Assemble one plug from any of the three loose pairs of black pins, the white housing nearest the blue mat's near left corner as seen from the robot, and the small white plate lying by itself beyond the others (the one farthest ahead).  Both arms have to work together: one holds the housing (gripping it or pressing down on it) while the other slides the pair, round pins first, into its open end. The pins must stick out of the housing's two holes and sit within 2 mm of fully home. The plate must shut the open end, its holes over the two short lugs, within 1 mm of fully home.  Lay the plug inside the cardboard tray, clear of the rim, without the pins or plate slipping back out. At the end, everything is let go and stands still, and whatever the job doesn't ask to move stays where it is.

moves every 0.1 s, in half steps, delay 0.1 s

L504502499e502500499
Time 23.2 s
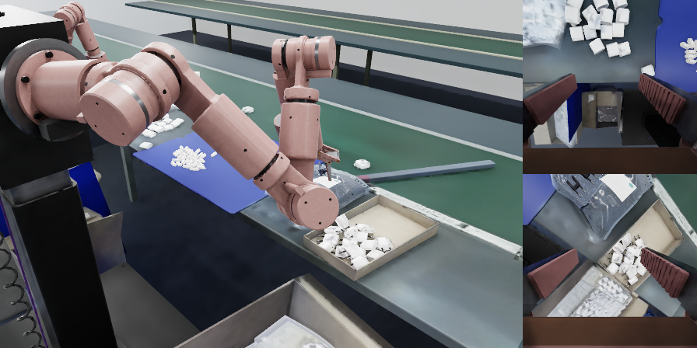C529 R530621461524594526597479489082e516595403 L372626610520597517572497430081e322599593

L514506492496500501500e510500497
L529512487494496500500e520500496
L545516482492494500500e529500493
L557520474488494502500e539498490
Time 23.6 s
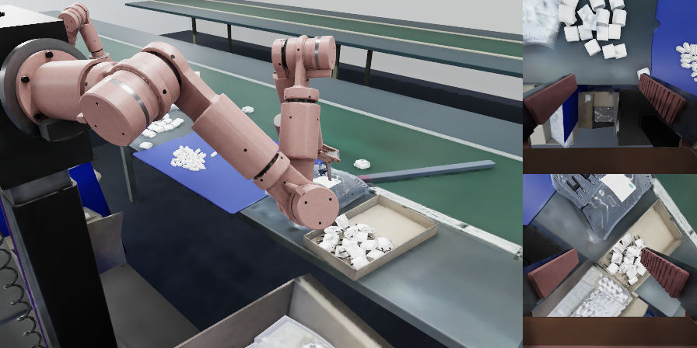C529 R530621461524593527597479489082e516595403 L377628609520597514574495433081e325599593

L570522468487494500500e547496488
L579524465488494502500e552494484
L586526459487492504500e559490482
L590526454489492503500e563488479
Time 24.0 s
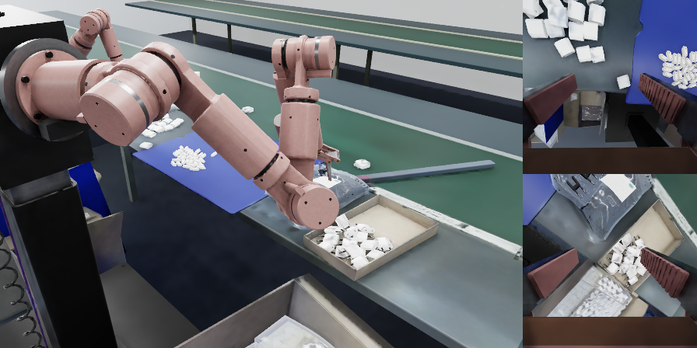C529 R530621461524593527597479489082e516595403 L393633603519598506578489438081e335598590

L595528448490492503500e566484476
L598528443493492504500e569480473
L594526444497492505500e570474470
L591524441500494506500e571470466
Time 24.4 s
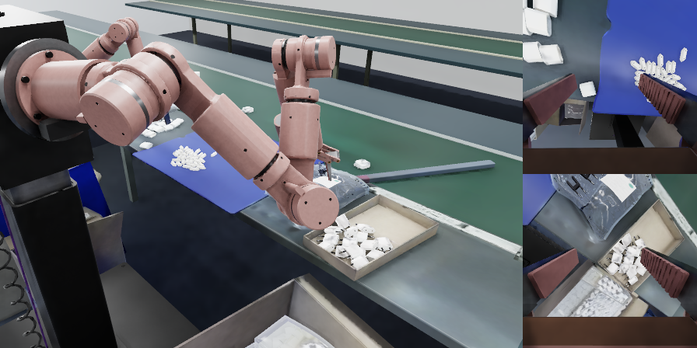C529 R530621461524593527597479489082e516595403 L414640592517599501583486446081e349594585

L588520444502494506500e571464464
L584516447506494505500e567460461
L577514451510494505500e565458459
L571510458514494504500e560456457
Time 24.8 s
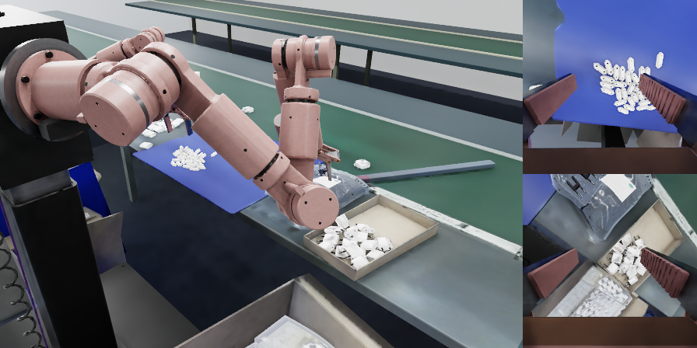C529 R530621461524593527597479489082e516595403 L433645581513599504587491451081e363587577

L566504463515496502500e554456456
L560500471516496499500e545458457
L552494480518496499500e542458458
L545490484518498497500e536460460
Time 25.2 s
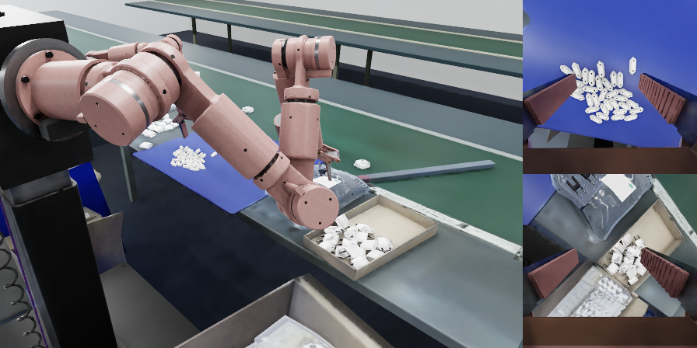C529 R530621461524593527597479489082e516595403 L447646574512598516589496454081e375578568

L543488489518498497500e530464462
L536486495516498497500e526464463
L530484497515498495500e520470471
L523486499513498496500e514476477
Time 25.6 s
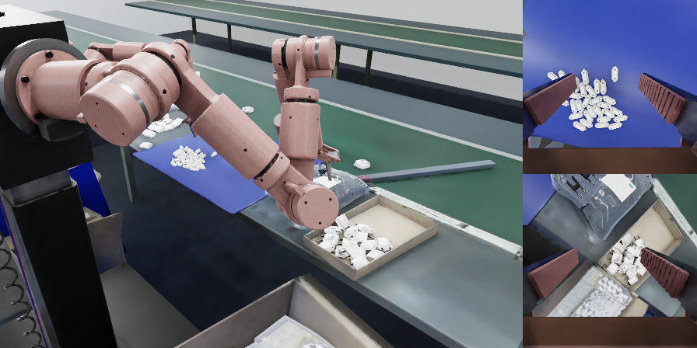C529 R530621461524593527597479489082e516595403 L456644573515595528590499456081e381570560

L517488501510500497500e511482480
L508492500e507488488
Le504494493
hold
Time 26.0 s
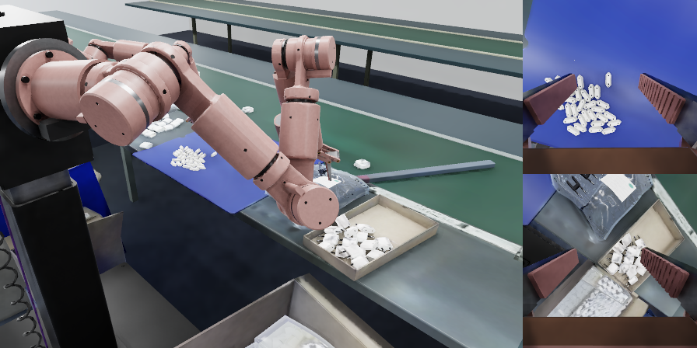C529 R530621461524593527597479489082e516595403 L459642573517593533590499457081e382568557

hold
hold
hold
R500500500500500500464 L500510500501500502460
R500500500500500500464 L500518500499500502460
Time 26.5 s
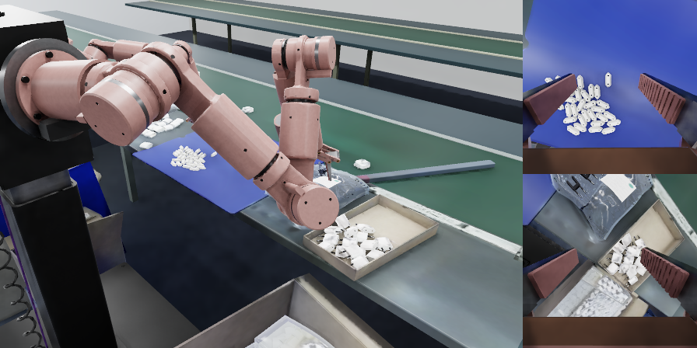C529 R530621461524593527597479489077e517594402 L459642573516593533590500457076e382568557

R500500500500500500473 L500518500496500501460
R500500500500500500492e518480478 L500518500498502501472
Re523476472 L499516502499502502487
R503500497 L498514501
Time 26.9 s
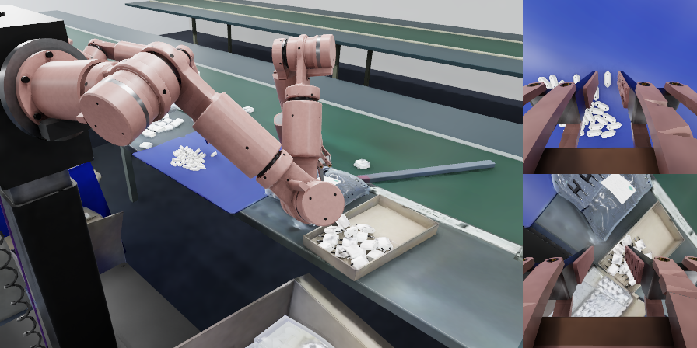C529 R530621461524593527597479489045e518593401 L460646573516594531590500456026e383567556

L500510500
L500512500498500501500
Re521474473 L500510500
Re523472472 L500508500
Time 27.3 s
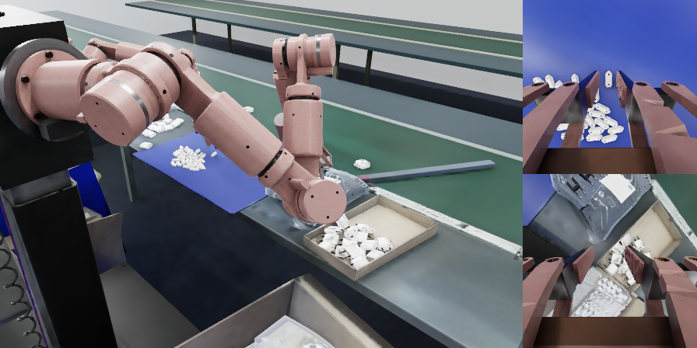C529 R530621461524593527597479489045e519592400 L459649573515594530590500456025e383567555

R501500496 L500508500498502501500
L500508500
L500508500
Re516476478 L498506501
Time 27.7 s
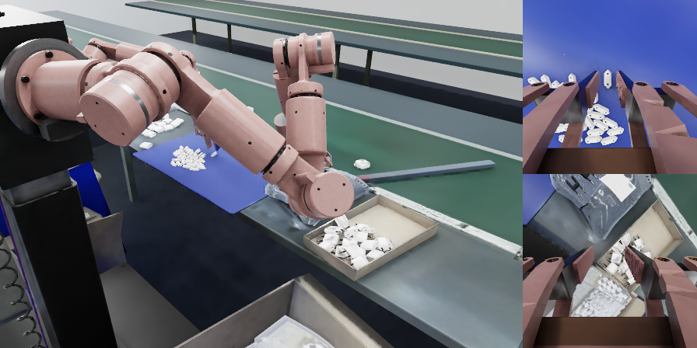C529 R530621461524593527597478489045e521589397 L460651573515594529589500455025e383567555

Re516476478 L499506498e504488501
L499506498499500502500e504486501
L499502504
L500504500
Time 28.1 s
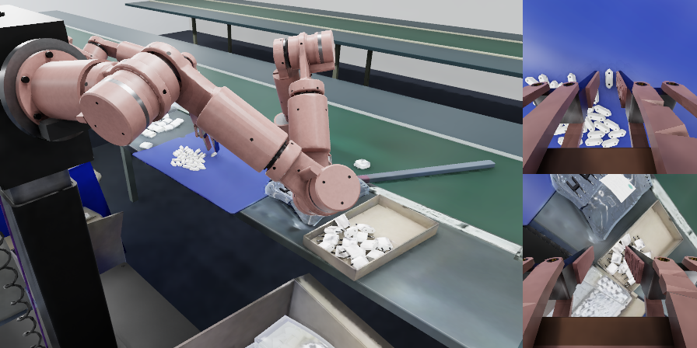C529 R530621461524593527597478489045e523587395 L459652573514595529590500455025e384565555

Re512482484 L500504500
Re512482484 L500504500e498504507
L500504500498502501500
L500504500e499504504
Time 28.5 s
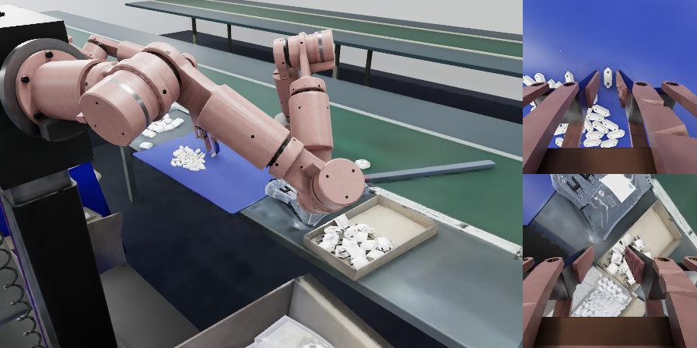C529 R530621461524593527597478489045e524585393 L459653573514595528589500455025e384564554

L500504500
L500504500
L500504500
Re507488489
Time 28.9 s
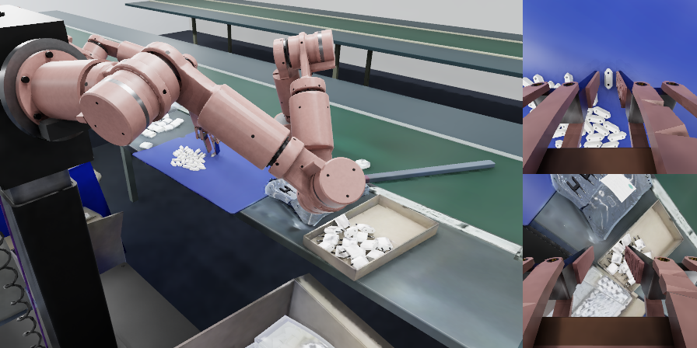C529 R530621461524593527597479489045e524585393 L460654573514595528589500455024e384564554

Re508488491
hold
hold
hold
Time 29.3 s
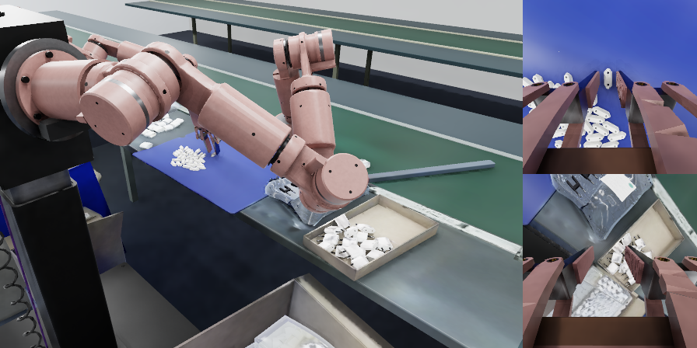C529 R530621461524593526597479489045e525583392 L460654573514595528589500455024e384564553

hold
hold
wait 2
L500502500
L500504500
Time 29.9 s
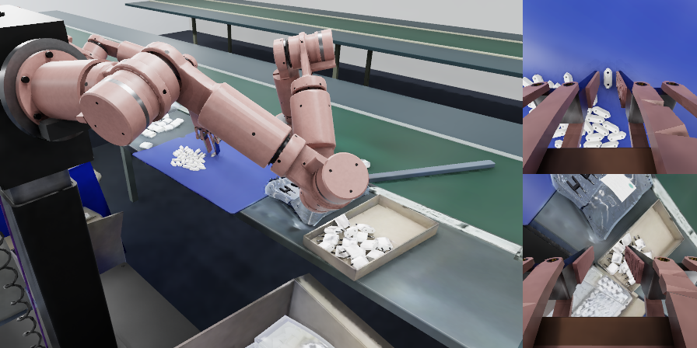C529 R530621461524593527597479489045e525583392 L460654573514595528589500455024e384564553

L500504500
L500504500
L500504500
L500504500
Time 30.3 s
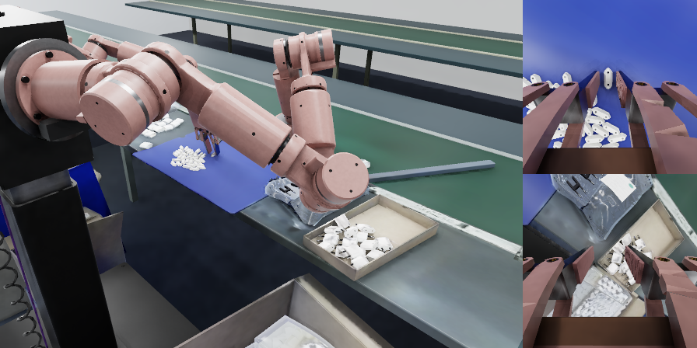C529 R530621461524593527597479489045e525583392 L460655573514595528589500455024e384564553

L500506500
L500506500
L500500500
L500500500
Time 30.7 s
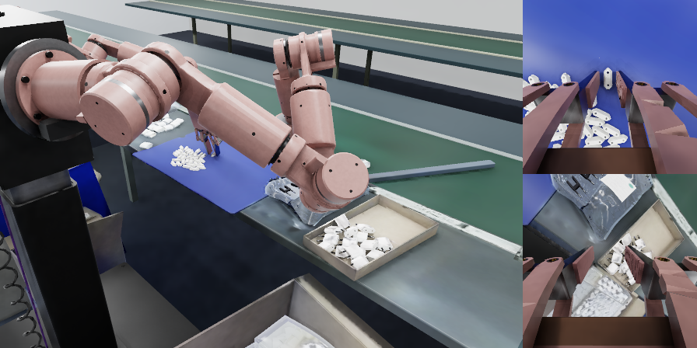C529 R530621461524593527597479489045e525583392 L460656573514595528589500454024e385563552

hold
L499500498
L498498499
hold
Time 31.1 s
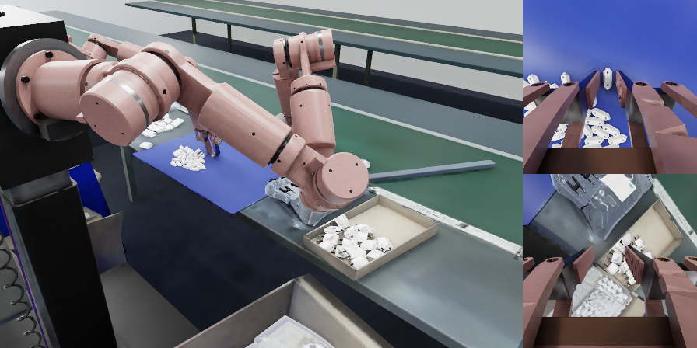C529 R530621461524593527597479489045e525583392 L460656573514595528589500454024e385563552

Le499502502
hold
hold
L500498500500500500495
L502496499500500500495
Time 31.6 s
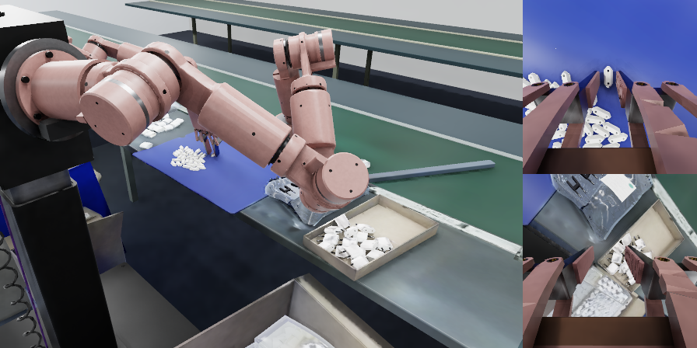C529 R530621461524593527597479489045e525583392 L459656573514595527589500454024e384564553

L500498500500500500495
L500498500500500500495
L502500499500500500495
L500500500500500500495
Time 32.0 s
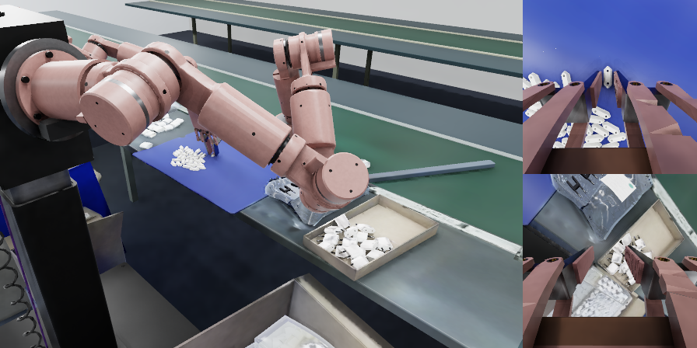C529 R530621461524593527597479489045e525583392 L459656573514595528589500455017e384564553

L499498498500500500495e498506507
L498500501500500500495
L501500502500500500495
L500502500500500500495
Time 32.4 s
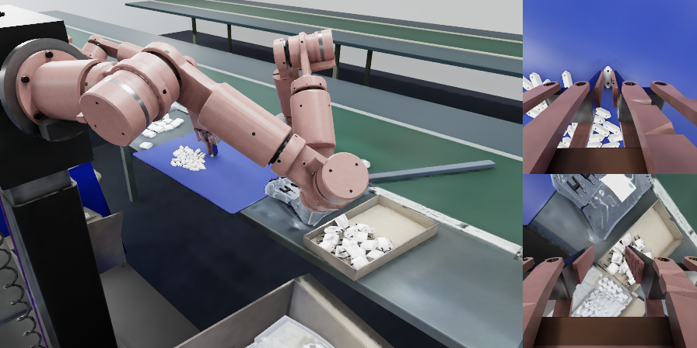C529 R530621461524593527597479489045e525583392 L459655573514595528589500455011e384564553

L499498498500500500495
L500500500500500500495
L501500502500500500495
L500500500500500500507
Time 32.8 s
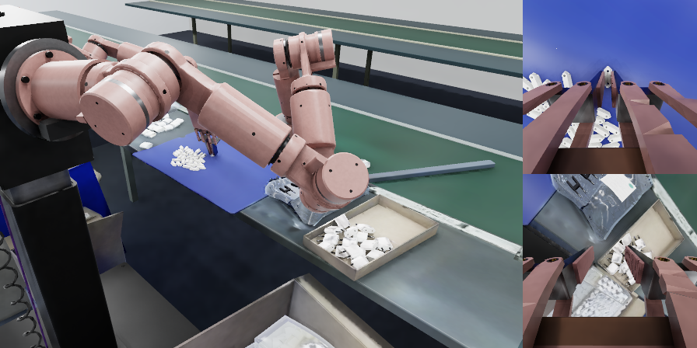C529 R530621461524593527597479489045e525583392 L459655573514595527589500455009e384564553

hold
hold
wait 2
L498480499
L493460498
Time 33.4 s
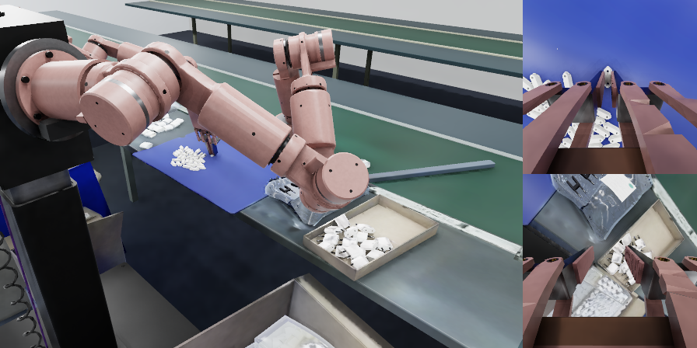C529 R530621461524593527597479489045e525583392 L459655573514595527589500455009e384564554

L487436500
L484412496
L493446498
L502488499
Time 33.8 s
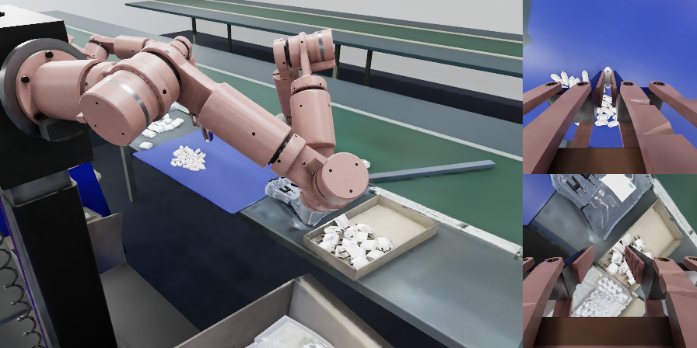C529 R530621461524593527597479489045e525583392 L457640572514595528589500454009e382566561

hold
hold
L507502502501500496500e497504505
L526504504500500485500e490516516
L548504506499500475500e483528526
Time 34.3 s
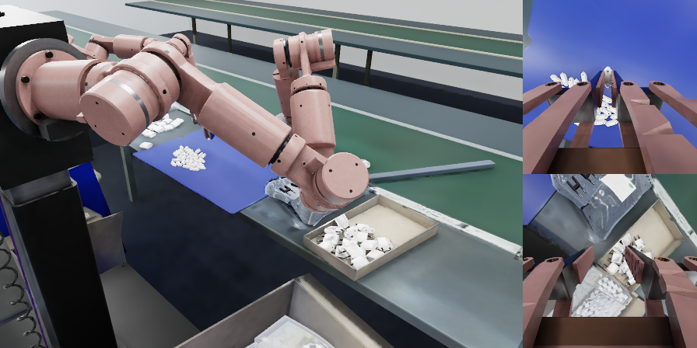C529 R530621461524593527597479489045e525583392 L458640572517595528589497455009e381567563

L561506500498502467500e475538535
L562506485494504460500e463548545
L553506463489508457500e455554551
L537504436483512459500e448554549
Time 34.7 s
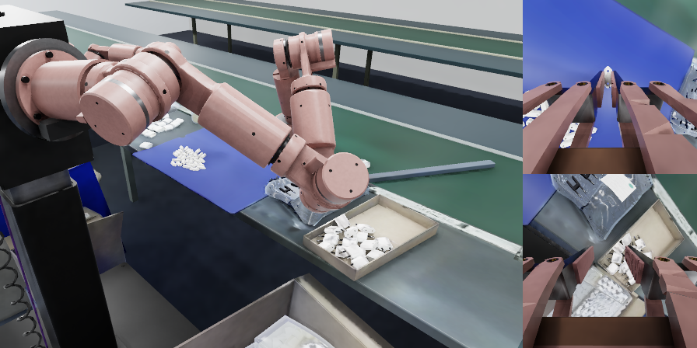C529 R530621461524593527597479489045e525583392 L472640570544587523584470454009e375575571

L515504412476514463500e445552546
L493504395472518469500e443548540
L475502391472518475500e444542536
L465498398472516483500e454534527
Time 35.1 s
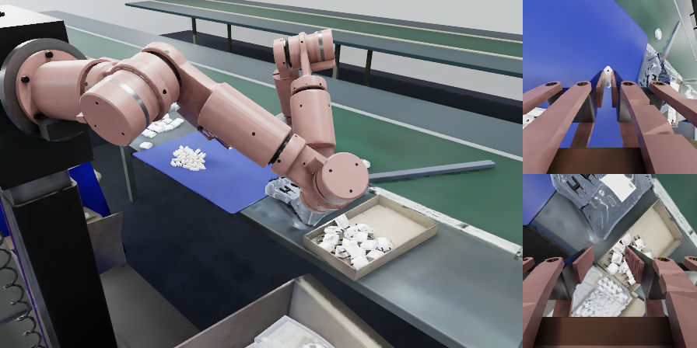C529 R530621461524593527597479489045e525583392 L476639549568573501566440454009e364586580

L462496417478514490500e462524520
L475498451486508494500e476514511
L489502485e491506505
L496502501
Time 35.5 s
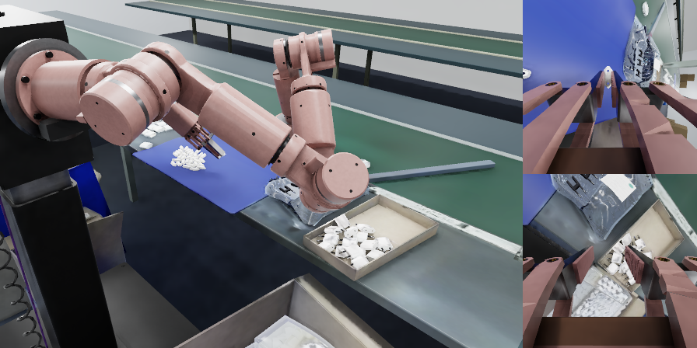C529 R530621461524593527597479489045e525583392 L470638534573567486557429458009e357590584

hold
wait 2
R497502505501498502500e501500502
R484504517500490506500e498502507
R469508535502482512500e496504516
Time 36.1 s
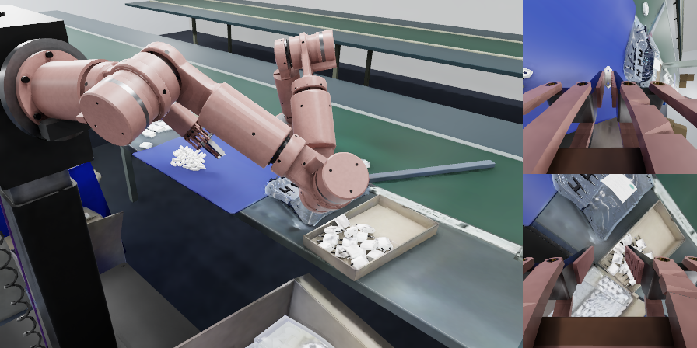C529 R530621462522594527598480490045e525583392 L470638535573567485557429458009e356590584

R456512553504474520500e494508523
R443512566505466524500e492508530
R429510576508462527500e490508536
R421508583511458528500e489508541
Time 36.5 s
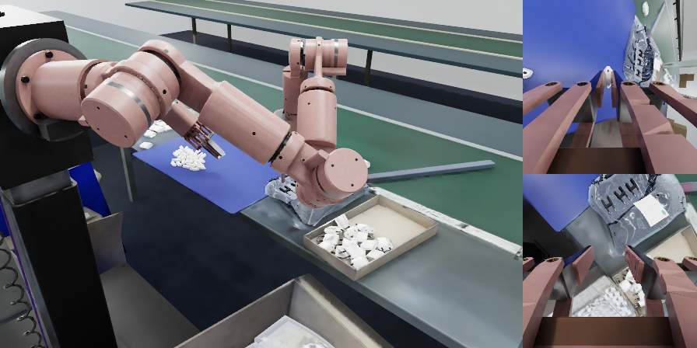C529 R519624474501595533599495513045e524584398 L470638535573567485557429458009e356590584

R416506588513458528500e489504545
R413502591516458526500e488502550
R413500593518458526500e485500553
R419502590520462523500e485496555
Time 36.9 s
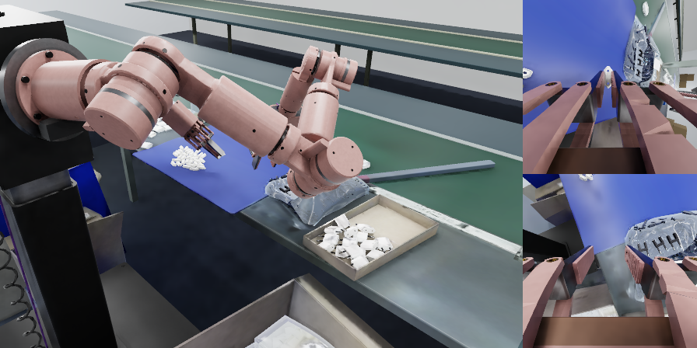C529 R500625494470587538588511545045e521585408 L470638535573567485557429458009e356590584

R424504586520466519500e485494553
R431508582519468515500e485490555
R440512577517472509500e485486555
R453518571516478505500e484484549
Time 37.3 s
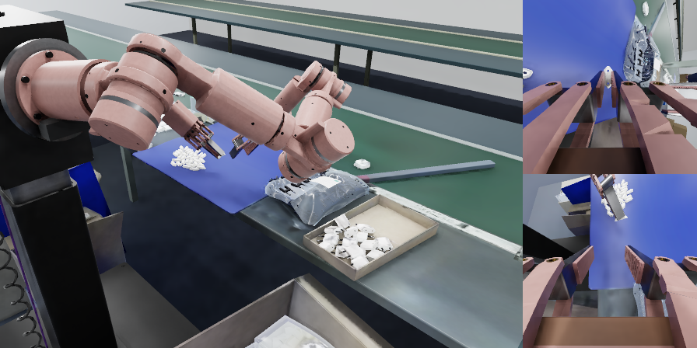C529 R484626513448576540572513569045e518583419 L470638535573567485557429458009e356590584

R464520561515482502500e486484542
R474522552514484498500e486484538
R482522545511488497500e487486533
R490520535509492495500e491488526
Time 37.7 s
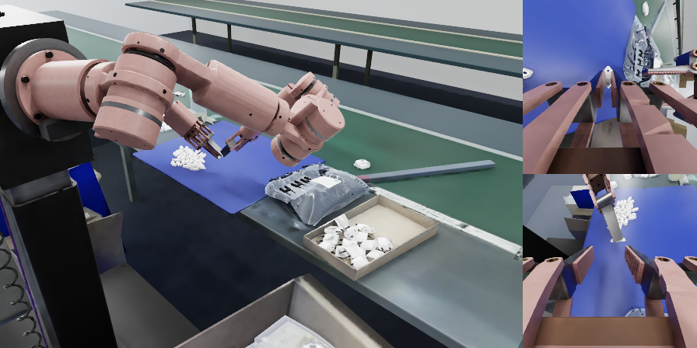C529 R477631526443571541561504579045e515580428 L470638535573567485557429458009e356590584

R495516525507494496500e493490517
R498508513e495494512
R499502504e497498505
hold
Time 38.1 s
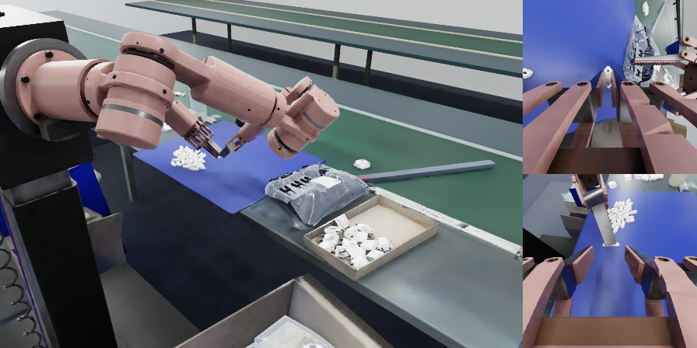C529 R476633530443570542559500581045e514578432 L470638535573567485557429458009e356590584

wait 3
R499504502
R495508506
R492510507
R492512507
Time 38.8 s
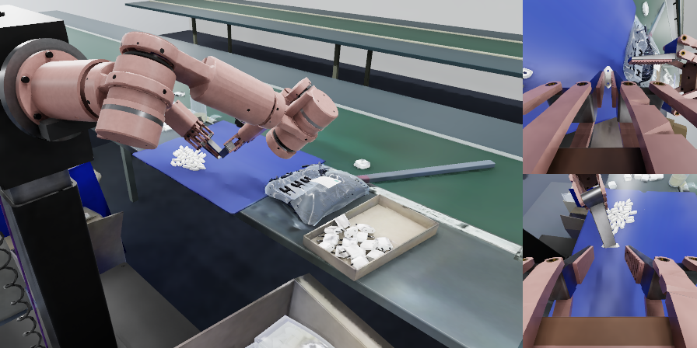C529 R475634531442570542559500581045e513579433 L470638535573567485557429458009e356590584

R494512506500498500500
R494508506
R497504505
R497504503
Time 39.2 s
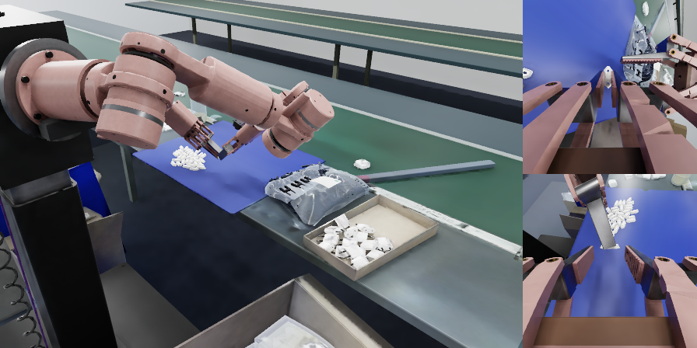C529 R474636533442570541558500581045e511579434 L470638535573567485557429458009e356590584

R495506504
R495508504
R495506504
R494504502
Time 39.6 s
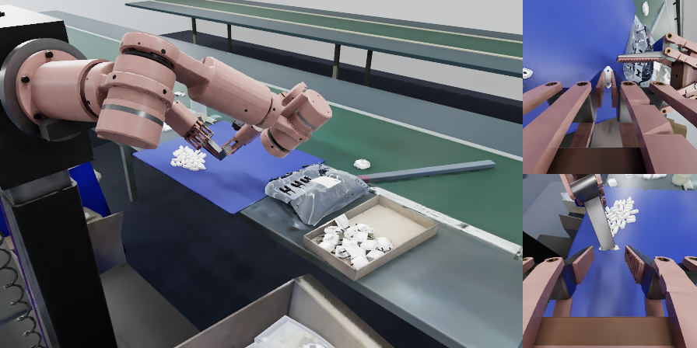C529 R473637534442570542558500581045e510580435 L470638535573567485557429458009e356590584

R496506501
R497506503
hold
R498502501
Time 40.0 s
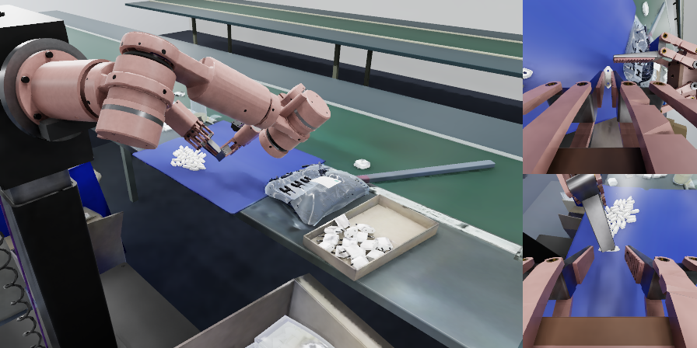C529 R472638534442570542558500581045e510580436 L470638535573567485557429458009e356590584

R498502501
R496502501
R497504503
R497504503
R496504501
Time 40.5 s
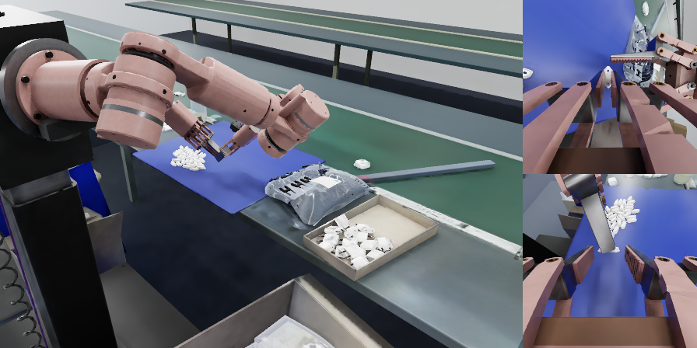C529 R472639535442570542558500581045e509580436 L470638535573567485557429458009e356590584

R498504501
R498504501
R496502501
R496502501
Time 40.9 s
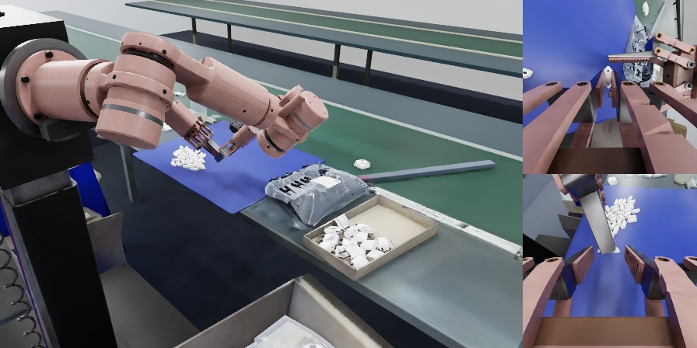C529 R471640535442570542558500581045e509580437 L470638535573567485557429458009e356590584

R499504502
hold
hold
hold
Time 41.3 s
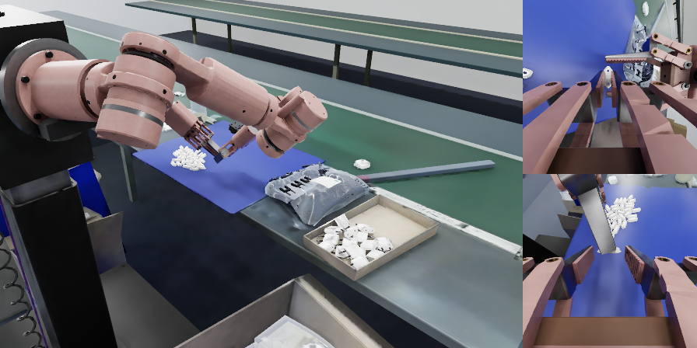C529 R471640535442570541558500581045e508581437 L470638535573567485557429458009e356590584

hold
R500500500501500502495
R500500500501500502495
R500500500500500500495
R498500501500500500495
R500500500500500500495
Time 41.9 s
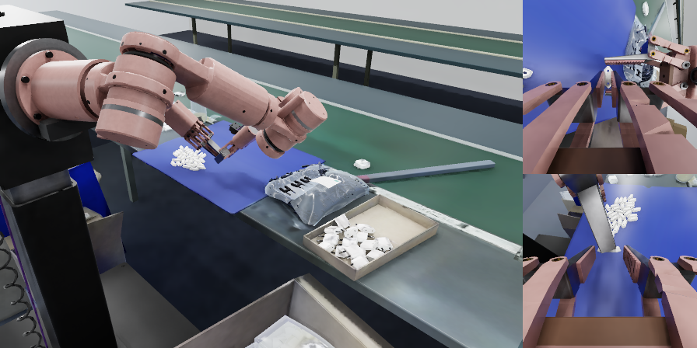C529 R471641535442570541558500581039e508581437 L470638535573567485557429458009e356590584

R500500500500500500495
R500500500500500500495
R500500500500500500495
R500500500500500500495
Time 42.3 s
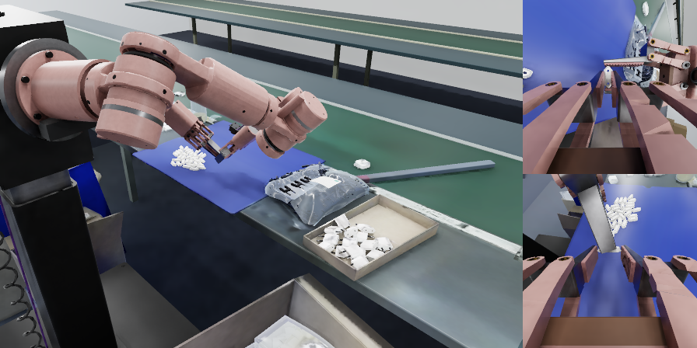C529 R471641535442570541558500581033e508581437 L470638535573567485557429458009e356590584

R500500500500500500495
R500500500500500500495
R500500500500500500495
R500500500500500500495
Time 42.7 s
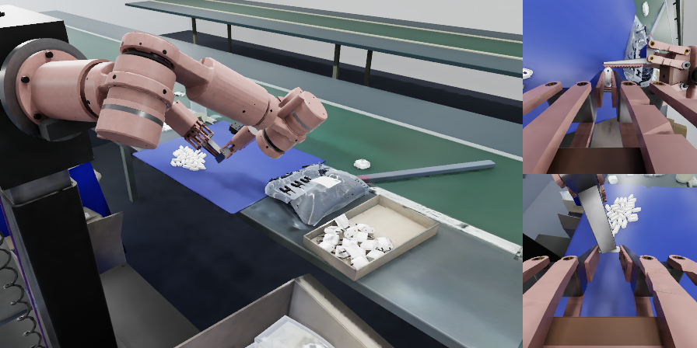C529 R471641535442570541558500581029e508581437 L470638535573567485557429458009e356590584

R500500500500500500495
R500500500500500500507
hold
hold
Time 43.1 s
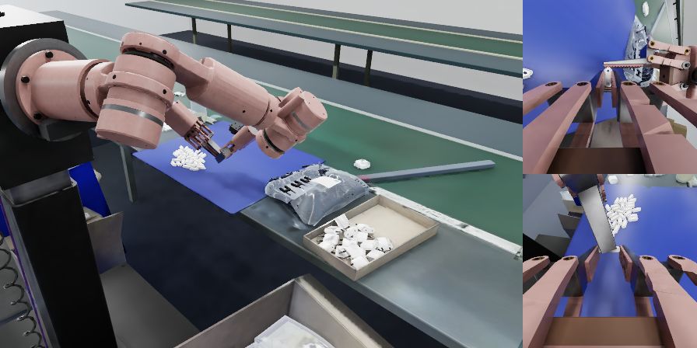C529 R471641535442570541558500581029e508581437 L470638535573567485557429458009e356590584

hold
L500500500500500500537
L499500498500500500537
L499500498500500500526
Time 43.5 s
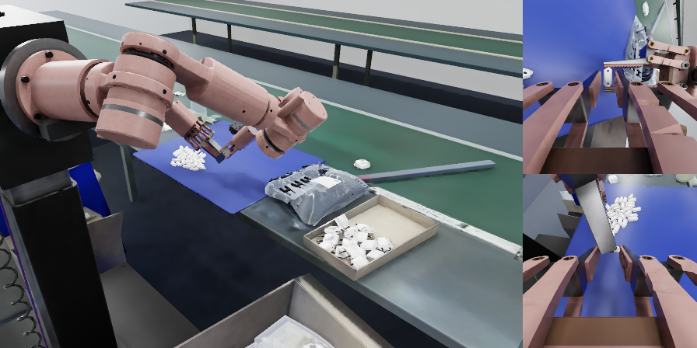C529 R471641535442570541558500581029e508581437 L470638535573567485557429458029e356590584

L502500499500500500508
hold
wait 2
L492478502
L484456503
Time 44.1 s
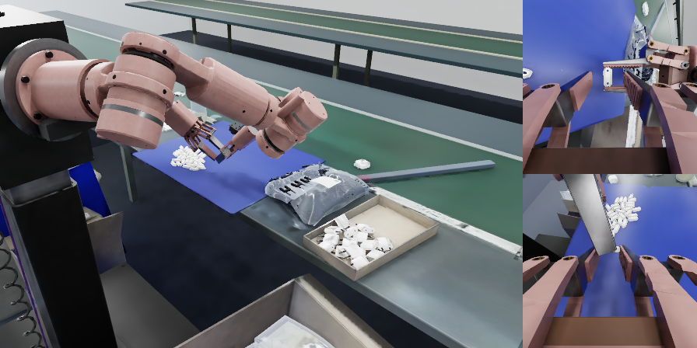C529 R471641535442570541558500581029e508581437 L469637534573567485557429458045e356590584

L482448503e496508495
L482448503e494516487
L491472499
L500494500
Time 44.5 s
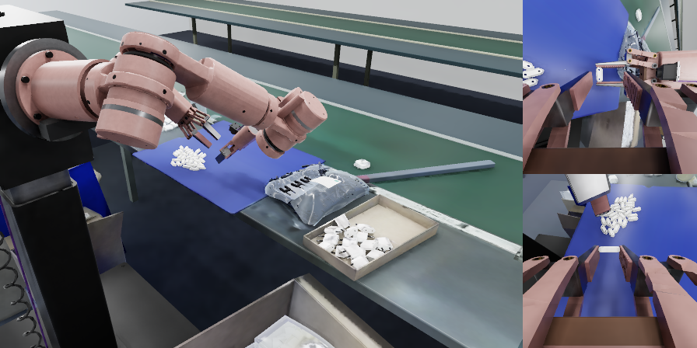C529 R471641535442570541558500581029e508581437 L466628535573567486557429458045e355591585

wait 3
L499502502e502500499
L495506510504502501500e497500503
L489510518507504504500e492500507
L483516528507506504500e485502513
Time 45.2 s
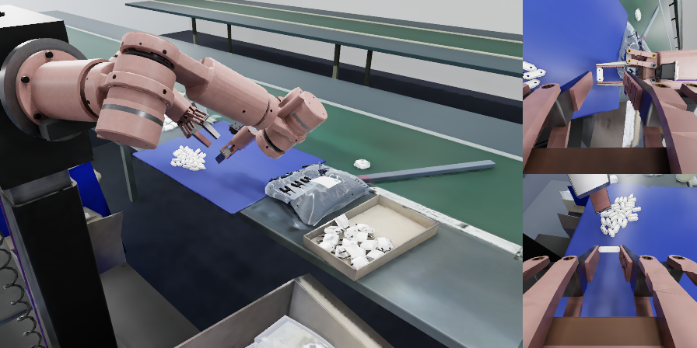C529 R471641535442570541558500581029e508581437 L465628536572568486557430456045e354591586

L478520536509508503500e477504520
L469526543512510507500e473502521
L466528548515512508500e470502524
L462528553514514506500e464502526
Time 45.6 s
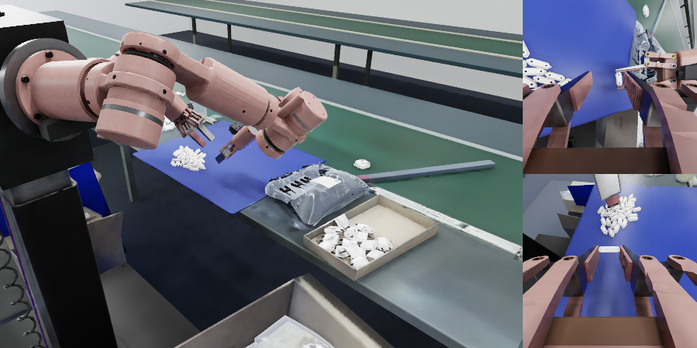C529 R471641535442570541558500581029e508581437 L459633545568572487556437446045e349591589

L457528557514518506500e457502530
L449530559517520507500e457498530
L447526560519520507500e455496530
L443524561519522507500e454494529
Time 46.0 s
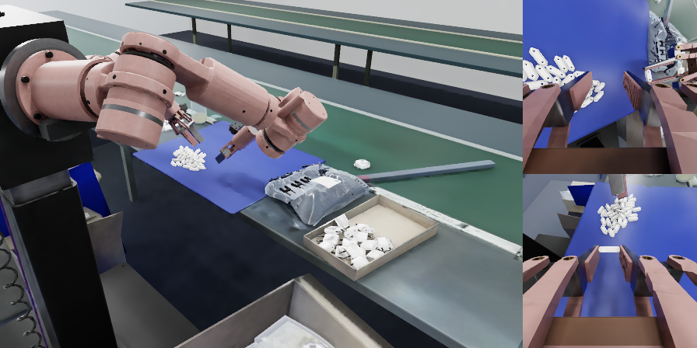C529 R471641535442570541558500581029e508581437 L449639557563577487549448430045e341591596

L439522560519524507500e451492530
L438518558519526507500e450490528
L438516557519528507500e450486528
L437510555518528505500e447484526
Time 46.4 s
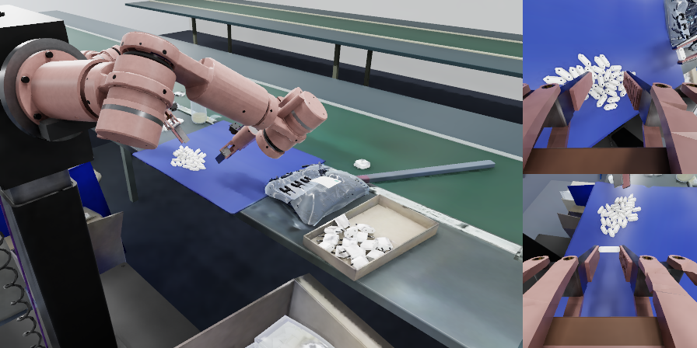C529 R471641535442570541558500581029e508581437 L436643570556582487535462414045e330589602

L436506551520530502500e447482525
L439504546520530502500e449480524
L438502542518530505500e454478520
L440498537518532503500e456476520
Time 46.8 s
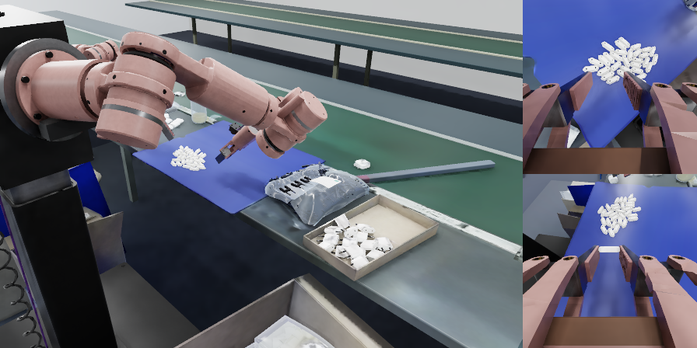C529 R471641535442570541558500581029e508581437 L422644580550585486514477404045e319585607

L445496531515530502500e457476517
L446494529515528502500e461474516
L453492525515528502500e464476513
L456492522513528502500e470478511
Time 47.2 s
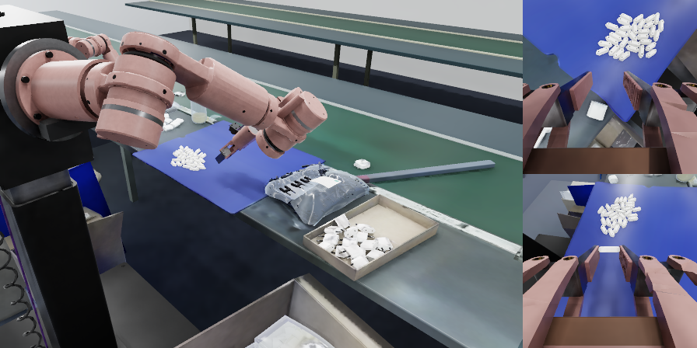C529 R471641535442570541558500581029e508581437 L410643586546588486490489401045e310580611

L462492518511524501500e471478509
L467492514511520501500e475480508
L472494511509518501500e479482506
L477494507506514500500e483486505
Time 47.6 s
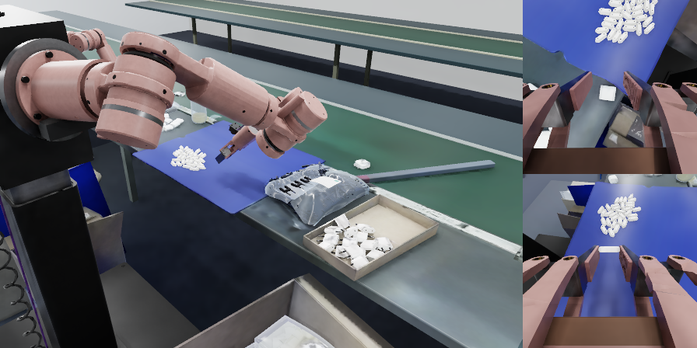C529 R471641535442570541558500581029e508581437 L403641590542589485472498404045e304575613

L483496505504510499500e486490502
L490498503502506499500e492494502
Le500498500
hold
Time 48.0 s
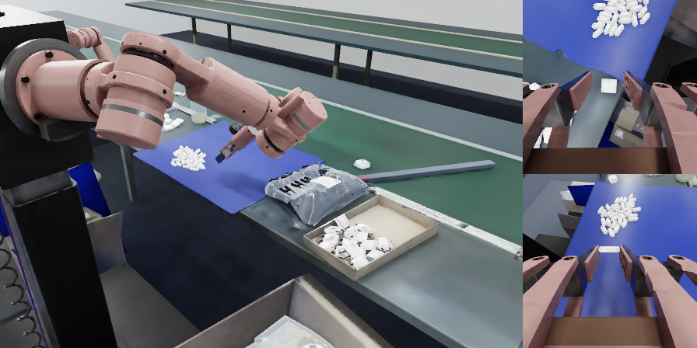C529 R471641535442570541558500581029e508581437 L399640590541590485466500406045e301573613

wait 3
R503502497496498495500 L500504500499502498500
R506504492494496487500 L500510500498502494500
R509506489489494478500 L496516501498500492500
R512512486486492473500 L494520500495502491500
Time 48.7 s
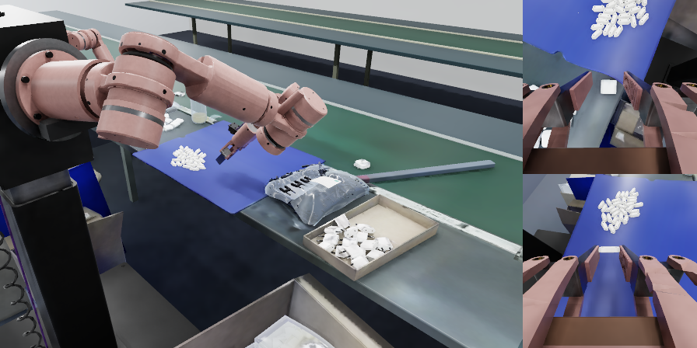C529 R472642534446576537557499582029e508578439 L400642590544588484464500407045e299574612

R511510488487490471500 L494522500495502489500
R512510486487490471500 L492524502495502489500
R512508486485490471500 L492524500495502489500
R512508486485490471500 L494522502495502489500
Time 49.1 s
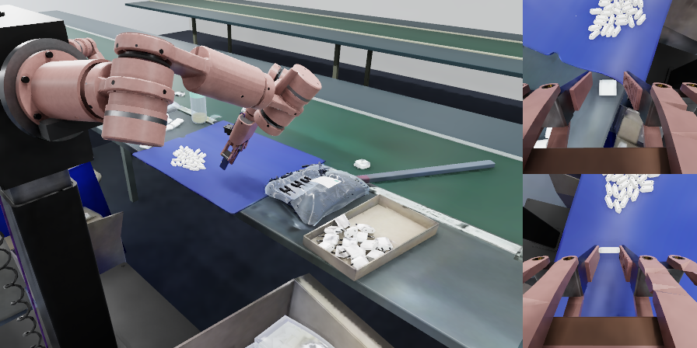C529 R475645530463589525550497587029e507571445 L399645590552583479462501408045e291577610

R511508488487490472500 L494524500495502491500
R513510488485490471500 L494524502496500493500
R511508488486492473500 L496524501
R509506489489494476500 L496522501
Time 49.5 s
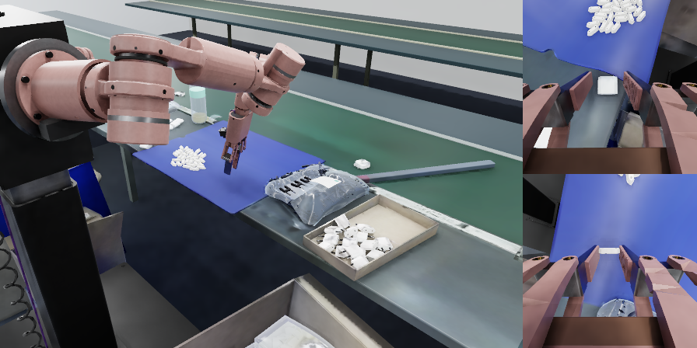C529 R478647527482598512543497590029e500564453 L398650590557579476461501408045e286578607

R506504492492494481500 L498514499
R506506494493494483500 L499514498
R506508492491494484500 L500514500
R504508493492494486500 L500514500
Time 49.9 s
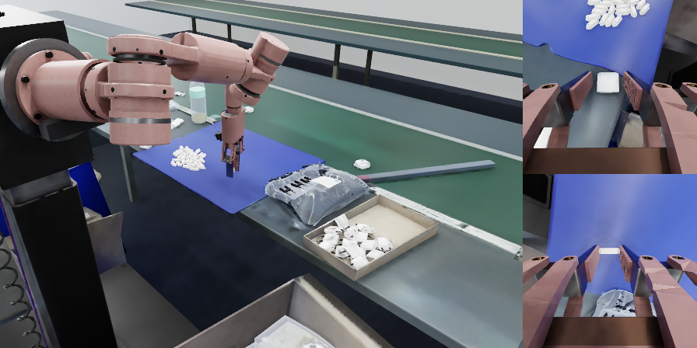C529 R480649525496600504539498592029e494561458 L398653591557579476461501408045e286580606

R503506497495496489500 L500510500
R499508498496498495500 L500506500
R499510498
R500508500499500498500
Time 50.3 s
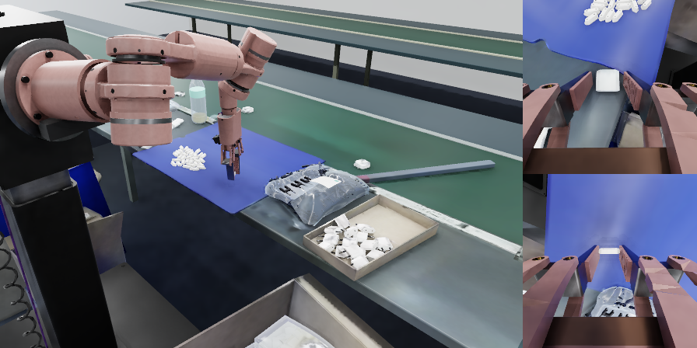C529 R480650524503600500536499593029e489560460 L398655591557579476461500408045e286581605

R502508499
R500508500
R499508498
R499506498
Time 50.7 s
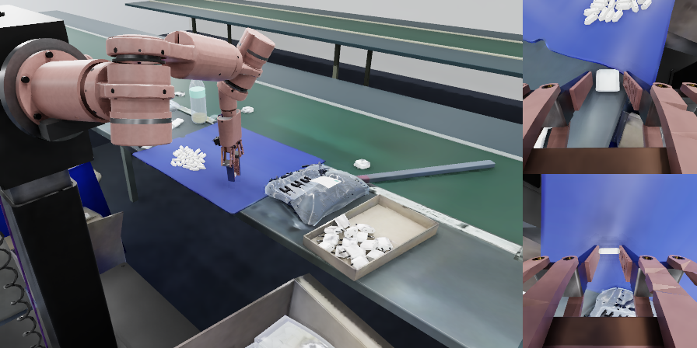C529 R480652524504600500536499593029e488560461 L398655591557579476461500408045e286581605

R502506499499500498500
R502504499
R500504500
R500504500
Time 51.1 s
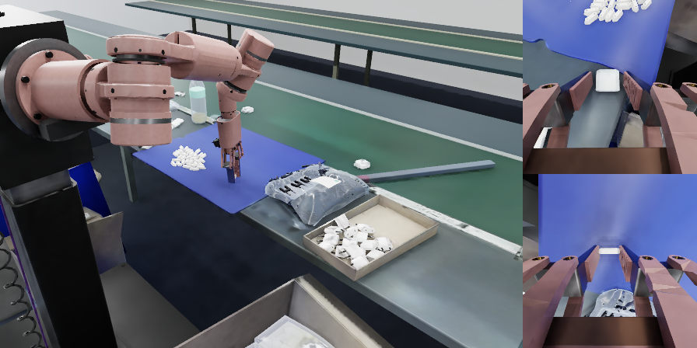C529 R481653524504600500536498593029e488561461 L398655591557579476461500408045e286581605

R499504498
R500506500
R500506500
R500504500499498498500
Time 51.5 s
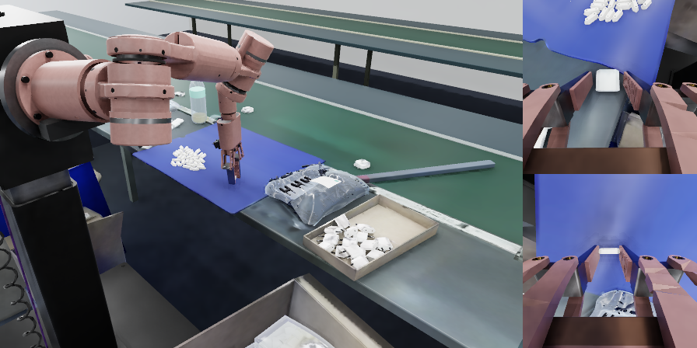C529 R481654524504600500536498593029e487561461 L398655591557579476461500408045e286581605

R502504499
R499504498
R499504498
hold
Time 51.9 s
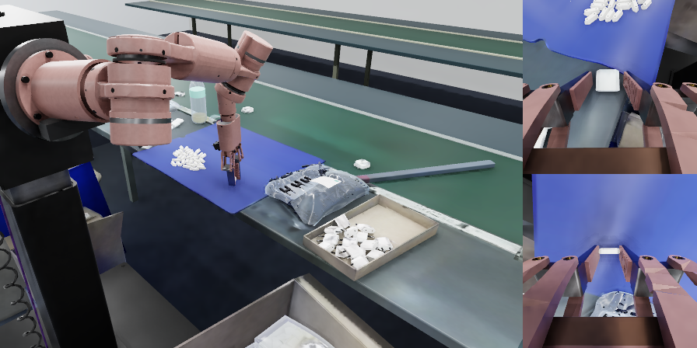C529 R481655523505600500536499593029e487561461 L398655591557579476461500408045e286581605

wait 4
R500502500
R500504500
R500504500
R501504502
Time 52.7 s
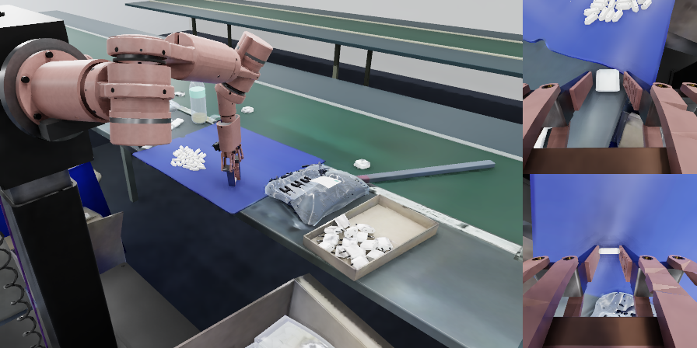C529 R481656523505600500536498593029e487562461 L398655591557579476461500408045e286581605

hold
R500502500
R500504500
hold
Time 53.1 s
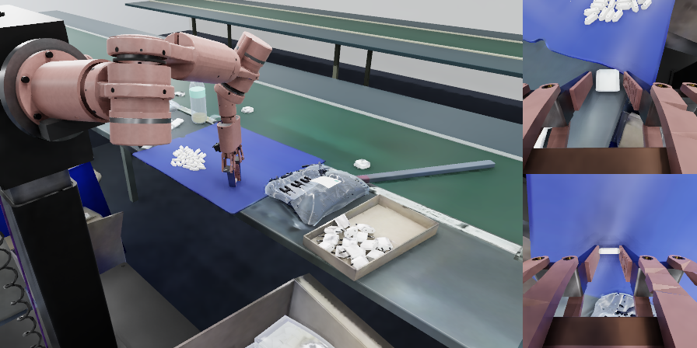C529 R481656524505600500536498593029e487562461 L398655591557579476461500408045e286581605

R500504500
R500504500
R500500500
hold
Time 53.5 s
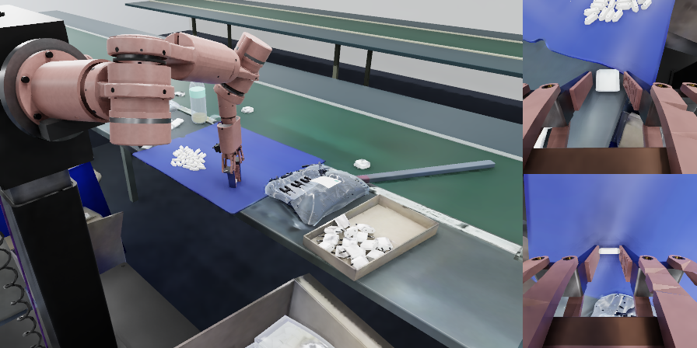C529 R481657524505600500535498594029e486562461 L398655591557579476461500408045e286581605

hold
hold
R500500500500500500515 L500500500500500500460
R500500500500500500515 L500502500500500500460
R500500500500500500511 L500500500500500500468
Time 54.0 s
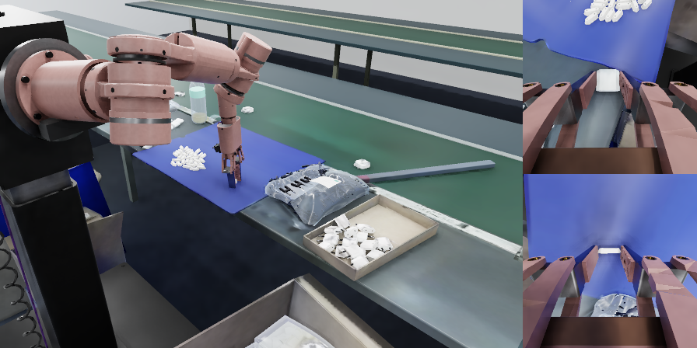C529 R481657524505600500535498594037e486562461 L398655591557579476461501408033e286581605

L498500501500500500468
L498500501500500500468
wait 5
R500484500 L502486501
R500466500 L507474502
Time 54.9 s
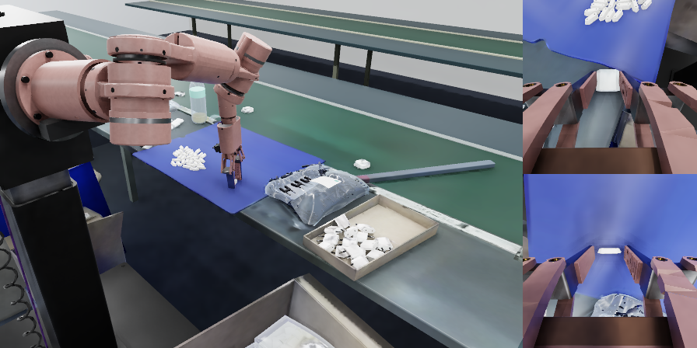C529 R481657523505600499535499594043e487561461 L398655591557579476461500408032e286581606

R502440501 L511458503
R502422501 L514444504
R501418504 L514438506
R501418504 L514438506
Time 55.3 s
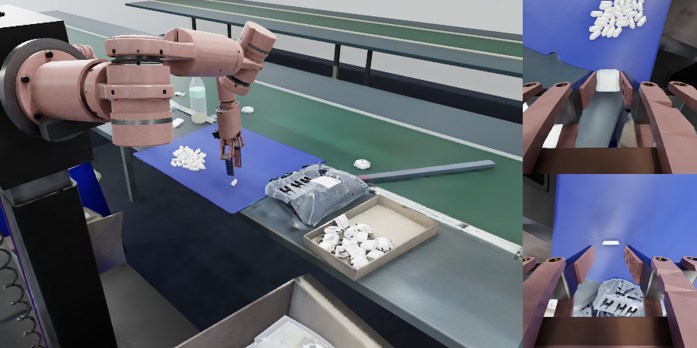C529 R481643523505600499535499594043e490556461 L400646591556579476461500408032e288577608

R501452502 L509466503
R501488502 L502492501
hold
hold
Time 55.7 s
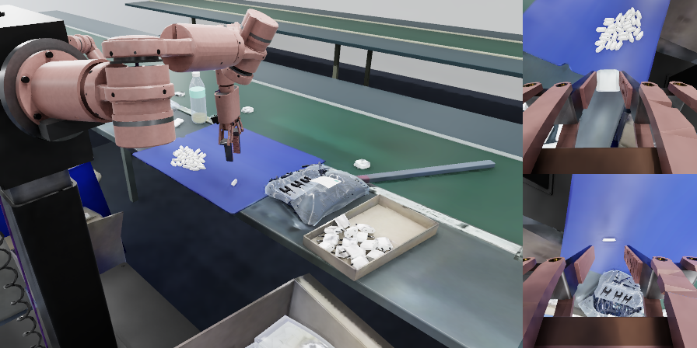C529 R481634524505600500535498594043e492552460 L401639592557579476461501408032e289574610

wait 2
R517504495501508502500e513506494
R563510481502528506500e544522474
R617516460501548510500e573538451
R650520442500558508500e585542435
R646516437501556504500e576536433
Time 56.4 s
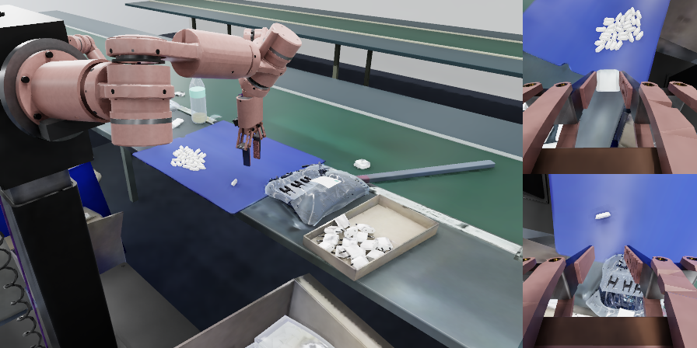C529 R498637518500600500558500581043e501557454 L401639592557579476461501408032e289573610

R603510454502538499500e550522451
R542504479502514499500e519508480
R507500496
hold
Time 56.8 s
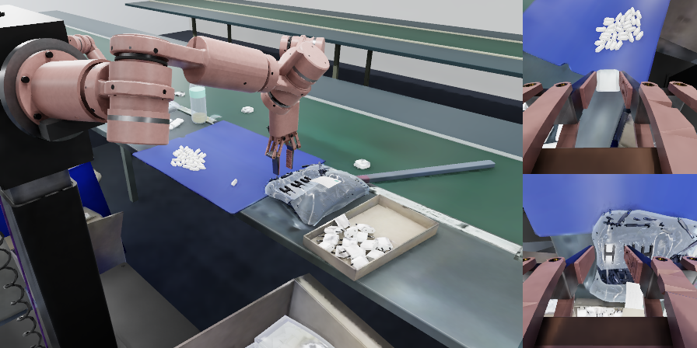C529 R516639510500600501575499567043e511561445 L401639592557579476461501408032e289573610

hold
hold
R500512500500502500493
R500522500500504500493
R499522498498506501494
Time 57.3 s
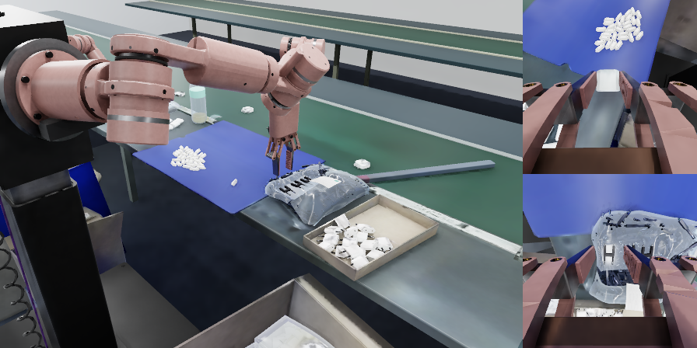C529 R516640510500600501575499566039e511562445 L401639592557579476461501408032e289573610

R500516500
R498516501
R498516501500502500500
R500516500
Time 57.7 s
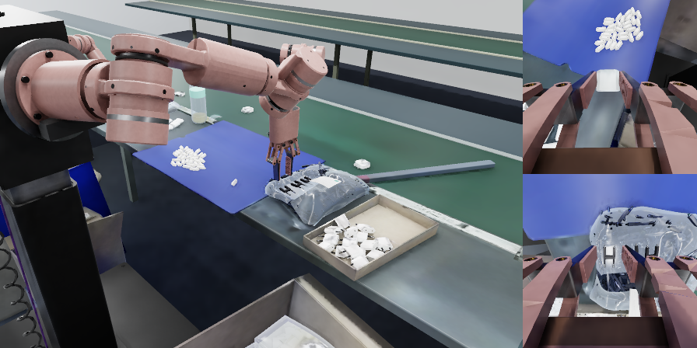C529 R516644510500600501577500564036e510564446 L401639592557579476461501408032e289573610

R499514498
R499512498
R500512500
R500510500
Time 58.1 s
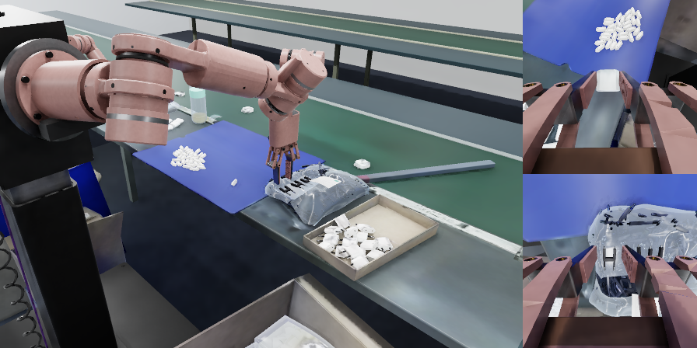C529 R516647510500600501578500563036e509565445 L401639592557579476461501408032e289573610

R500508500500502500500
R500508500
R500508500
R500508500
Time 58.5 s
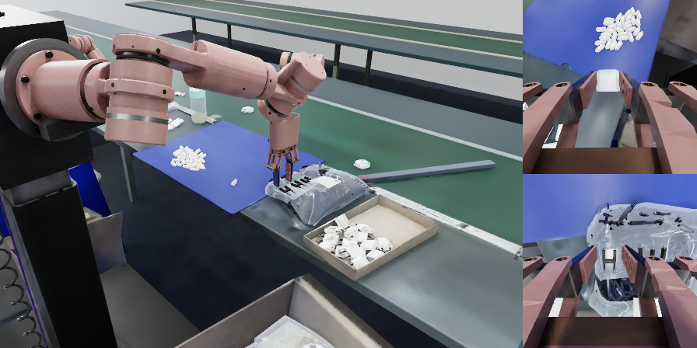C529 R516649510500600501578500563036e509566445 L401639592557579476461501408032e289573610

R500506500
R500504500
R500504500
R500504500
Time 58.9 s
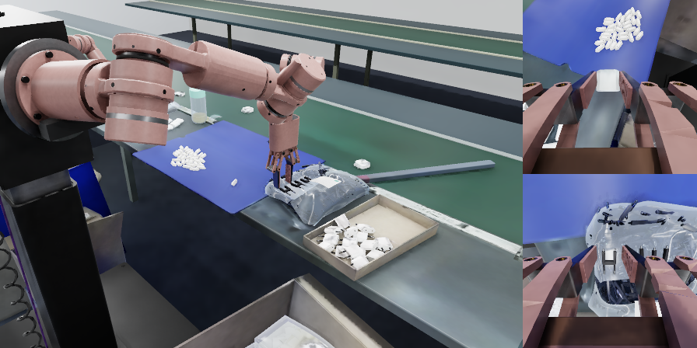C529 R516650510500600501578500562036e509566445 L401639592557579476461501408032e289573610

R500506500
R500506500
R500504500
R500504500500502500500
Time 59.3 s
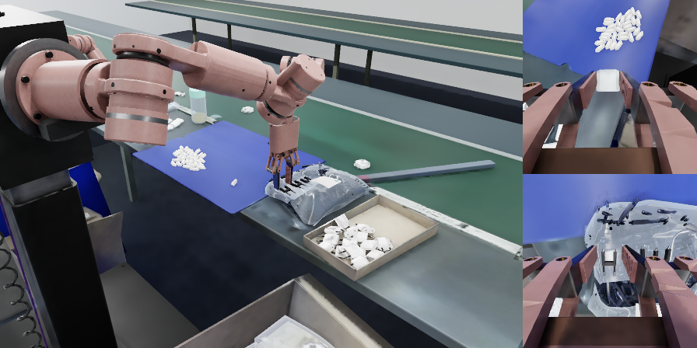C529 R516651510500600501578500562036e509567445 L401639592557579476461501408032e289573610

R500504500
R500506500
R500506500
hold
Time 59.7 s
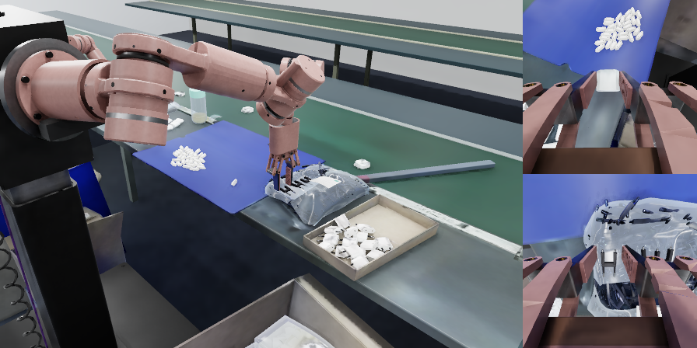C529 R516652510500600501579500562036e508567445 L401639592557579476461501408032e289573610

hold
hold
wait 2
R500500500500500500464
R500500500500500500464
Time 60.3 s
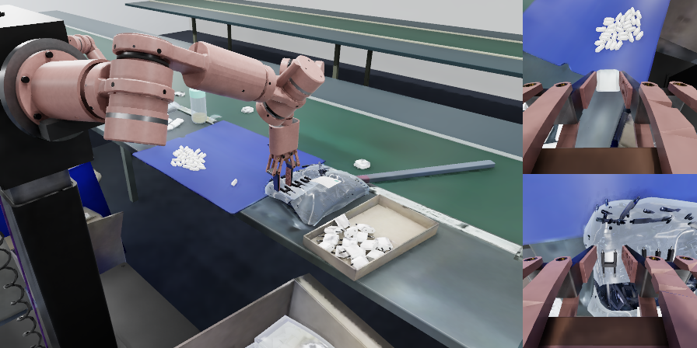C529 R516652510500600501579500562030e508567445 L401639592557579476461501408032e289573610

R500500500500500500476
R500502500500500500479
R500500500500500500479
R500500500500500500479
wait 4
R496486501
R495472504
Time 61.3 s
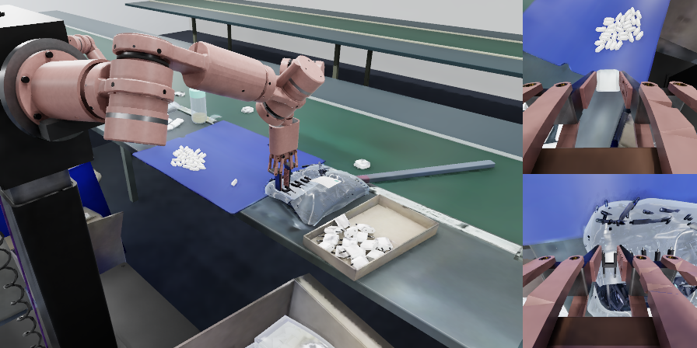C529 R516652510499600501579500562022e508567446 L401639592557579476461501408032e289573610

R494454506
R490440509
R491436513
R491436511
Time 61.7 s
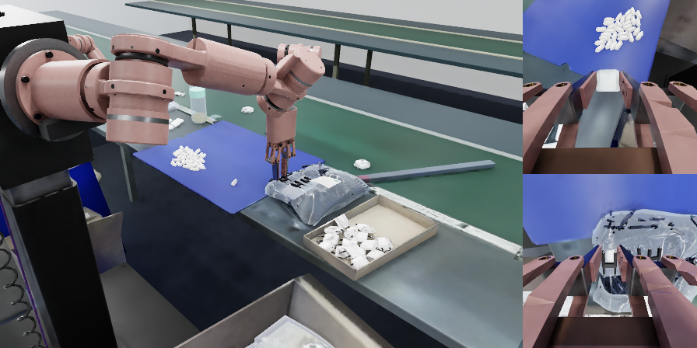C529 R514642511500600500579500562022e509563447 L401639592557579476461501408032e289573610

R495462506500544500490
R501490504500588500490
R498500501500594500490
R498500501500594500490
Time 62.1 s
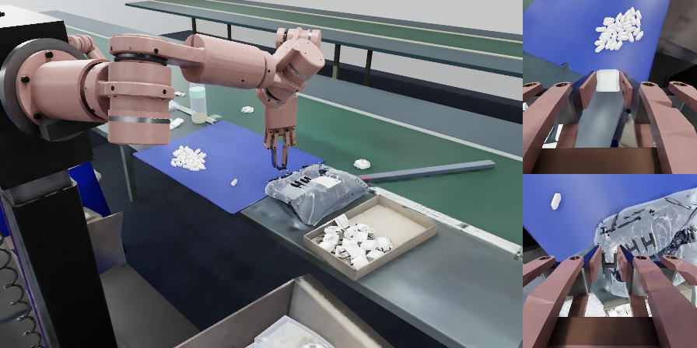C529 R514635512500600500598500522022e508560448 L401639592557579476461501408032e289573610

R500500500500592500490
R498500501500594500490
R498500501500594500490
R498500501500592500490
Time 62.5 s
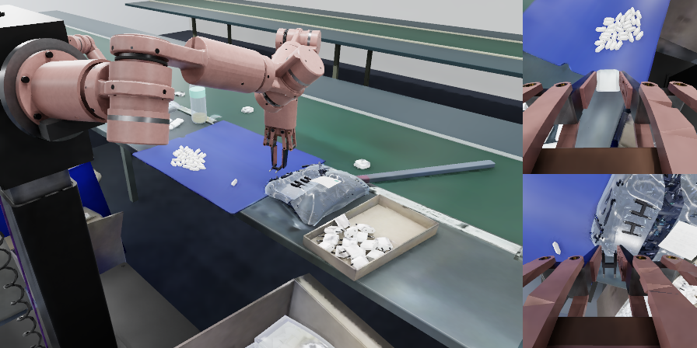C529 R514635512500600500586500449022e507562449 L401639592557579476461501408032e289573610

R500500500500594500490
R501500502500594500490
R498502501500594500490
R498500501500594500490
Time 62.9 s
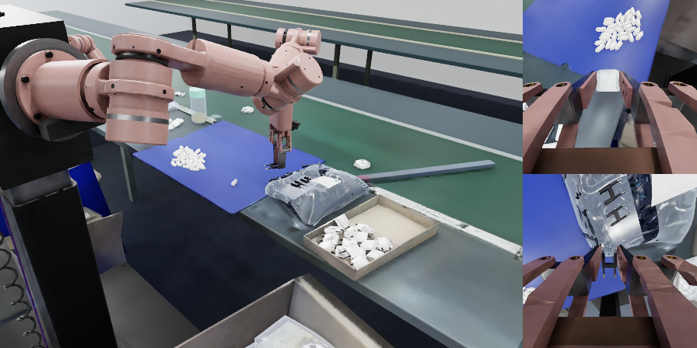C529 R514635511500600500527500404022e506564449 L401639592557579476461501408032e289573610

R498500501500550500490
R498500501500506500490
hold
hold
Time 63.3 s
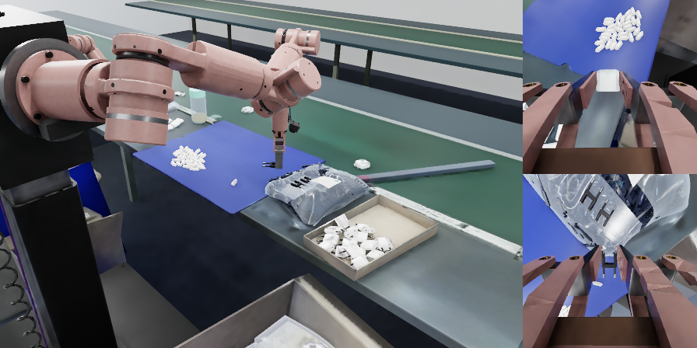C529 R513635511500600500496500400022e505565450 L401639592557579476461501408032e289573610

R491502505e500500500
R469506514501504502490e494494506
R444510521501510502490e489486512
R432514523500514500490e482478518
R430514523498516499490e479470521
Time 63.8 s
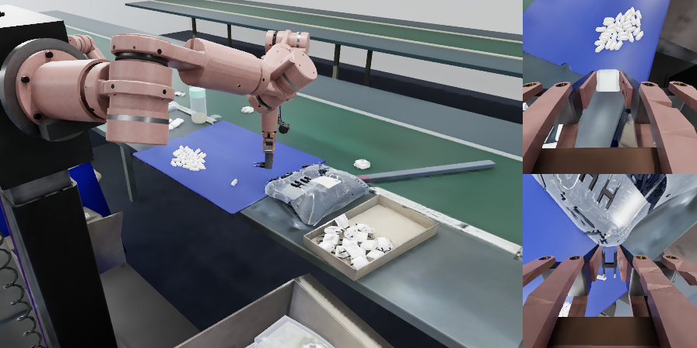C529 R504637515499600500490500401022e503563452 L401639592557579476461501408032e289573610

R434514518498520499490e476466524
R446512514499524496490e481468518
R464510511499524496490e482470516
R478506509499520496490e485476513
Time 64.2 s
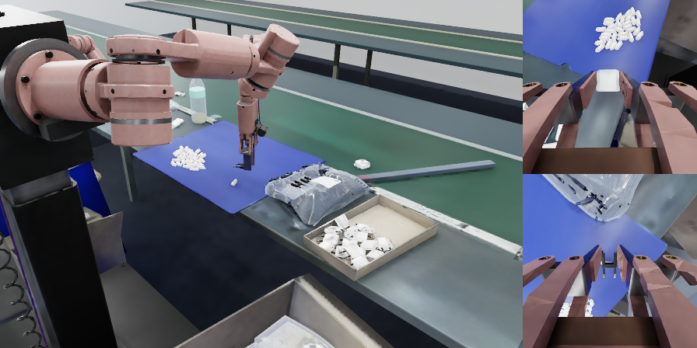C529 R491640518500600499473499404022e499557456 L401639592557579476461501408032e289573610

R491502505501512496490e492484507
Re500494500
hold
hold
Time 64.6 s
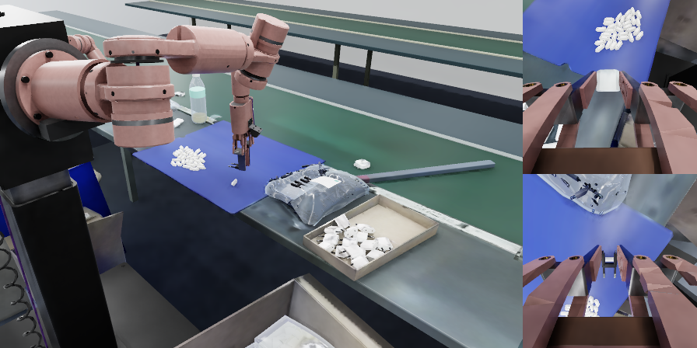C529 R489641519502600499466500406022e497553457 L401639592557579476461501408032e289574610

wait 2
L506504500e504506499
L525514494494494500490e520520498
L549524483488488502490e544538493
L573534465484486503490e570552489
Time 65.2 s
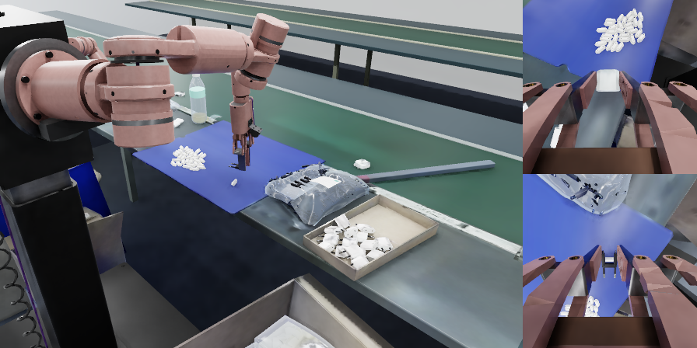C529 R489641519502600499465500406022e497553457 L405642591557578476464497407032e293577610

L600536442482486503490e598556485
L619534416483490505490e625552477
L633524388487496506490e647540468
L639508368495502504490e661520457
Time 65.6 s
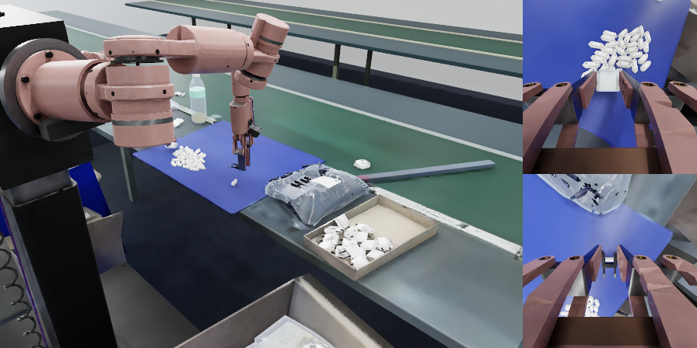C529 R489641519502600499465500406022e497553457 L427650577556578472475484405032e315587605

L638488356502508501490e665500445
L630472356510510499490e660478436
L618458359517510495490e648462430
L599452378520510492490e625452431
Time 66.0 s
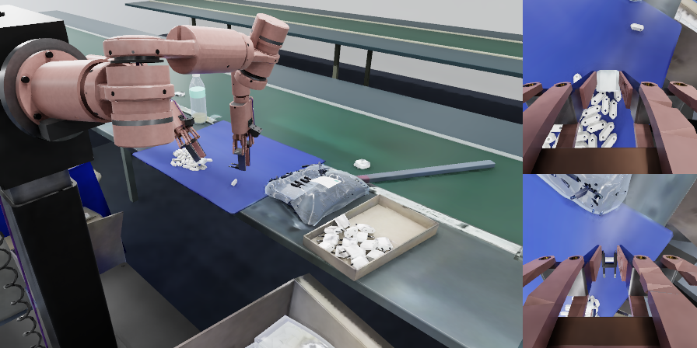C529 R489641519502600499465500406022e497553457 L455648547554579472472486405032e348587594

L580450398520510490490e598450437
L557456426516508491490e568458450
L533472457510506493490e537476470
L511488482e513492488
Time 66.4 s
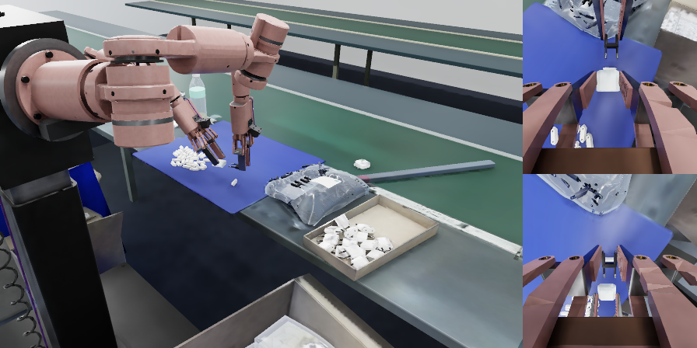C529 R489641519502600499465500406022e497553457 L470639528558579479465500406032e368578582

L501498498
hold
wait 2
R497500503
R493498504
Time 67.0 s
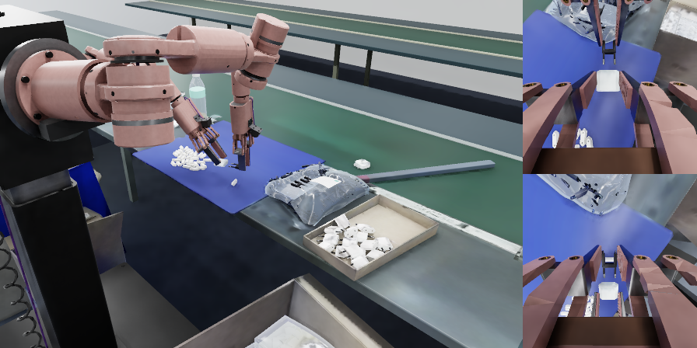C529 R489641519502600499465500406022e497553457 L471639527558579480465502406032e369577581

R489496505
R489498505
R489498505
R491498505
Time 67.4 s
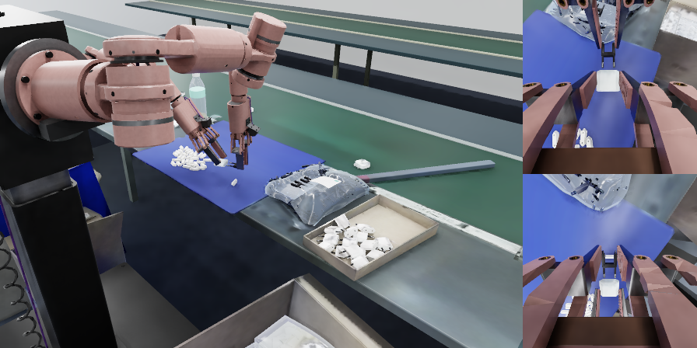C529 R487640520502600499465500406022e496553458 L471639527558579480465502406032e369577581

R493500504
R492500502
R492500502
R492500502
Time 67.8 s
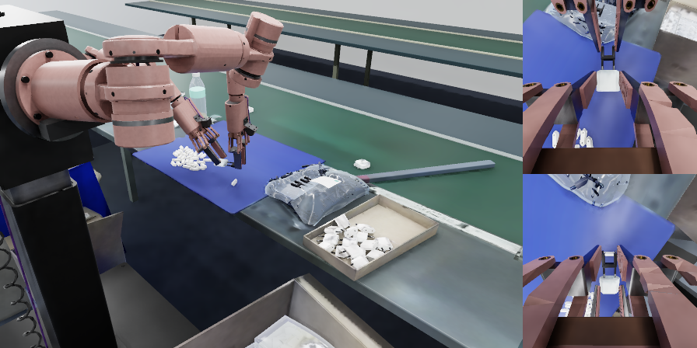C529 R485640521502600499465500406022e494553459 L471639527558579480465502406032e369577581

R494500502
R495500504
R494500502
R496500501
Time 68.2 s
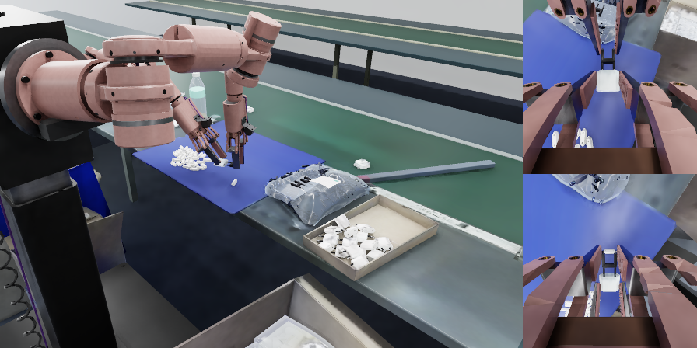C529 R484640522502600499465500406022e493553460 L471639527558579480465502406032e369577581

R496500501
R496500501
R496500501
R496500501
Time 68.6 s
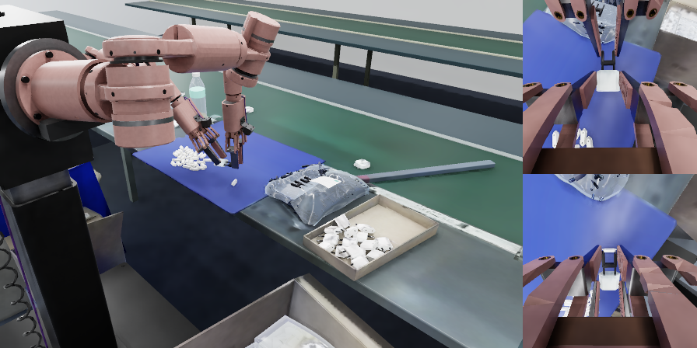C529 R483640522502600499465500406022e493553460 L471639527558579480465502406032e369577581

R494500502
R495500504
R495500504
R494498502
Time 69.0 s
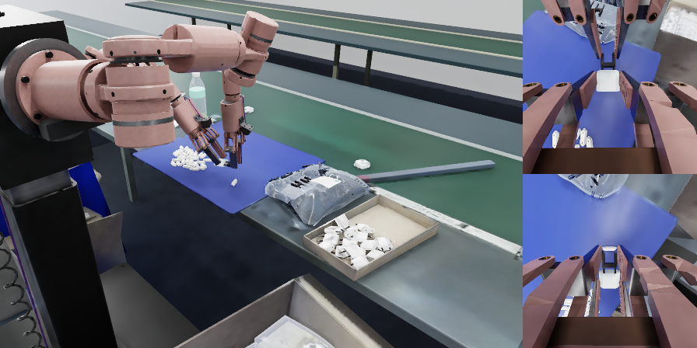C529 R482640522502600499465500406022e492553460 L471639527558579480465502406032e369577581

R494500502
R498500501
hold
hold
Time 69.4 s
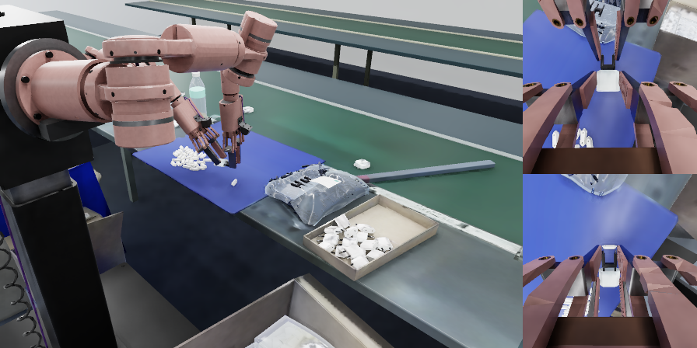C529 R482640522502600499465500406022e491553461 L471639527558579480465502406032e369577581

hold
R498500501498500499490
R496498501
R494498502
R496500501
R496500501
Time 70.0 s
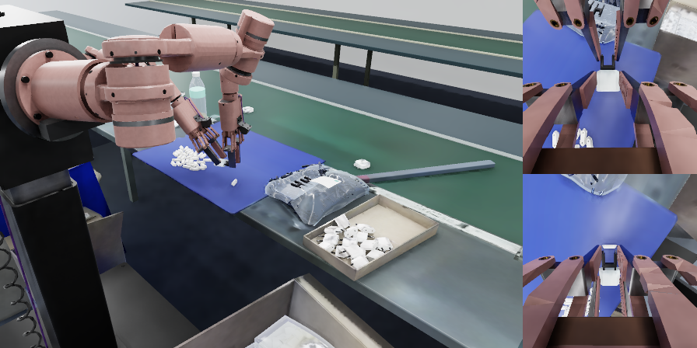C529 R481640523503600498465499406022e490552461 L471639527558579480465502406032e369577581

R496500501
R496500501
R496500501
R496500501
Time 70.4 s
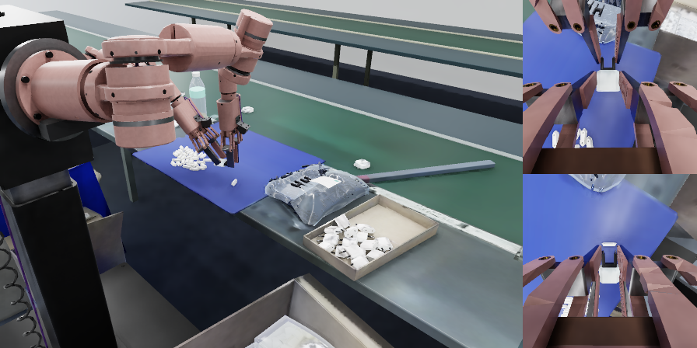C529 R480640523503600498465499406022e489552462 L471639527558579480465502406032e369577581

R496500501
R496500501
R496500501
R496502501
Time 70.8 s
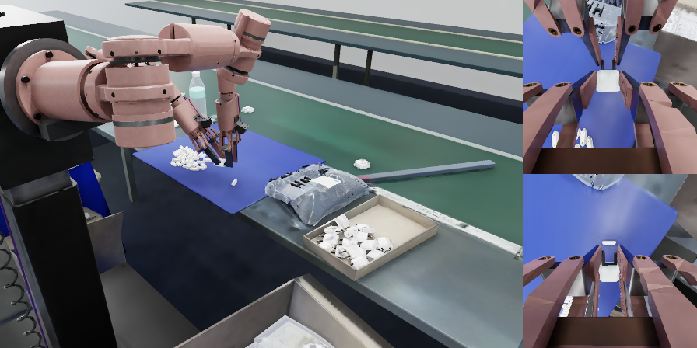C529 R479640523503600498466499406022e488552462 L471639527558579480465502406032e369577581

R496502501
R496500501
R496500501
R496500501
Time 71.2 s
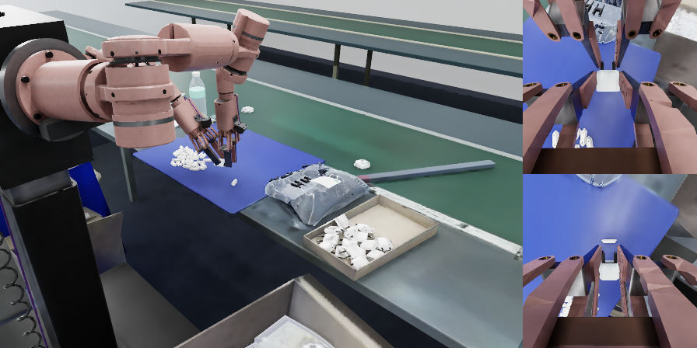C529 R478640524503600498466499406022e487552462 L471639527558579480465502406032e369577581

R496500501
R496500501
R496500501
hold
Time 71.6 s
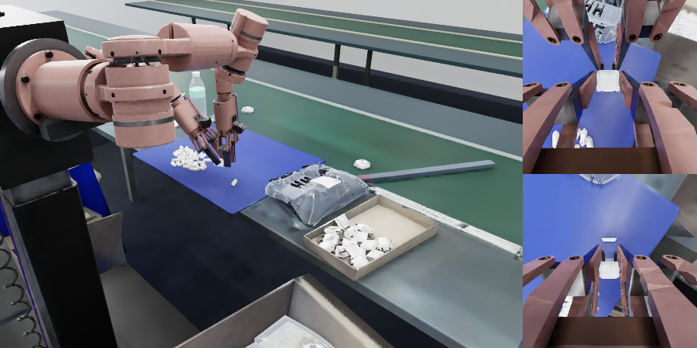C529 R478640524503600498466499406022e487552463 L471639527558579480465502406032e369577581

hold
hold
hold
hold
hold
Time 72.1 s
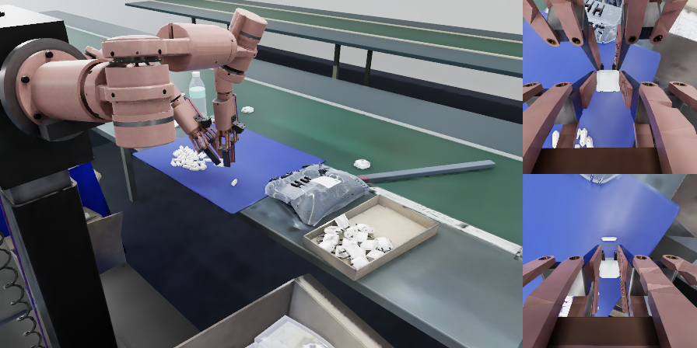C529 R477640524503600498465499406022e486552463 L471639527558579480465502406032e369577581

hold
R500500500500500500514
R500500500500500500511
R500500500500500500509
hold
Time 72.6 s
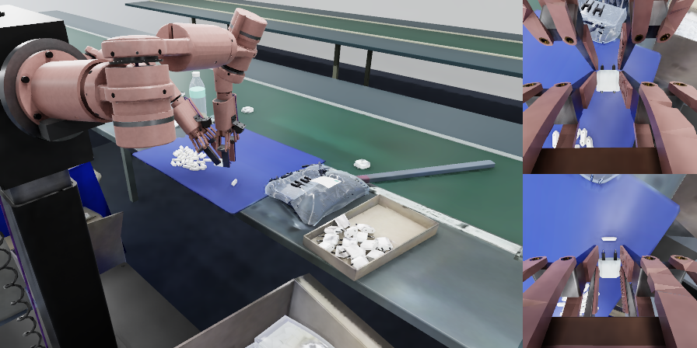C529 R477640524503600498465499406031e486552463 L471639527558579480465502406032e369577581

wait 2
R504502499
R506502498
R508502498
R508502498
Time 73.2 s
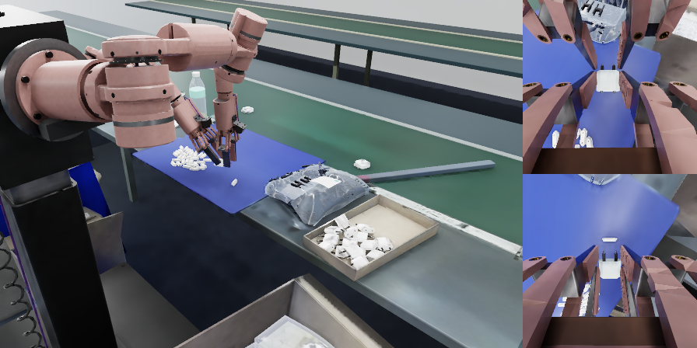C529 R478640524503600498465499406032e487552463 L471639527558579480465502406032e369577581

R505502496502502499500
R505500496
R506500498
R506502498
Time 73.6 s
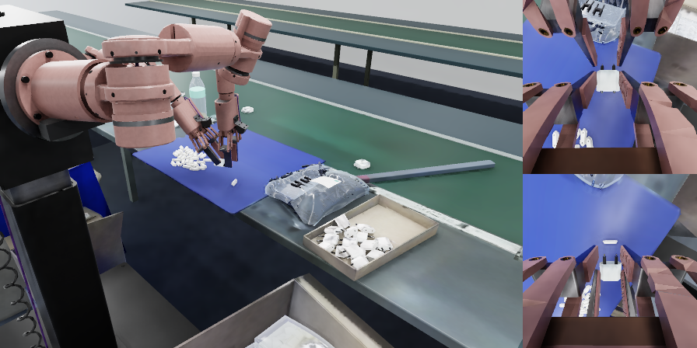C529 R479640524503600499465500406032e489552462 L471639527558579480465502406032e369577581

R504502499
R504502499
R506500498
R506500498
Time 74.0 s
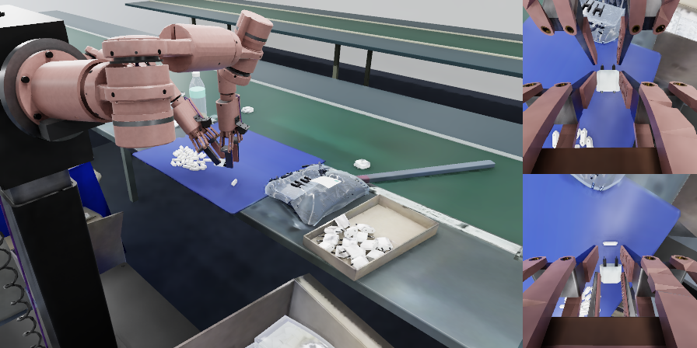C529 R480640524503600499464500407032e489553462 L471639527558579480465502406032e369577581

R503502497
R503502497
R506500498
R506500498
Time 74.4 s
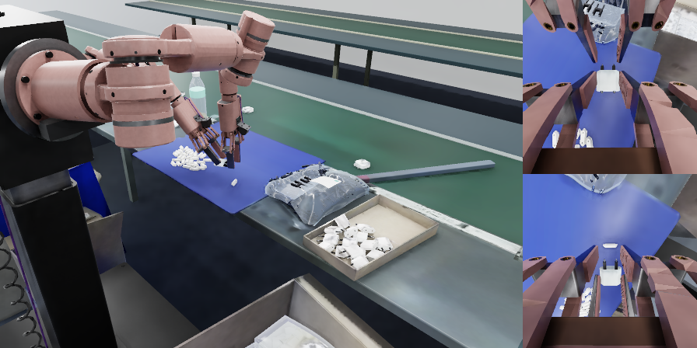C529 R481641523503600499464500407032e490553461 L471639527558579480465502406032e369577581

hold
hold
hold
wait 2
R500500500502500499477
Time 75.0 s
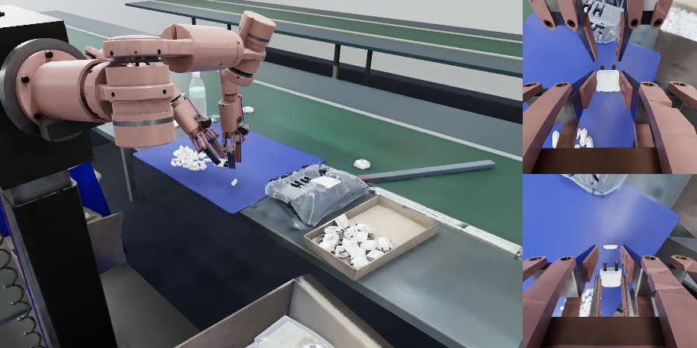C529 R482641523503600499464500407032e491553461 L471639527558579480465502406032e369577581

R500500500502500499477
R500500500500500500486
hold
hold
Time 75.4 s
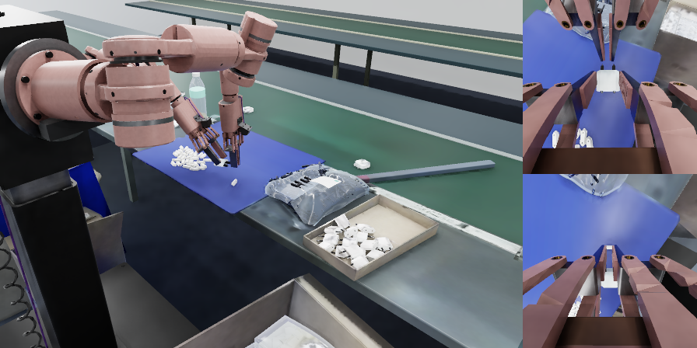C529 R482641523503600499464501407008e491553461 L471639527558579480465502406032e369577581

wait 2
R496500501
R492502502
R491500505
R491500505
R492500502
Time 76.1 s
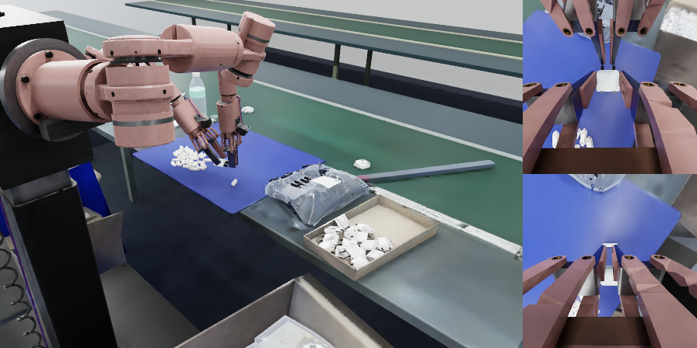C529 R480641523503600499465500406008e490553461 L471639527558579480465502406032e369577581

R494500502
R494500502
R494500502
R494500502
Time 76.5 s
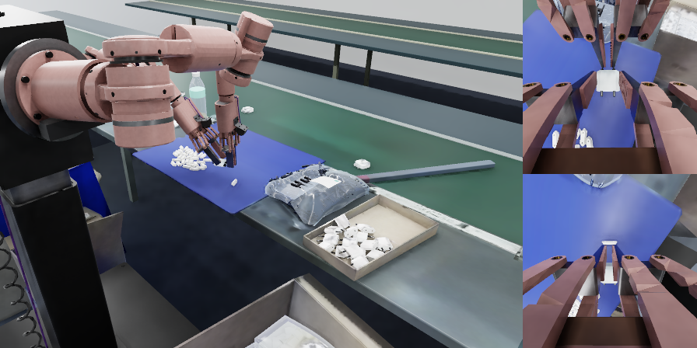C529 R479641523503600499465500406008e489553461 L471639527558579480465502406032e369577581

R494500502
R494500502
R496500501
R497500503
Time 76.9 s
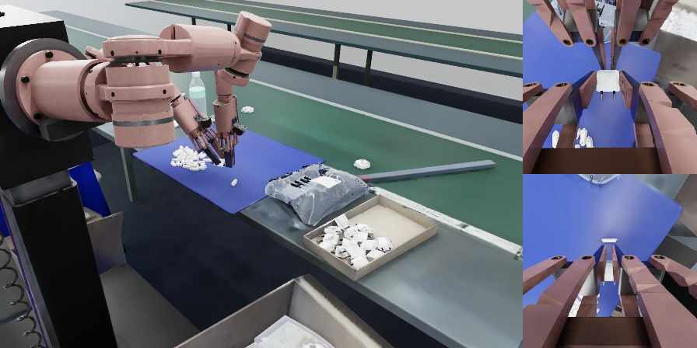C529 R478641524503600499465500406008e489553462 L471639527558579480465502406032e369577581

R494500502
R494500502
R497500503
R494500502
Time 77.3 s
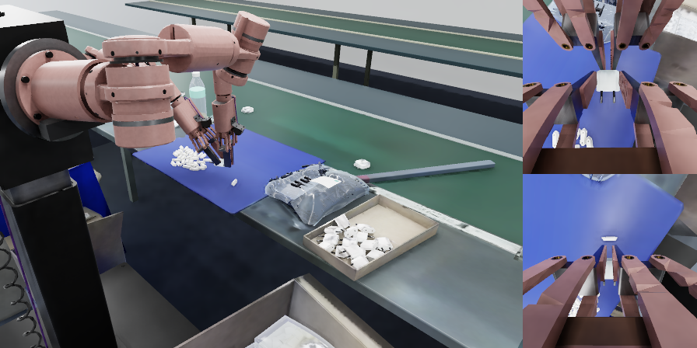C529 R477641524503600499465500407008e488553462 L471639527558579480465502406032e369577581

R494500502
hold
hold
hold
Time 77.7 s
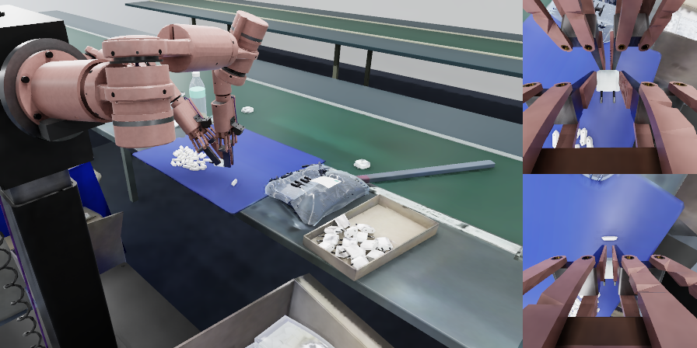C529 R477642524504600499464500407008e487553462 L471639527558579480465502406032e369577580

hold
R510506497 L504508499
R519512492 L506516498
R520516492501500502500 L505520496e496532474
R522516491 L505520496501500502490e495540468
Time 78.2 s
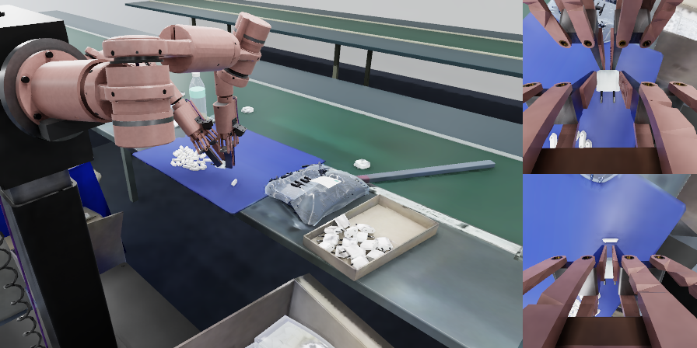C529 R479643524503600500464501407008e489554462 L472641527558579480465502406032e369579579

R522514491499500502500 L505518494
R520514492 L505518496
R515510493 L504512499e494526475
R509512495501500502500 L501510498e493532469
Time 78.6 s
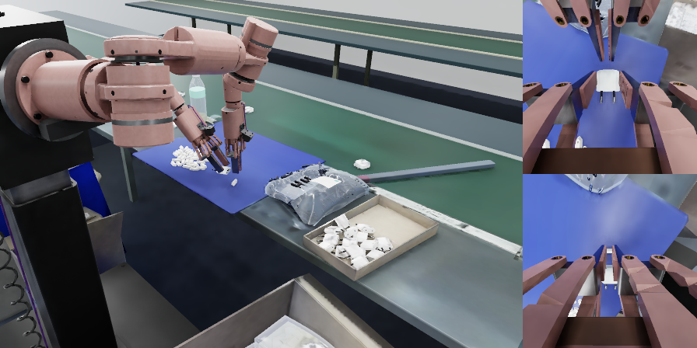C529 R483646522502600499464500407008e492556460 L473645526558579480465502406032e368584574

R508516498 L503514495
R508518498 L503516497499500502490
R505516496 L502514499e497522470
R505514496 L502510499e491528465
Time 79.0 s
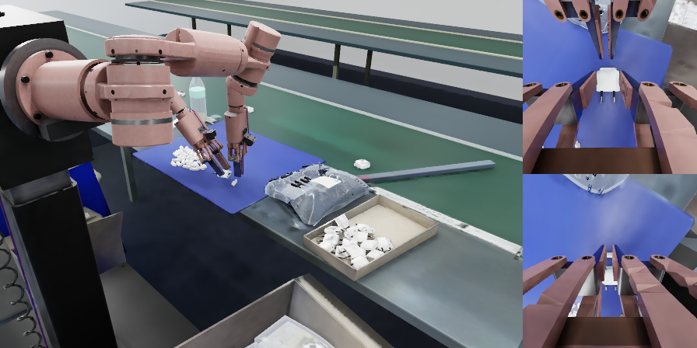C529 R484649522500600500465500406008e493557459 L474648526557580480465502406032e368588570

R506512498 L500510494
R504510499 L501508498
R501508498 L500508500
R498508499 L500508500e495516476
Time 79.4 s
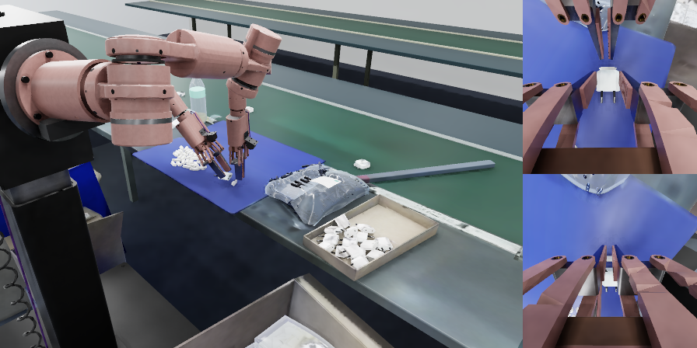C529 R485651522500600500465500406008e493558459 L474649526557580480465501406032e367592566

R498510501 L500508500e494518473
R498508501 L499508496
R498506501 L499506498
R498506501 L500506500
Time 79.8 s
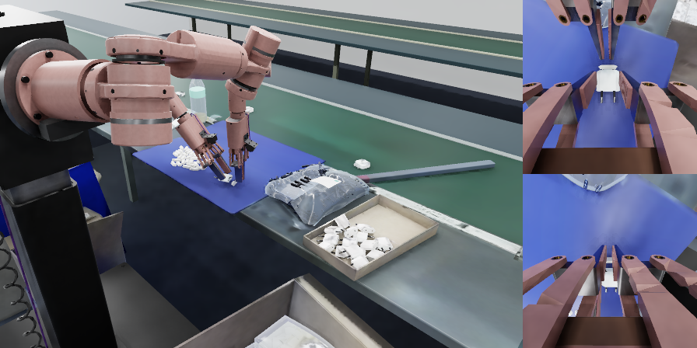C529 R485653522501600500464500407008e492559459 L474651526557580480465501406032e366594563

R498506501 L500506500
R498506501 L500504500e498508486
R500504500 L500504500e497508484
R498504499 L499504498
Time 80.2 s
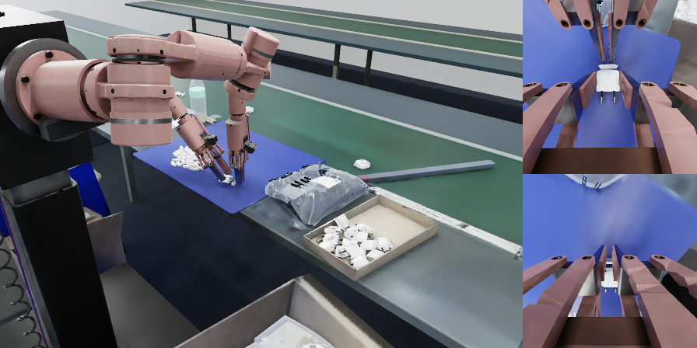C529 R485654522501600500464500407008e492560459 L474652526557580480465501406032e365595562

R498504501 L500504500
R500504500 L500504500
R500506500 L500504500
R500506500 L500504500
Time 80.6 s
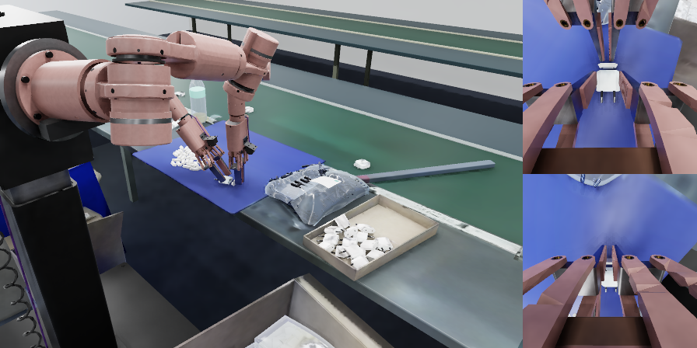C529 R485655522501600500465500407008e491560459 L474653526557580480465501406032e365595561

R498504501 L500504500
R498504501 L500504500
R498504501 L499504498
L498504501
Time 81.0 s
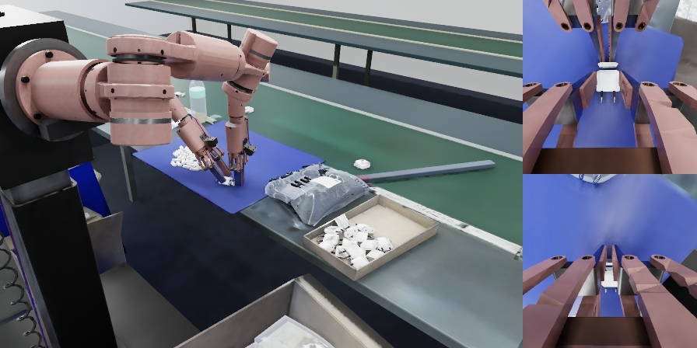C529 R484656522501600500465500407008e491560459 L474653526557580480465501406032e365595561

hold
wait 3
R498502501
R496502501
R494500500
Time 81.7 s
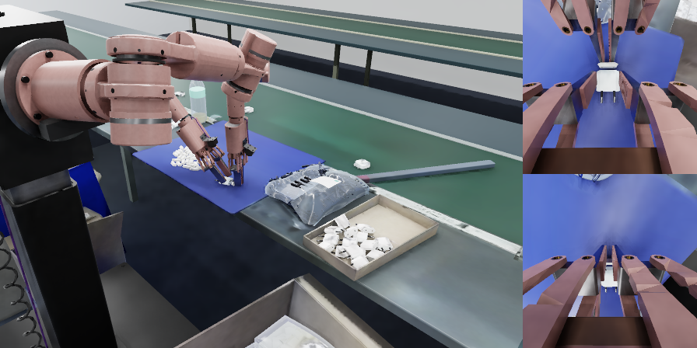C529 R484656522501600500465500406008e490561460 L474653526557580480465501406032e365596561

R496500501
R497500503
R495500504
R496500501
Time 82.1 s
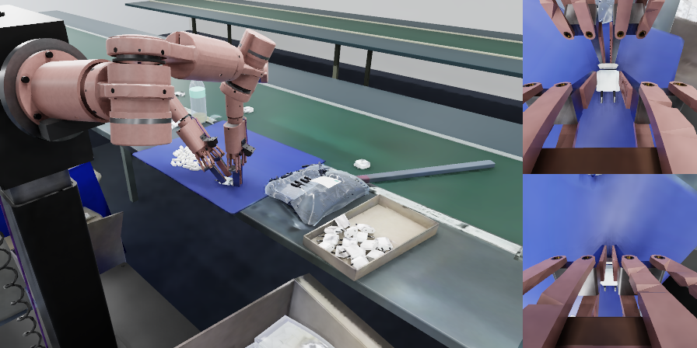C529 R483657522501600500465500406008e490561460 L474653526557580480465501406032e365596561

R496500501
R494500502
R496500501
R496500501
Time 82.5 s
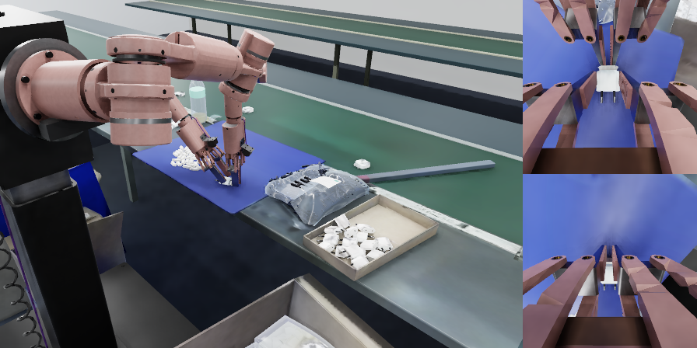C529 R482657522501600500465500406008e489561460 L474653526557580480465501406032e365596561

R496500501
R497500503
R495500504
R494500502
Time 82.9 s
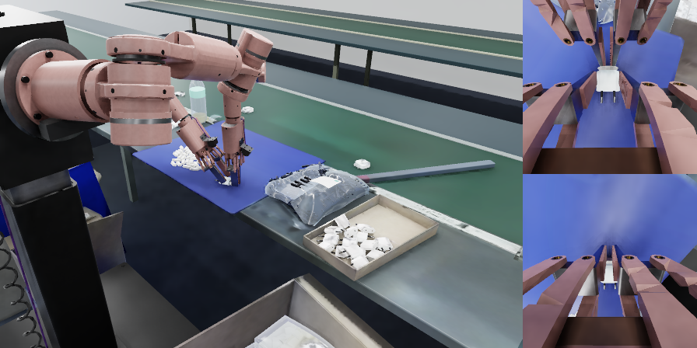C529 R482657523501600499465500406008e488561460 L474653526557580480465501406032e365596561

R494500502
R496500501
R497500503
R497500503
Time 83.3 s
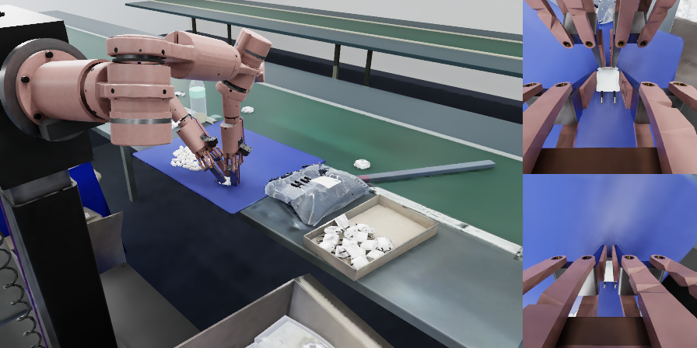C529 R481657523501600499465500406008e488561461 L474653526557580480465501406032e365596561

R500500500
hold
hold
hold
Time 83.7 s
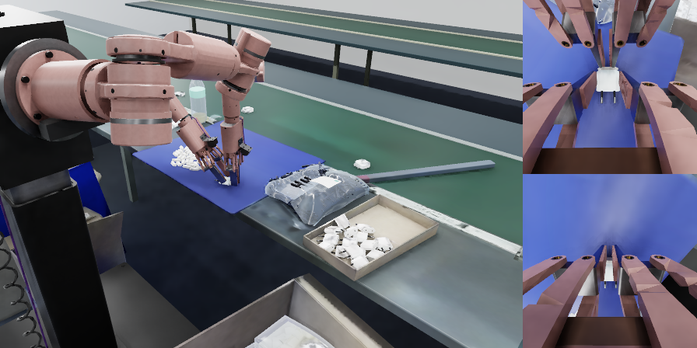C529 R481657523501600499465500406008e487560461 L474653526557580480465501406032e365596561

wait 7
R498498501
R496496501
R494496502
R490496503
R492498502
R490498503
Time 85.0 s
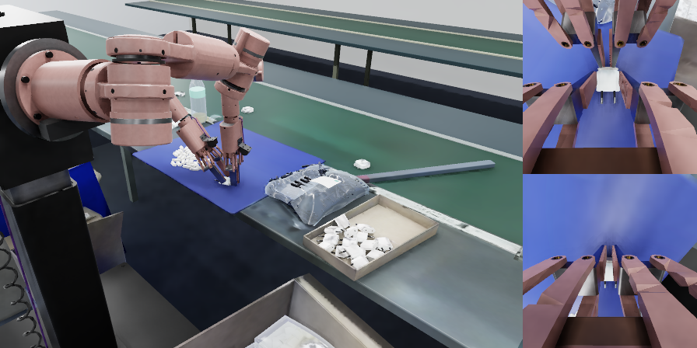C529 R481657523502600499464500407008e487560461 L474653526557580480464502407032e365596561

R487496504
R489496503
R500500500
R500500500
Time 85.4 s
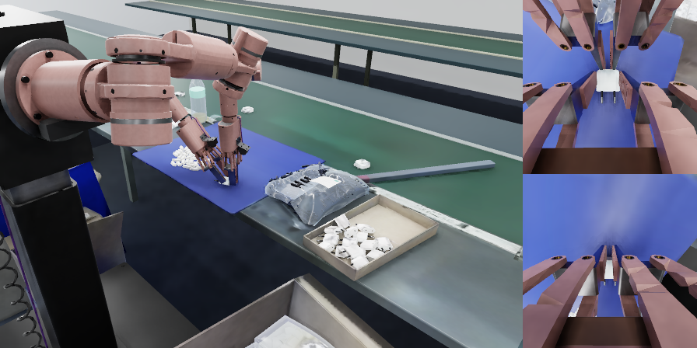C529 R480656523502600499464500407008e486560462 L474653526557580480464502407032e365596561

R494498502
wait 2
R494500502
R492500502
R490500503
R490500503
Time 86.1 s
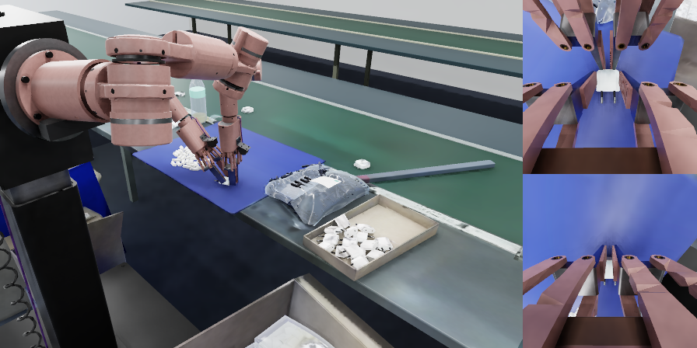C529 R480656523502600499464500407008e486560462 L474654526557580480464501407032e365596561

R492500502
R495498504
R495498504
R494500502
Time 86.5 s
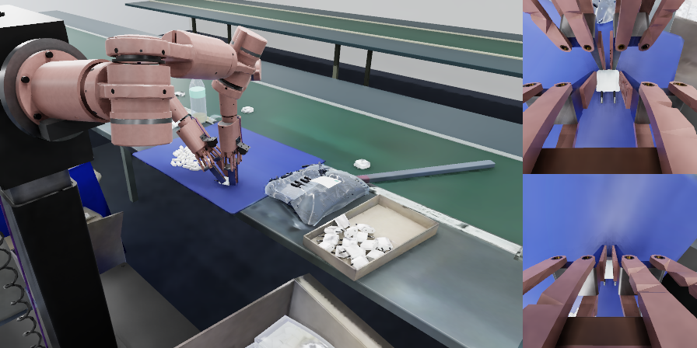C529 R480656523503600498464499407008e485560462 L474654526557580480465501407032e365596561

R494500502
R494498502
R494498502
R495500504
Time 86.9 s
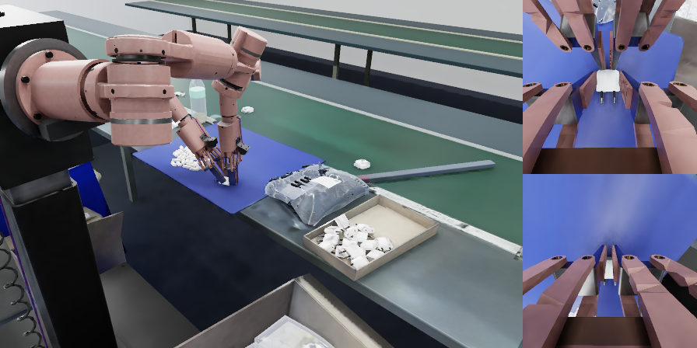C529 R480656523503600499464500407008e485560462 L474654526557580480465501407032e365596561

R494500502
R494498502
R495498504
R495500504
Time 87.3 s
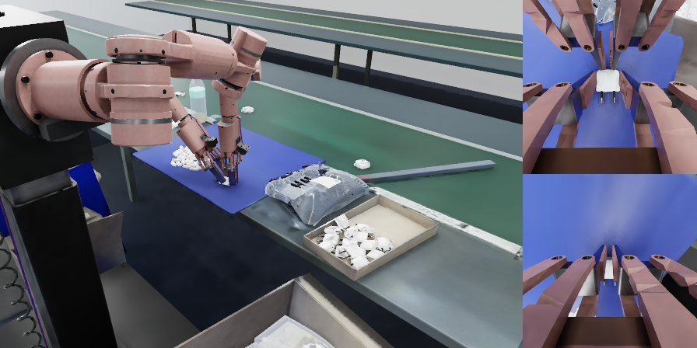C529 R480656523503600499464500407008e485560462 L474654526557580480465501406032e365596561

R494500502
R494498502
R494498502
R494498502
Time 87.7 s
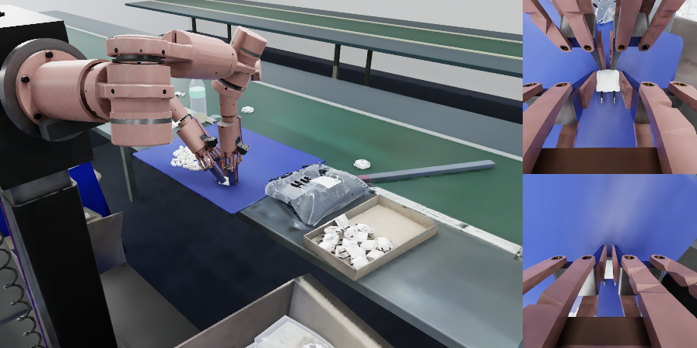C529 R480656523503600499464500407008e485560462 L474654526557580480465501406032e365596561

R495500504
R495500504
R494498502
R496498501
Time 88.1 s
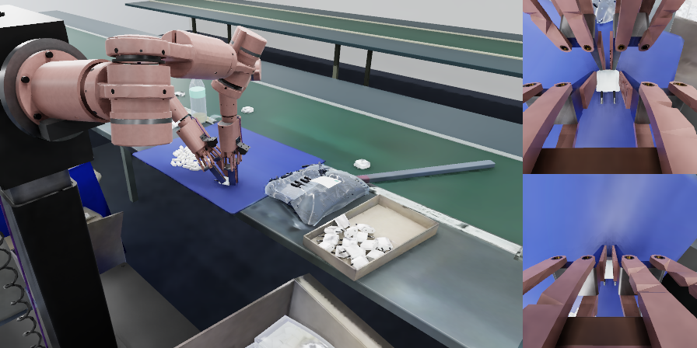C529 R480656523503600498464499407008e485560462 L474654526557580480465501406032e365596561

R498500501
R498500501
R500498500
R500498500
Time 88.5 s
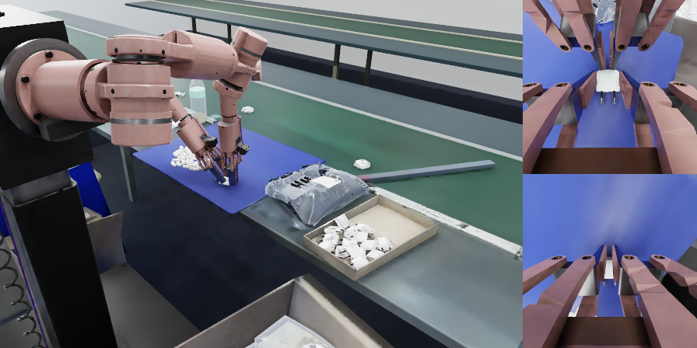C529 R480656523502600499464500407008e486560462 L474654526557580480465501406032e365596561

R502500499
R502500499
R502500499
R501500498
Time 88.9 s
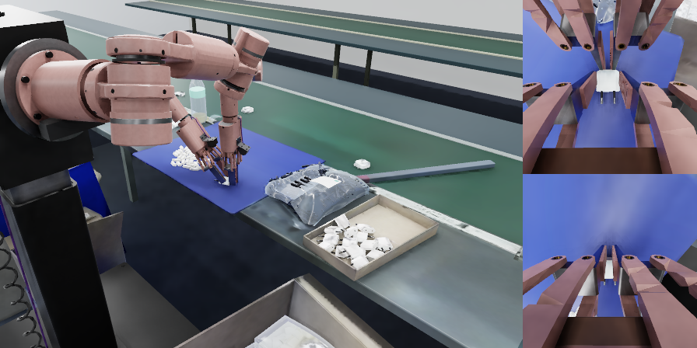C529 R480656523501600499464500407008e487560461 L474654526557580480465501406032e365596561

R503500497
R506500498
R504500499
hold
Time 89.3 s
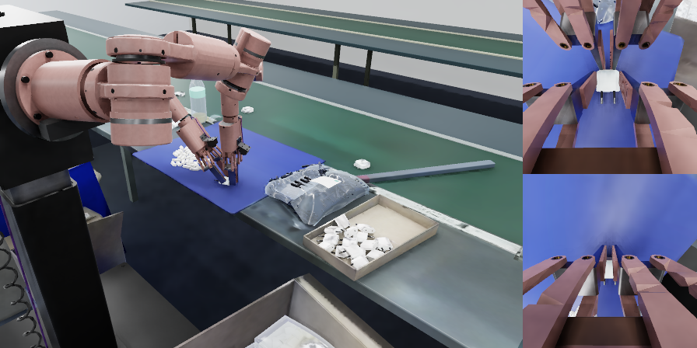C529 R480656523501600500464500407008e487560461 L474654526557580480465501406032e365596561

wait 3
R502500499499500498540 L500500500500500500518
R502500499499500498540 L500500500500500500518
R500500500500500500530 L500500500500500500516
R500498500500500500511
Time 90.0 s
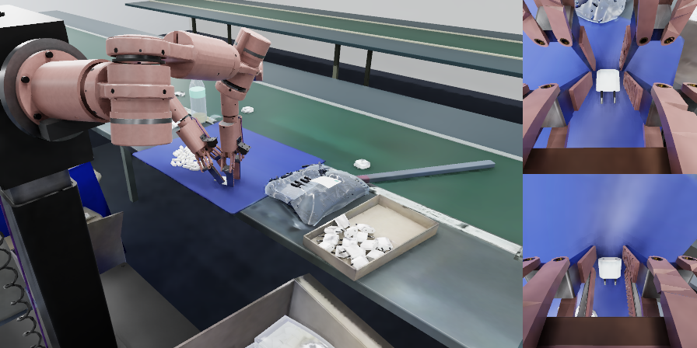C529 R480656523501600500465500406043e487560461 L474654526557580480465501406047e365596561

hold
hold
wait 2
L498488501
L494476502
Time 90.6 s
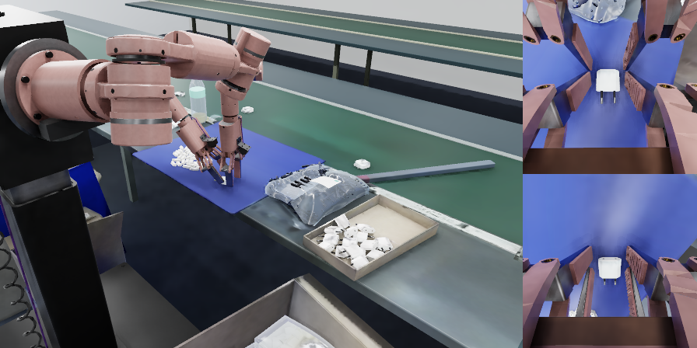C529 R480656523501600499465500406049e487560461 L474654526557580480465501406049e365596561

L494476502
R498500501501500502500 L492478509
R497500503 L491476511
R498502501501500504500 L491476513
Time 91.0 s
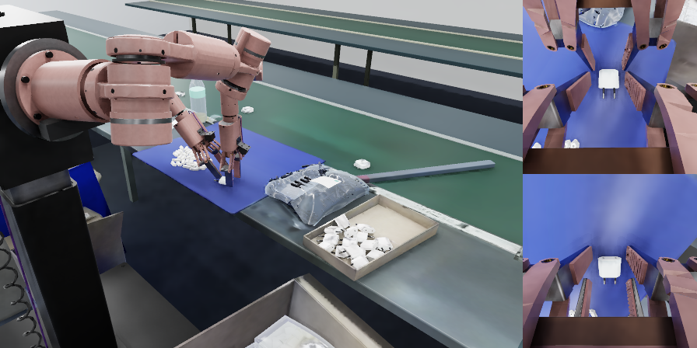C529 R480656523501600500465500406049e487560461 L472649527556580480464501407049e364595563

R496502501 L491478513502500501500
R496500501501500504500 L491478513
R496500501 L493478511
R495502504502500508500 L493484517502502506500
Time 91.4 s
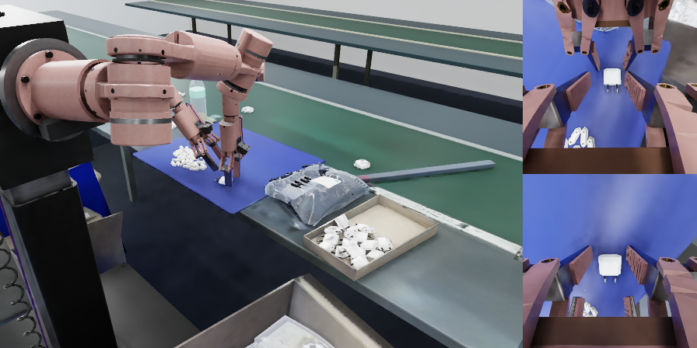C529 R479656524499600500465500406049e488561460 L470644529556581481464502407049e365594565

R489500505505500511500 L492488521503504511500
R490502503505500511500 L493488525505506511500
R490502503503500511500 L493488525505506511500
R494500502502500506500 L498492515504502507500
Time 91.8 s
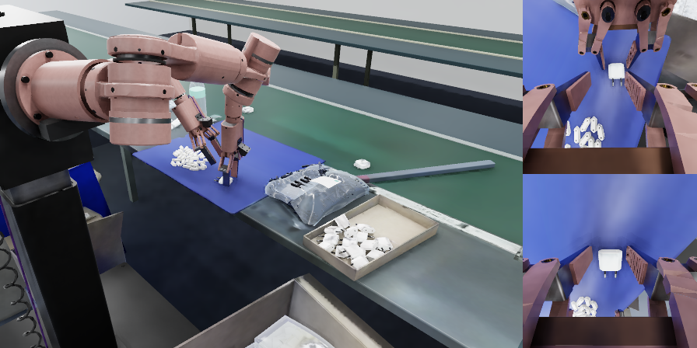C529 R477656525491600504465500406049e491562459 L468641534549585481461501408049e368589568

R496500501502500506500 L498494515504502505500
R492502502503500510500 L492498523505504509500
R493502504503500510500 L495496525505504509500
R493500504502500508500 L496498526505504509500
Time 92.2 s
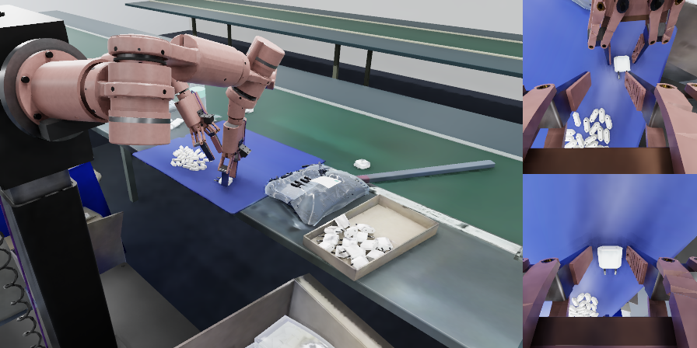C529 R476656525485599505465500406049e493563457 L467641538543589482459502409049e371584569

R490500503504500507500 L495498525503504510500
R494502502 L496496526503504510500
L496498526505504509500
L496498522505504509500
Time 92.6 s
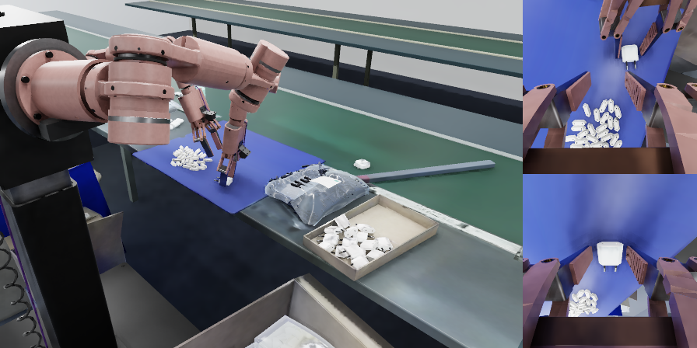C529 R474657526482598507465500406049e494565456 L465641544535592484456501410049e374578570

L496498520504502507500
L496496520504502505500
L496498516502504506500
L500498513502502506500
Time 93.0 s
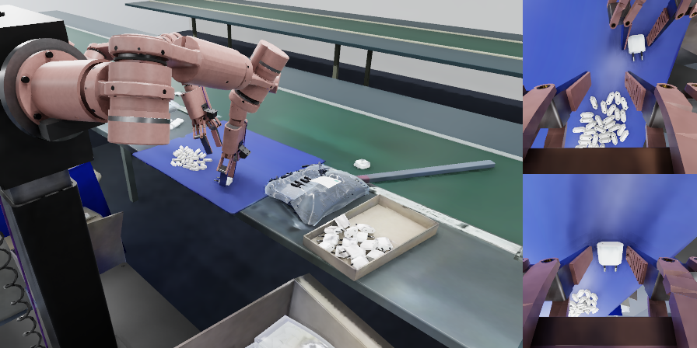C529 R474657526481598507465500406049e494565456 L464641549530594486453501412049e376573570

L499498511501500504500
L497498511503502503500
L497500511504502505500
L499500509
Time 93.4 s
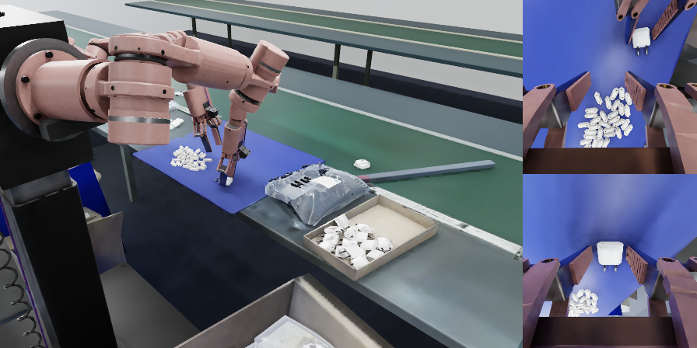C529 R474656526481598507465500406049e494565456 L463641551526596487452501412049e378569569

L499498509501502502500
L497500509501502504500
L498500507
L500498506501502502500
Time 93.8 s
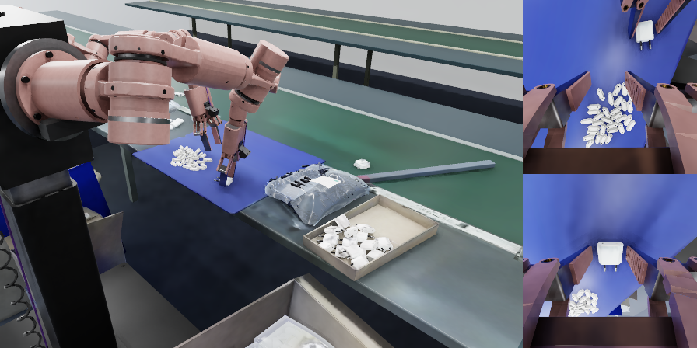C529 R474657526481598507465500406049e494565456 L463641553523596488452501412049e379567568

L500500506e506494486
L499498504501500502500e506496486
L498500501501500504500
L499498504
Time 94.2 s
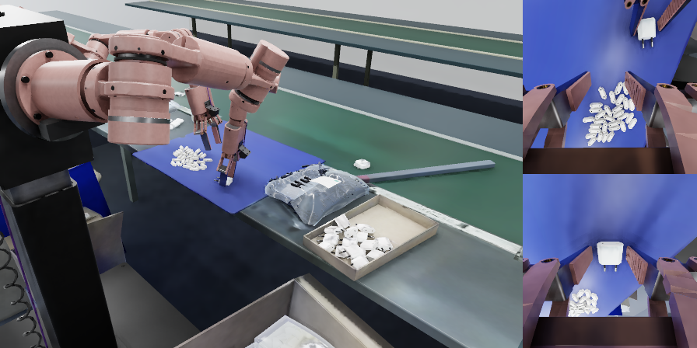C529 R474657526481598507465500406049e494565456 L462641555521597488451500413049e380566567

L499498504
L499500504501502502500
L499500504
L499498504
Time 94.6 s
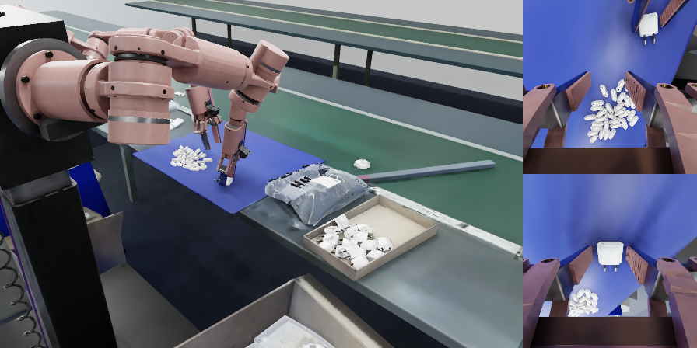C529 R474657526481598507465500406049e494565456 L462641556520597489450500413049e381563566

L499500504501502502500
L499500504
hold
L499500502501500502500
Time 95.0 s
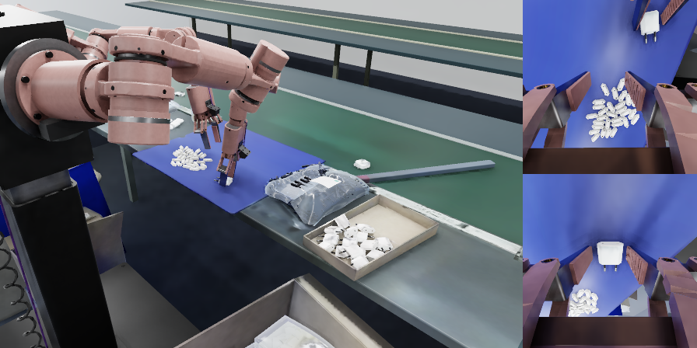C529 R474656526481598507465500406049e494565456 L462641557519598489450500414049e382562565

L499500504
hold
hold
hold
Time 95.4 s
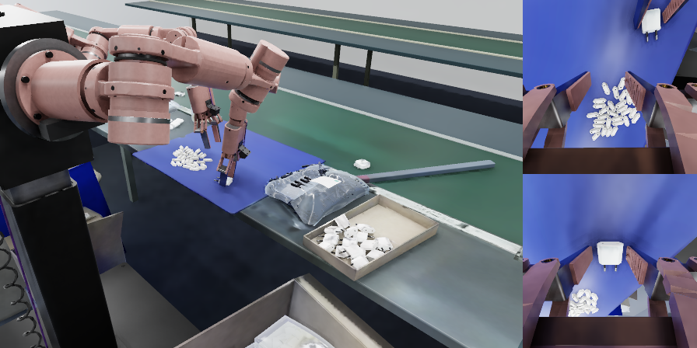C529 R474656526481598507465500406049e494565456 L462641557518598489450500414049e382561565

hold
R500498500500500500495
R500500500500500500495
R500500500500500500490
R500500500500500500490
R500500500500500500490
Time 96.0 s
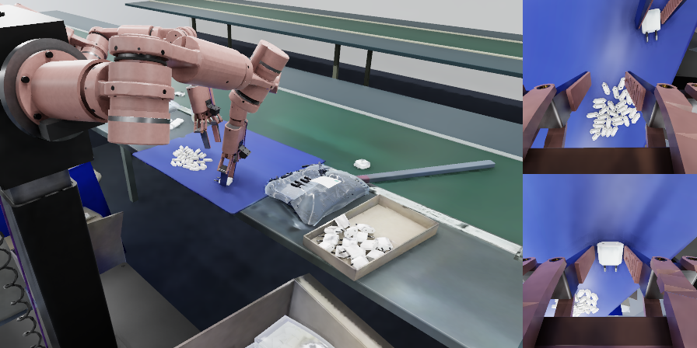C529 R474656526481598507465500406040e495565456 L462641557518598489450500414049e382561565

R500500500498500501490
R500500500500500500490
R500500500500500500490
R502500499500500500495
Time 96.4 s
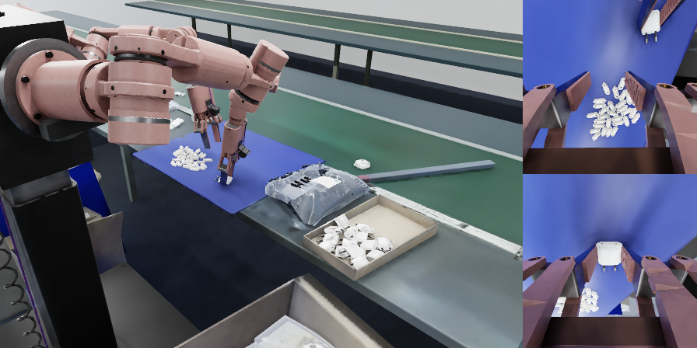C529 R474656526481598507465500406032e494565456 L462641557518598489450500414049e382561565

R500500500500500500495
R498500501500500500495
R500500500500500500505
R502500499
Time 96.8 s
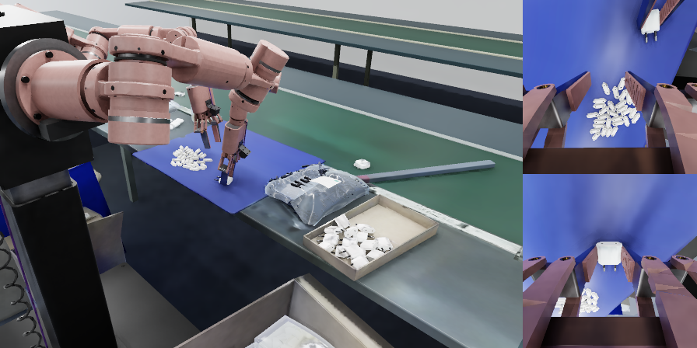C529 R474656526481598507465500406032e494565456 L462641557518598489450500414049e382561565

hold
hold
hold
R500484500
R500468500
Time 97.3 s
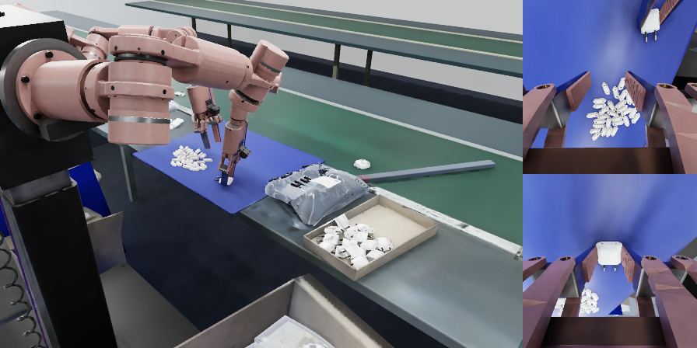C529 R474656525481598507465500406032e495564456 L462641557518598489450500414049e382561565

R500444500
R501426502
R503420503
R502420501
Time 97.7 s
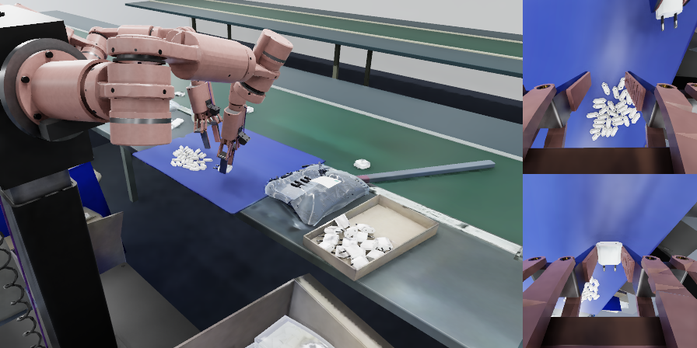C529 R474643525481598506465499406032e497559456 L462641557518598489450500414049e382561565

R501456504
R501490504
hold
hold
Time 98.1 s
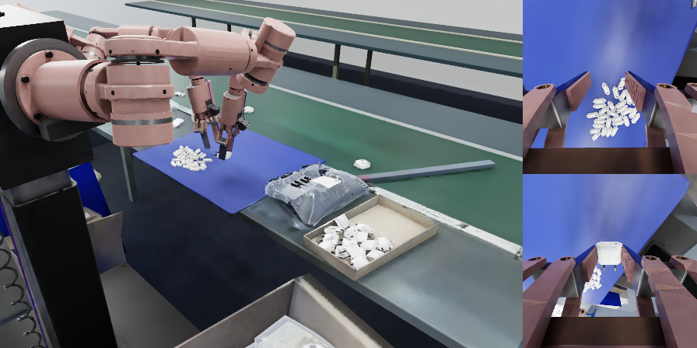C529 R474635526481598507465500406032e499555456 L462641557518598489450500414049e382561565

hold
R515504495498506501500e508500493
R562514483496520501500e531496478
R622524467494540502500e558492457
R675530444492558502500e577488437
R714530420494570500500e586482417
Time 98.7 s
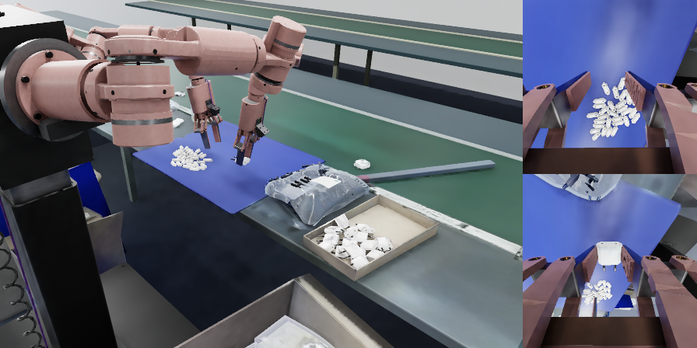C529 R493639521481598508445496416032e507553449 L462641557518598489450500414049e382561565

R742524395495582497500e587476402
R751512371498588499500e576472393
R746500352499588496500e565470390
R726490341500582494500e549470393
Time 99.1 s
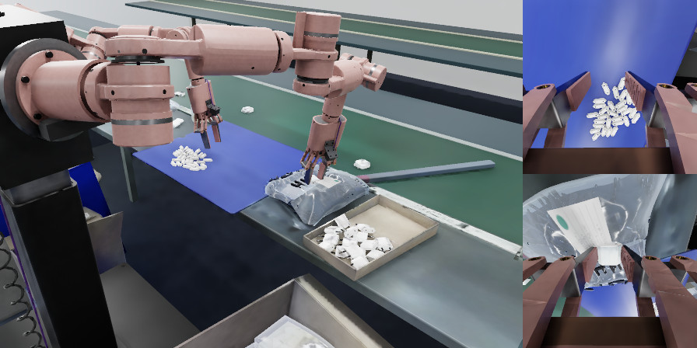C529 R543643497489598516407495465032e524548428 L462641557518598489450500414049e382561565

R691482350504572493500e535472403
R640480376504554493500e523476424
R582486421503530495500e511486455
R529494470499512498500e504496484
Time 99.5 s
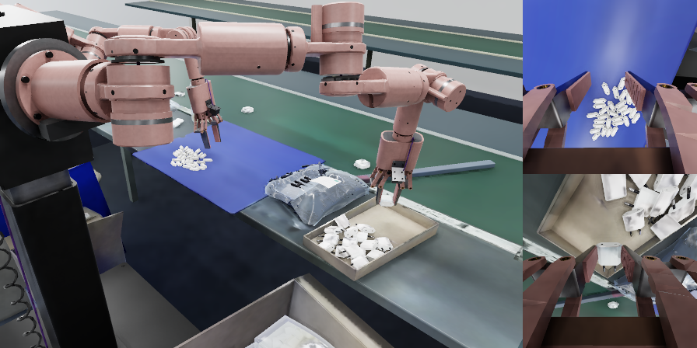C529 R580639469502598521401500512032e532543410 L462641557518598489450500414049e382561565

R505498494
hold
hold
hold
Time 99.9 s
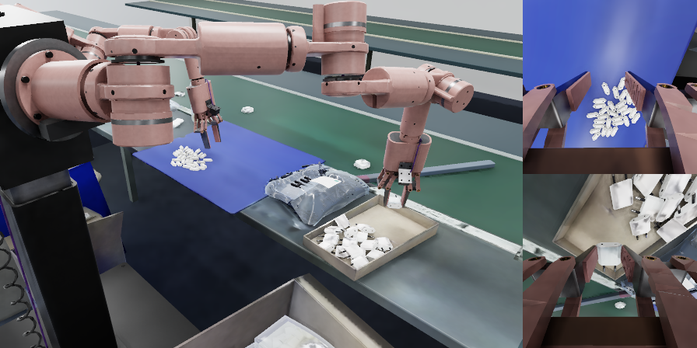C529 R582639467503598520401500515032e532543409 L462641557518598489450500414049e382561565

R500510500
R500520500
R500526500
R498526501
R498526501
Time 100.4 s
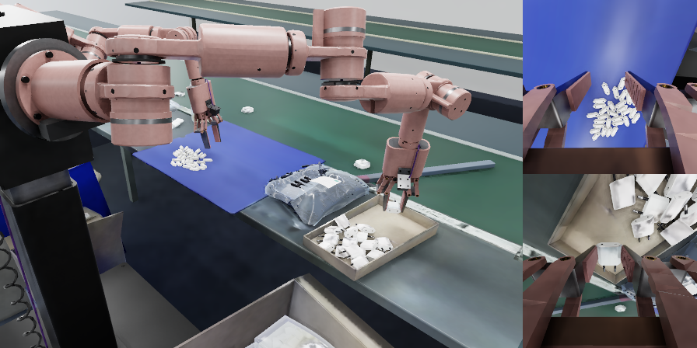C529 R582643467503598520401500515032e532545410 L462641557518598489450500414049e382561565

R500522500
R500520500
R500518500
R498518501
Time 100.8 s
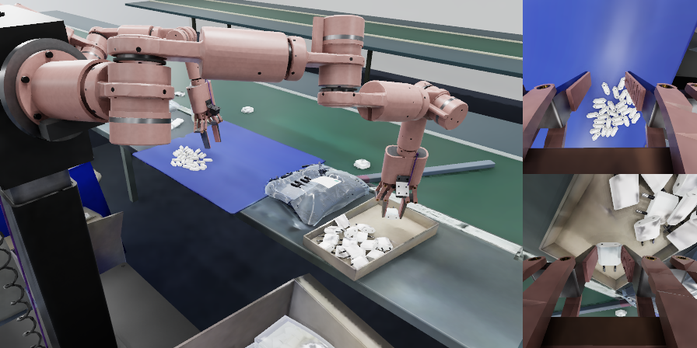C529 R582648467503598520401500515032e531548411 L462641557518598489450500414049e382561565

R500516500
R500514500
R500512500
R500508500
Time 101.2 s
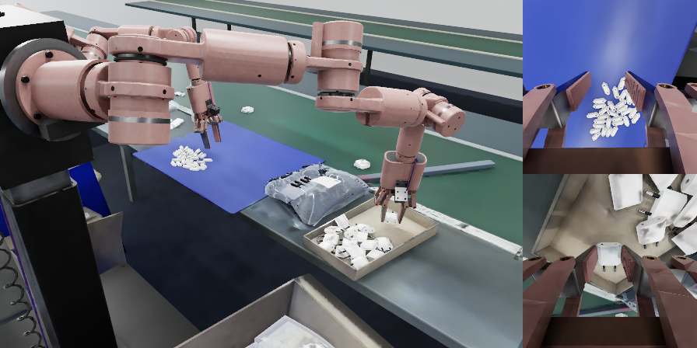C529 R582651467503598520401500515032e531550412 L462641557518598489450500414049e382561565

R500508500
R500508500
R500508500
R500508500
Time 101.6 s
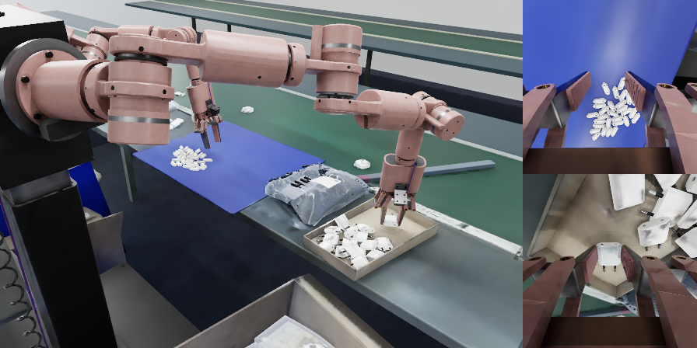C529 R582653467503598520401500515032e531551413 L462641557518598489450500414049e382561565

R500508500
R500506500
R500506500
R500504500
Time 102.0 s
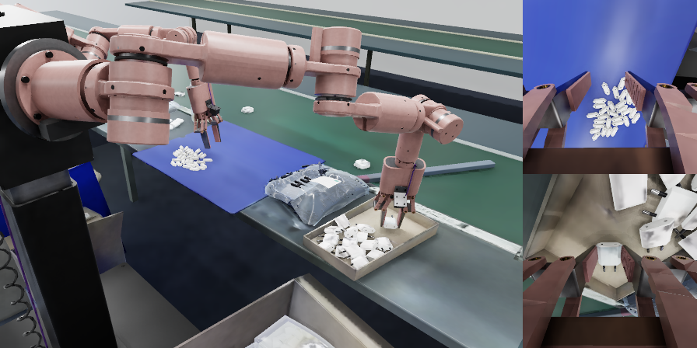C529 R582654467503598520401500515032e530553413 L462641557518598489450500414049e382561565

R500504500
R500504500
R500506500
R500506500
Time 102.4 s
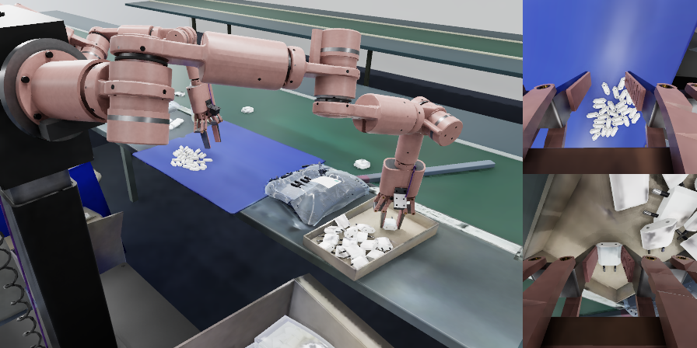C529 R582655467503598520401500515032e530553413 L462641557518598489450500414049e382561565

R501504502
R500504500
R498504501
R500504500
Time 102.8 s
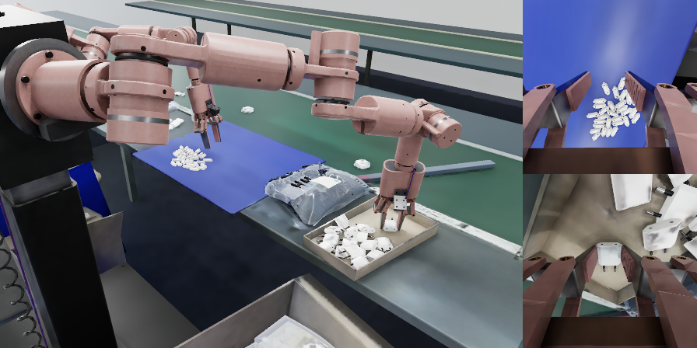C529 R582656467503598520401500515032e530554414 L462641557518598489450500414049e382561565

R500504500
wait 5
R500502500
R500502500
R500504500
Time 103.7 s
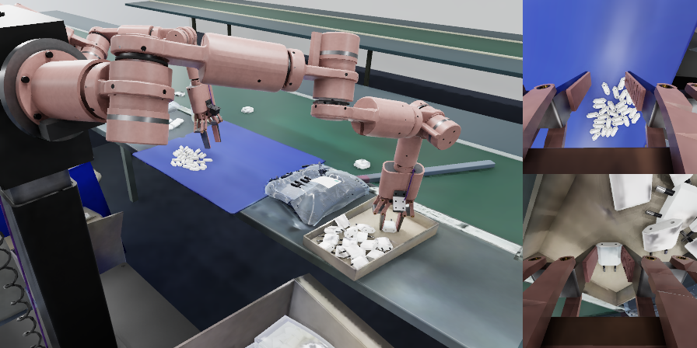C529 R581657467503598520401500515032e530555414 L462641557518598489450500414049e382561565

R500500500
R500500500
R500500500
R499498498
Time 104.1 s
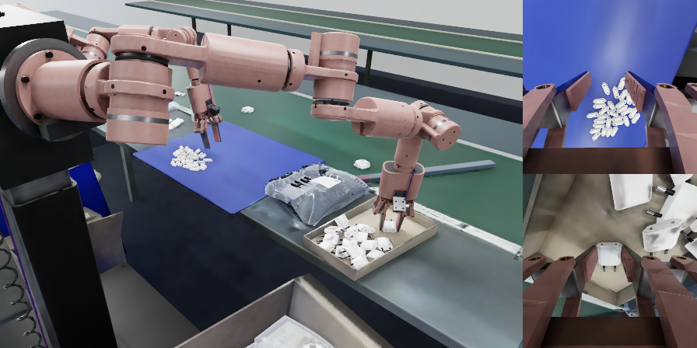C529 R582657467503598520401500515032e530555414 L462641557518598489450500414049e382561565

hold
hold
hold
hold
R500500500500500500520
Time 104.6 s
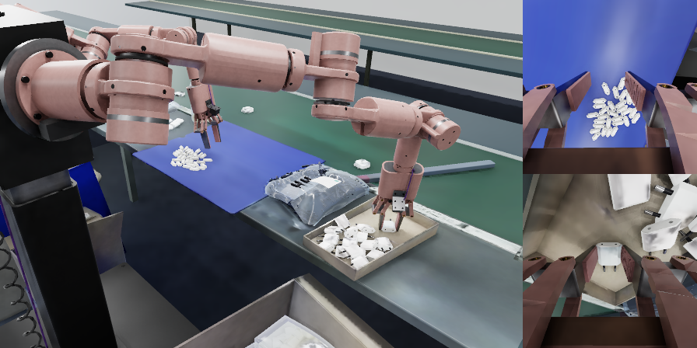C529 R581657467503598520401500515032e530554414 L462641557518598489450500414049e382561565

R498500501500500500520
R500500500500500500514
hold
hold
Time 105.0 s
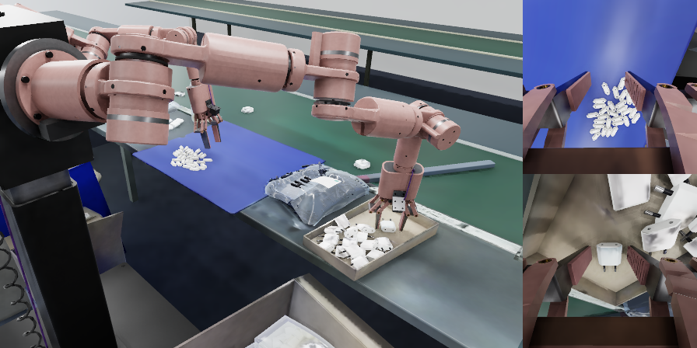C529 R581657467503598520401500515051e530554414 L462641557518598489450500414049e382561565

hold
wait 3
R500482500
R500466500
R501440502
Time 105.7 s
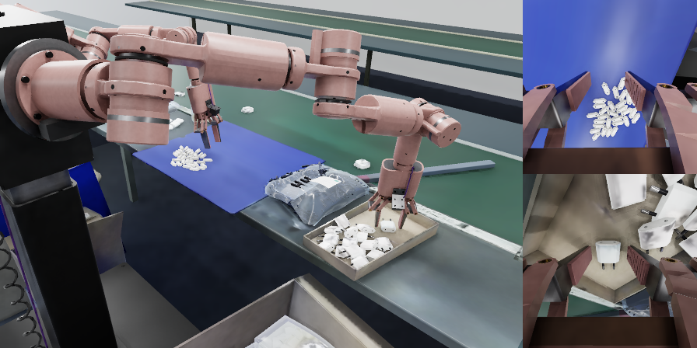C529 R581655467503598520401500515051e531552413 L462641557518598489450500414049e382561565

R502420499
R504414501
R505414503
R502452501
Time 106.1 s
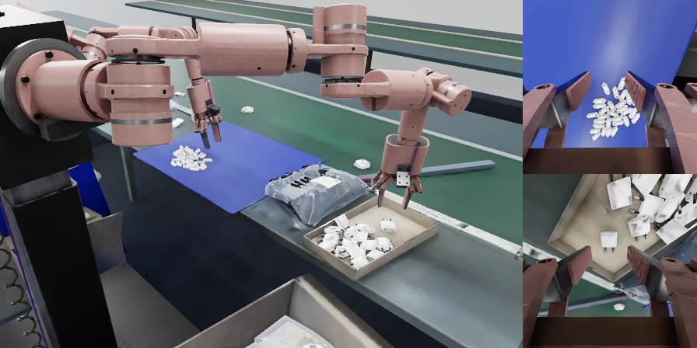C529 R581638467503598520401500515051e532543409 L462641557518598489450500414049e382561565

R502488501
hold
hold
hold
L498510501500506500473
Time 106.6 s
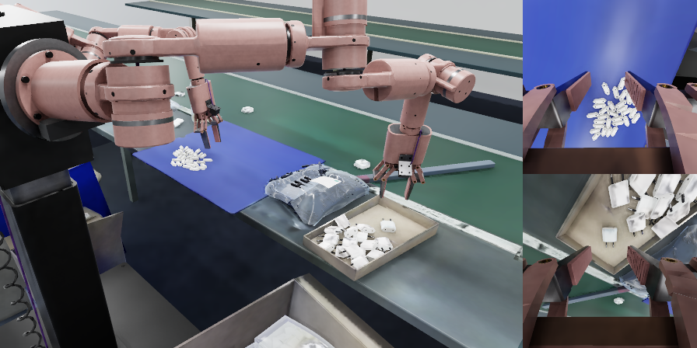C529 R581634467503598521401500515051e532540408 L462641557518598489450500414049e382561565

L496520499500512500473
L498514501500508500483
L498514501500506500500
L498518501500510500500
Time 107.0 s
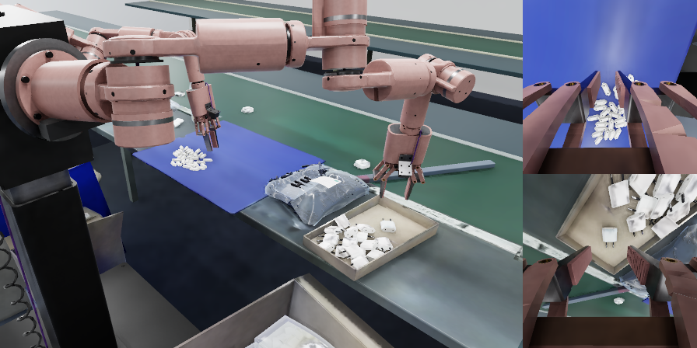C529 R581634467503598521401500515051e532540408 L462644557518598488444500417022e382561564

L498518501501510502500
L498514499501508502500
L498512499500508500500e499504498
L498514501500508500500e498506501
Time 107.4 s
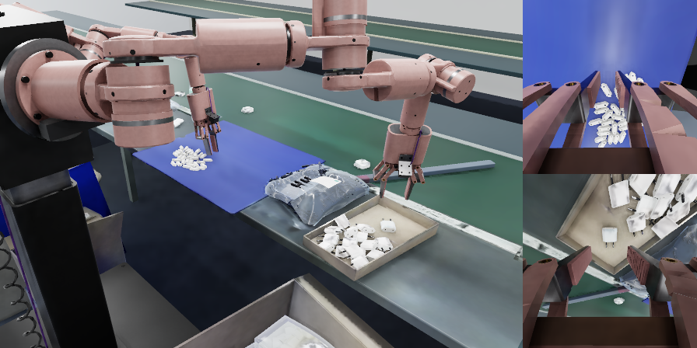C529 R581634467503598521401500515051e532540408 L461647557516598487438500421022e383558562

L498510501
L498508501e497508505
L500508500e497510505
L500508500e497510503
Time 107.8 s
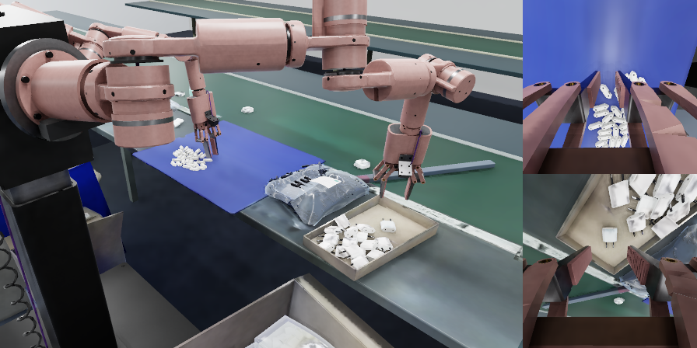C529 R581634467503598521401500515051e532540408 L461650557516598486436500423022e384557560

L500508500e497510503
L500508500e497508505
L500506500e497510505
L500506500e497510503
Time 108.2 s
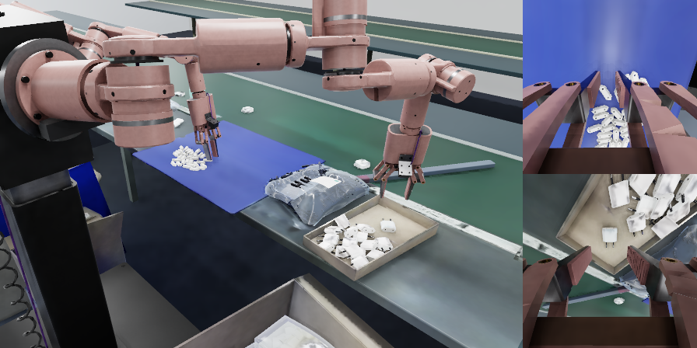C529 R581634467503598521401500515051e532540408 L461652557516598486436500423022e384556559

L500506500e497508503
L500504500e497508503
L500506500500502500500
L500504500
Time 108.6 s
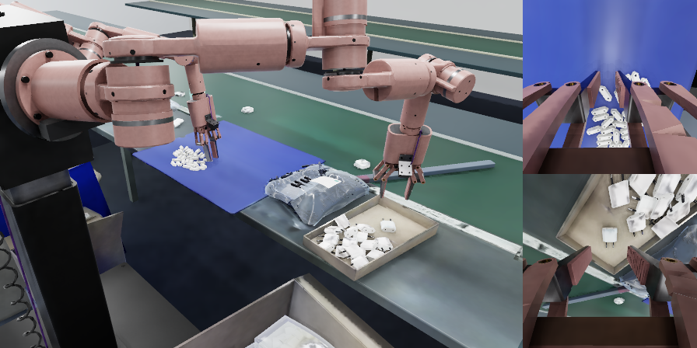C529 R581634467503598521401500515051e532540408 L461653557516598487436500423022e385557559

L500504500
L500504500
L500504500
L500506500
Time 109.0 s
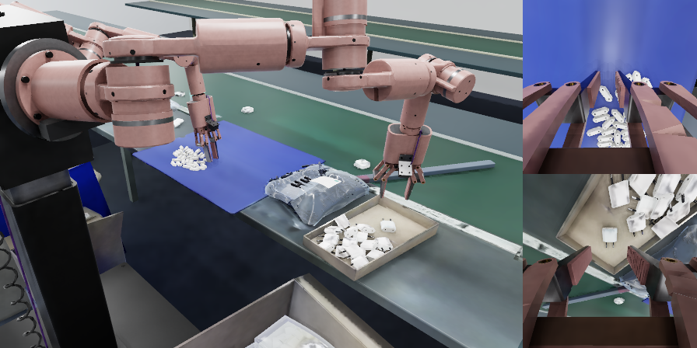C529 R581634467503598521401500515051e532540408 L461653557516598487436500423022e385557559

L500506500
L500504500
L500504500
hold
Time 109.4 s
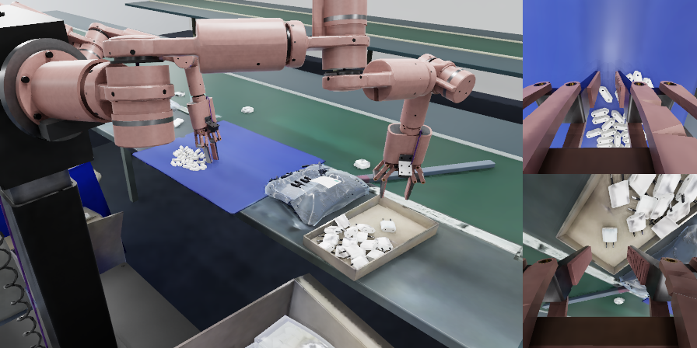C529 R581634467503598521401500515051e532540408 L461654557517598487436501423022e385557559

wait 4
L496500501
L495502504
L493502504e477548547
L492500502e474556552
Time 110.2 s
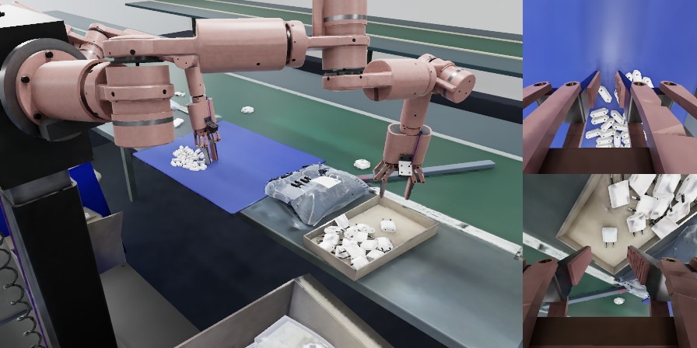C529 R581634467503598521401500515051e532540408 L460654557516598486435500424022e384558560

L490506507e481534533
L493502504e486522523
L494500502e489520518
L495502504e490518516
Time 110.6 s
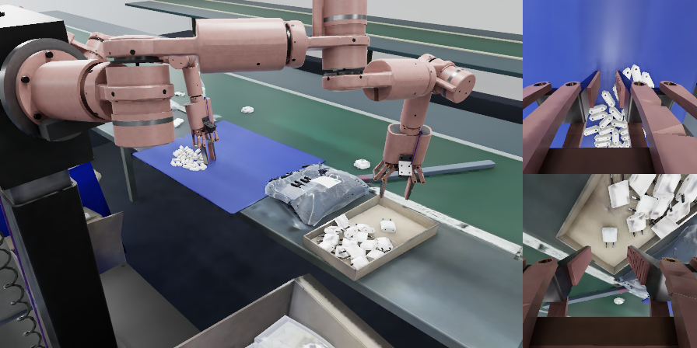C529 R581634467503598521401500515051e532540408 L458655558516598486435500424022e381565566

L495502504
L494500502e491514513
L496500501
L496500501
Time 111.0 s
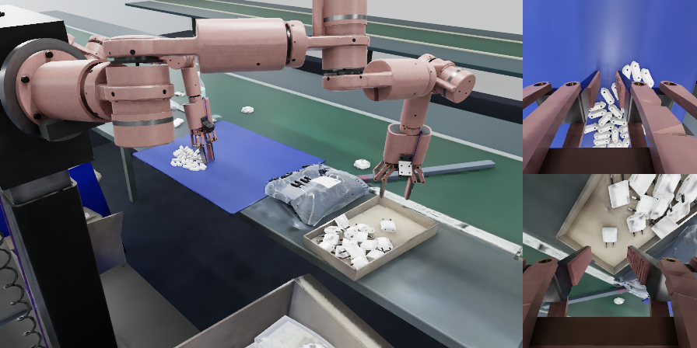C529 R581634467503598521401500515051e532540408 L457655558516598486435500424022e379567567

L496500501e492512509
L497502503
L497500503
L494500502
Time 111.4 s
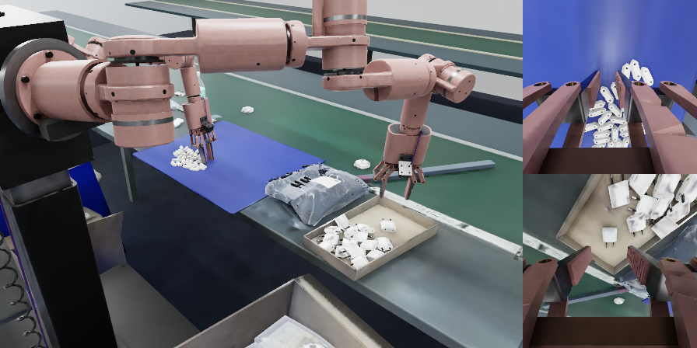C529 R581634467503598521401500515051e532540408 L457655559516598487435500424022e379568568

L494502502
L496500501
L496500501
hold
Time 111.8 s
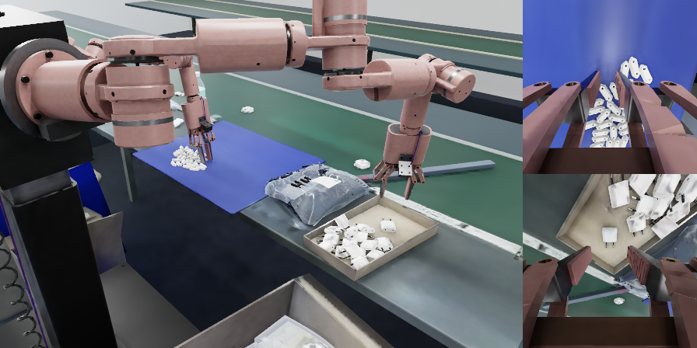C529 R581634467503598521401500515051e532540408 L456655559516598486435500424022e378570570

hold
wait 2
L504486499
L506474498
L506454498
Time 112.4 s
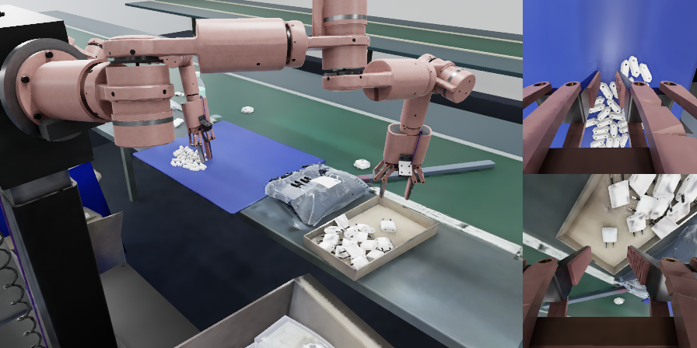C529 R581634467503598521401500515051e532540408 L455653559516598487435500424022e378569570

L506440498
L508434500
L506434498
L504462501
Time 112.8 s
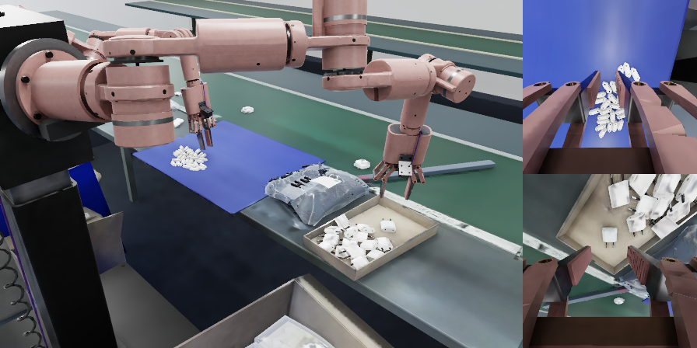C529 R581634467503598521401500515051e532540408 L456641558515598487435500424022e379564571

L504490501
hold
hold
hold
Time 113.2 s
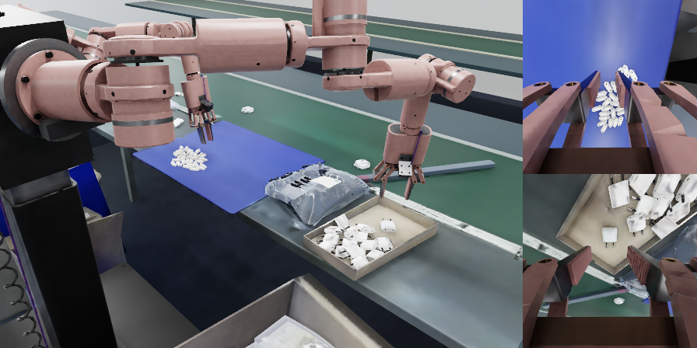C529 R581634467503598521401500515051e532540408 L457637558516598487435500424022e380562571

hold
hold
hold
hold
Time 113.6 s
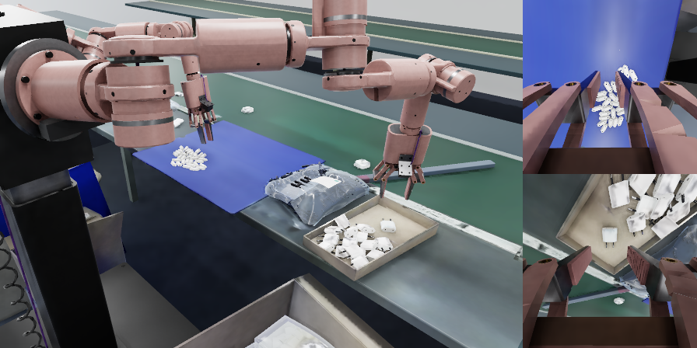C529 R581634467503598521401500515051e532540408 L457637558516598487435500424022e380562571

hold
hold
hold
hold
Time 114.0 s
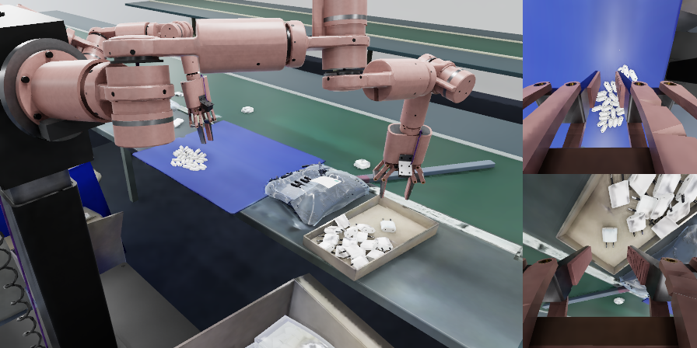C529 R581634467503598521401500515051e532540408 L457637558516598487435500424022e380562571

hold
hold
hold
hold
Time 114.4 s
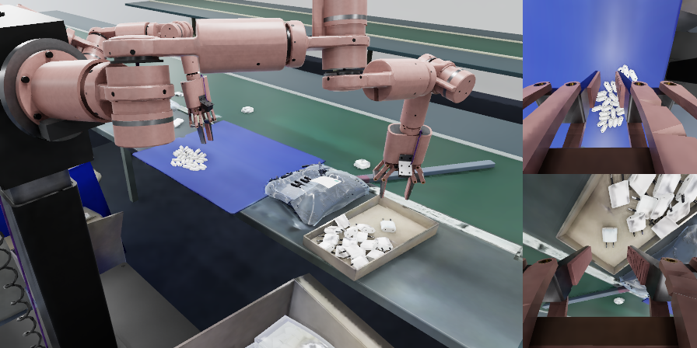C529 R581634467503598521401500515051e532540408 L457637558516598487435500424022e380562571

done
